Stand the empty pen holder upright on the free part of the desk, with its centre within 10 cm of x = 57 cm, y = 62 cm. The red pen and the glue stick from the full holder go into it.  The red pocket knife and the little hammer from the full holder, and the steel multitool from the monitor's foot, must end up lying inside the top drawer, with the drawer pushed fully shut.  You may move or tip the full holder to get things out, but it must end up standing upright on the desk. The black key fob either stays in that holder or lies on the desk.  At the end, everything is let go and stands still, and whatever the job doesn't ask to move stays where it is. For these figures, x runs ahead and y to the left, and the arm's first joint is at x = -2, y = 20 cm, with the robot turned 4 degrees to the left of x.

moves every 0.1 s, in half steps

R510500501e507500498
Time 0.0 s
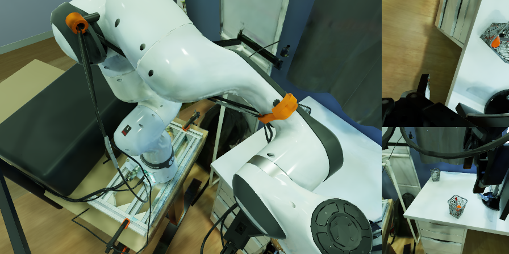C554 R550655277511598515560481578088e465555351

R537504508499498504500e525500489
R580508521497496509500e554502476
R635516539496492513500e592506464
R689530564494490517500e634514454
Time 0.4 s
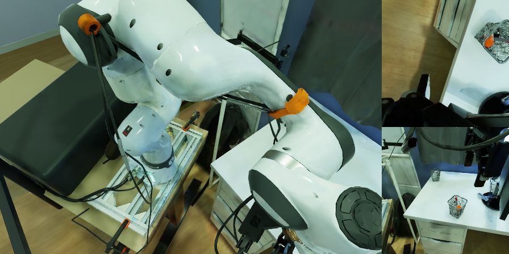C554 R559656282507599515557484580088e471555349

R732550600495488521500e671528450
R682544574496492518500e641526457
R697562604499492516500e656542462
R708578642499490516500e672560473
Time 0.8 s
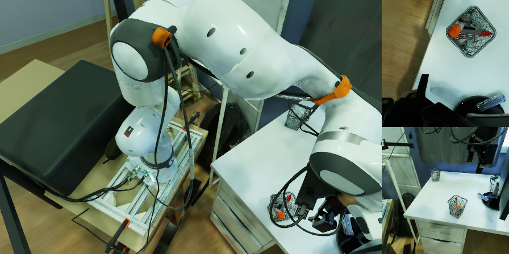C554 R588663300498599514552489584088e490559345

R663560612497494514500e636552485
R680580673499490515500e656572500
R681600726503488516500e666594514
R639578676502492513500e631578513
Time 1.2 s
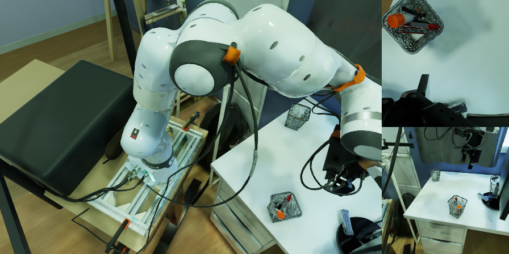C554 R612675329492599514547491588088e509567346

R634598727506492515500e640600528
R617610759509494516500e640616541
R587582694506496513500e607594532
R572592729509496516500e607610547
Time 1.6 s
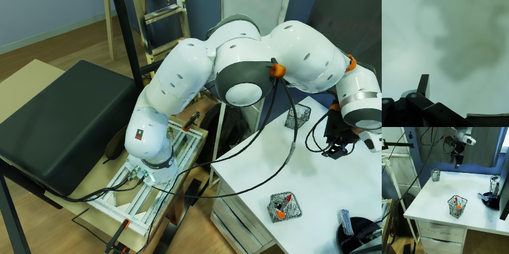C554 R627690366485597518543490590088e526579352

R552594741511498516500e600620555
R536596757513500519500e593628563
R524572685508502515500e568602548
R515564663506502515500e556596546
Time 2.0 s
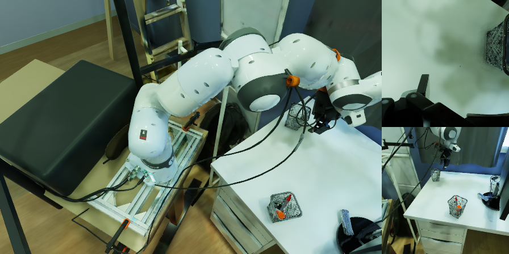C554 R629703402478595523541487590088e537593360

R509548623506504513500e543584536
R510532590505504510500e532566524
R510516552502504507500e523546514
R510506520500504506500
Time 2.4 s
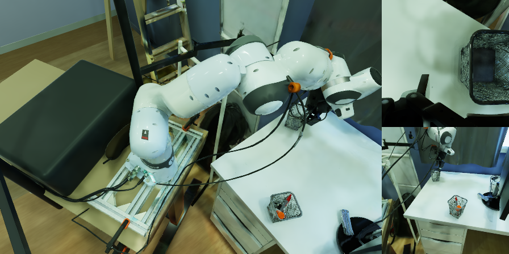C554 R629709416475593526542486590088e541600364

R510496501
R510492495
R508492496
R506494496
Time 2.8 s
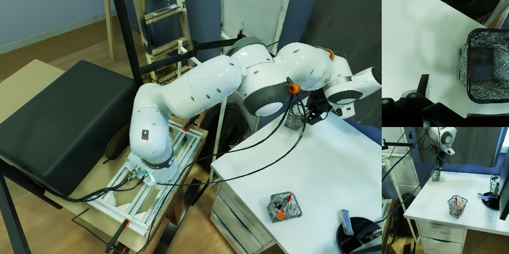C554 R630709416474593526543487589088e542602364

R505498497
hold
hold
hold
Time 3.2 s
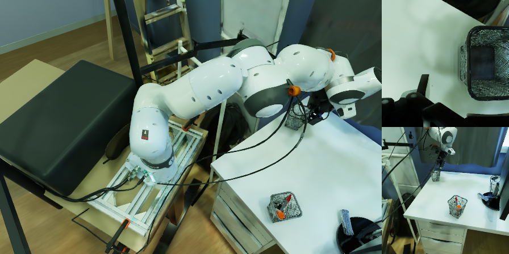C554 R630709416473593526544488589088e542603364

hold
hold
hold
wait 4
R493526508500500500460
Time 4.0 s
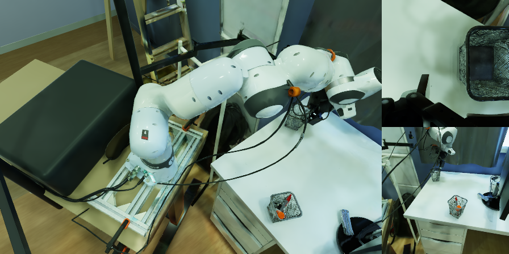C554 R630709416473593526544487589087e543604364

R490554518500498500460
R492558518498498499460
R491566520499500497465
R494564523499500496475
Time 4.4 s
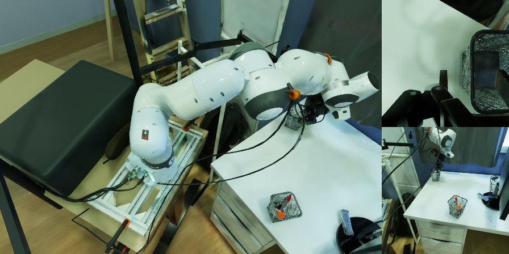C554 R628716418472592526543488589049e544607365

R495560521499500496486
R493558521
R495544515
R499528510
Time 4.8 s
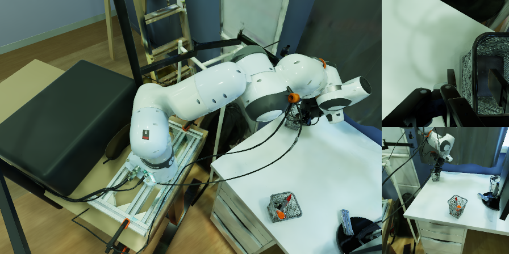C554 R627723420471592526543488589040e545610366

R501516504
R503508503
R503506503
R503506503499502496460
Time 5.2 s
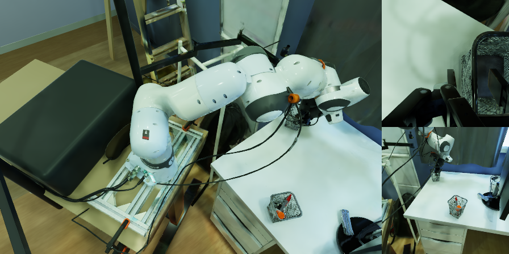C554 R627723421472592526543488589039e545610366

R499506502499500496460
R498506499499500497463
R496502499499500497474
R497498497498500499484
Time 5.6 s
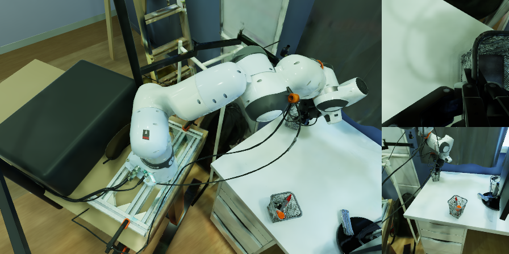C554 R627725421474593527543487589005e545610366

R497496495498500499495
R497496495
R497496495
R497496495
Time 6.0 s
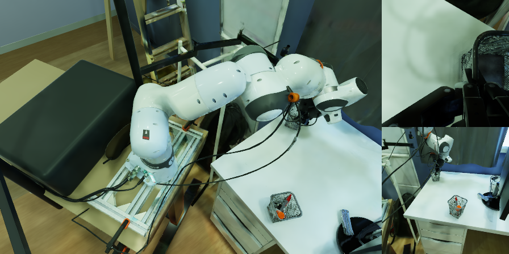C554 R627725421474593526543487589005e545610367

R499496497
hold
hold
hold
R499468502
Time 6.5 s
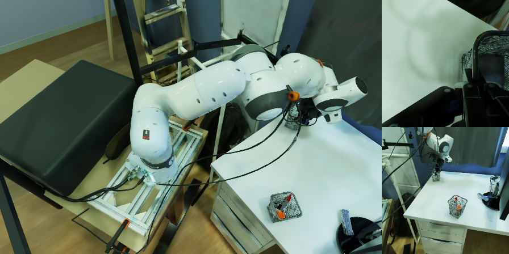C554 R627724420474593525543488589005e544609367

R499438502
R499440502
R494454500
R489474501
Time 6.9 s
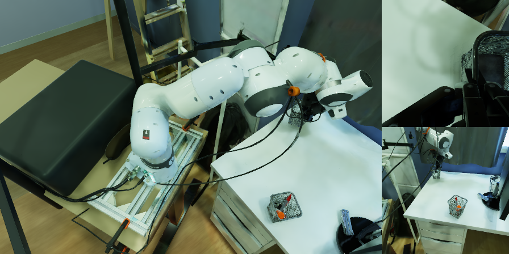C554 R629717421476594525543487589005e543605367

R487492502
R487500500503500505496
R489502501503500505496
R493498502
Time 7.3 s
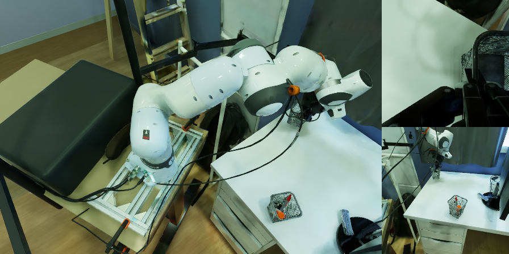C554 R627717421475594525543488589005e543605367

hold
R502496501
R504496501
R504496501
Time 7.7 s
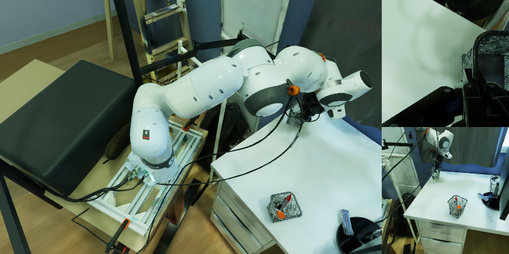C554 R627717420474593525544488589005e543605366

R503496503
R503496505
R503498505
R503500503
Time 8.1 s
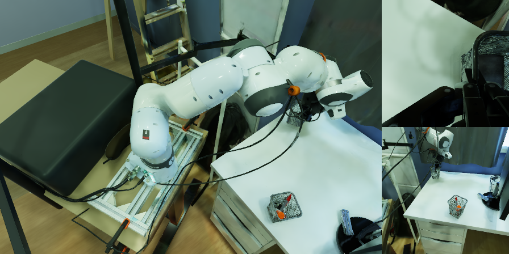C554 R627716421474593526544488589005e543604366

hold
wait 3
R505504472500508500496
R509504442500518500496
R512506415500528500496
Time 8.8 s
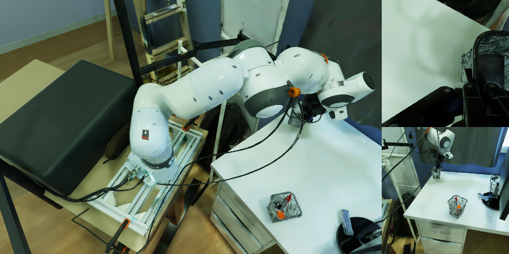C554 R628716417474593527546487588005e543604364

R506506426500526500496
R503506421498528499496
R500502420496530499496
R500500413494534498496
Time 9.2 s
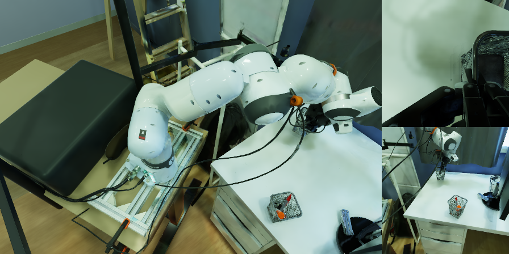C554 R631717406477592532557486581005e543603358

R496500431494528498496
R494500424494528498496
R496500418494532498496
R497500408494536498496
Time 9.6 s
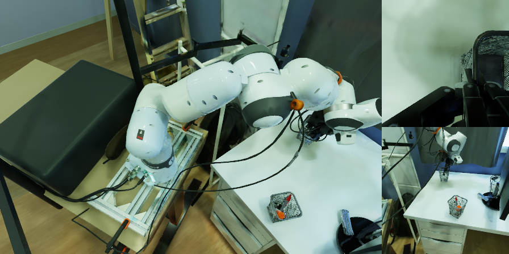C554 R632718395481592535567486573005e542600354

R493500426494528498496
R493500420494530498496
R495500420494530498496
R495500420494532498496
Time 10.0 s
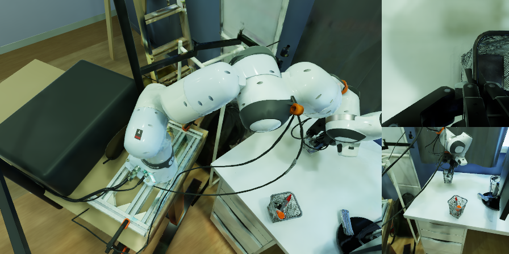C554 R633718384486592537575486564005e540598349

R495500427494528500496
R494506437494526500496
R494512449494522500496
R494514460494520498496
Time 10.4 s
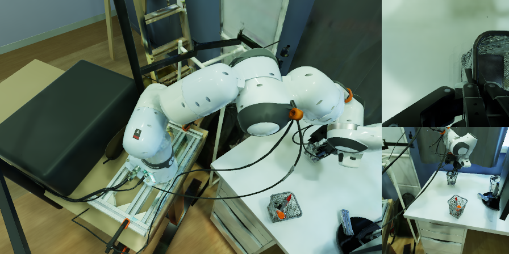C554 R634719375489592538581487557005e539597346

R494514468494516498496
R492516478494512498496
R492520485494510498496
R493522489494508498496
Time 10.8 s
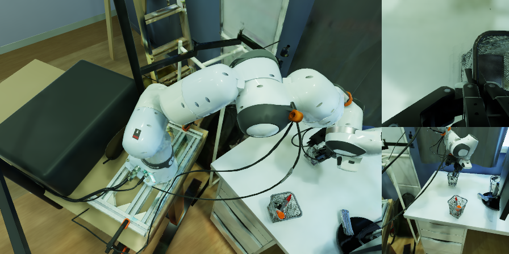C554 R634720373490592538583486554005e539597345

R494526492494508498496
R495528490494508498496
R497526491494508498496
R499522491494506498496
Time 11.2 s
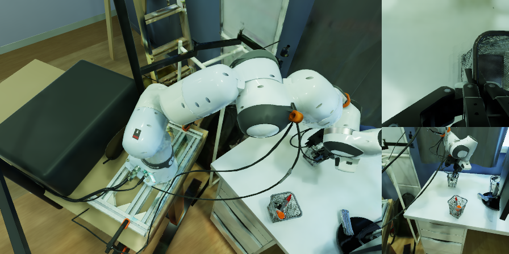C554 R633722373490592538583487554005e539598345

R499516491494506498496
R501514492494506498533
R501512492494506498533
R501512492494506498531
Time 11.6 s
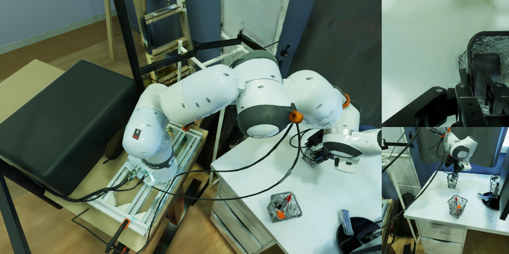C554 R634723373491592537583486553021e540598345

R498512493496506501521
R497510497496504501511
R496506499
hold
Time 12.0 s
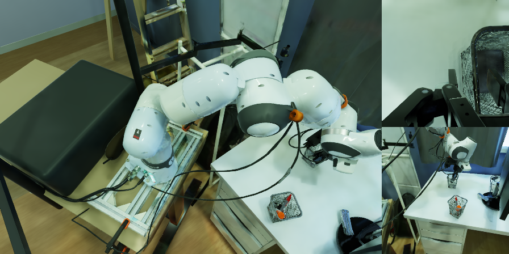C554 R633724372492593536585487552038e540598346

hold
hold
R501496498
R501496498
R500496500
R500496500
R500496500
R500496500
R500496500
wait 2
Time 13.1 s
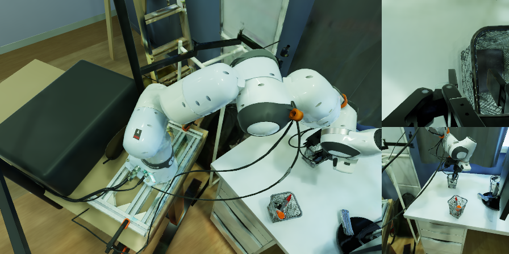C554 R634724372492593535585487552038e539597346

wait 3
R501456484
R505414468
R477390444
R447382425
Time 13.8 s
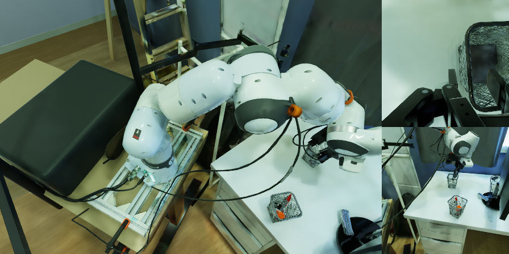C554 R634714368493593535585487551038e536593345

R424408419501510503500
R410438423503520503500
R421468446503518503500
R425486447503526503500
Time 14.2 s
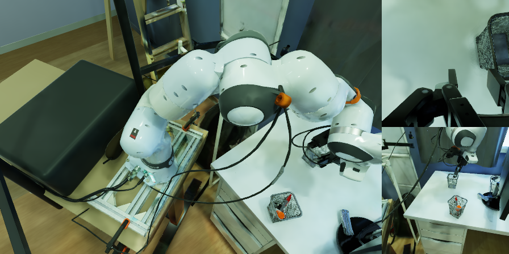C554 R625704357494592538590489542038e527582342

R430494445503534503500
R447498457502528501500
R444496447501534503500
R443492443499540502500
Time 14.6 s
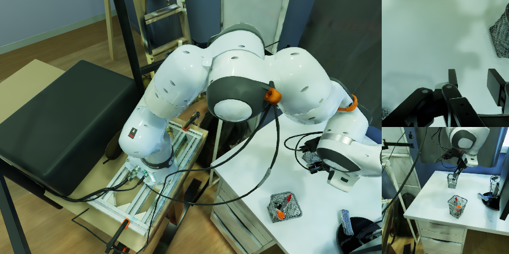C554 R617703349498591541596490528038e522577340

R454492455499534502500
R448490449499536502494
R445488443501540503494
R456490456499534502500
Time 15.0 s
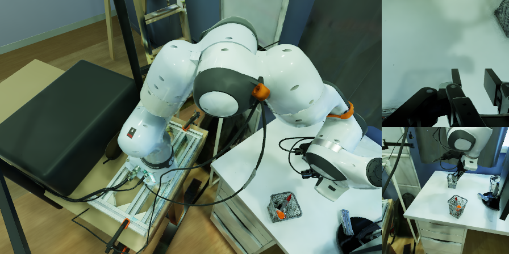C554 R610703342504591542599491509031e516572339

R450490447499536504493
R446490442499542504493
R456492456499534502494
R450490447501536503500
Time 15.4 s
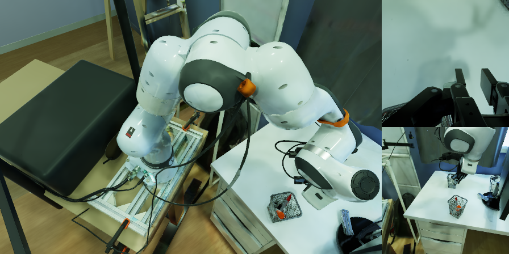C554 R604702334509591541599494491024e511569339

R446488442501540503500
R458490454499534502500
R453490446499536504500
R448488442501542504500
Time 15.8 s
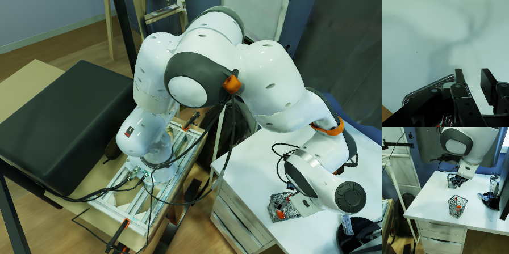C554 R597701327515590541596496473024e506566339

R460490455499534504500
R452488448499536504500
R450488443499540504500
R460490455499534502500
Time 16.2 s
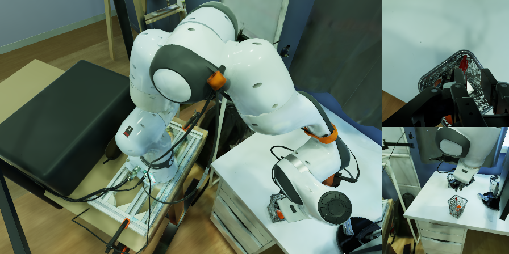C554 R591700319520590538590499456024e502564339

R457494452501538503500
R459498452501540504500
R469500462499532504500
R482514479499520502500
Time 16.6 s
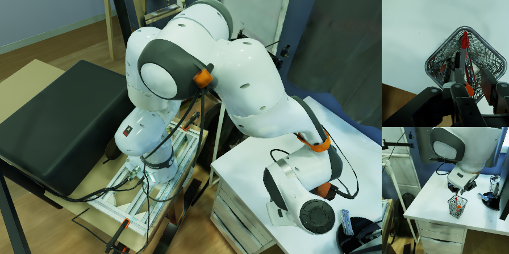C554 R585700313525590536581501441024e498562339

R497522495498512499500
R506530502498506499500
R509532503
R514534503
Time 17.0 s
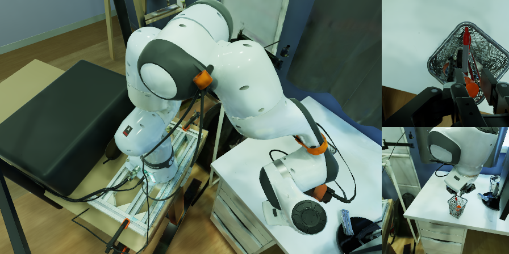C554 R584702313526590535578502437024e499562339

R516536503
R516534501496496499500
R516534501494496498500
R517534499494496498500
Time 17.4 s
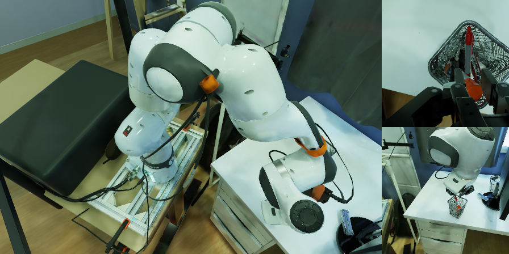C554 R584705314526590535577503436024e500563338

R517528499494496498500
R518522498496494499500
R516516497497494497500
R516512495497494497500
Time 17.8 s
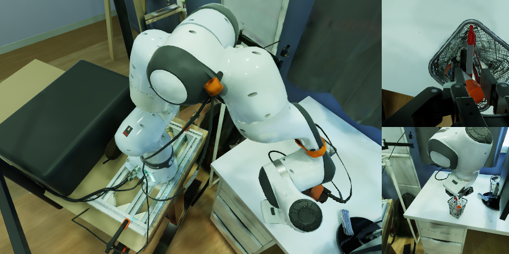C554 R584707315525590535577503437024e502564338

R519510494497496497500
R517512493497496497500
R517510493
R515510494
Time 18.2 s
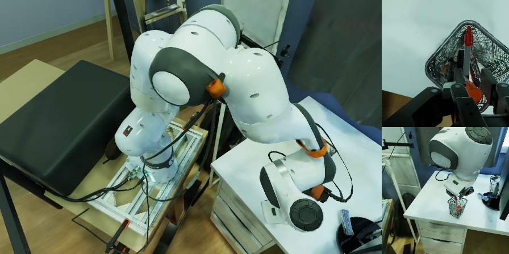C554 R585708314526590534578501438024e503564337

R510506495
R505502497
hold
R498496499
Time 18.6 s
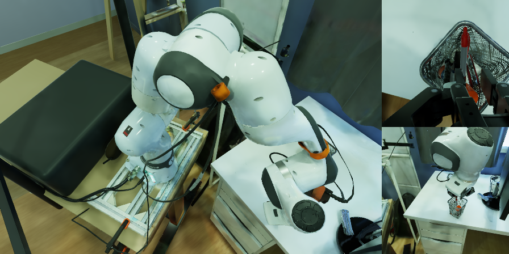C554 R587709314526590534579501438024e504565337

R496496499
R496496499
R497496501
R497496503
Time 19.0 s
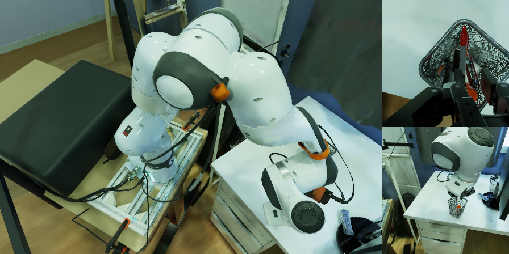C554 R586709314526590534578501438024e504565336

R497496503
R497496503
R497496501
R497496501
R507522511
R518550523500498500500
R525568527
R525586527
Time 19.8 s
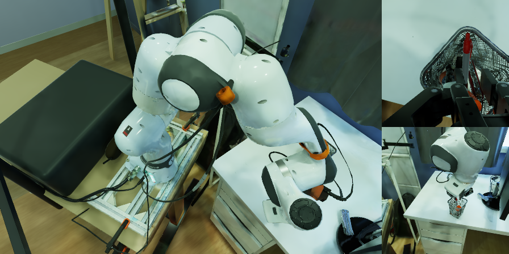C554 R588712317527590535579500438024e507567336

R528592522
R532592519
R532590517
R528568511
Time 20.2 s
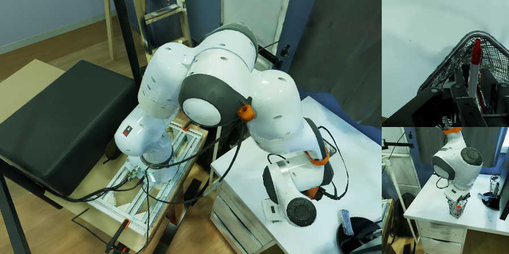C554 R590723321526590535579501438024e514572333

R521548505
R515528499
R514516496
R510512495496500499476
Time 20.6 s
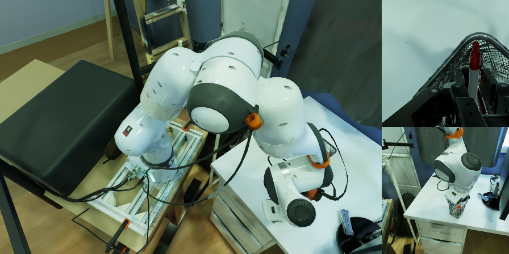C554 R592726321526590535579501438023e517575332

R509512497497500501476
R507514498497500501479
R504512499497500501489
R501512498499500502489
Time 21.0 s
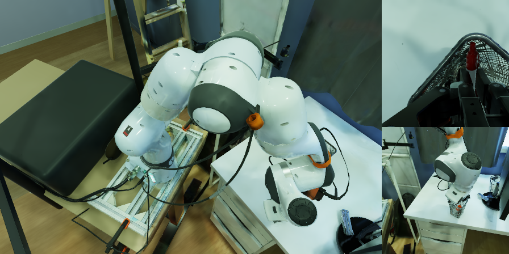C554 R593726321527590534579500439012e517575332

R496512499499500502489
R496512499
R494512498
R494512498
R494512498
R493502496511500493490
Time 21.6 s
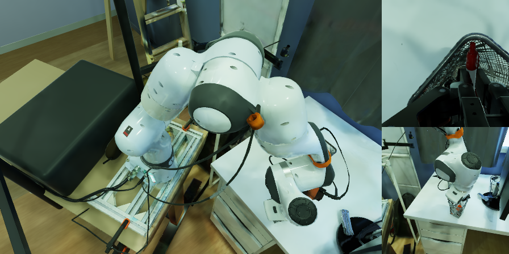C554 R593726321527590534579500439012e517575331

R492492493522500484490
R493472496530500479490
R495452496536498474490
R497434501539498473490
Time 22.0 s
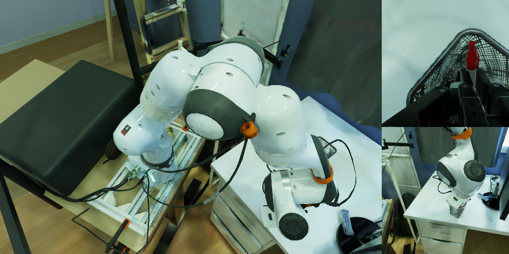C554 R592724320534583545579501438012e515575328

R502422507537498472490
R515400524525498481490
R525380538513498487490
R531360551502498494490
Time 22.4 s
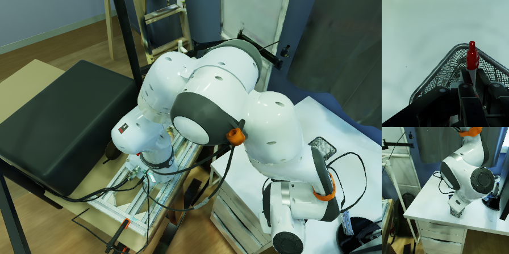C554 R595716321541574554579500439012e511574326

R531346559497500501490
R518344559496500507490
R502346556492500510490
R484386541495500509490
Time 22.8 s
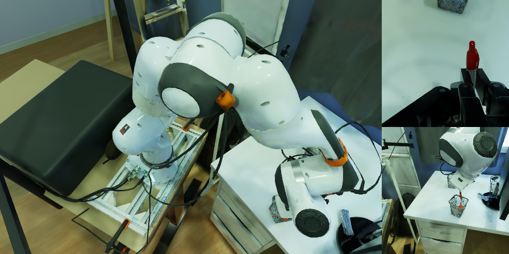C554 R604697328541575552579498439012e505567334

R472426526497502508490
R461462516501502509490
R459484509501502509490
R464488507502500507490
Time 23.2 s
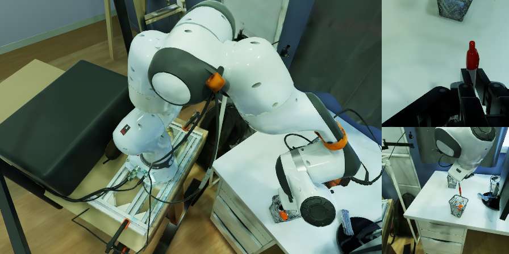C554 R603692330541576550579498439012e501563338

R468486506502500507490
R473482504
R482480504
R489484502
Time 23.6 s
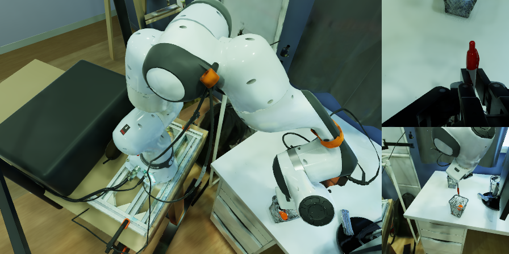C554 R600691330539577551579501439012e499562339

R495490503
hold
R503504503
R506506502
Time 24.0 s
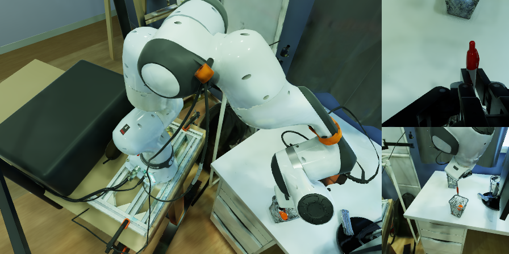C554 R599690330539577551579501439012e497561340

R506506500
R505506497
R505506497
R505506497
R505506497
R507506498
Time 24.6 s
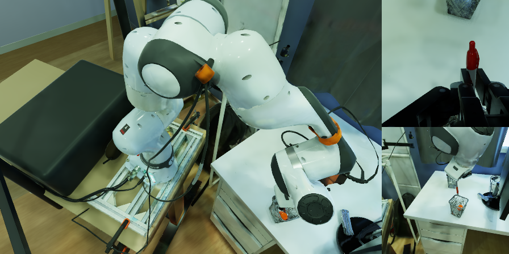C554 R599690331538577551579501439012e497562340

R507504498
R508502496
R508500496
R508498496
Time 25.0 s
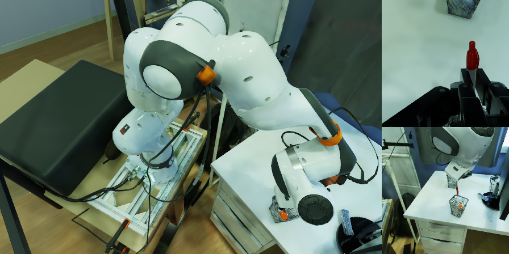C554 R599690331538577551579501439012e498562340

R505498497
R522500522498496499490
R537500546500490500490
R552502564500486500490
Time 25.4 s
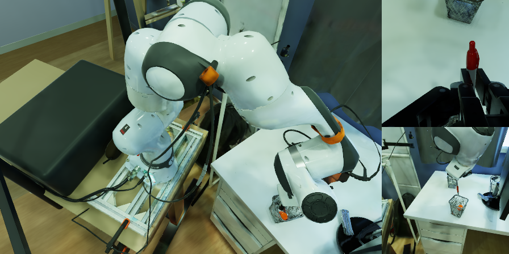C554 R602690333538576552581501441012e499562339

R561504576500486500490
R564504579499486502490
R564506574497486501490
R564506574497486503490
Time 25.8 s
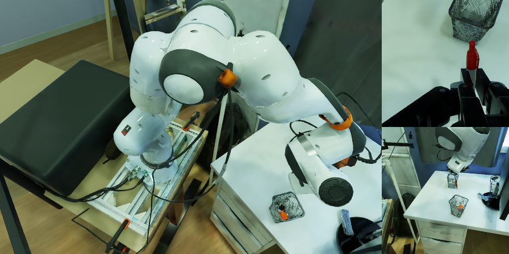C554 R611689345534576556585500448012e504565340

R564506572497486503490
R565506570497486501490
R564508572497486501490
R566508573499486502490
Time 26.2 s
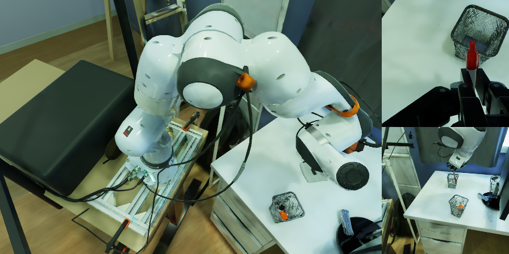C554 R619689356529576558589500455012e510568340

R564508572499486502490
R568508574499486502490
R567508576499486502490
R565506575499486504490
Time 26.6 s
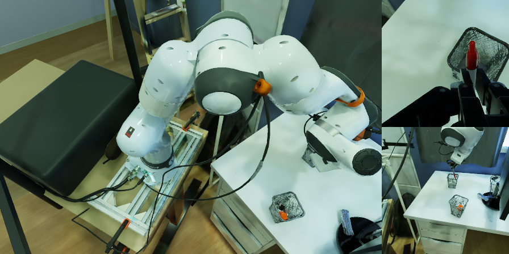C554 R628689367525576560593500462012e517572341

R567506577499486504490
R567506577499484502490
R561504576501486503490
R546504558501488503490
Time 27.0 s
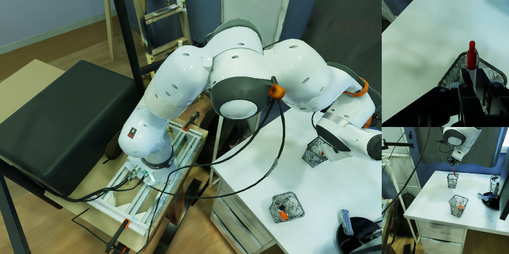C554 R637689378521577561595499469012e523577343

R538506549501490504490
R533504541501490504490
R529502539501492504490
R524502536501492504490
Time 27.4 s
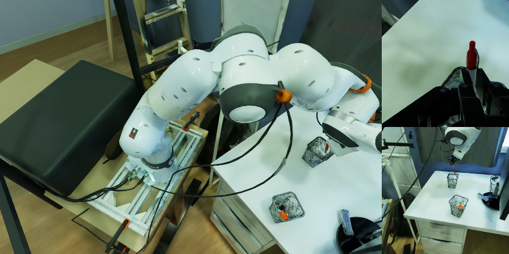C554 R642690383519576562596499472012e527581343

R518502534501492504490
R516504529501494504490
R513504525499494504490
R511504525499494504490
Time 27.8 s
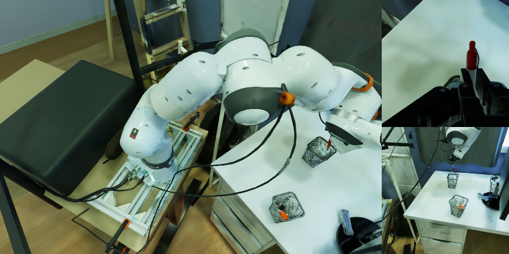C554 R645690386517576562597499474012e530584344

R510502527499494504490
R509502524499494504490
R506502521499496504490
R501502515498496506490
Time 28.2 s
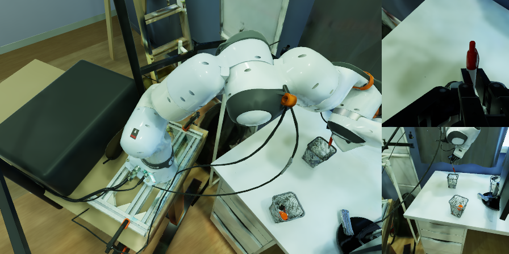C554 R647690388517576563597499476012e531585345

R498502512498498506490
R495502509
R495502509
R495504509
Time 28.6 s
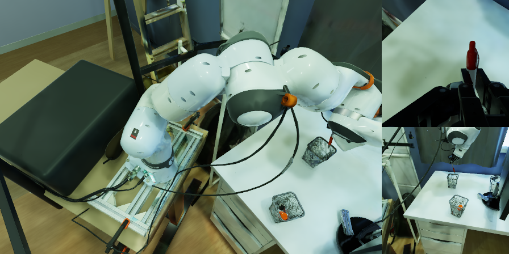C554 R647690389516576563597500476012e531586345

R496504507
R497502503
hold
hold
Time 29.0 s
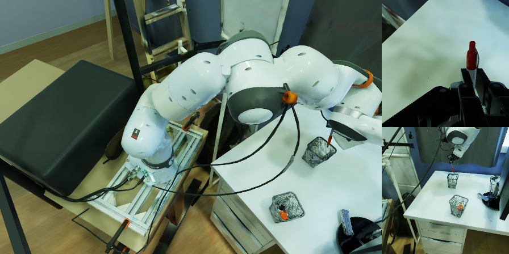C554 R646690390514577562597501477012e532586346

hold
hold
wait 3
R499530497
R498558493
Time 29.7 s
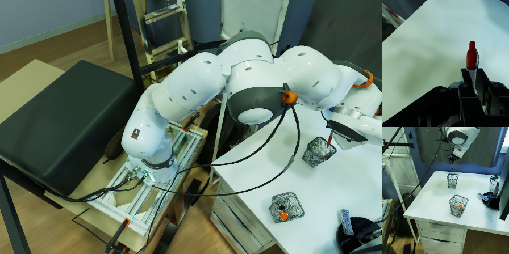C554 R646691389514577562597501477012e532586346

R499580491
R502598488
R507602485500498494490
R509596486501498492490
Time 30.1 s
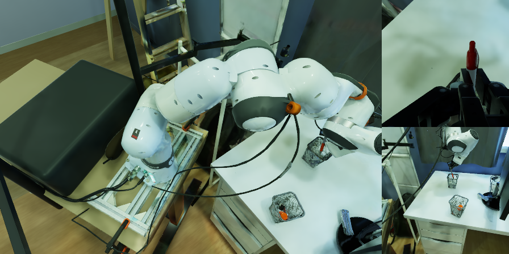C554 R644704388512578562597504477012e536591345

R512566489503498492490
R514552490503500492490
R516542489503500491490
R516538489501500490490
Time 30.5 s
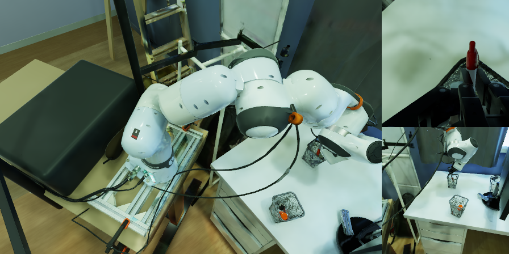C554 R644713386511578562597504477012e539597344

R514536490503500491490
R513528494503500492490
R513522494503502492490
R513518494503502491490
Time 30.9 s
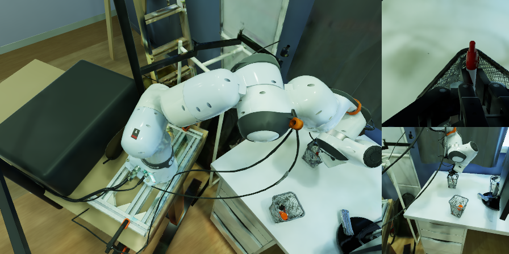C554 R644718386511578562597504477012e540600343

R511518493501502490490
R511520493503500491490
R509520492503500492490
R509518492503500492490
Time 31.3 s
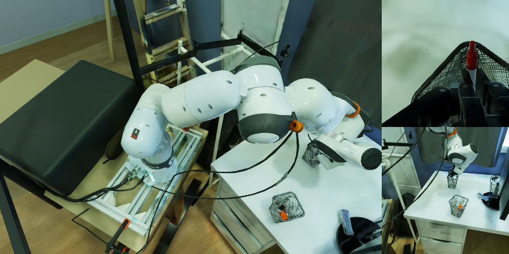C554 R644720385511578562597504477012e541601343

R510512495503500492490
R512506496503500492490
R511502498503500492517
R509502497503500492517
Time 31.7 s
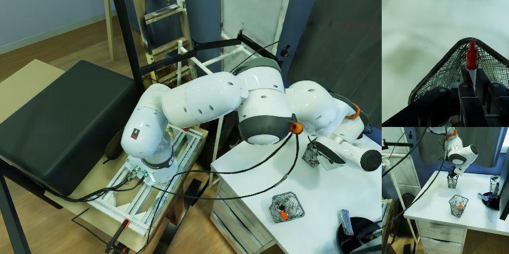C554 R644721384511578562597504477016e541602343

R509502497503500492517
R507502498503502492508
R504502499
hold
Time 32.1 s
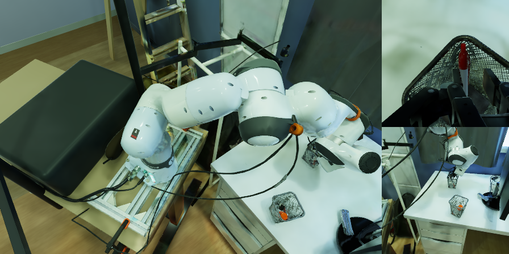C554 R646722384514577562597501477029e541602342

R499498504
R496498505
R497498503
R496498501
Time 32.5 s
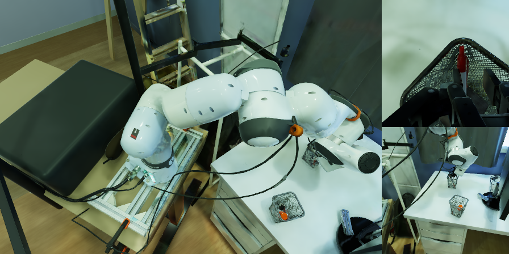C554 R646721384515576563597500477029e541603342

R494500500
R494500498
R494500498
R496498499
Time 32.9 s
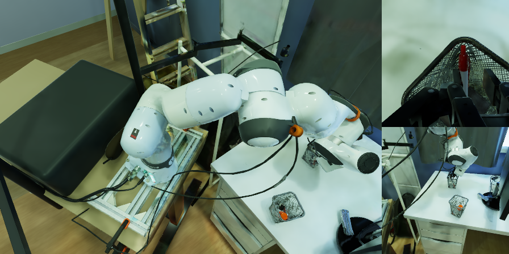C554 R646722384515576563597501477029e541602342

hold
R498496499
R498496499
R498496499
R498496499
R498496499
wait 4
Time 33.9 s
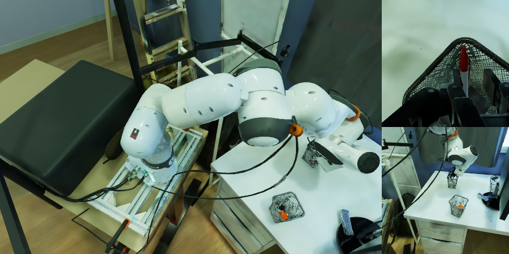C554 R646721384515576563597501477029e541602342

hold
hold
hold
R496458480
R492416461
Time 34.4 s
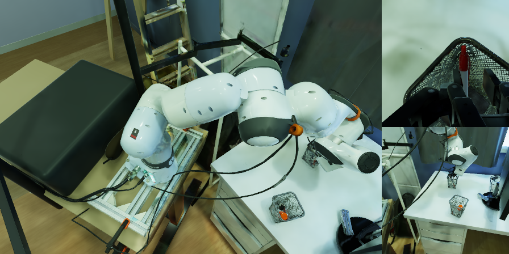C554 R646720383515577563597500476029e540600342

R480404447489496502500
R462408443477492505500
R445438443463490509500
R436466451452488511500
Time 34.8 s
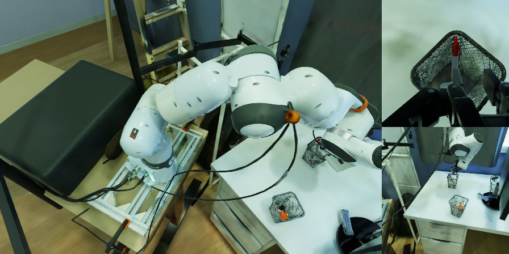C554 R643708374514582555598496480029e535591342

R433484454446488511500
R437490455444488511500
R444492454442490508500
R447490450442492508500
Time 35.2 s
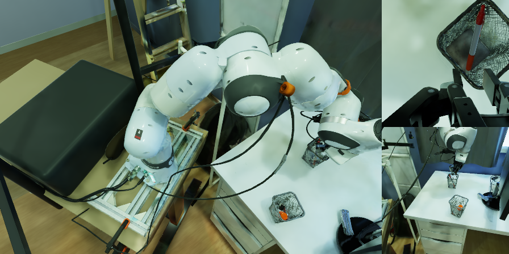C554 R634706368507594533599496489029e530583350

R448488447441492505500
R450488447441490505500
R450488447442490504500
R452488448442490504500
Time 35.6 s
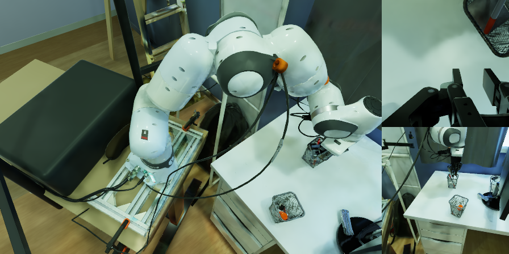C554 R627706360503600505600498497029e525578357

R451490445442490502500
R452490444444490502500
R450490443445490500500
R450490441445488500500
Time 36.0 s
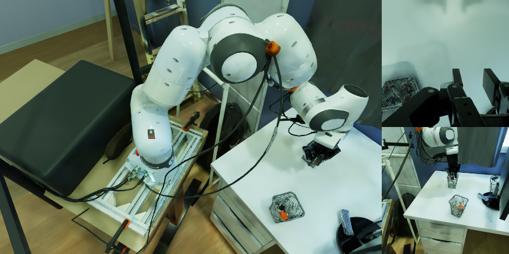C554 R618706352501598478600500504029e521575363

R448490440443488500509
R450490441443488500509
R450488441443488500507
R450488441443488500500
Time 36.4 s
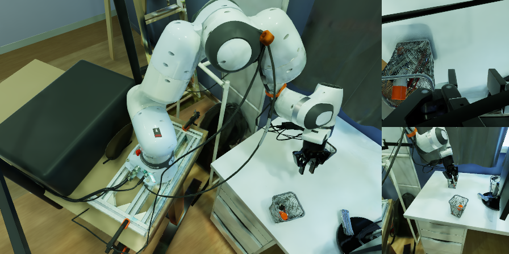C554 R609707343502588453599504511038e518573369

R456484443445488500500
R464482450451490500500
R474480458458490499500
R493480470470494496500
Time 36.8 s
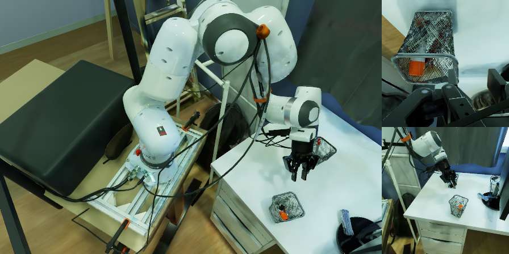C554 R601707336503577436598509515038e516573373

R500482475472494497500
R504480476474494495500
R508482477474494495500
R510484478476494496500
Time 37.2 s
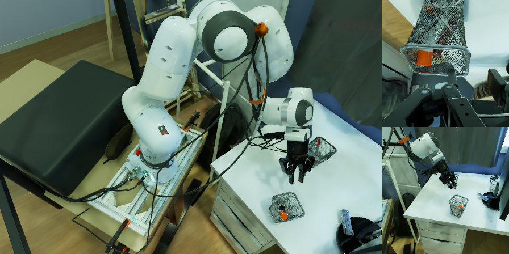C554 R597707333503571430598511516038e516573375

R511486480476496496500
R511486479477496494500
R513486481477494494500
R518486485479494495500
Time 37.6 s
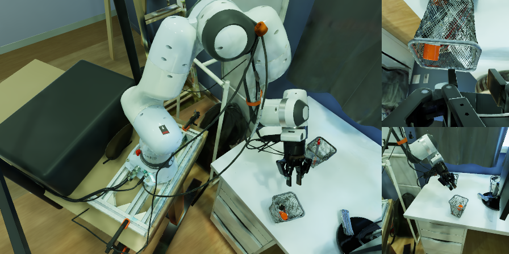C554 R595707330504567425598513517038e515573376

R523486489483496494500
R528486493487496494500
R530484493489496494500
R530484493489496494500
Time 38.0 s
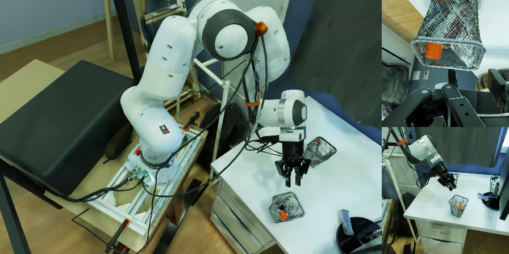C554 R594707330504565424598514517038e516573377

R529484495489498494500
R527488496491498495500
R523492499493498496500
R519496500495498496500
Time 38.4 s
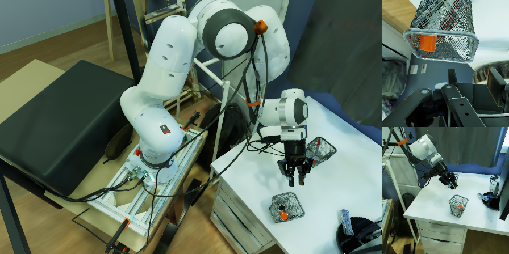C554 R597705329507562422598512518038e516574378

R511500499
R505502497
R501500498
hold
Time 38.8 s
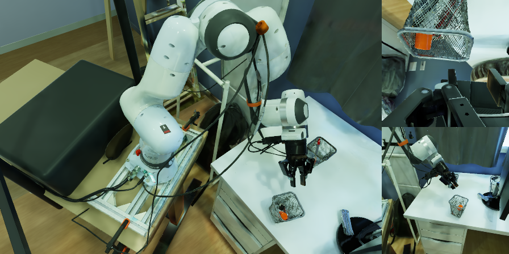C554 R598705329507561421598512518038e517575379

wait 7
R502522482
R506544462502496501500
R511564449
R513582437502494501500
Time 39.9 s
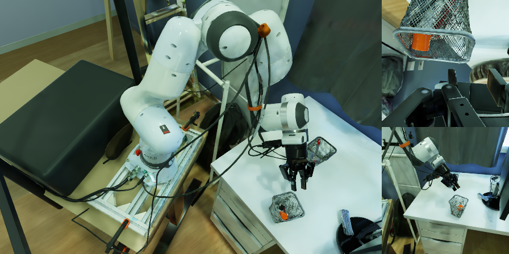C554 R599709325508561421597512519038e519577378

R514586435
R515572448
R519562458
R520552465
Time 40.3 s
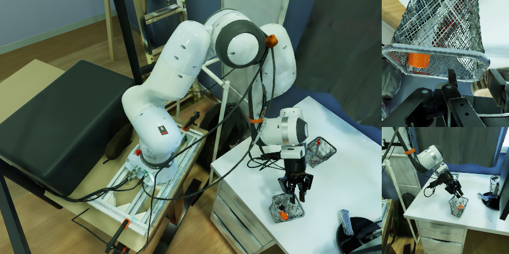C554 R599717317509561421597513520038e525582378

R520546471
R518538477
R515530486
R513524492
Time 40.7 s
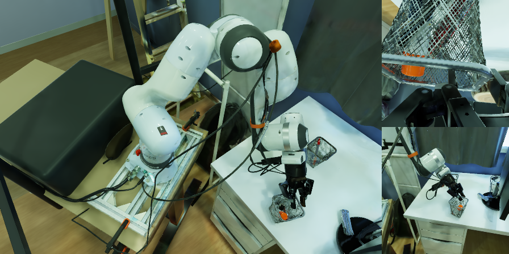C554 R600720314509560421597513520038e528585379

R512518496
R509516497
R509516497503498499462
R508516496503498499463
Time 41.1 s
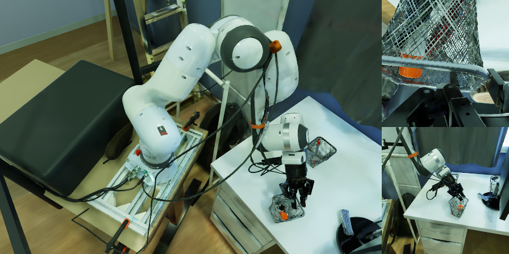C554 R601721314509561421597512521030e528586379

R506516496503498499465
R503512497503500499476
R503506497502500501486
R502502501500500500495
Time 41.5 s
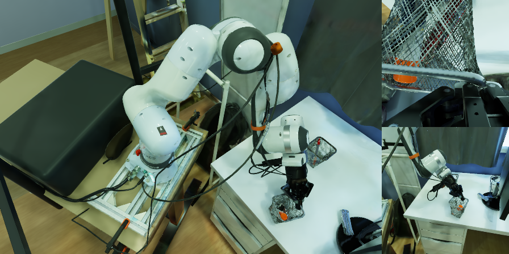C554 R601722313510561422597512521005e529587379

R499502502500500500495
R499502502500500500495
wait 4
R499482502
R499462502
R499462502
R497462501
R497464501
R496466501
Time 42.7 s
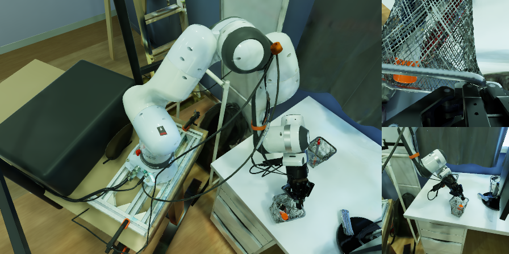C554 R602722313510561422597511521005e529586378

R494466500
R494468500
R494470500
R489476501
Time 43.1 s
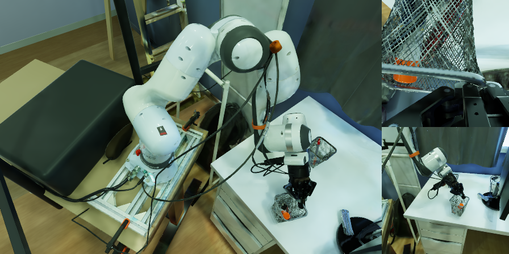C554 R603719313511562422597510521005e528585378

R485484499
R487492500
R491498501
hold
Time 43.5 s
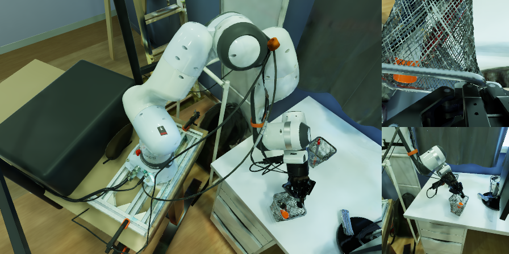C554 R601717314510561422597511521005e526583377

hold
R505502497
R505502497
R505502497
R505502497
R504504499
R506504500
R506504500
R502504530511500504495
R500504561523498506495
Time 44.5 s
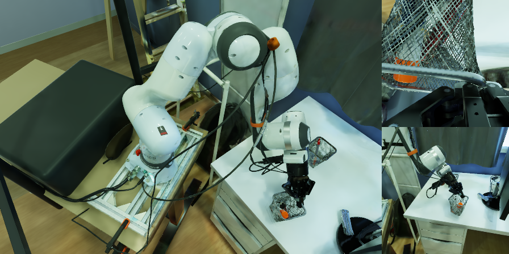C554 R601717314509562422597512522005e526582377

R497504583532498506495
R495502602538498506495
R489500606542500508495
R483498602544500508495
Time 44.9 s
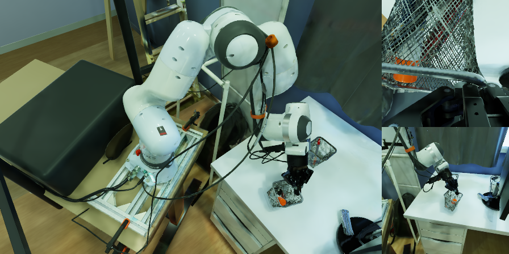C554 R602718328508573432596513525005e523580376

R479498600546500509495
R478498602546500509495
R477500598544500508495
R479502600546500507495
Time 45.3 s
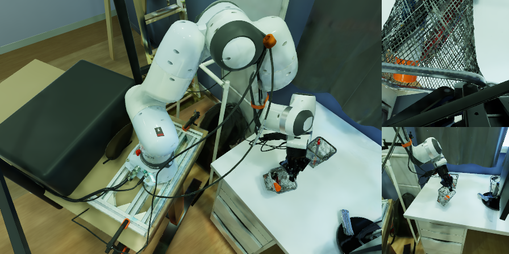C554 R600718342504585447595513527005e520576372

R479506605548500508495
R483504583542500506495
R484506583542500506495
R483508587546502507495
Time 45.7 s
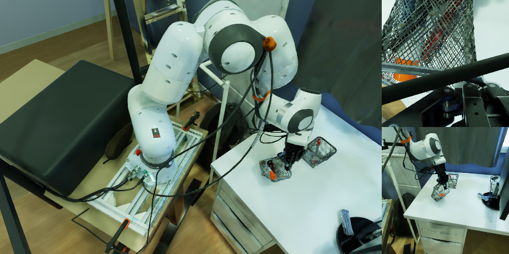C554 R599720355500593464594512531005e519574368

R484508573538502506495
R486508580540502507495
R488508587544502506495
R492506573539502505495
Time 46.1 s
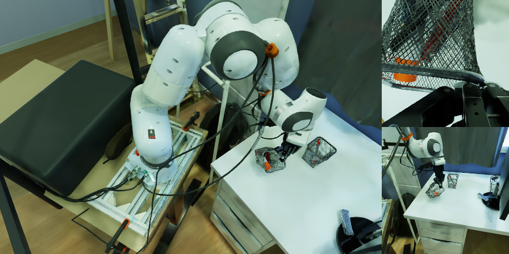C554 R597722367495598483594511533005e520574364

R496510568540502505495
R497518565544502506495
R500526563551504511495
R502536556553504512495
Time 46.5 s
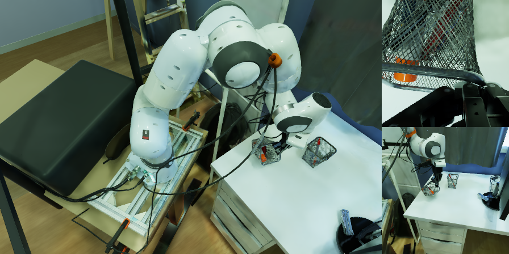C554 R595723376490599504593508537005e522575359

R509542547555506512495
R511546544554506514495
R513536536540506512495
R515530530542506512495
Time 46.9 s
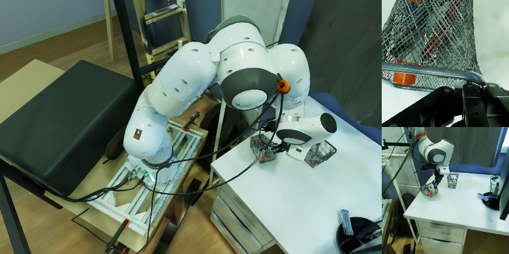C554 R594729380484595526592505538005e527580349

R515524530546506513495
R514518526554506516495
R516514514556506515495
R520512505558508515495
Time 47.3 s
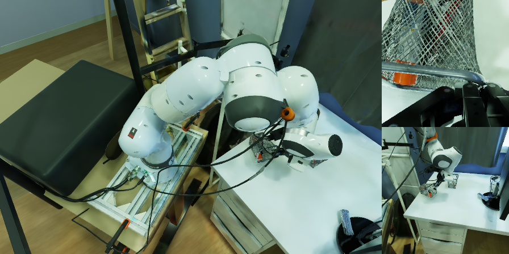C554 R594731381478586546591502540005e531587340

R523508501558508515495
R523506506550508515495
R524502510542510512495
R524498517536508512495
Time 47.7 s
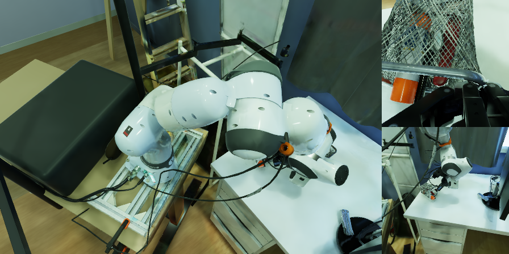C554 R594732378473573563592499540005e534595329

R521494520534508512495
R520492517532508511495
R520492511532508511495
R519492506532508513495
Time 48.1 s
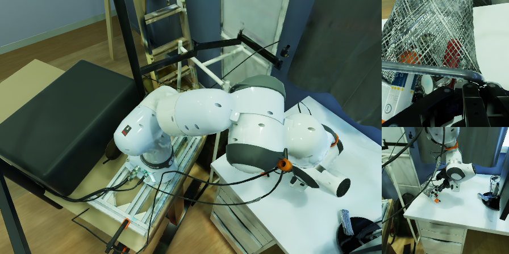C554 R595732379470563572591497541005e535601324

R520494505532510513495
R519496506524510510495
R518496510516510508495
R515496511513508506495
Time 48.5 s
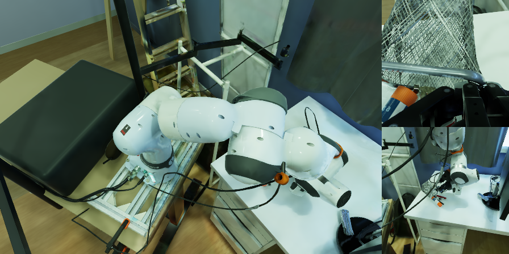C554 R595732377470556577592495540005e536606321

R514494513508508507495
R513494513506508506495
R511496510506508506495
R508498507504508506495
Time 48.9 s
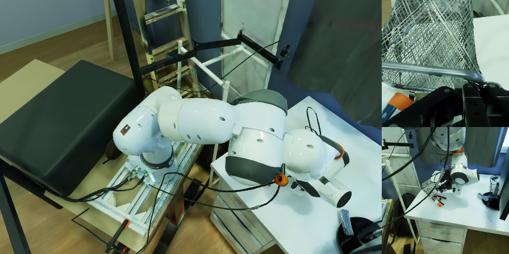C554 R597731379470554579592495539005e536607320

R505500504503506505495
R504500501501504504495
hold
hold
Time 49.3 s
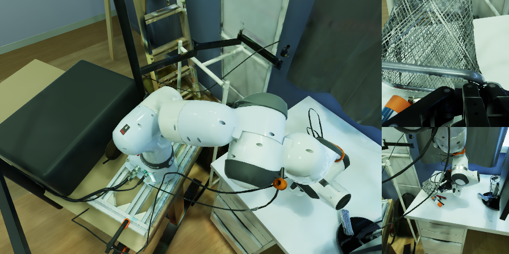C554 R597731379471552580593496536005e536609319

hold
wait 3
R496502499
R496468501492500499495
R496432501484500497495
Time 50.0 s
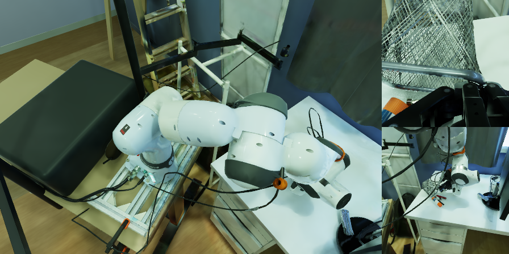C554 R598730380471552580593496536005e536607320

R499432485469498492495
R497442465454494487495
R493464447443492483495
R490482435438492483495
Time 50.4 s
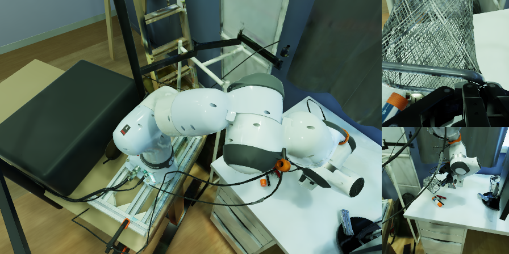C554 R601722376473566570593497538005e533597324

R488494428436492483495
R490498423436492483495
R491494421437492481495
R493490420439492481495
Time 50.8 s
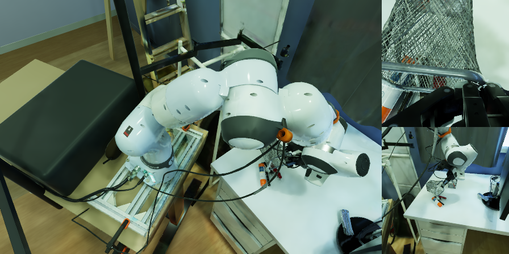C554 R603723367477585547591502541005e530587333

R495480414439492480495
R499474409440492478495
R500468405443492476495
R500464405443492476495
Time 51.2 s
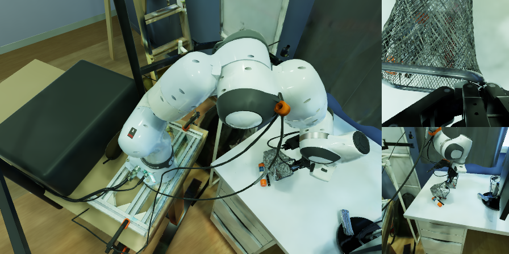C554 R605721355484596521590506543005e526581341

R500460407445490475495
R501458410445490475495
R500460413447490476495
R501462416447490476495
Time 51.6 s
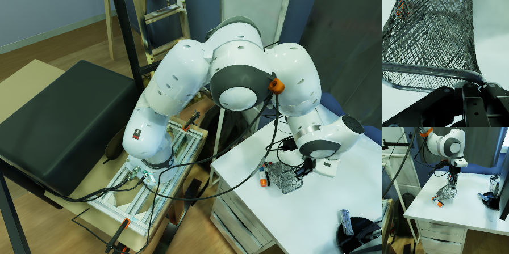C554 R608718341494599492589509544005e523576347

R503466415449488476495
R503470415450488475495
R507478411452488473495
R509484412452488473495
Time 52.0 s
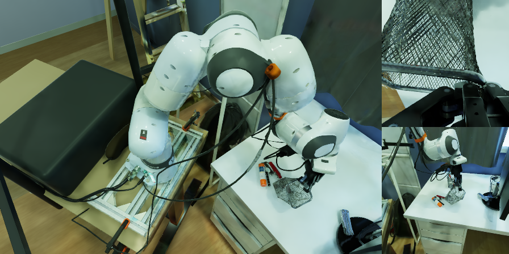C554 R610715327506593465589512545005e522575353

R509490412454486474495
R512498413456486475495
R516508417458484475495
R517514419459486478495
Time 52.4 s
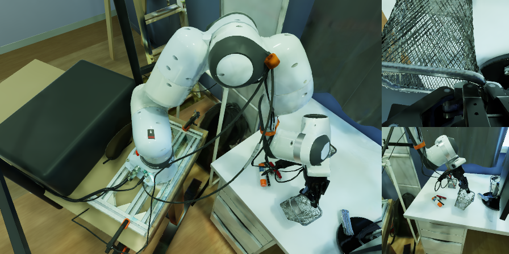C554 R612713311519580443588511545005e524577359

R516516446471488486495
R520524458477488488495
R524528466480488489495
R522530467482488492495
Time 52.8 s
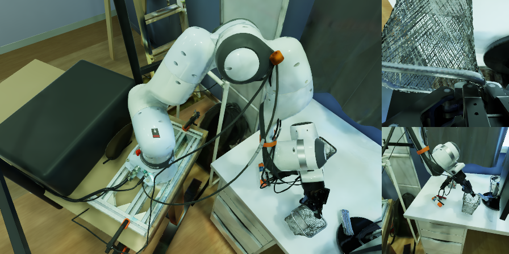C554 R613715303526569432588511545005e528582365

R518532470485488493495
R517530476489488496495
R513526481491490497495
R510522489494490500495
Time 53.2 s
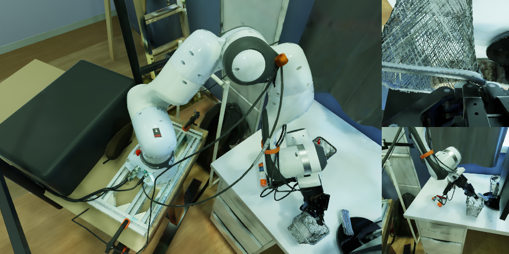C554 R615718298531562428588510546005e532587368

R506522496497492501495
R504522499499492504495
R502524501501492504495
R501526503501492504495
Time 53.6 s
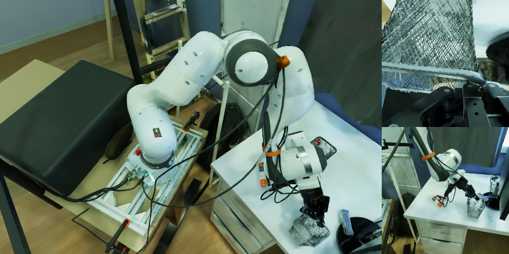C554 R616720297532561427588510546005e534589369

R499524502501492504495
R499520504501492504495
R498516506503492505495
R498512506503492505522
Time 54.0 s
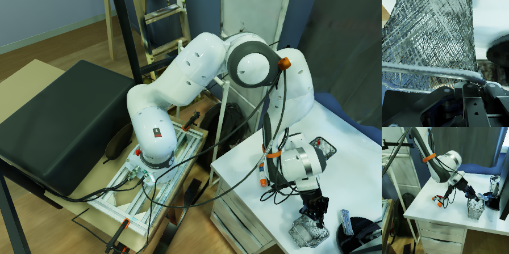C554 R616721296532560427588510547005e535591369

R497510508502494507522
R496510507502494507521
R496510507502494507518
R496508505502494507508
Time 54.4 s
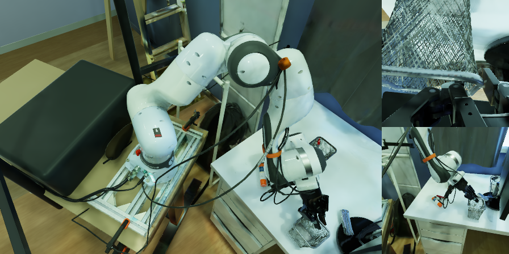C554 R616722297533561427587510548027e535591370

R496506501501496504500
R496502499
hold
hold
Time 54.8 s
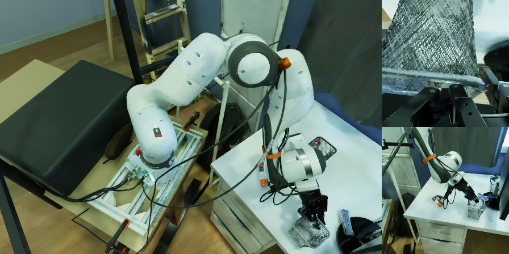C554 R616723297533561428586512549027e535592370

hold
hold
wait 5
R487464527
R476428551
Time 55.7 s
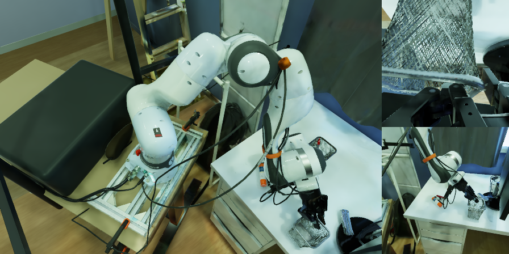C554 R616722298533561428586512550027e534590370

R461412571506504502500
R445404583512510502500
R431428578524518504500
R424454569534526505500
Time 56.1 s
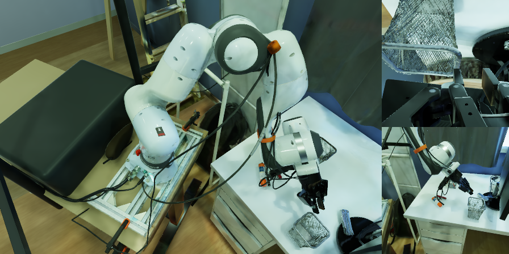C554 R613712309531566432588508548027e525580371

R422476562540530507505
R424488561544532508505
R426494562546532509506
R430496563546530507500
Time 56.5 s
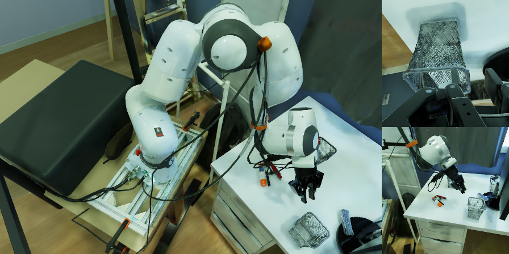C554 R605711319520579442594502535033e519573366

R430496563546530507500
R431494566549530506500
R433494568549530506511
R433494568549528506511
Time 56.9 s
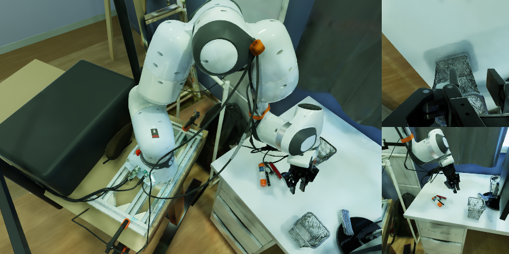C554 R598712328510591459598498520041e513569361

R435494569549528506508
R435494569547528505500
R435494569547530505500
R435496567547530505500
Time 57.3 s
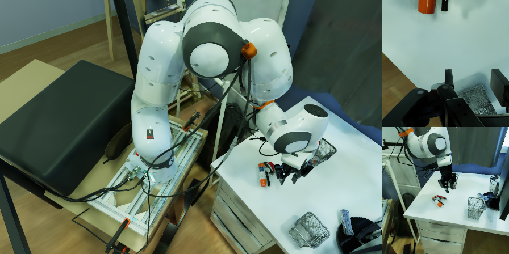C554 R591712337503598480600498505044e509566357

R435506567547528505500
R437516563545524505500
R450514547533516503500
R460522537525510502500
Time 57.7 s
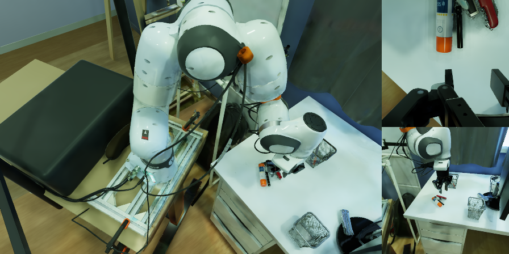C554 R585715345500600500600499494044e507565354

R466526531519506500500
R471530530519504500500
R475532525516502501500
R478532520514502503500
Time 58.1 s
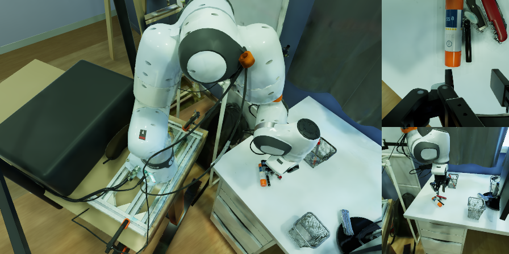C554 R582718348501600507600499493044e508565353

R483528518512502502500
R486526516510502501500
R486524516510502501500
R485524518510504501500
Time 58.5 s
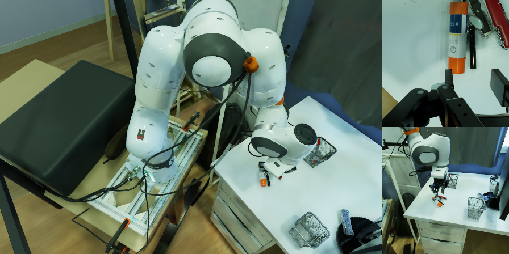C554 R581721349501599511600499494044e510566352

R486522516510504501500
R489518515508504503500
R490512511506502502500
R492508510
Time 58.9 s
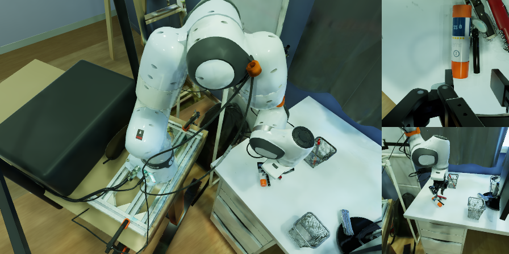C554 R580723350501599512600499493044e511567351

R494506511
R494504511
R492506510506504502500
R493504508
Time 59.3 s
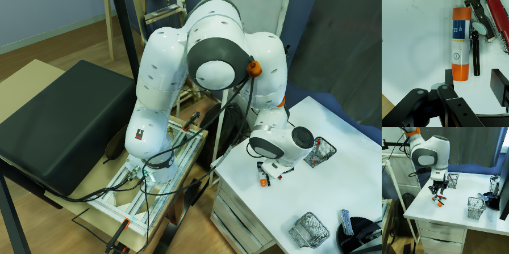C554 R580723351501599514600500493044e511567351

R494504504
R495502503
hold
hold
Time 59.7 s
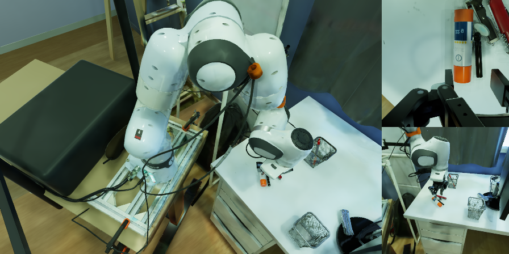C554 R579724351501599515600500492044e512567350

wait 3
R497512495515500499500
R497524491532500498500
R496536482543500498500
R503546473550500496500
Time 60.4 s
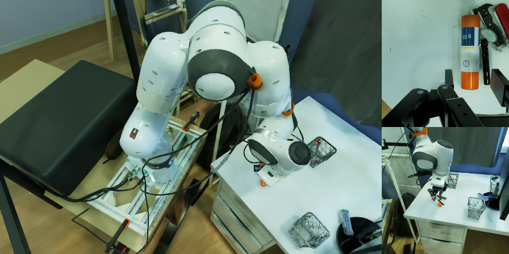C554 R576726351502596529600501492044e513569344

R512550477553500495500
R518552485554500495500
R520568496539500496500
R523582508524500498500
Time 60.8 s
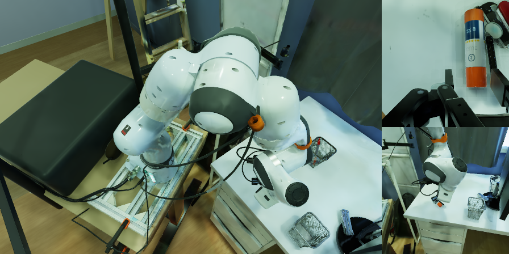C554 R575732347504587550600500492044e517575331

R512570515513500500500
R499550521506500500500
R501536511
R499532502
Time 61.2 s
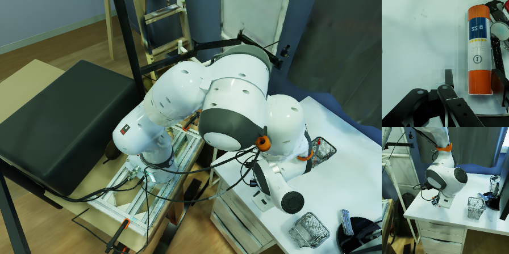C554 R575738350504584554600500492044e521581326

R499530496
R502524494
R505518491
R509512492
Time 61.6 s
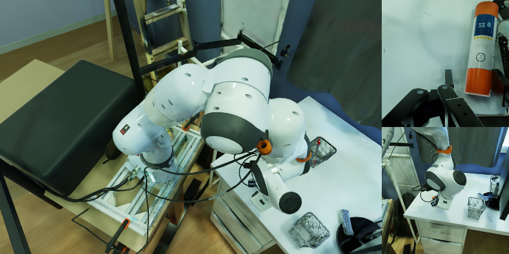C554 R574740350503584555600501492044e522582326

R510510491496502499460
R510510491496502499460
R506510494498502499460
R504508495499502502470
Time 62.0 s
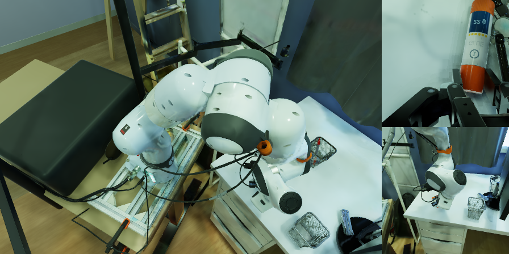C554 R575741350504584554600500492029e522582326

R503508497499502502472
R501508496499502502472
R501508496499502502472
R501508498
R501508498
R501508498
R501508498
R501460498
R501414498
R499366497
R493326502
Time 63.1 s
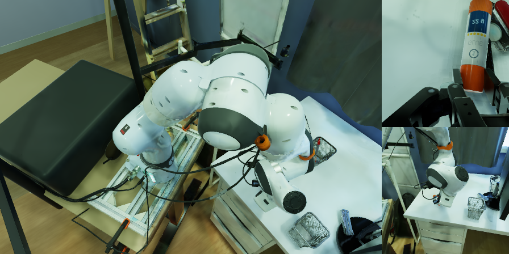C554 R579734349506584554600499491029e519579328

R480350502
R465390503496498505490
R454438504497498508490
R454468506499498510490
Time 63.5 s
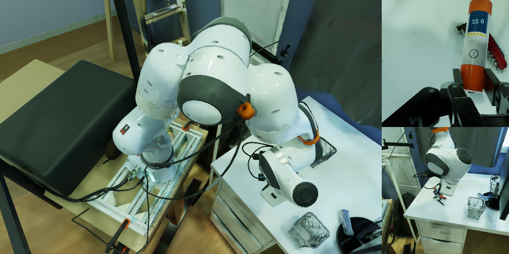C554 R580720349508584553600496491028e511570334

R459482507501498511490
R465482505501500509490
R473480504
R483480501
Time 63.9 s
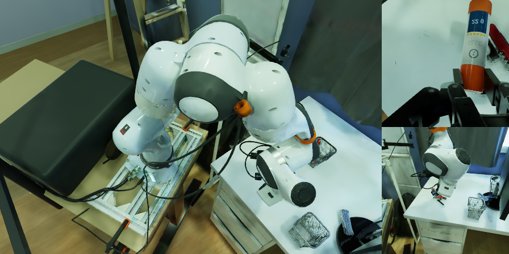C554 R576719349505584554600500491028e510569334

R491484501
R499490502
hold
R503504503
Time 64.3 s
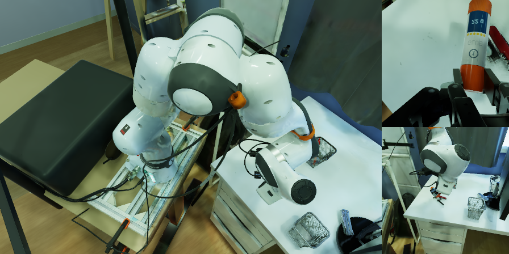C554 R575717349504584553600501491028e507567336

R502508501
R503508499
R503508497
R504506499
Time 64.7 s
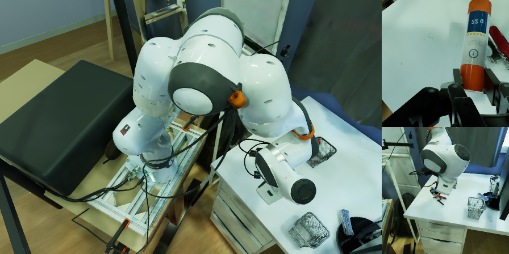C554 R575717349504584553600501491028e507567336

R504506499
R504506499
R506506500
R506506500
R506504500
R509502499
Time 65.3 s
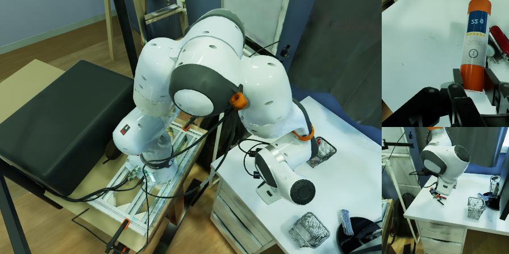C554 R575718350504584554600501491028e508568336

R509500499
R507500498
R504500499
hold
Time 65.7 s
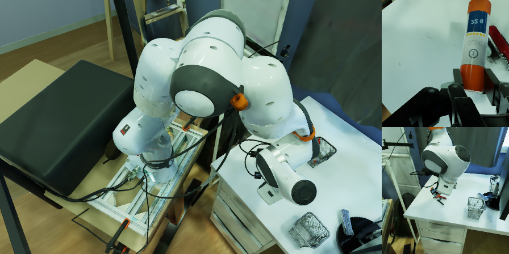C554 R576718349504584554600501491028e508568336

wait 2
Re499500502
R504502501499496497490e501500503
R508502503498492493490e504502506
R514502503498490489490e508502509
R520502503499486485490e511504512
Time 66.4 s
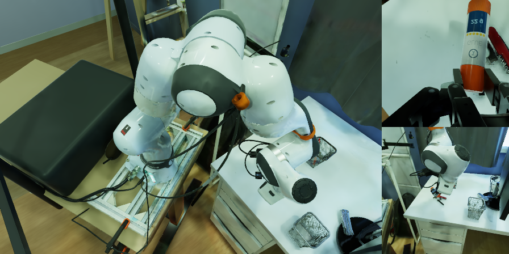C554 R577718350505585553600498495028e509568336

R526502505499484483490e514506513
R532502505499480478490e518506517
R539504505498478474490e521508520
R545504505495474471490e523508525
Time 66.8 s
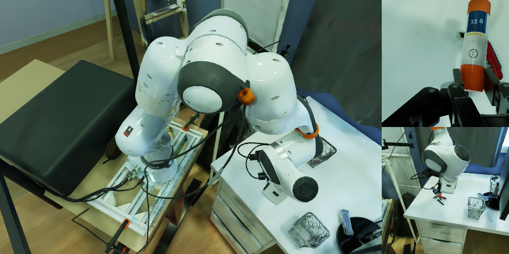C554 R581718351508585553599487506028e511569339

R549504506494470468490e525510527
R553502505491468465490e525510532
R557500507489466463490e526510534
R561500506488464460490e525512538
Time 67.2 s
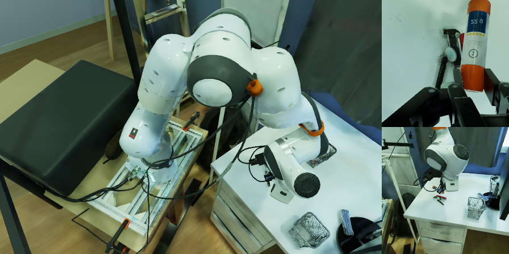C554 R588719352515585551593470523028e514570344

R564498505486460459490e526512542
R568496504483458456490e525512544
R572492505479458455490e524512548
R576488507477456454490e521512551
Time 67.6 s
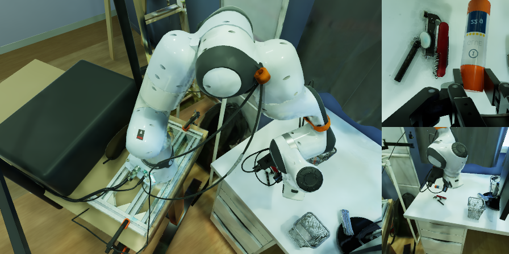C554 R598718354523585548577454544028e517571350

R577484509476454454490e519512555
R579480510472454451490e516512558
R581474510470454450490e514512560
R582470513469454449490e509512560
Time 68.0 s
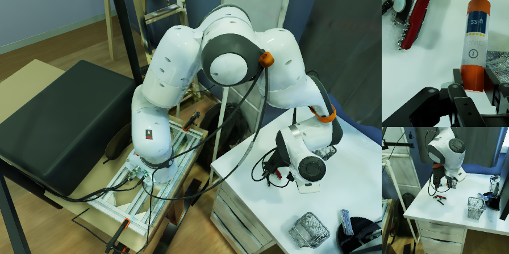C554 R609714356533584544551445566028e519572359

R583464516466452451490e507512561
R583458517466454451490e503510560
R582452519464454452490e500510561
R581448523464456452490e497510560
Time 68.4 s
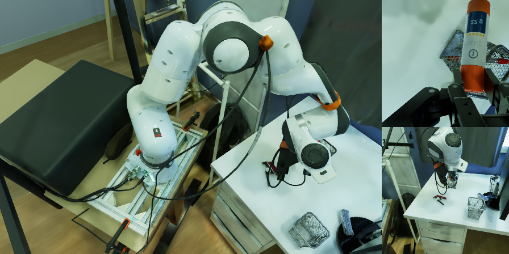C554 R621708360543581540519448583028e519573367

R578444524463458454490e495510559
R575442527463460454490e492508556
R570440530464462456490e490508554
R566438531463464458490e489508551
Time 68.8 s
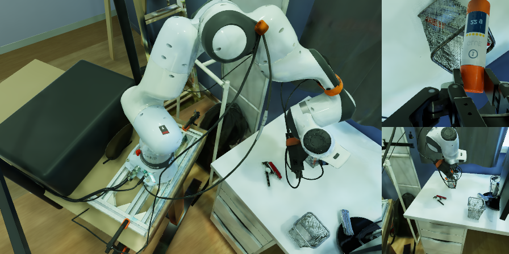C554 R632699366553576537490462592028e517574375

R560438529467468461490e487506546
R556440529469470462490e485506544
R548442527472474465490e487506540
R543448523473478468490e488506534
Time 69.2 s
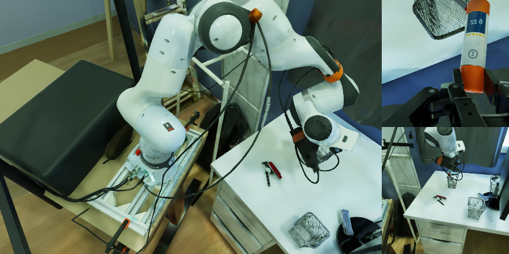C554 R640689373561571536469479593028e514574381

R536454518475482473490e488504530
R532460513480486478490e490504522
R523468506485490482490e494504519
R518478498489494488490e496502511
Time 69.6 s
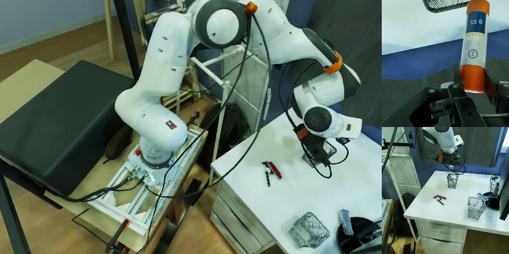C554 R644684377565567536459491591028e513575385

R511488491492498491490e499502508
R508494488496500494490
R506496487
R506496489
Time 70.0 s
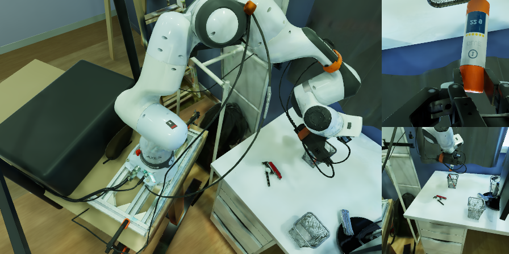C554 R644683377566567535458493591028e513575385

R506496489
R505496491
R502498494
hold
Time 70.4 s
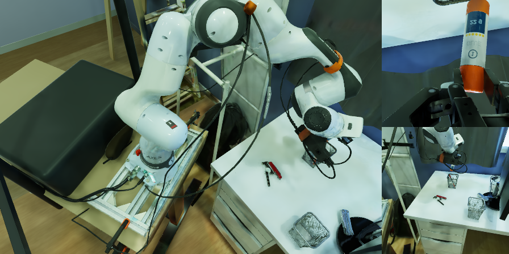C554 R645682376567566535459494591028e513575385

hold
hold
hold
R496530505487500500490
R493558508475498498490
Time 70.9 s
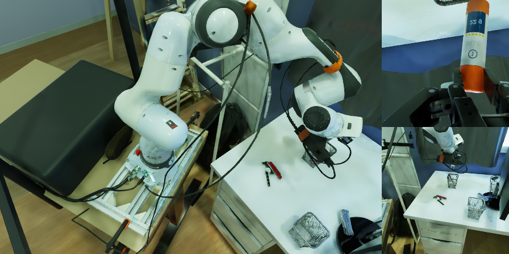C554 R645683375567566533459497591028e513576387

R491578514469496498490
R492598516475496500490
R496606513482498502490
R499608504487498502490
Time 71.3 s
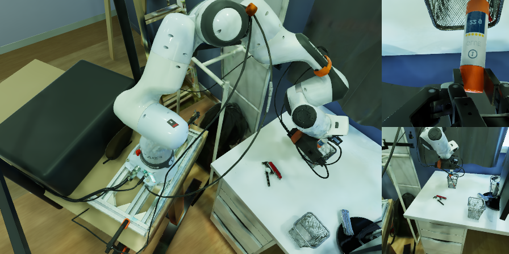C554 R642696378567569526457507590028e515582394

R503580497491500501490
R505572497
R508562501
R508558503
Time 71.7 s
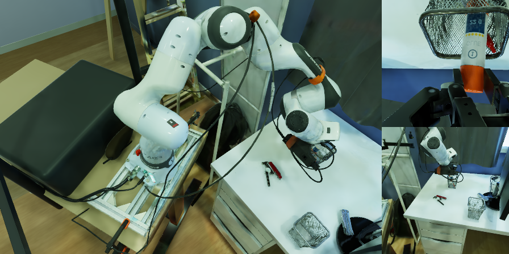C554 R642707378567571523458511590028e518589399

R508554503
R508548501
R508540501
R508532501504498499490
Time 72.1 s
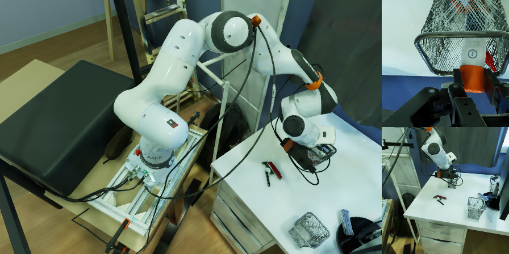C554 R642713377567571522458512590028e521594401

R508526503506498500490
R508524503506498500490
R505524504506498500490
R506524502506498500490
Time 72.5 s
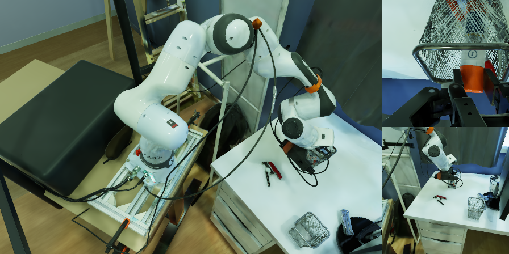C554 R642716377567571522458512590028e522596402

R505520504504498499490
R506516502
R505510504504498499490
R505506504506498500514
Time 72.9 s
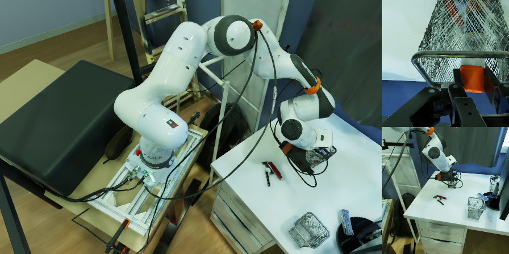C554 R642718377567571522458512590028e522598402

R505504504506498500509
R505504504506498500509
R504504501
hold
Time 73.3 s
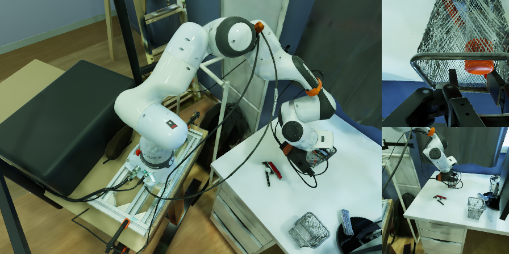C554 R643719377567570524457510590037e523598401

hold
R497496503
R496494505
R494494506
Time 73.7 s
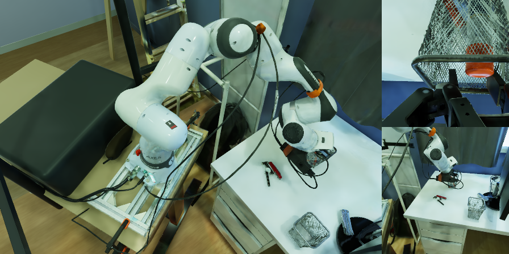C554 R643719377567570524457510590037e524598401

R494494504
R494496500
R494498498
R492500497
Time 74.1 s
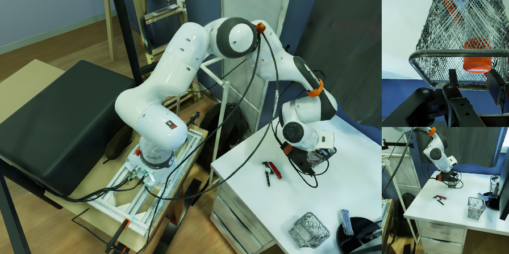C554 R644718378567570525457509590037e524597400

R492502497
R492502497
R492502497
R494500498
hold
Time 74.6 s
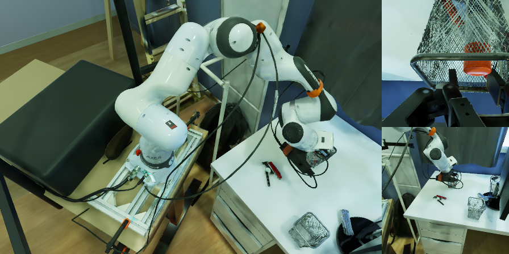C554 R643718378567570525457509590037e524597400

hold
hold
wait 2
R493454496
R485410493
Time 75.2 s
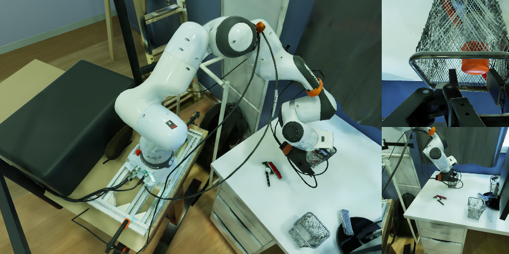C554 R642717378566571524456510589037e523595400

R470380483503502499500
R455366478508504501500
R433408467520508505507
R417452457527512507507
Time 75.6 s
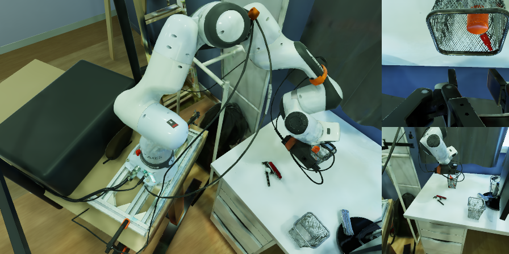C554 R637701374567570525457510590041e516583394

R409490450533514509505
R409512450533512507506
R416516448533512507506
R423514447534512505506
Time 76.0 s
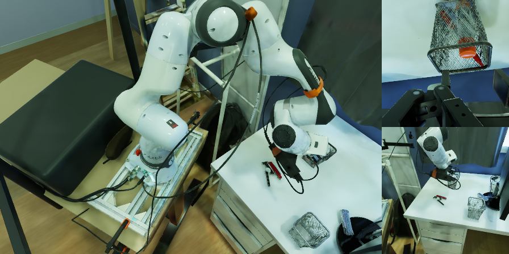C554 R623704367564571530462496592050e512575387

R448502459527510501500
R451498458527510501506
R450498456528510499506
R439502448530510499500
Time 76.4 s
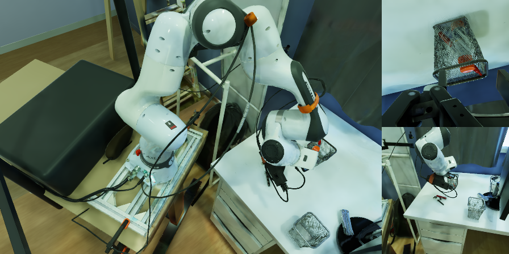C554 R613707361564569535467483593056e512573381

R454500455523508499500
R451498450523510499505
R450498449525510500505
R441502444529512501500
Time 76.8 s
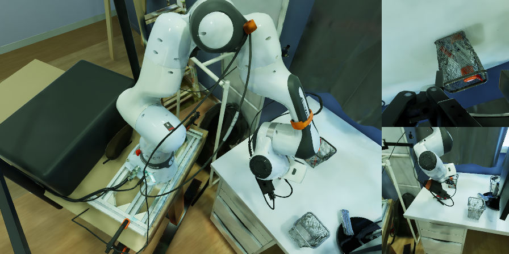C554 R604710356563566540470473592061e512571376

R456498449523510499500
R453500444525512502506
R452500444527512503506
R443504438528514503505
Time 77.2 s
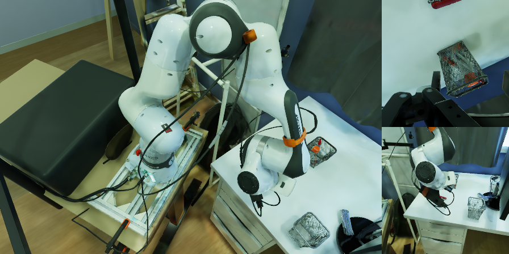C554 R594712350563563545473463589067e514570371

R459500446525514502500
R457504441524516504506
R453508440526514505506
R442514434529516508505
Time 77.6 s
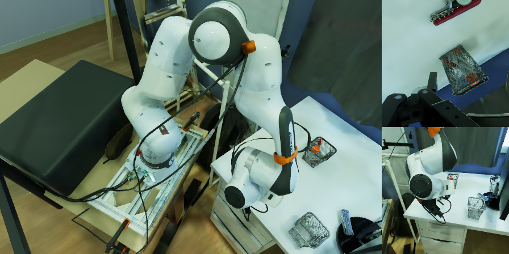C554 R585713345565559549478453586074e516571366

R455514438523514506500
R452518431523514508506
R449522432525514508506
R440526427528514511500
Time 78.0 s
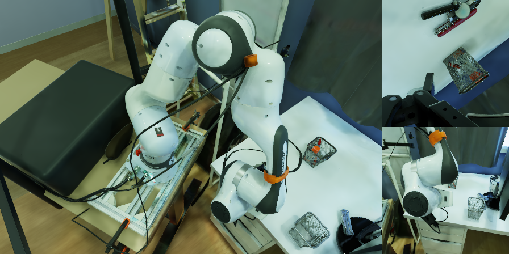C554 R576715339566554552482444581080e520573361

R453522433522514510500
R450528430524514510509
R447532431526514511509
R438538426530514512507
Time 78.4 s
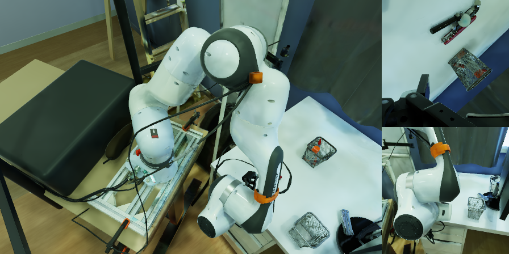C554 R567717333567550555487435575089e525578354

R435552423532516513500
R438564422535516514500
R447568427533514515500
R451582433537512517500
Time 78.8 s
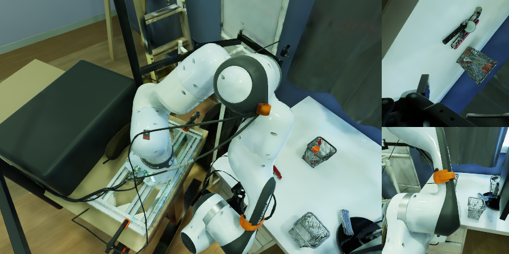C554 R557723325570544556494425566089e533588343

R456590437540512518500
R462588445539512515500
R463598447541512516500
R462602449543512517500
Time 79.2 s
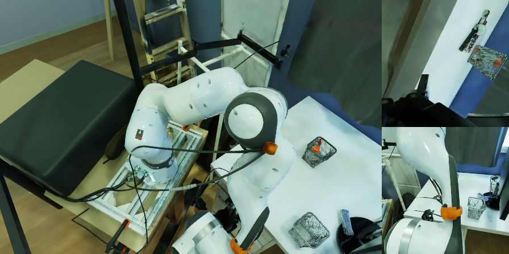C554 R552732320572539558502416554089e538602331

R465602452541512516500
R470608458544512515500
R474614464545514515500
R481604470542512512500
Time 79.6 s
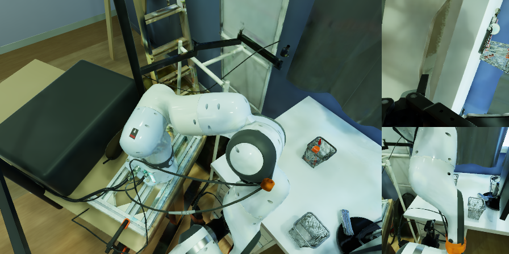C554 R548744317573533560509408539089e539618320

R494606481539510511500
R505608491534510512500
R514608496530510510500
R512586496525508508500
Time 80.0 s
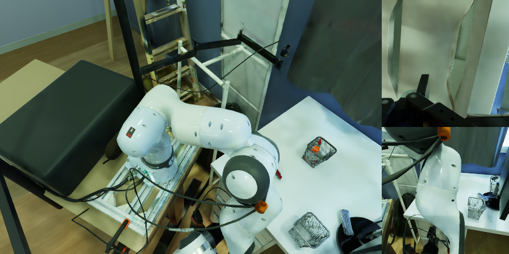C554 R549756318575527561512405528089e538630313

R511578498520506509500
R510570495520508509500
R511566493518508508500
R507562492518508508500
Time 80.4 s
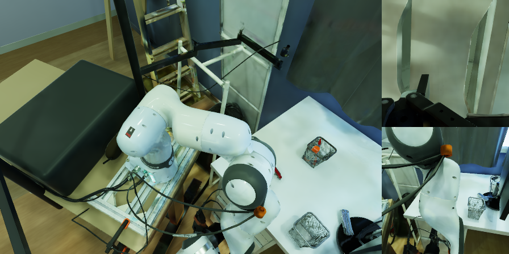C554 R552762320575525562513403522089e538637313

R503560491516508508500
R499556489514508509500
R498552489514508509500e481546475
R498550489514508509500e479540474
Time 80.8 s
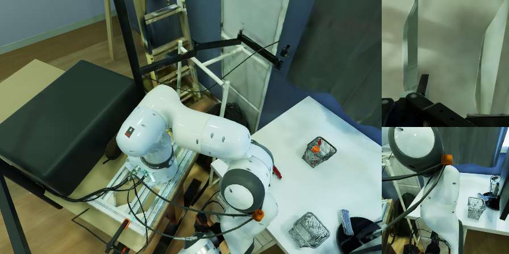C554 R554766322575523562514403519089e538640312

R498548489512508508500
R496548488512508508500
R491542489512506508500
R489540490511506510500
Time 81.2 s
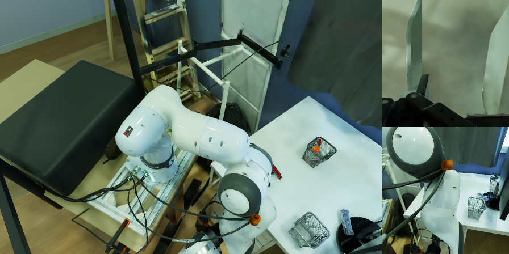C554 R556768322576522561514403518089e536641310

R487536489509504510500
R487534489509504510500
R487532487509506510500
R487532489509506510500
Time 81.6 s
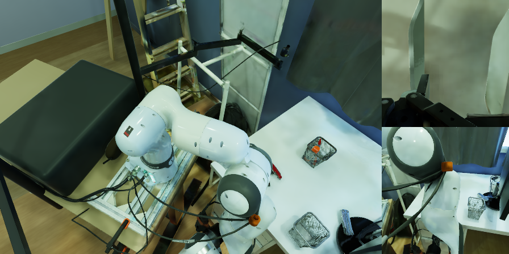C554 R555769321576522561516403516089e536643310

R487530489508504507500
R490522492505504504500
R496512494
hold
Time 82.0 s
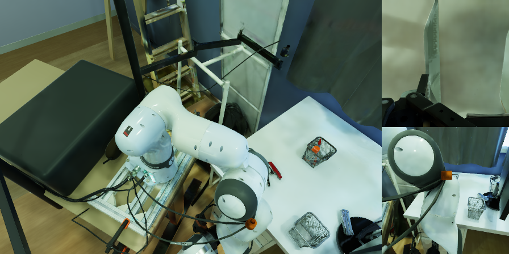C554 R553773320576523560519403514089e535646309

R506494500
R506490502
R504490501
R501490503
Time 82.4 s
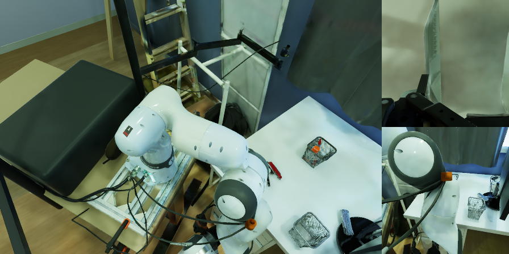C554 R554773320577522560518403513089e535646309

R501492503
R499492502
R499494502
R499494502
R499496502
R516494520
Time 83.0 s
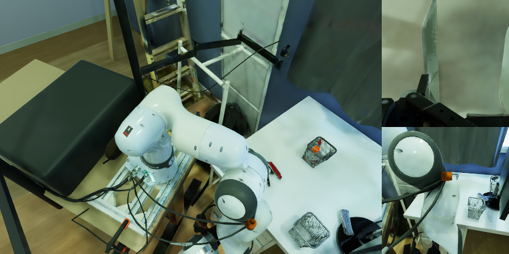C554 R554772320577522560518402513089e535646309

R533496539
R545498549
R548502552
R542506544
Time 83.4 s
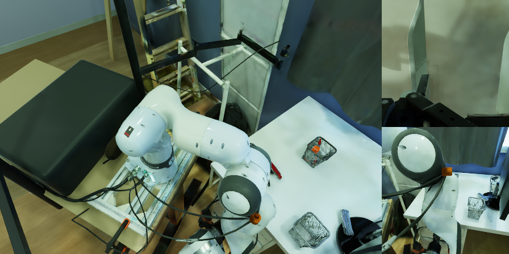C554 R561771326577520561516402512089e537645312

R535508533
R526510522
R500500500500500500500
hold
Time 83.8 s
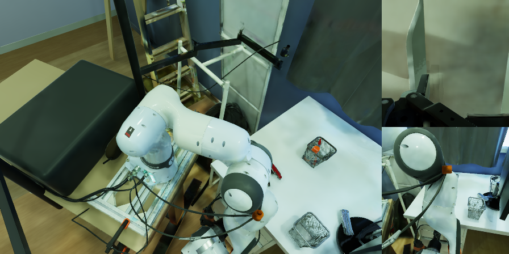C554 R562772327577521560517402513089e538644314

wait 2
R497504501
R496510501501498504500
R506510508
R514512515
R521512520
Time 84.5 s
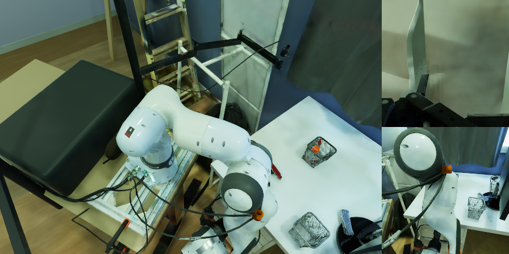C554 R562772328577521560517402513089e538644314

R526514524
R525524521e500506500
R523532518e496516494
R520536511
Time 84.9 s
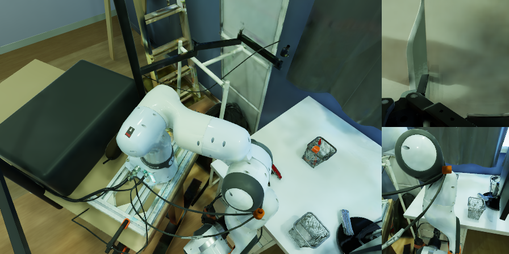C554 R564774331576522561518402513089e539645315

R513538500
R488536479493502508500
R467536466488502517500
R445530450480502527500
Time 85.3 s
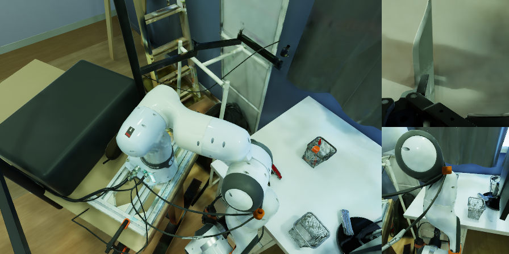C554 R564775330575524561519403514089e539644315

R425526435473502537500
R427526435473502537500
R418524430469500540500
R415524427466502544500
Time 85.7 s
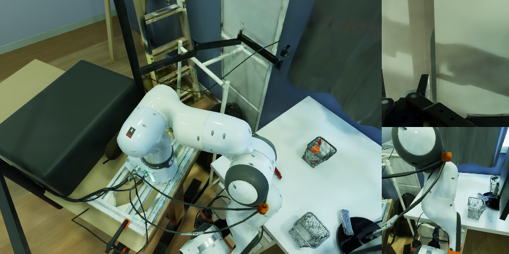C554 R555775324572539558531408524089e540637317

R425524435470502538500
R418522430469502540500
R413520426469502540500
R423520434473502535500
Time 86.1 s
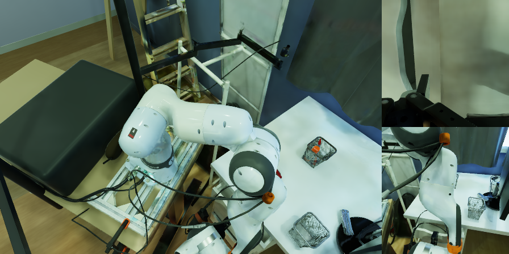C554 R546775316564555553544417534089e542630320

R416520429474502533500
R413520426474502533500
R425520435478502528500
R418518430478502528500
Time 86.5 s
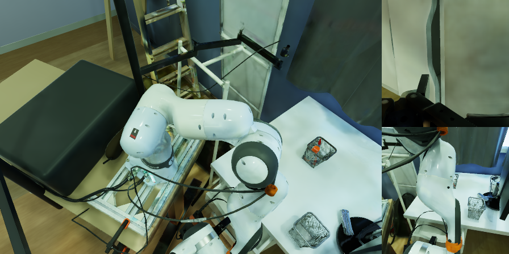C554 R537774310558566547552425540089e543627323

R415518427478500528500
R427518435481500525500
R427516435484500522500
R432516439487498521500
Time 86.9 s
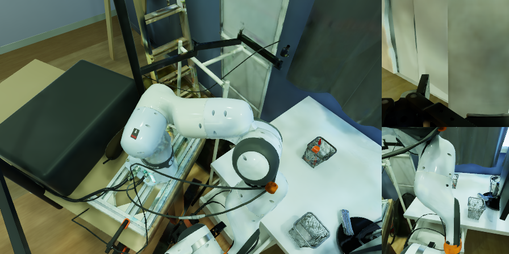C554 R529774303554573542558431544089e543626323

R435514442488498517500
R443514449489498515500
R448512453491498514500
R453512457492498510500
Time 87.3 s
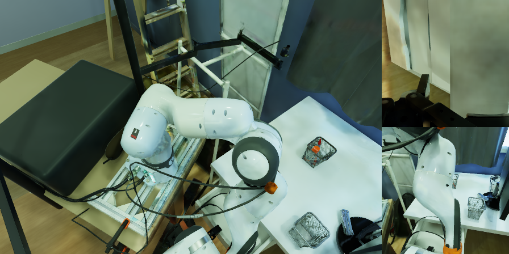C554 R524773299551576540561435546089e542626323

R457510460492498510500
R458510461495498509500
R460510463495498509500
R460510463495498509500
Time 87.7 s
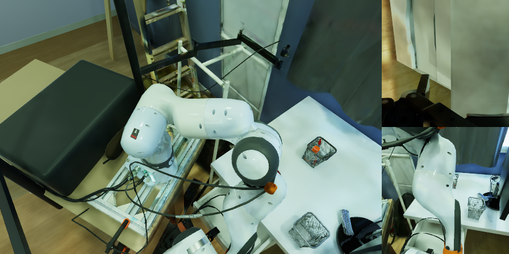C554 R522773297550577539562437547089e542626322

R460510463496498507500
R465510467496498507500e491508478
R470510471496498505500
R477512480496496505500
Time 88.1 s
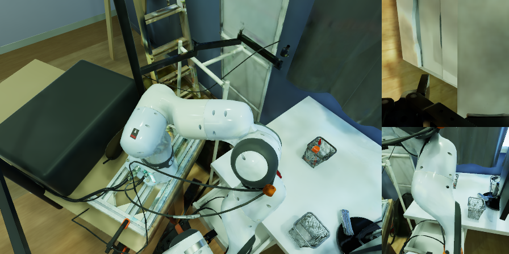C554 R519772295549578538563438546089e542626321

R484512484497496503500
R488512485497494503500
R488512485497494503500
R490512486497494503500
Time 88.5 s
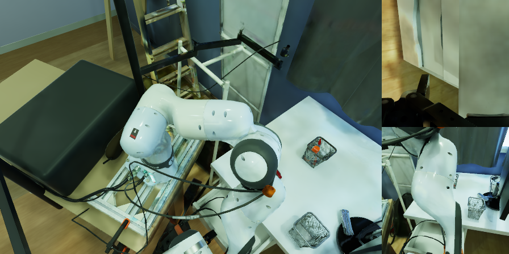C554 R518772295548579539563438547089e541626320

R490512486
R489512488
R489512488
R489512488
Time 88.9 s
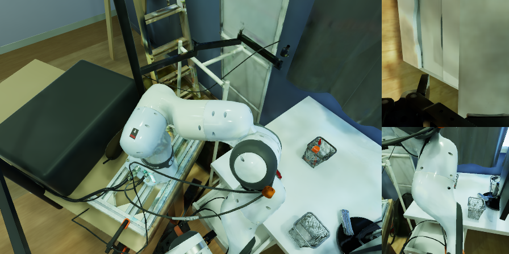C554 R518772294548578539562438548089e541625320

R491512489
R491512489
R491512489
R491512489
R491512489
R491512489
R491512489
R491512489
R491512489
R503468499496502505500
R515426507494502506500
R528384518492506512500
R547348537492510512500
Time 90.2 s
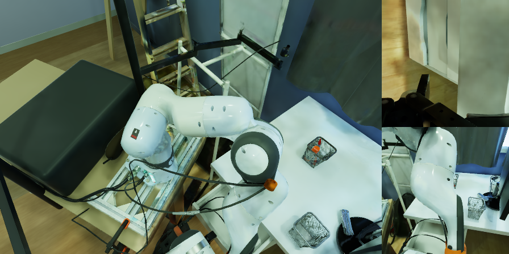C554 R517767292544582536565443551089e541620324

R549370544497510509500
R563374563497510508500
R567382576499512510500
R575398578497514509488
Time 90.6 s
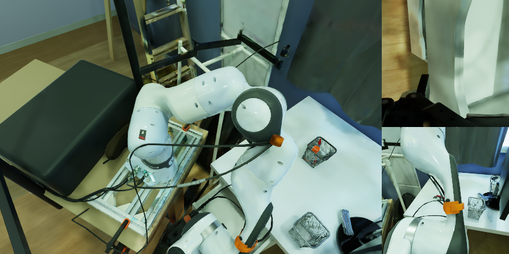C554 R525751295539587531570450552088e540602340

R584410583497514508488
R586422588500514506491
R584432588500514506492
R582438583500514506492
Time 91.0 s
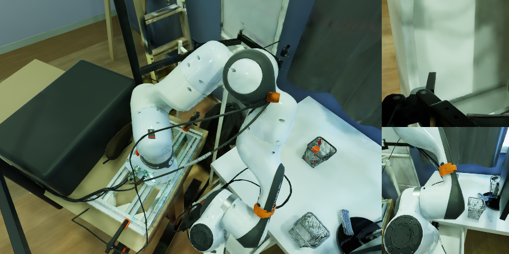C554 R537742304533590527574457552072e535589355

R581440580498514506493
R559452564501512503500
R557456568501512503494
R557458570501514503494
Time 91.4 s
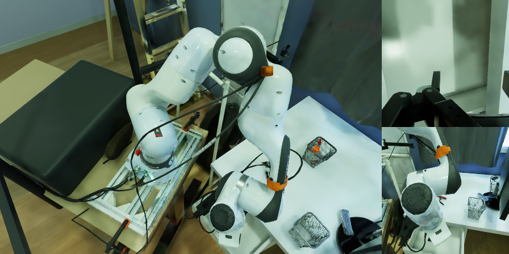C554 R547737310530593523577462551065e528582365

R563456576501514504494
R570458587499514508500
R574462595501512511500
R577468598500512513500
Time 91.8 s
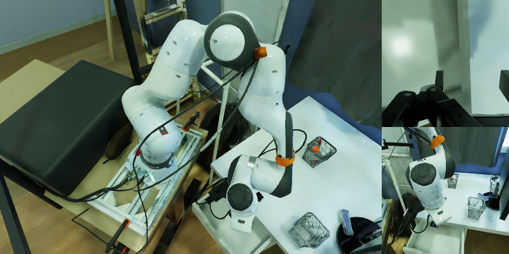C554 R556733318527595517581468549062e522577372

R577474598500512513500
R573480596497512514500
R570484598497512514500
R548488577501510511500
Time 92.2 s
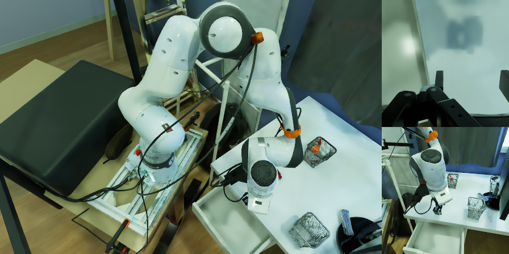C554 R568730328521597512585476547062e518576378

R546490577501510511489
R546490577500512513489
R555490582497512514492
R541496573499510510500
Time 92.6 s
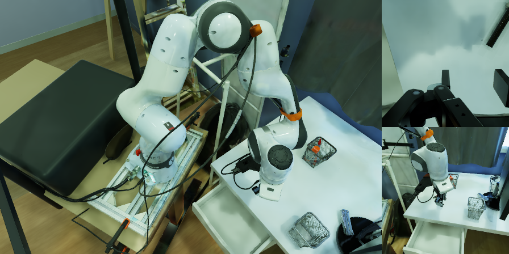C554 R577727336516598509588481544051e516576383

R541498577498510512500
R540502577497510516500
R549502580495512520500
R535506565497510516500
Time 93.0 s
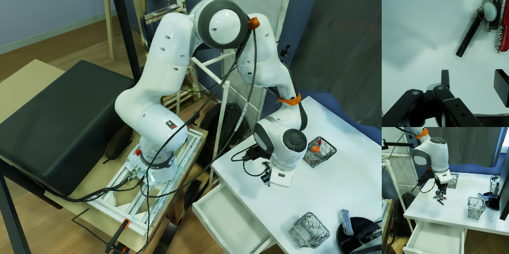C554 R585725345512599506590487542051e514577387

R536508567497510516500
R533510564498510518500
R535506565498510518500
R532506561498510518500
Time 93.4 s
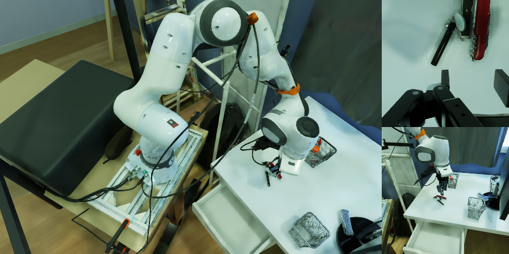C554 R593724352508600503591492540051e515581393

R520520553499508516500
R507532542499508515500
R495540532500506513500
R490542528500506513500
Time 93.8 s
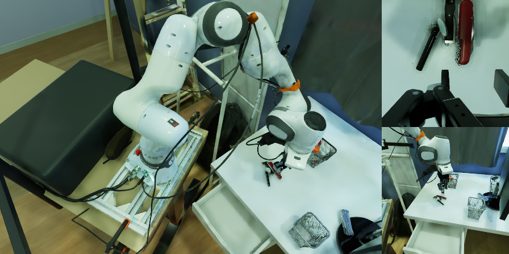C554 R597725355505600500592495539051e516585397

R488540530502506511500
R488538534505506510500
R490536537505506510500
R492536537507506511500
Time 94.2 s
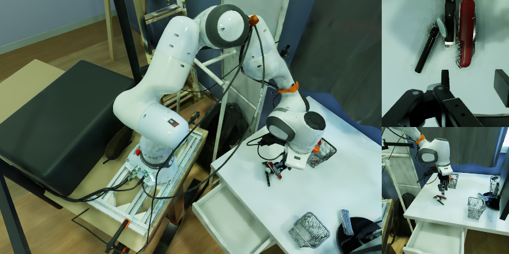C554 R598728355504600497592498538051e518589400

R490532535508506509500
R489528532508506509500
R485522531510506508500
R485520531510506508500
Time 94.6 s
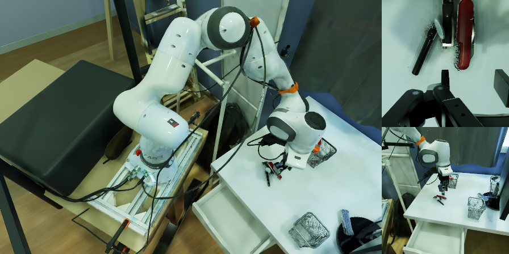C554 R598730356503600497592499539051e518591401

R483518532510506508500
R485518533510506508500
R487514527509504505500
R492510516505504504500
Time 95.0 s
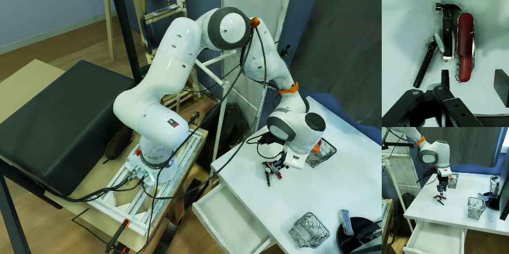C554 R597732359500600501593499537051e519591401

R496506507
hold
hold
hold
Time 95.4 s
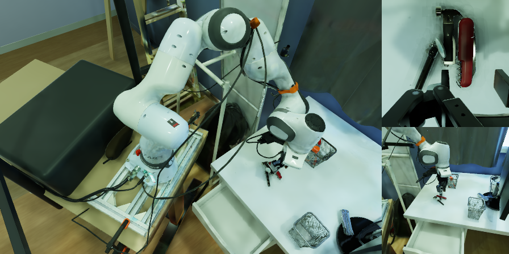C554 R596732360500600501593500536051e519592401

hold
R506510483500498500492
R513520467500496500492
R513542468500496500493
R508560475
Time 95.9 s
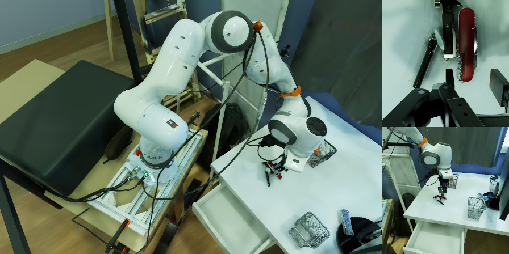C554 R598735357499600502594500534043e522594400

R504564487498494499500
R504560495498492499500
R506540496496492499500
R508522494495492496500
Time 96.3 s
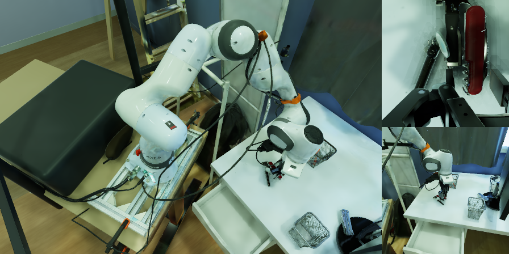C554 R597743356498600502594501534043e526599400

R509506492496492494500
R509498492497494495500
R506496494497494495500
R506496494497494495500
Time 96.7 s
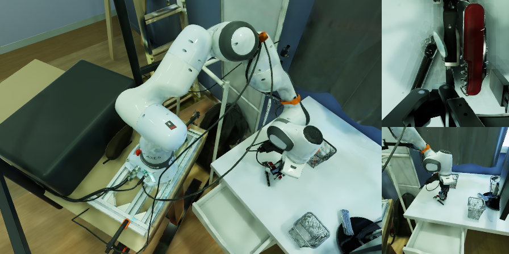C554 R598744356499600502594501535043e526600400

R504498495499494497460
R501498498499496497460
R498500499500498500461
R498500499500498500472
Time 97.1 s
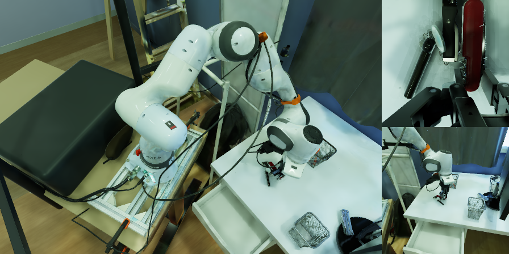C554 R599743355500600501593500537026e526600400

R496500501500500500475
R496500501500500500475
R496500501500500500475
R496500501
R496500501
R496500501
R496500501
R496460501
R496420501
R496420501
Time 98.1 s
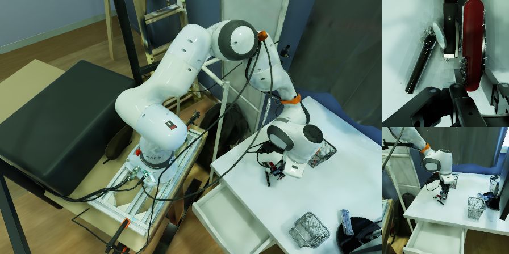C554 R599741354501600500592499538026e525599400

R494430504
R490454511
R486472510503504505490
R490484505501504504490
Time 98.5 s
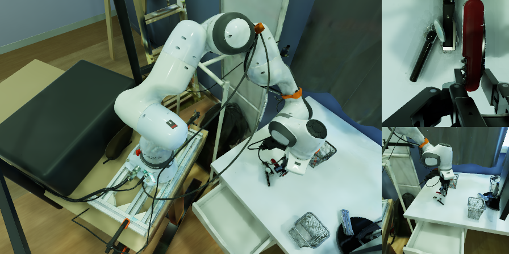C554 R598734355501600501592499538026e522594399

R495492503
hold
hold
R505500497
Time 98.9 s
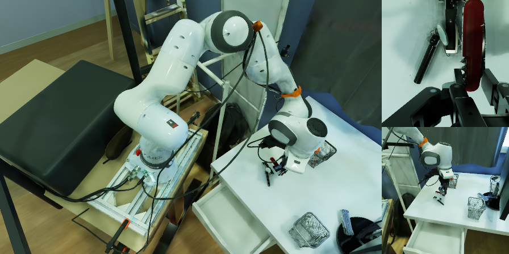C554 R597733356500600501593500537026e521593400

R505500497
R505502497
R504502499
R504502499
R504502499
R504502499
R504502499
R477504486499486497490
R452504473499472496490
R441504468500468494490
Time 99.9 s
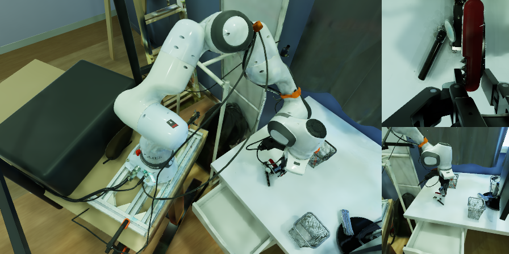C554 R595734353499600500590500543026e521592400

R424502462501464490490
R415498465504460489490
R420494473504462489490
R416494474504460489490
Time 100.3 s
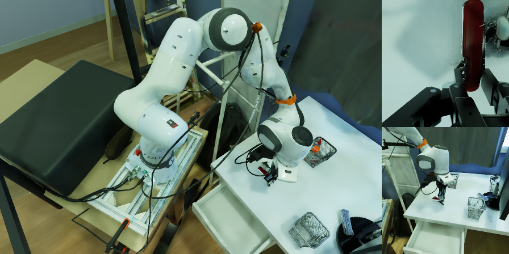C554 R584735347501600500582499558026e520589398

R415492471504458487490
R424492474504462487490
R420490469504460487490
R417490466504458487490
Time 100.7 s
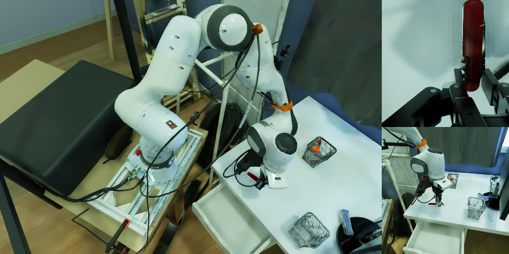C554 R574736342505600502569495572026e518584393

R424490470504462489490
R419490466502462488490
R415488463502458488490
R424490468500462487490
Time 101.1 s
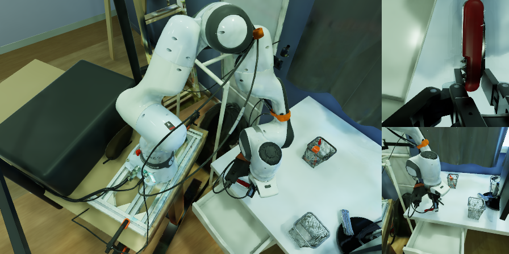C554 R563736336508600505554491584026e518580387

R417490464500462487490
R414490460498460487490
R424490464498462489490
R418488462499462489490
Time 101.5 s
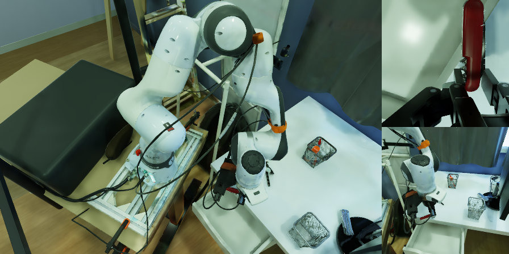C554 R552737331511599507537490592026e518578383

R416488461500458487490
R424490464502464488490
R420498462500460487490
R419506460500454487490
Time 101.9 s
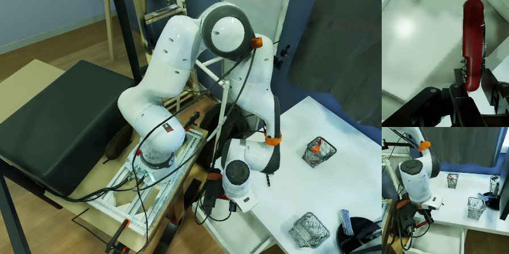C554 R541737326513599511518487597026e519577380

R433534467498456487490
R447562469498462489490
R463570471494472492490
R474588476492476497490
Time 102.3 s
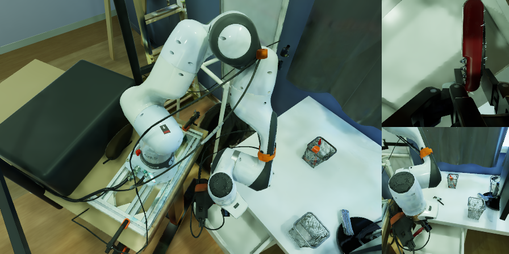C554 R535743325518597517501483599026e525582378

R487600481489478501490
R499612485489480501490
R498594482489484502490
R496596482491490503490
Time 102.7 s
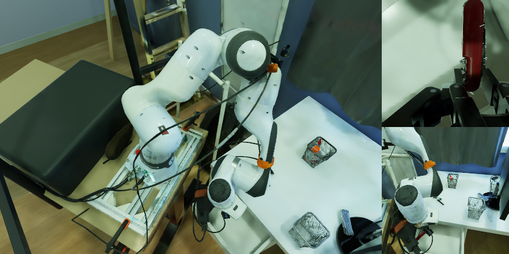C554 R536755326518597517493484598026e534595382

R496588480491494503490
R498584480491496501490
R498576480491496501490
R496566482492498499490
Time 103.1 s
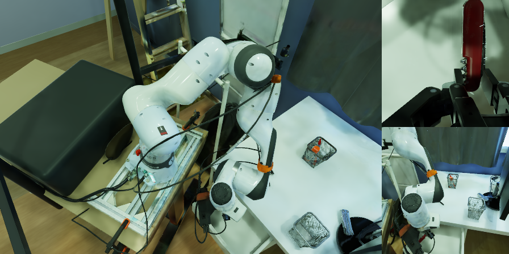C554 R538765327517597517492484598026e538606384

R494552481494498500490
R490544480494498500490
R488538479494498500490
R488534479492498499490
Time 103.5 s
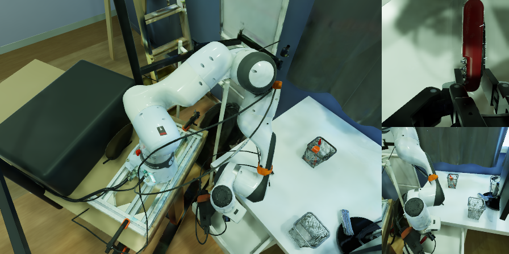C554 R538770327517597517492484598026e540611384

R487534481492498499490
R487532483494498500490
R487532483494498500490
R487528483494500500490
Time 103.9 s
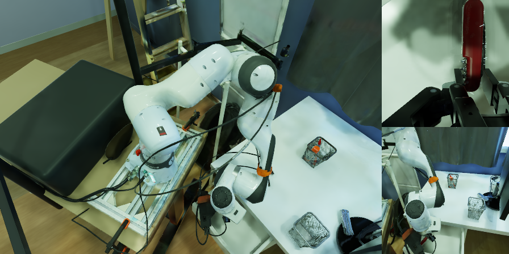C554 R539773327516597517491484598026e541614384

R486522480494500500490
R485518482494500500490
R485514482494500500514
R486512485494500500513
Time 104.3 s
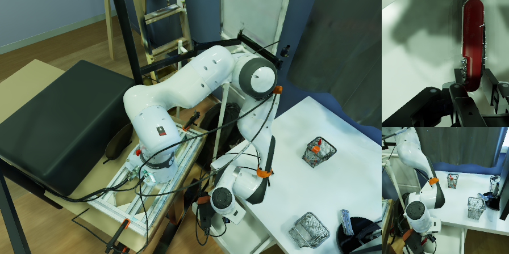C554 R539774326516597517492484598029e542616384

R486512485494498500513
R486510485494498500505
R490508486494498500500
R495504490
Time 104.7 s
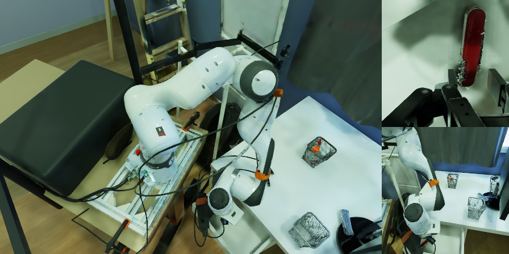C554 R537775325517597515491486599038e543617383

R499502496
hold
hold
hold
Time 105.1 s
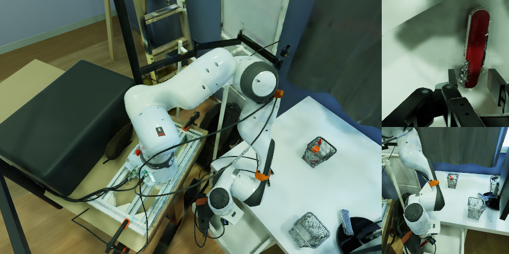C554 R537775324517598514491487599038e543617382

hold
hold
hold
hold
R499496502
R499496502
R499496502
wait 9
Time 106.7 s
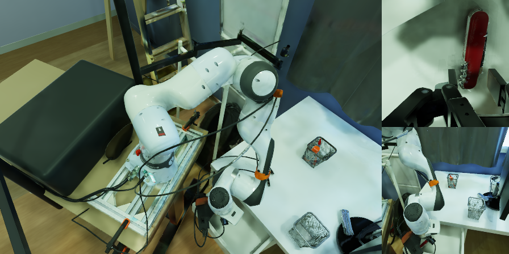C554 R537775324516598514490488599038e542616383

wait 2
R495450496
R488404492
R484362490
R482334496
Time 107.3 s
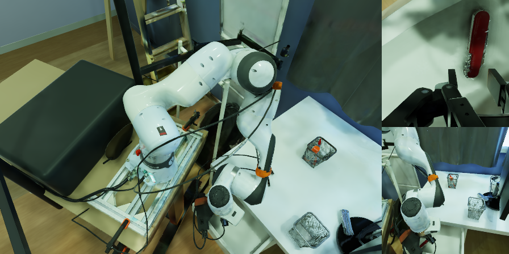C554 R535765320516598512489490599038e539608383

R489326509504500501500
R494326519504498501500
R518350542504494501505
R541374560504492501505
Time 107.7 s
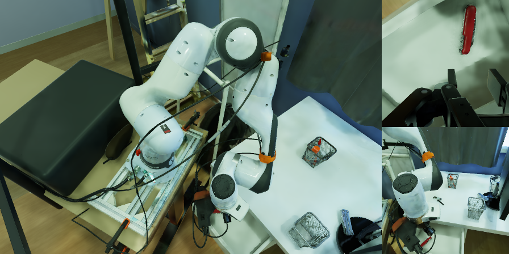C554 R534742319513599510488492599041e526585381

R563412576501490503513
R576442581499488504509
R582464576499488504507
R563478551497492503500
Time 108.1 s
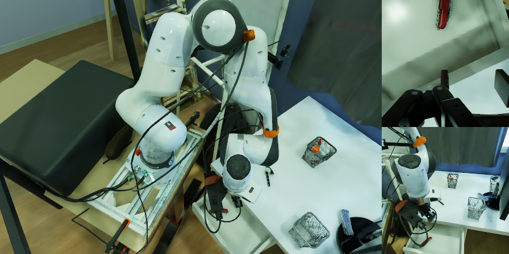C554 R543733331511599511482491598052e513573381

R568484544494492504508
R574486542494490504508
R589486549494490506506
R578488543494492504500
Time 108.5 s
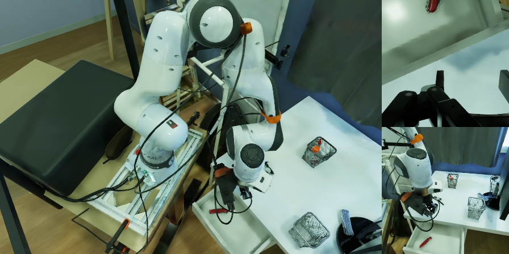C554 R551731337508599510478492597060e510572383

R580488546492492504508
R581488548492490504508
R588488553492488506509
R574490542492492504500
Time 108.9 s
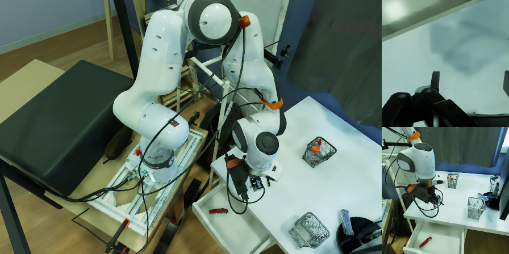C554 R561729345506599509473493596069e508572386

R576492543491492503508
R576494543490490505508
R584496545489488507508
R573500535489490507500
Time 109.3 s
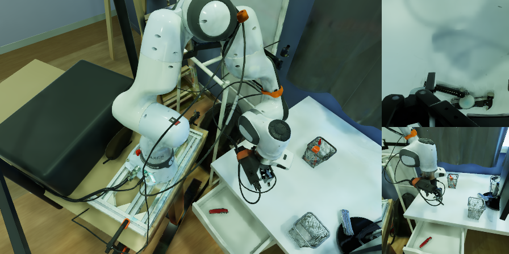C554 R571726353505600507469495595077e507573389

R574500538490492509512
R573502535490492509512
R574500536490490509510
R569500532489492509500
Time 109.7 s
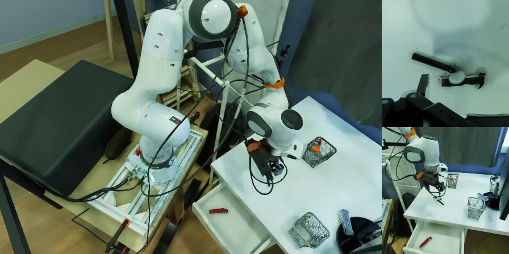C554 R580724360503600505465497594089e507576394

R551504519490494509500
R539520511491496508500
R528530505491496508500
R525536502493496508500
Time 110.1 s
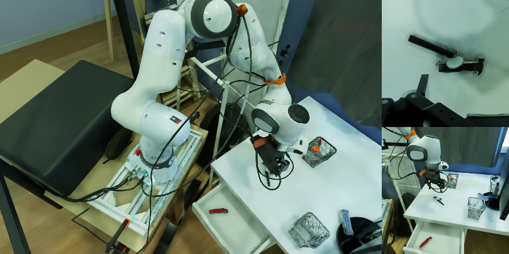C554 R584725362503600503463499593089e508579397

R523540506493498508500
R523540508496498507500
R523540508496498507500
R521538507498500506500
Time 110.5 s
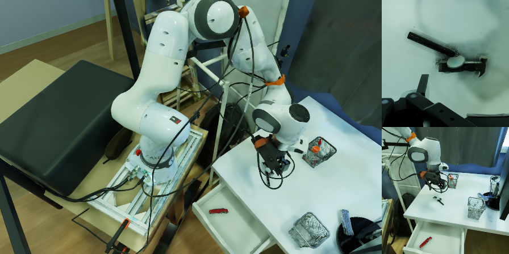C554 R586727363501600500461500592089e509582400

R523538508
R521534507
R517530506
R515526505
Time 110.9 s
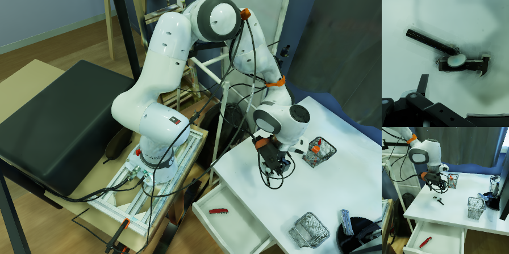C554 R587729364501600500461501592089e511584401

R513522504
R513522506
R511520506
R509518503
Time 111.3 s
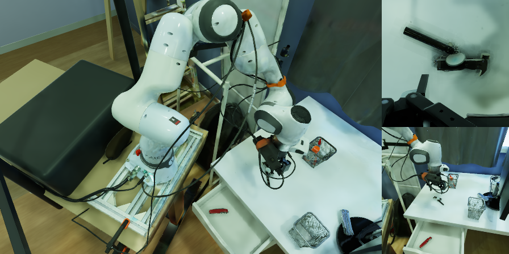C554 R588731364500600500461500592089e512585401

R507514498
R504508499
hold
hold
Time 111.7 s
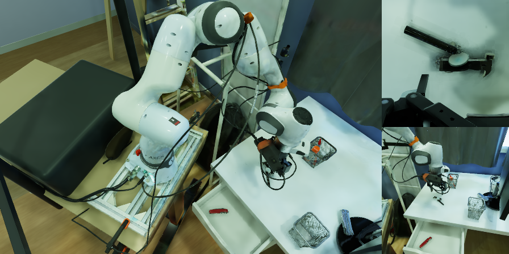C554 R589733364499600500462500592089e514587402

R499496502
R497496501
R497496501
R497496501
R497496501
R497496501
R497496501
R497496501
R497518501
R498538499
R498560499
R503576492
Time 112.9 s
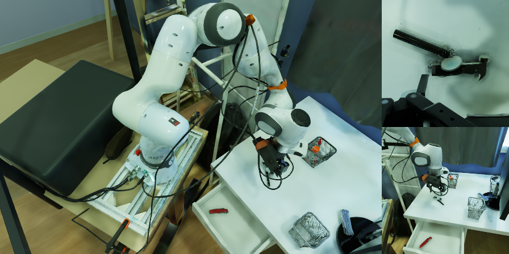C554 R587736366498600502464497593089e515589402

R509576486496496499500
R512570483494494498500
R515550482494494498500
R516534484495494496500
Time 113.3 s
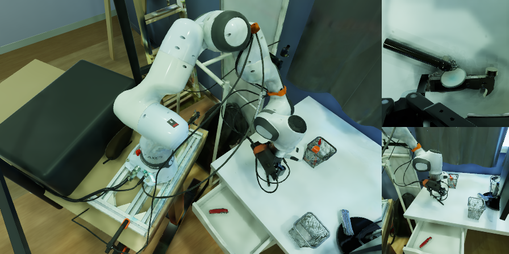C554 R587744366497600502464497593089e519594403

R515520486495494496500
R513514487495494496500
R510512489497494497500
R510512489497494497500
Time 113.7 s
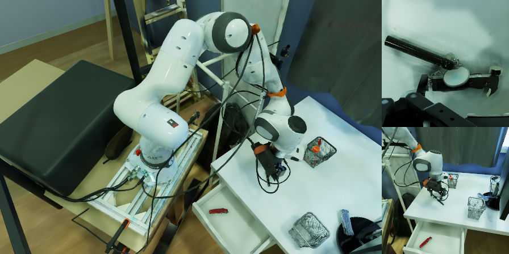C554 R588744365498600501464498593089e519595404

R508512490497494497460
R505510491496496499460
R502508494498498499460
R503504499500500500460
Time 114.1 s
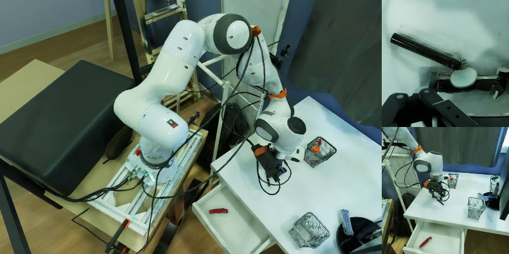C554 R589746364499600500462500592071e520596404

R500502500500500500460
R500502500500500500460
R498502499500500500460
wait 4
R511486506
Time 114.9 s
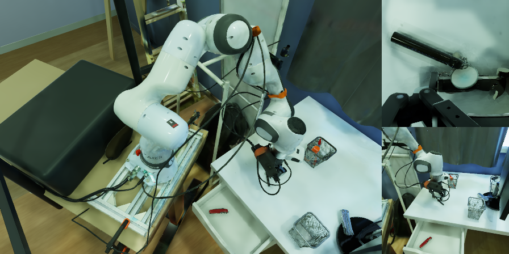C554 R589746364499600500462500592071e520596404

R522470510
R526446511
R522424510
R510430508
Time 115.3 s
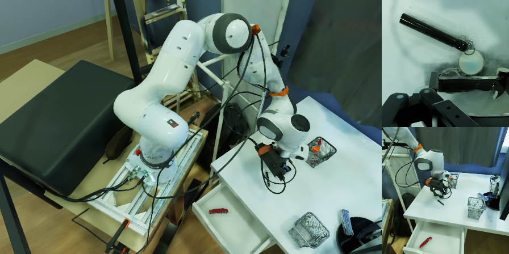C554 R593742364501600499460502591071e520596404

R498442512503504505490
R487458514504506506490
R483468513503506505490
R482470511503506505490
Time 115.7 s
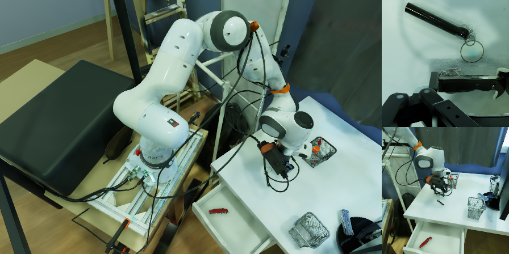C554 R594739364501600499460502592071e518594404

R482470511503506505490
R482472509503504503490
R485478508
R488486504
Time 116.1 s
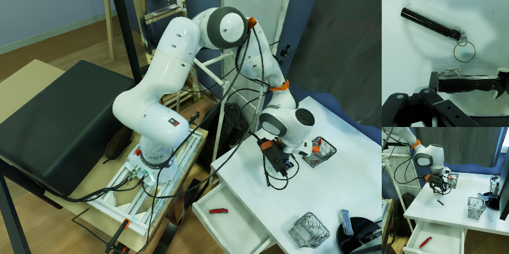C554 R593736366499600499461500592071e517592404

R493494502
hold
R503504497
R505506497
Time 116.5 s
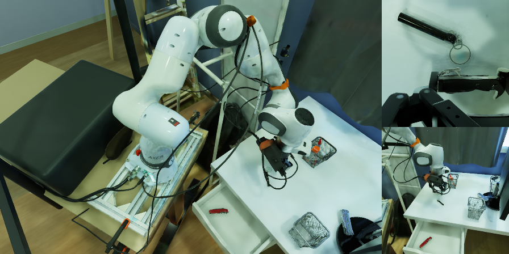C554 R592735366499600501462499592071e516590403

R505506497
R505506497
R505506497
R505506497
R505506497
R505506497
R486506474501502498490
R467504453501506496490
R449504432504508495490
R456500443504506495490
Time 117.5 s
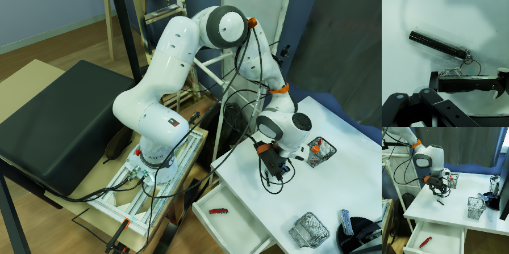C554 R588737360499600500465500594071e517590402

R450494443506506494490
R448488447510506491490
R440484442510508489490
R451484458510506491490
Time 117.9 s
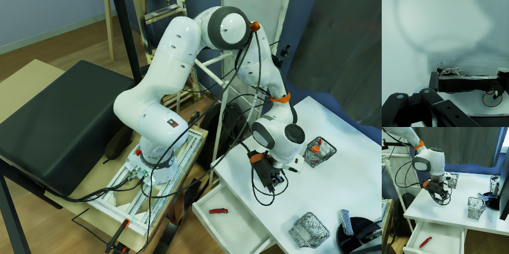C554 R580738350500600501469499595071e518589399

R447482457510506491490
R448482455510506491490
R440484446510508489490
R451484458510506491490
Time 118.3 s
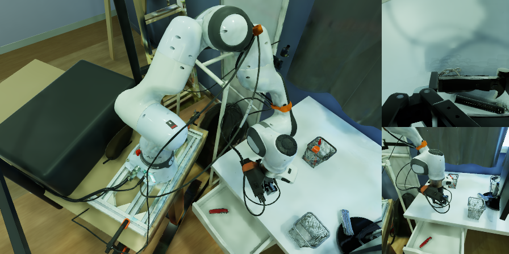C554 R573738341502600504473497596071e519586394

R450484454510506491490
R449484451508506490490
R441484442508508488490
R453484457508506490490
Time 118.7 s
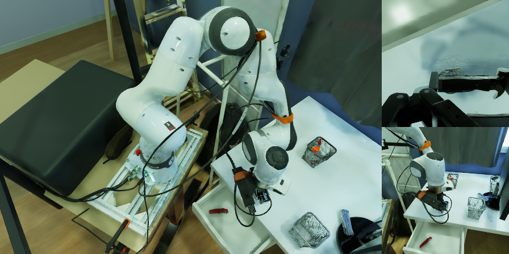C554 R565738333504600506477495597071e521584389

R451482450508506490490
R450480447508506488490
R442482440508508488490
R455484457508506490490
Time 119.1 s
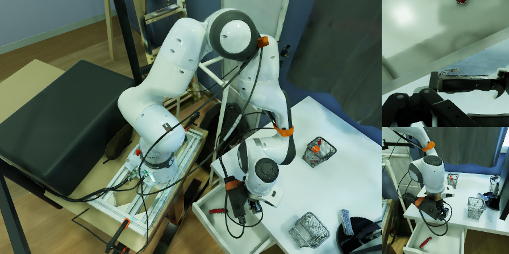C554 R557738324506600507481494598071e523582383

R453484457510506489490
R452484454510508489490
R445486443511508487490
R457486458508506488490
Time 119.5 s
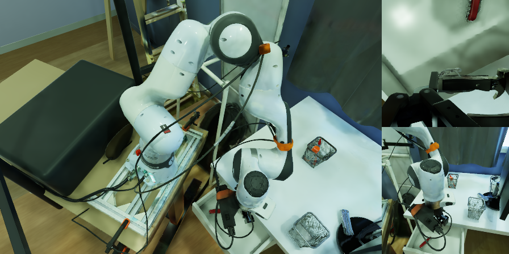C554 R550738316509599510485492598071e525582378

R462504457508508488490
R463522458509510486490
R472524470506506489490
R480550477503504492490
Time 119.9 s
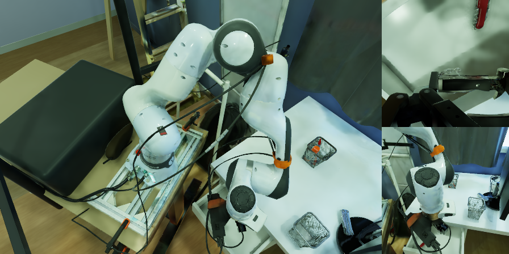C554 R545740310514598514489488599071e528583372

R493574489502504494490
R503590497
R509604497
R510612495
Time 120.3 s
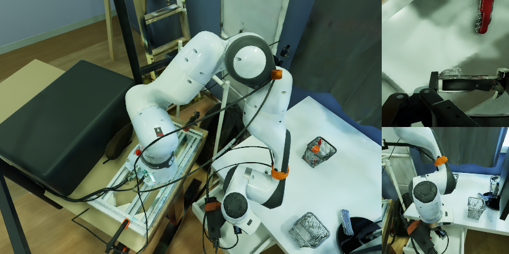C554 R544750312516597516492486599071e535592371

R513614494496498499490
R510588491
R508582488
R511574487
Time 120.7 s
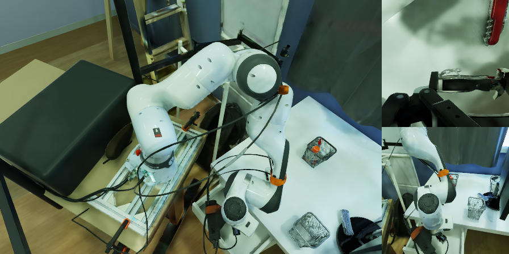C554 R545763313515598516492486599071e542605372

R514570490
R511564491
R510556491
R508544490
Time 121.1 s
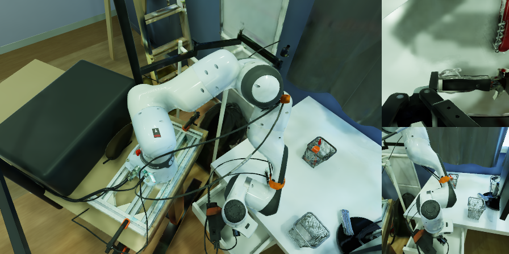C554 R547771314515598516492486599071e544612372

R506536489
R504530489
R504528489
R504526489
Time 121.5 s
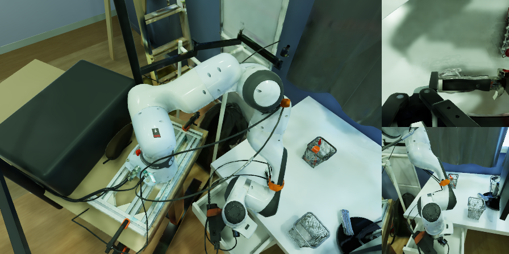C554 R547775313515598515491486599071e546616372

R504526489
R501526490
R501522490
R501516490
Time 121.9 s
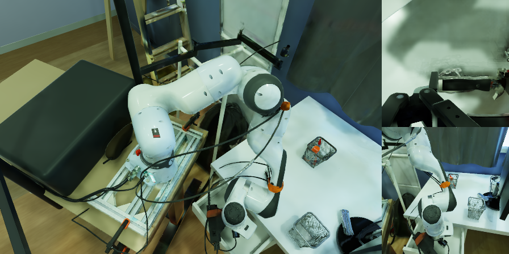C554 R547777313515598515491486599071e546619372

R501512490
R503508491497500495514
R503506491497500495512
R501504492497500497512
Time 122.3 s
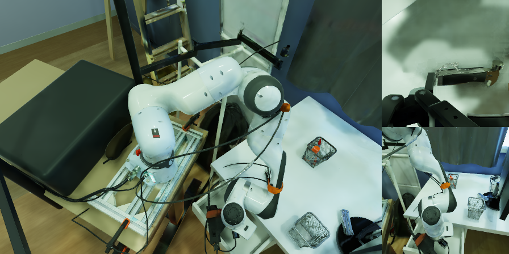C554 R547778313516598515491487599081e547620371

R500502494499500497506
hold
hold
hold
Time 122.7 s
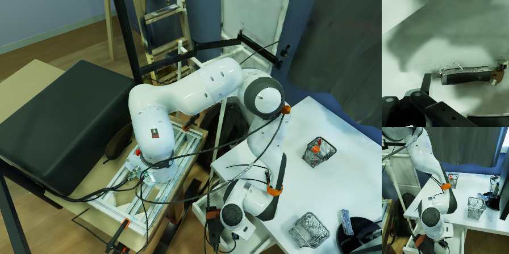C554 R547778312517597514491487599083e547619370

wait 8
R493452496
R488406492
R482360490
R481326494
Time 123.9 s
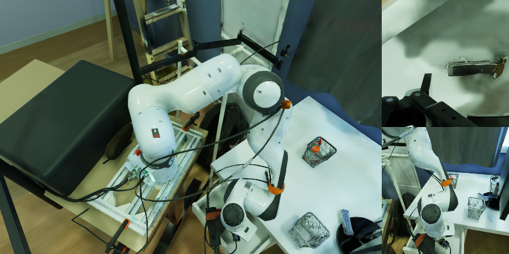C554 R546770308516598512489489599083e545614371

R485356508
R485354518506518500500
R482352523508530503500
R493346521508540507500
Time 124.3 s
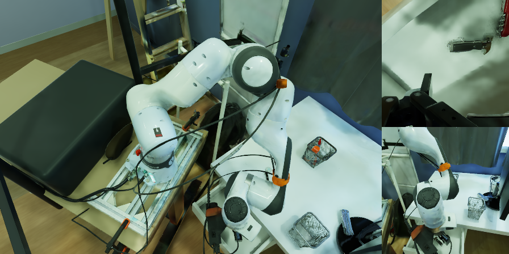C554 R545751306516598510496490599083e537596371

R510344527509546505500
R533364532509552503495
R547384537510556501495
R559406537509558503490
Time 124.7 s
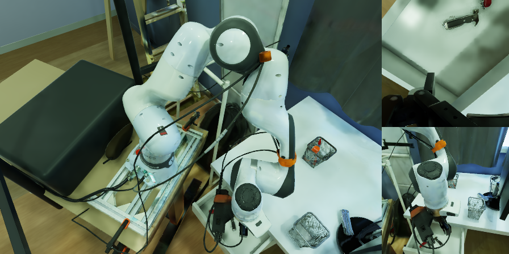C554 R551733306516598507520490597078e524579371

R566420531509558505495
R571428526509558505492
R578432520508558507500
R583434516506558506492
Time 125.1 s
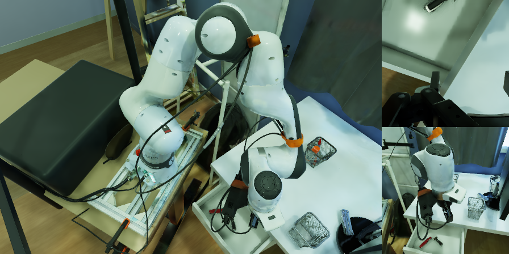C554 R562724309515599505546488588069e517573373

R587434512506558506500
R586436514506560506492
R583438516508560509500
R582444513508558509491
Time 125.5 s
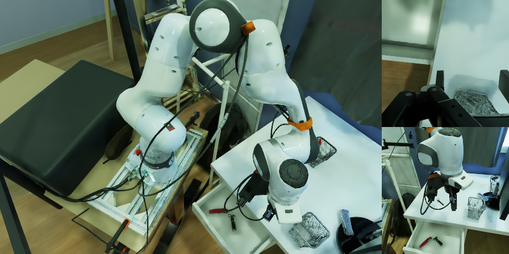C554 R576714311515599503569487572060e514573377

R582450509507558511494
R554468503504542512495
R555476500502542513500
R559480499501546515500
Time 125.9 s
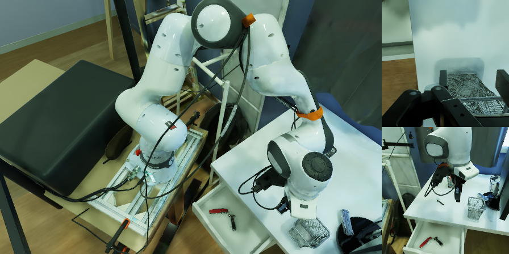C554 R587709312515599503583486554054e516575381

R572480499503552516500
R583482498503556516500
R586490495502558518500
R588498490502558518500
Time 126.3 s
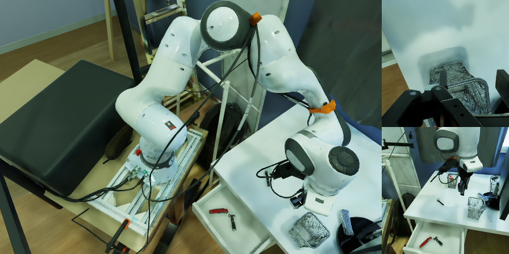C554 R600705314512599502594488530054e521582385

R587506487502558520500
R589514488502558520500
R590524490502554520500
R592532491501548517500
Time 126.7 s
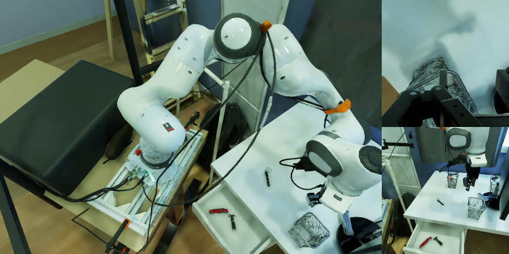C554 R614705313509600501599491505054e529592386

R572532493501536517500
R570538492501528515500
R573544495502524513500
R581548498502522511500
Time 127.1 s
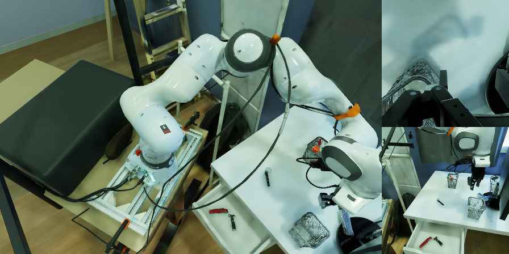C554 R626709312506600500599494492054e537602383

R563540500502516511500
R565544501502516511500
R569546502503516509500
R577550503503518509500
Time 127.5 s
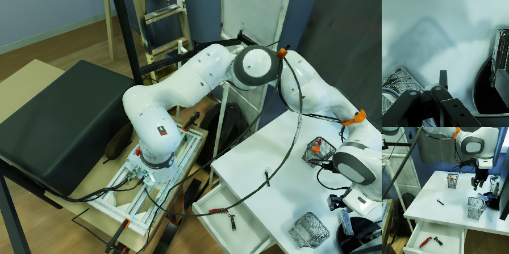C554 R636715311505600500599495486054e542610378

R565544503503514509500
R558544503503514509500
R549540504503512509500
R544534506504512508500
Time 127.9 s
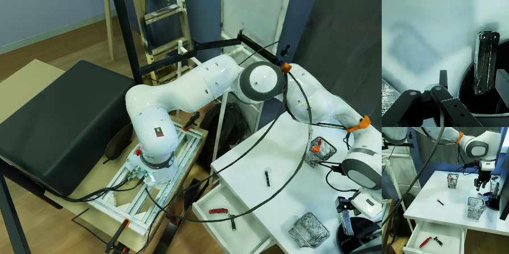C554 R644720310504600499598496481054e546618372

R537530508504512508500
R531526508504510508500
R524524510504510508500
R520520511504508508500
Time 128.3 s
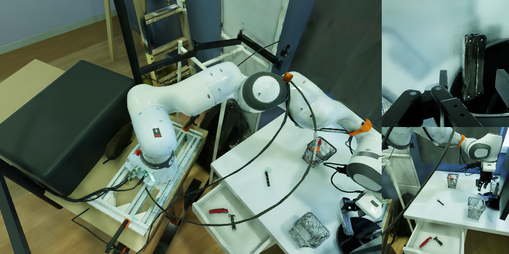C554 R649722310504600499598496479054e548623368

R518520510503508509500
R515520511505508510500
R516520510504508508500
R509518510504508508500
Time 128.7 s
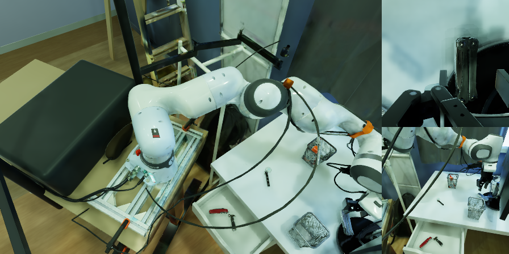C554 R653724310504600500597496477054e549627365

R503514509504506508500
R498512512503506509500
R496508513503506509500
R494508513504506508500
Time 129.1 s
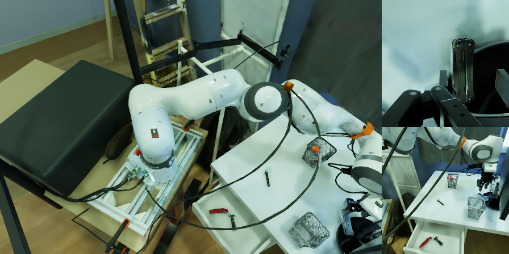C554 R654724310504600500597497477054e549628364

R492508510504506508500
R492506506502504507500
R495506503500502506500
R496502499
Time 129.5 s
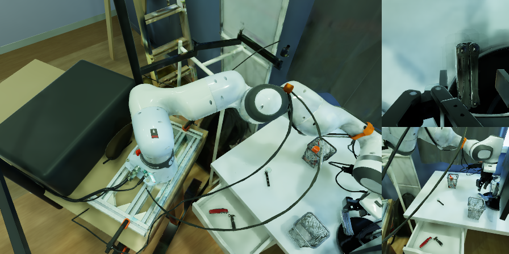C554 R653725312501600502597500475054e549629363

hold
hold
hold
hold
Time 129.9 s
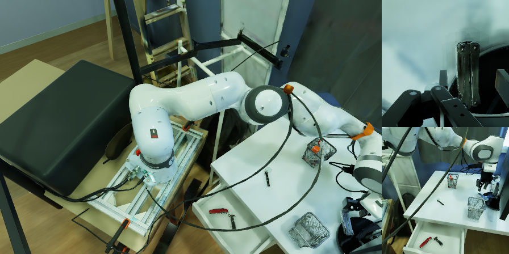C554 R653725311500600501597500475054e549630362

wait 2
R502522494501496498500
R504544489501490498500
R505566485501488498500
R508582482499486497500
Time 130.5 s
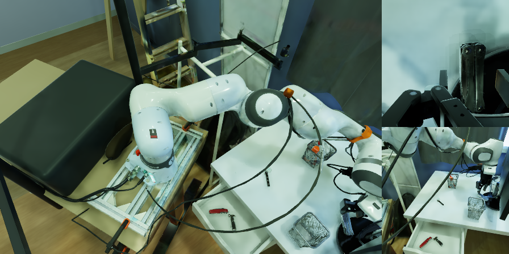C554 R652730311498600502597502476054e550632360

R511578485499488497500
R514568490499490496500
R517544493498492493500
R518522496498494493500
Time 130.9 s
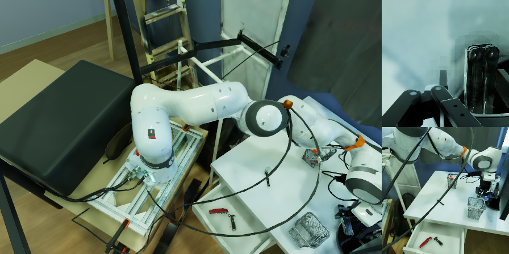C554 R651740309497600501598503479054e550638357

R517508499500494494500
R517500499500496494500
R515500499500496494500
R511502498502498494500
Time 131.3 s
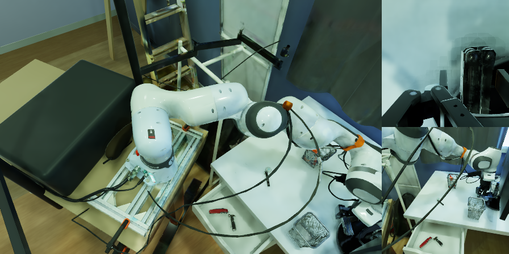C554 R652740310498600501598502479054e550639356

R509504497502498494460
R506504496501496496460
R503504497499496497460
R501502498498498499460
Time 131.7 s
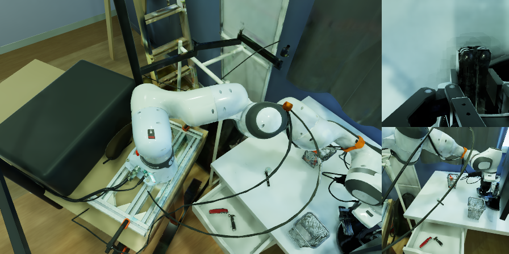C554 R653740309500600501598500480033e550639356

R500502500498498499468
R499502502500500500468
R499502502500500500468
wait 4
R485480514
R472460526
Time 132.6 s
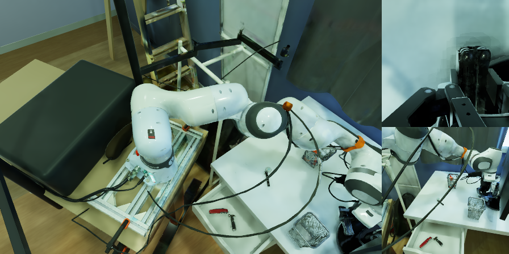C554 R653740309501600501598500481033e550639357

R463436536
R454412542
R459416533
R465432522
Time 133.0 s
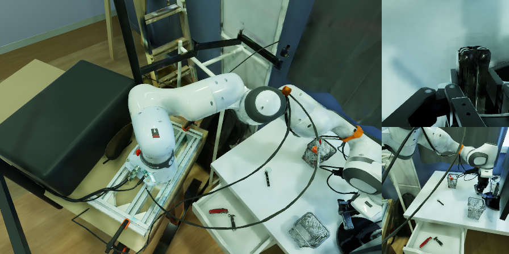C554 R651734314501600499598499482033e549633366

R469456511506504500490
R472472503
R475478500
R480478502
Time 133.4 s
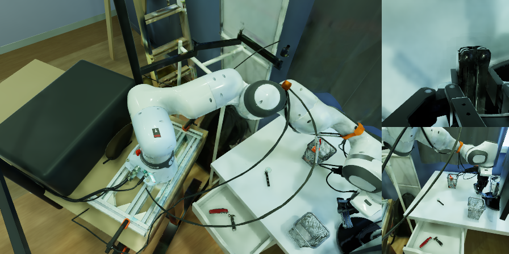C554 R649731314500600499598500481033e549630368

R485478506
R489482507
R492490506
R493500502
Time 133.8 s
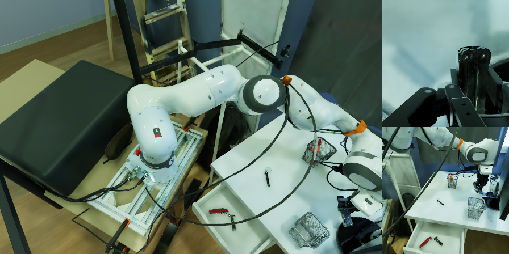C554 R648728315501600501598499480033e548627369

R496506501
R499508497
R501506496
R504502495
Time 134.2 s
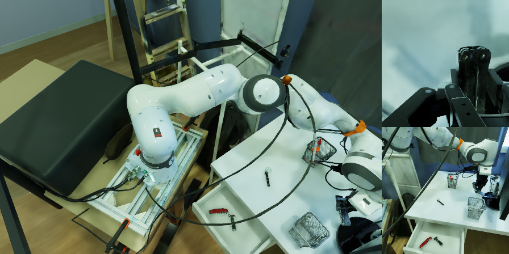C554 R647729316500600502598500480033e548626370

R504500493
R504500493
R506500494
R506500496
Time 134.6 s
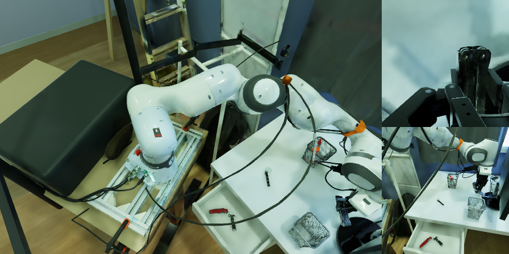C554 R647729315500600502598500480033e548626370

R506500496
R507500498
R506500500
R504502501
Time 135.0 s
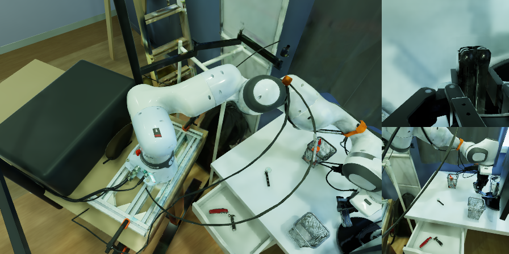C554 R648728315501600501598500480033e548626369

R502504501
R500504500
R498504499
R498504499
R498504499
R485458506497490501490
R471412511498482499490
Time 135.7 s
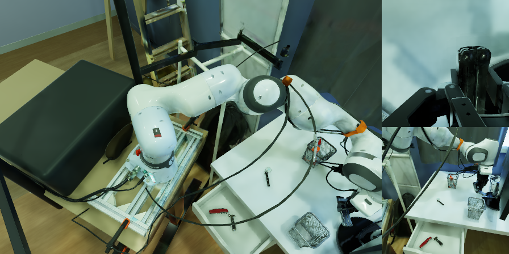C554 R648728314501600501598500482033e548625370

R456370517499474497490
R437342525501470496490
R435374529504478499490
R415398526506476500490
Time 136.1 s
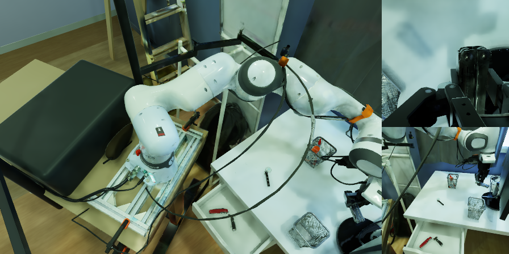C554 R646710315503600497600497495033e544615376

R400422521506470500490
R383444509505460497490
R375456502504452495490
R370472498503448492490
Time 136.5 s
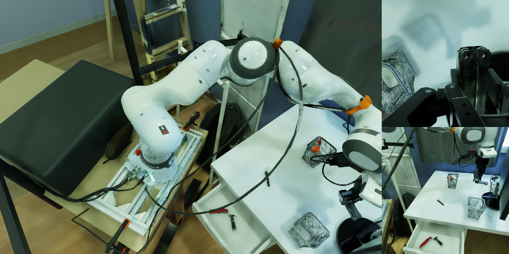C554 R634702314504600498599497514033e539605382

R366482497503448492490
R387488502504460495490
R389490503504460493490
R390490501505458491490
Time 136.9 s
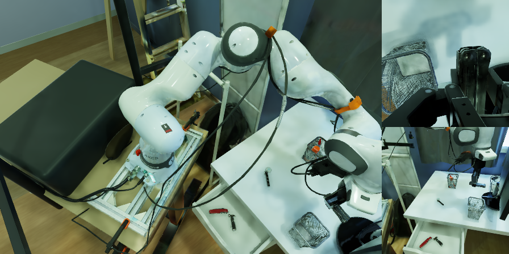C554 R621702311505600498593496536033e533597386

R404488502505464491490
R398488502505462491490
R394486502506458489490
R408486505506466489490
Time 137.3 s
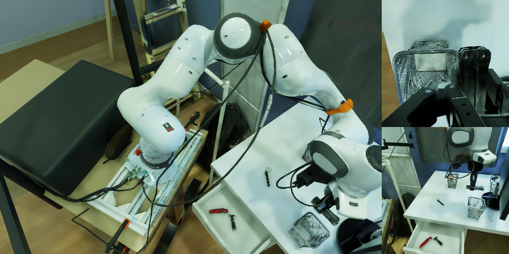C554 R609702308506600498584495553033e528590386

R401488505506464489490
R398490503506460489490
R410492505506466489490
R404494503506462489490
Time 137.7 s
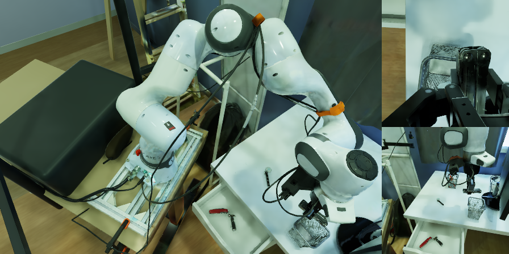C554 R598702306508600500573495568033e523584385

R398498502506458487490
R414498505506466487490
R408506505506462487490
R403514505506458487490
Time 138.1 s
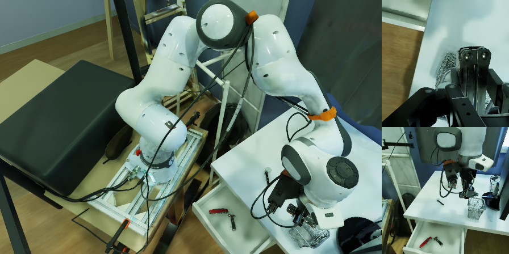C554 R588703303510600501558493581033e519578382

R422512507504466487490
R420526507506468487490
R418536506504468487490
R415546503504466489490
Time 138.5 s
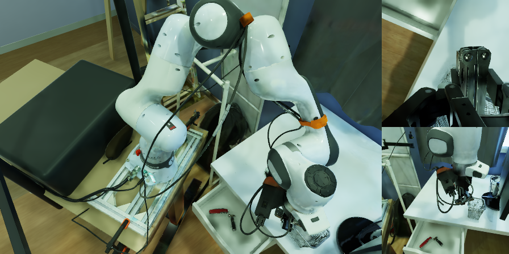C554 R578707302512599504543492590033e516575378

R412560498504466489490
R415568497504466489490
R419572496504466489490
R437550498501476490490
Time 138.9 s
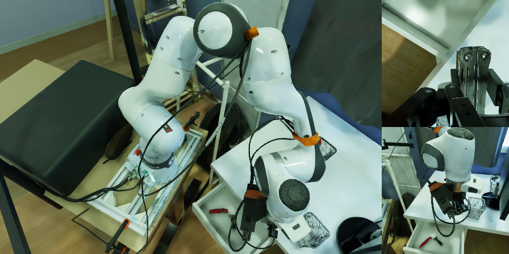C554 R568717300514599507526489596033e519575373

R438550496501474492490
R437554493499472491490
R427566492497468491490
R434554490496478494490
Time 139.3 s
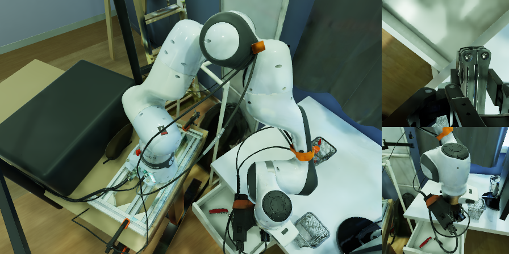C554 R563725300517598511511487598033e522576368

R431562485495476496490
R433570486494472498490
R432580488495468496490
R442592491495468496490
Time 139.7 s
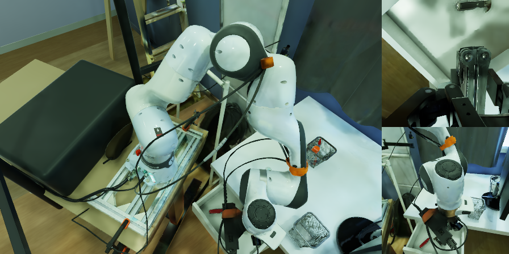C554 R556734299517598513497488599033e528582364

R457600490495468496490
R472604490495468496490
R479580489494476498490
R484582490494482498490
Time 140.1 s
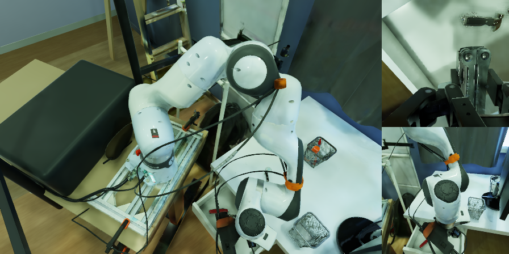C554 R554747299517597515482488598033e536592362

R488584492494484498490
R492592493494484498490
R489576490494488498490
R487578489494494500490
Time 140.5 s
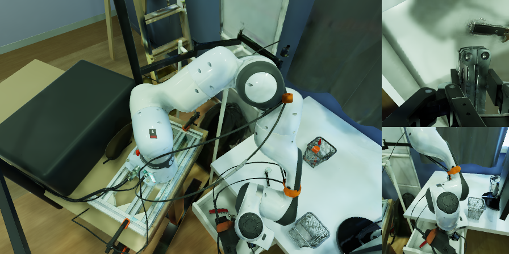C554 R555759301516597516475488596033e542602362

R491572490494498498490
R491568489494500498490
R489560488494500498490
R486550485494500500490
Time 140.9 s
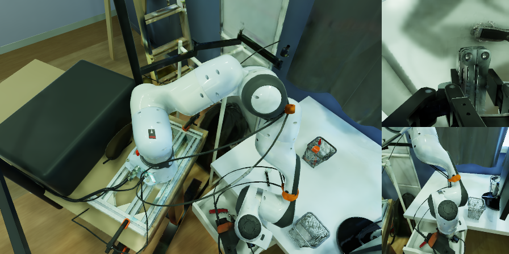C554 R557769302516597517474488596033e546611361

R485536482494500500490
R481528481494500500490
R482522479494502498490
R479520480494502498490
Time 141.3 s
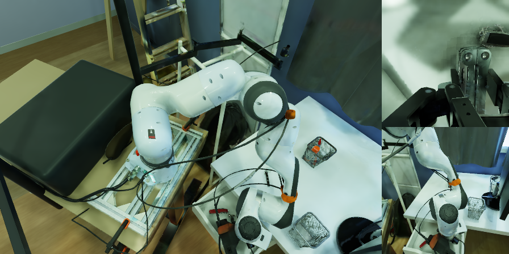C554 R558774302516597517474488596033e547616361

R477518480494502498490
R477518480494500498490
R477518482494500498490
R477512482494500500490
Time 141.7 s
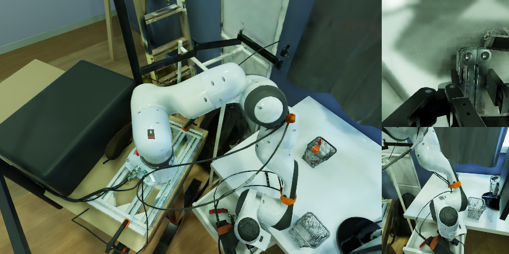C554 R558777302516597517474488596033e548619361

R477506482494502500490
R477502482494502500490
R477498482494502498515
R477496482494502498515
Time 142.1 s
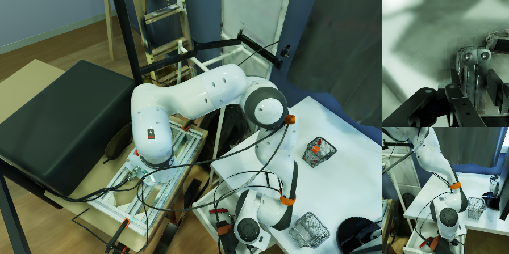C554 R558778302516597517474488596036e548620360

R477496482494502498515
R476494483494502500508
R477494488
R484494492
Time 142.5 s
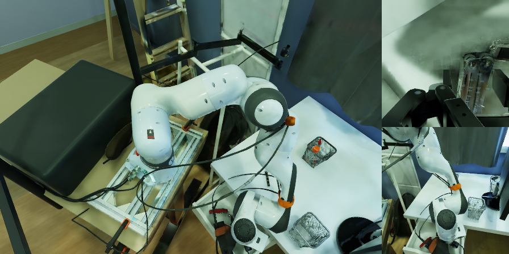C554 R556778300517597515475490596048e548620360

R491496495
R498496499
R502496501
R501496503
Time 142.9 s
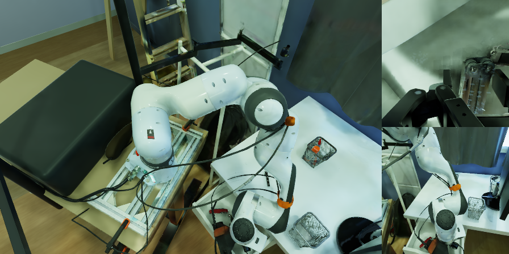C554 R555778300517598514475491596048e548620360

R503496503
R501498503
hold
hold
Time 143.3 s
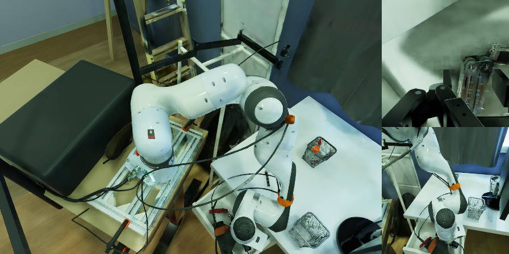C554 R555777300517598514474491596048e548620361

hold
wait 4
R498454499
R493410496
R476374490506510500500
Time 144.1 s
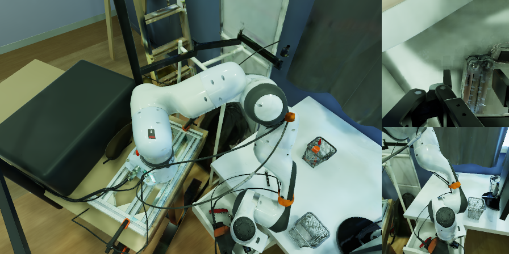C554 R554773298516598512474492596048e547616361

R461352491511518498500
R435362493518528496493
R416378493523534493493
R405416493523534493476
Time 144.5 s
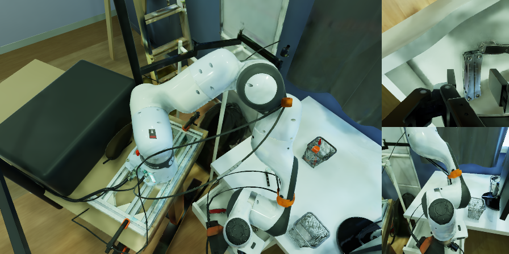C554 R544755293518598513487489599039e542602359

R404450491522530492482
R411472489521526494485
R415486484519522494474
R418492479517520493478
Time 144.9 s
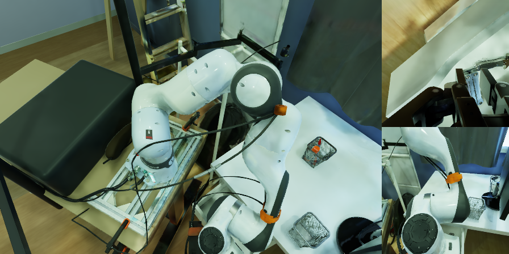C554 R529751290522596517503482598018e539597350

R422494476515518492478
R439524481513512494486
R455556485511506493500
R473564491508500494500
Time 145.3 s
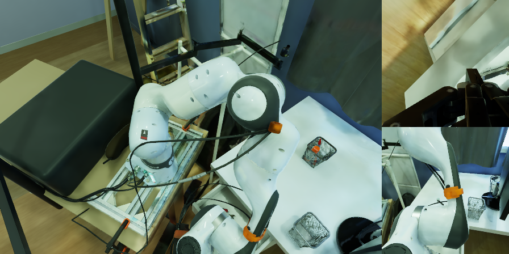C554 R519752288527594520512476596000e539599341

R491588495506496496500
R501604496506494496500
R509616497504494495500
R506594496503494497500
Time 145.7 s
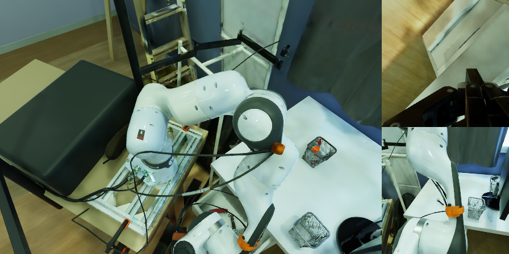C554 R519763288528593522512474596000e542608335

R528570511510494489500
R552544528515494482500
R573526541518494472500
R583518549521496469500
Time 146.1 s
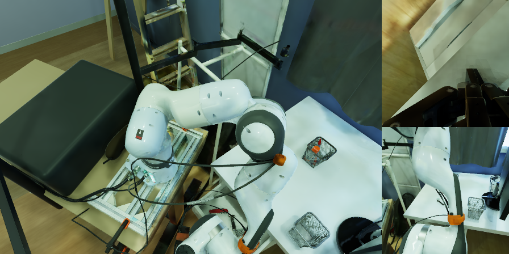C554 R524769293534590528509467594000e543614333

R584516552522496467500
R595516562525498464500
R602516566525498464500
R605516569525496464500
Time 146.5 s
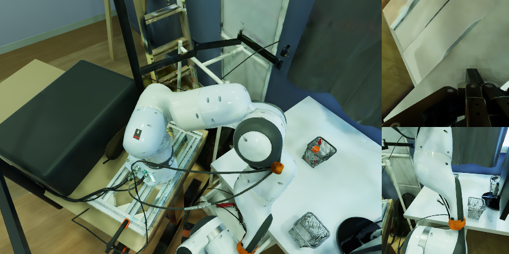C554 R534770301546581537504457590000e543615329

R603516569525496464500
R603516569522496467500
R602516568521498469500
R595516564518498472500
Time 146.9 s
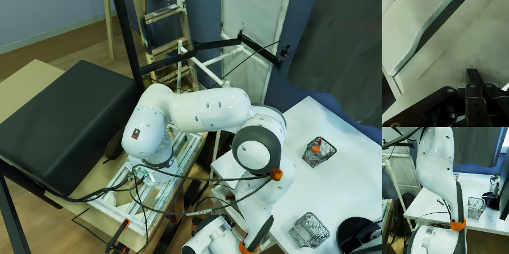C554 R547771310555571544498448586000e542617327

R574514548514498477500
R566512543510496482500
R556512536506498487500
R552510534506498489500
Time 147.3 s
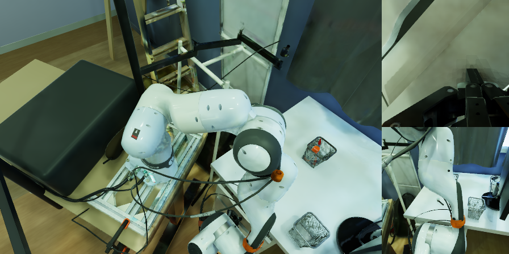C554 R555771316559565547494445583000e543618327

R548510533505498491500
R544510532504498493500
R539508528504496495500
R535508527502496494500
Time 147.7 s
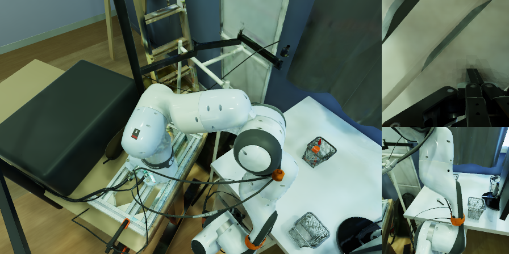C554 R559771319561564548493444583000e543618328

R534508524
R534508524
R533508526
R530508523
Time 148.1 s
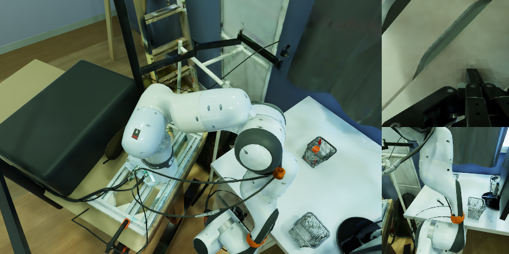C554 R561771320561563548493444583000e544618329

R525508519
R520508515
R519508513
R515508511
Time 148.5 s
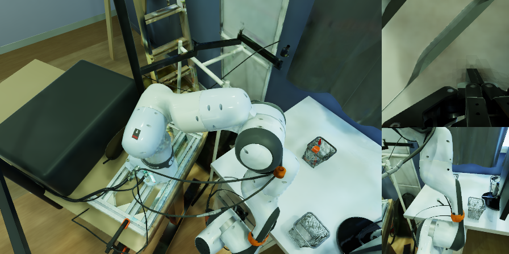C554 R562772321561563548492445583000e544618330

R513506511
R513504511
R513502511
R513502511
R513502513
R513502513
R513502513
R513502513
R513502513
R513502513
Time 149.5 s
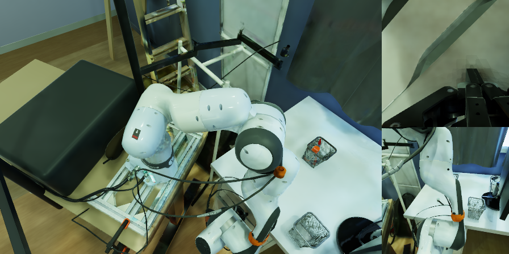C554 R562772321561563548492445583000e544618330

R488476492505500497527
R465450473505500497527
R446422461505500497540
R430394451505500497540
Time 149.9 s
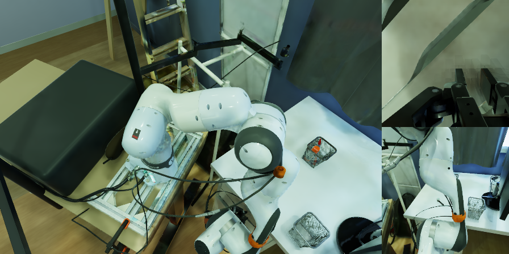C554 R560769318560563549490445583028e543616329

R426370450506502496540
R432354458508504494533
R444342471509506492535
R455336483511506493524
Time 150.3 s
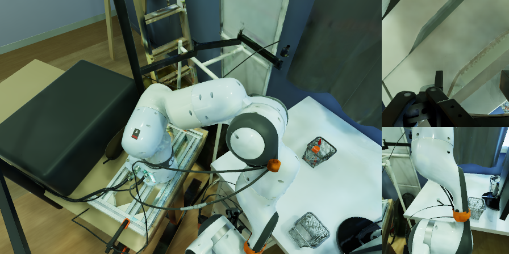C554 R553753311561562550488445582067e538604327

R461332491511506491526
R465332497511506491517
R471372505510506495512
R475412511509506497506
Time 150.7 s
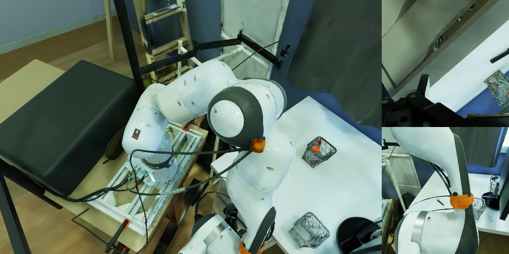C554 R551735308564558551487444581089e530590328

R480448516509504499500
R477472518508502503500
R475484513507502504500
R476484509505502504500
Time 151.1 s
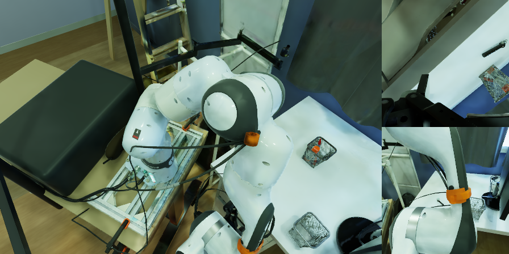C554 R550732310564557551487442581089e528587329

R482484504
R489484501
R497486501
R502492501
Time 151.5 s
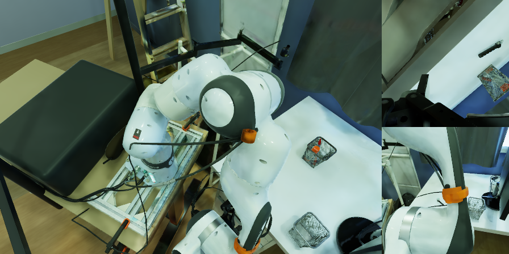C554 R548730310564557551488441580089e527585329

R502496501
hold
hold
R500504500
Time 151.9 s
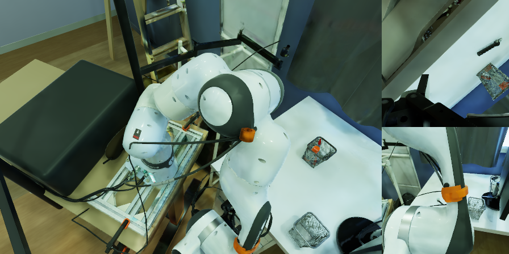C554 R548729310565557551488441580089e526585329

R500504500
R500504500
R501504498
R501504498
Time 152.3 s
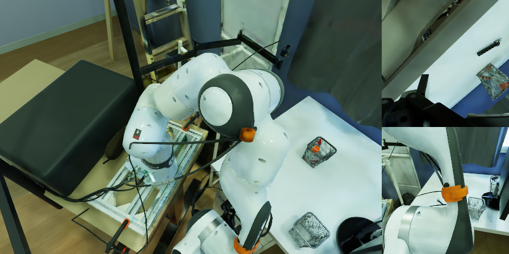C554 R548729310565557551488441580089e526585329

R501504498
R501504498
R501504498
R501504498
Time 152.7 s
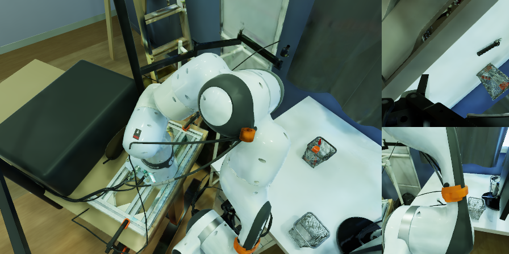C554 R548729310565557551488441580089e526585329

R501504498
R501504498
R501504498
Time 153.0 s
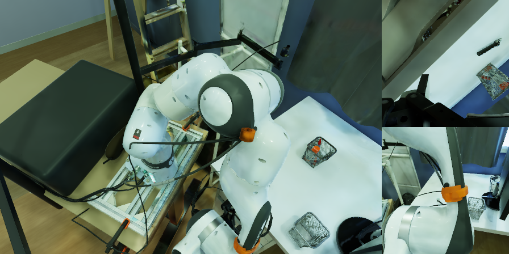C554 R548729310565557551488441580089e526585329

R501504498
R501504498
R501504498
R501504498
done
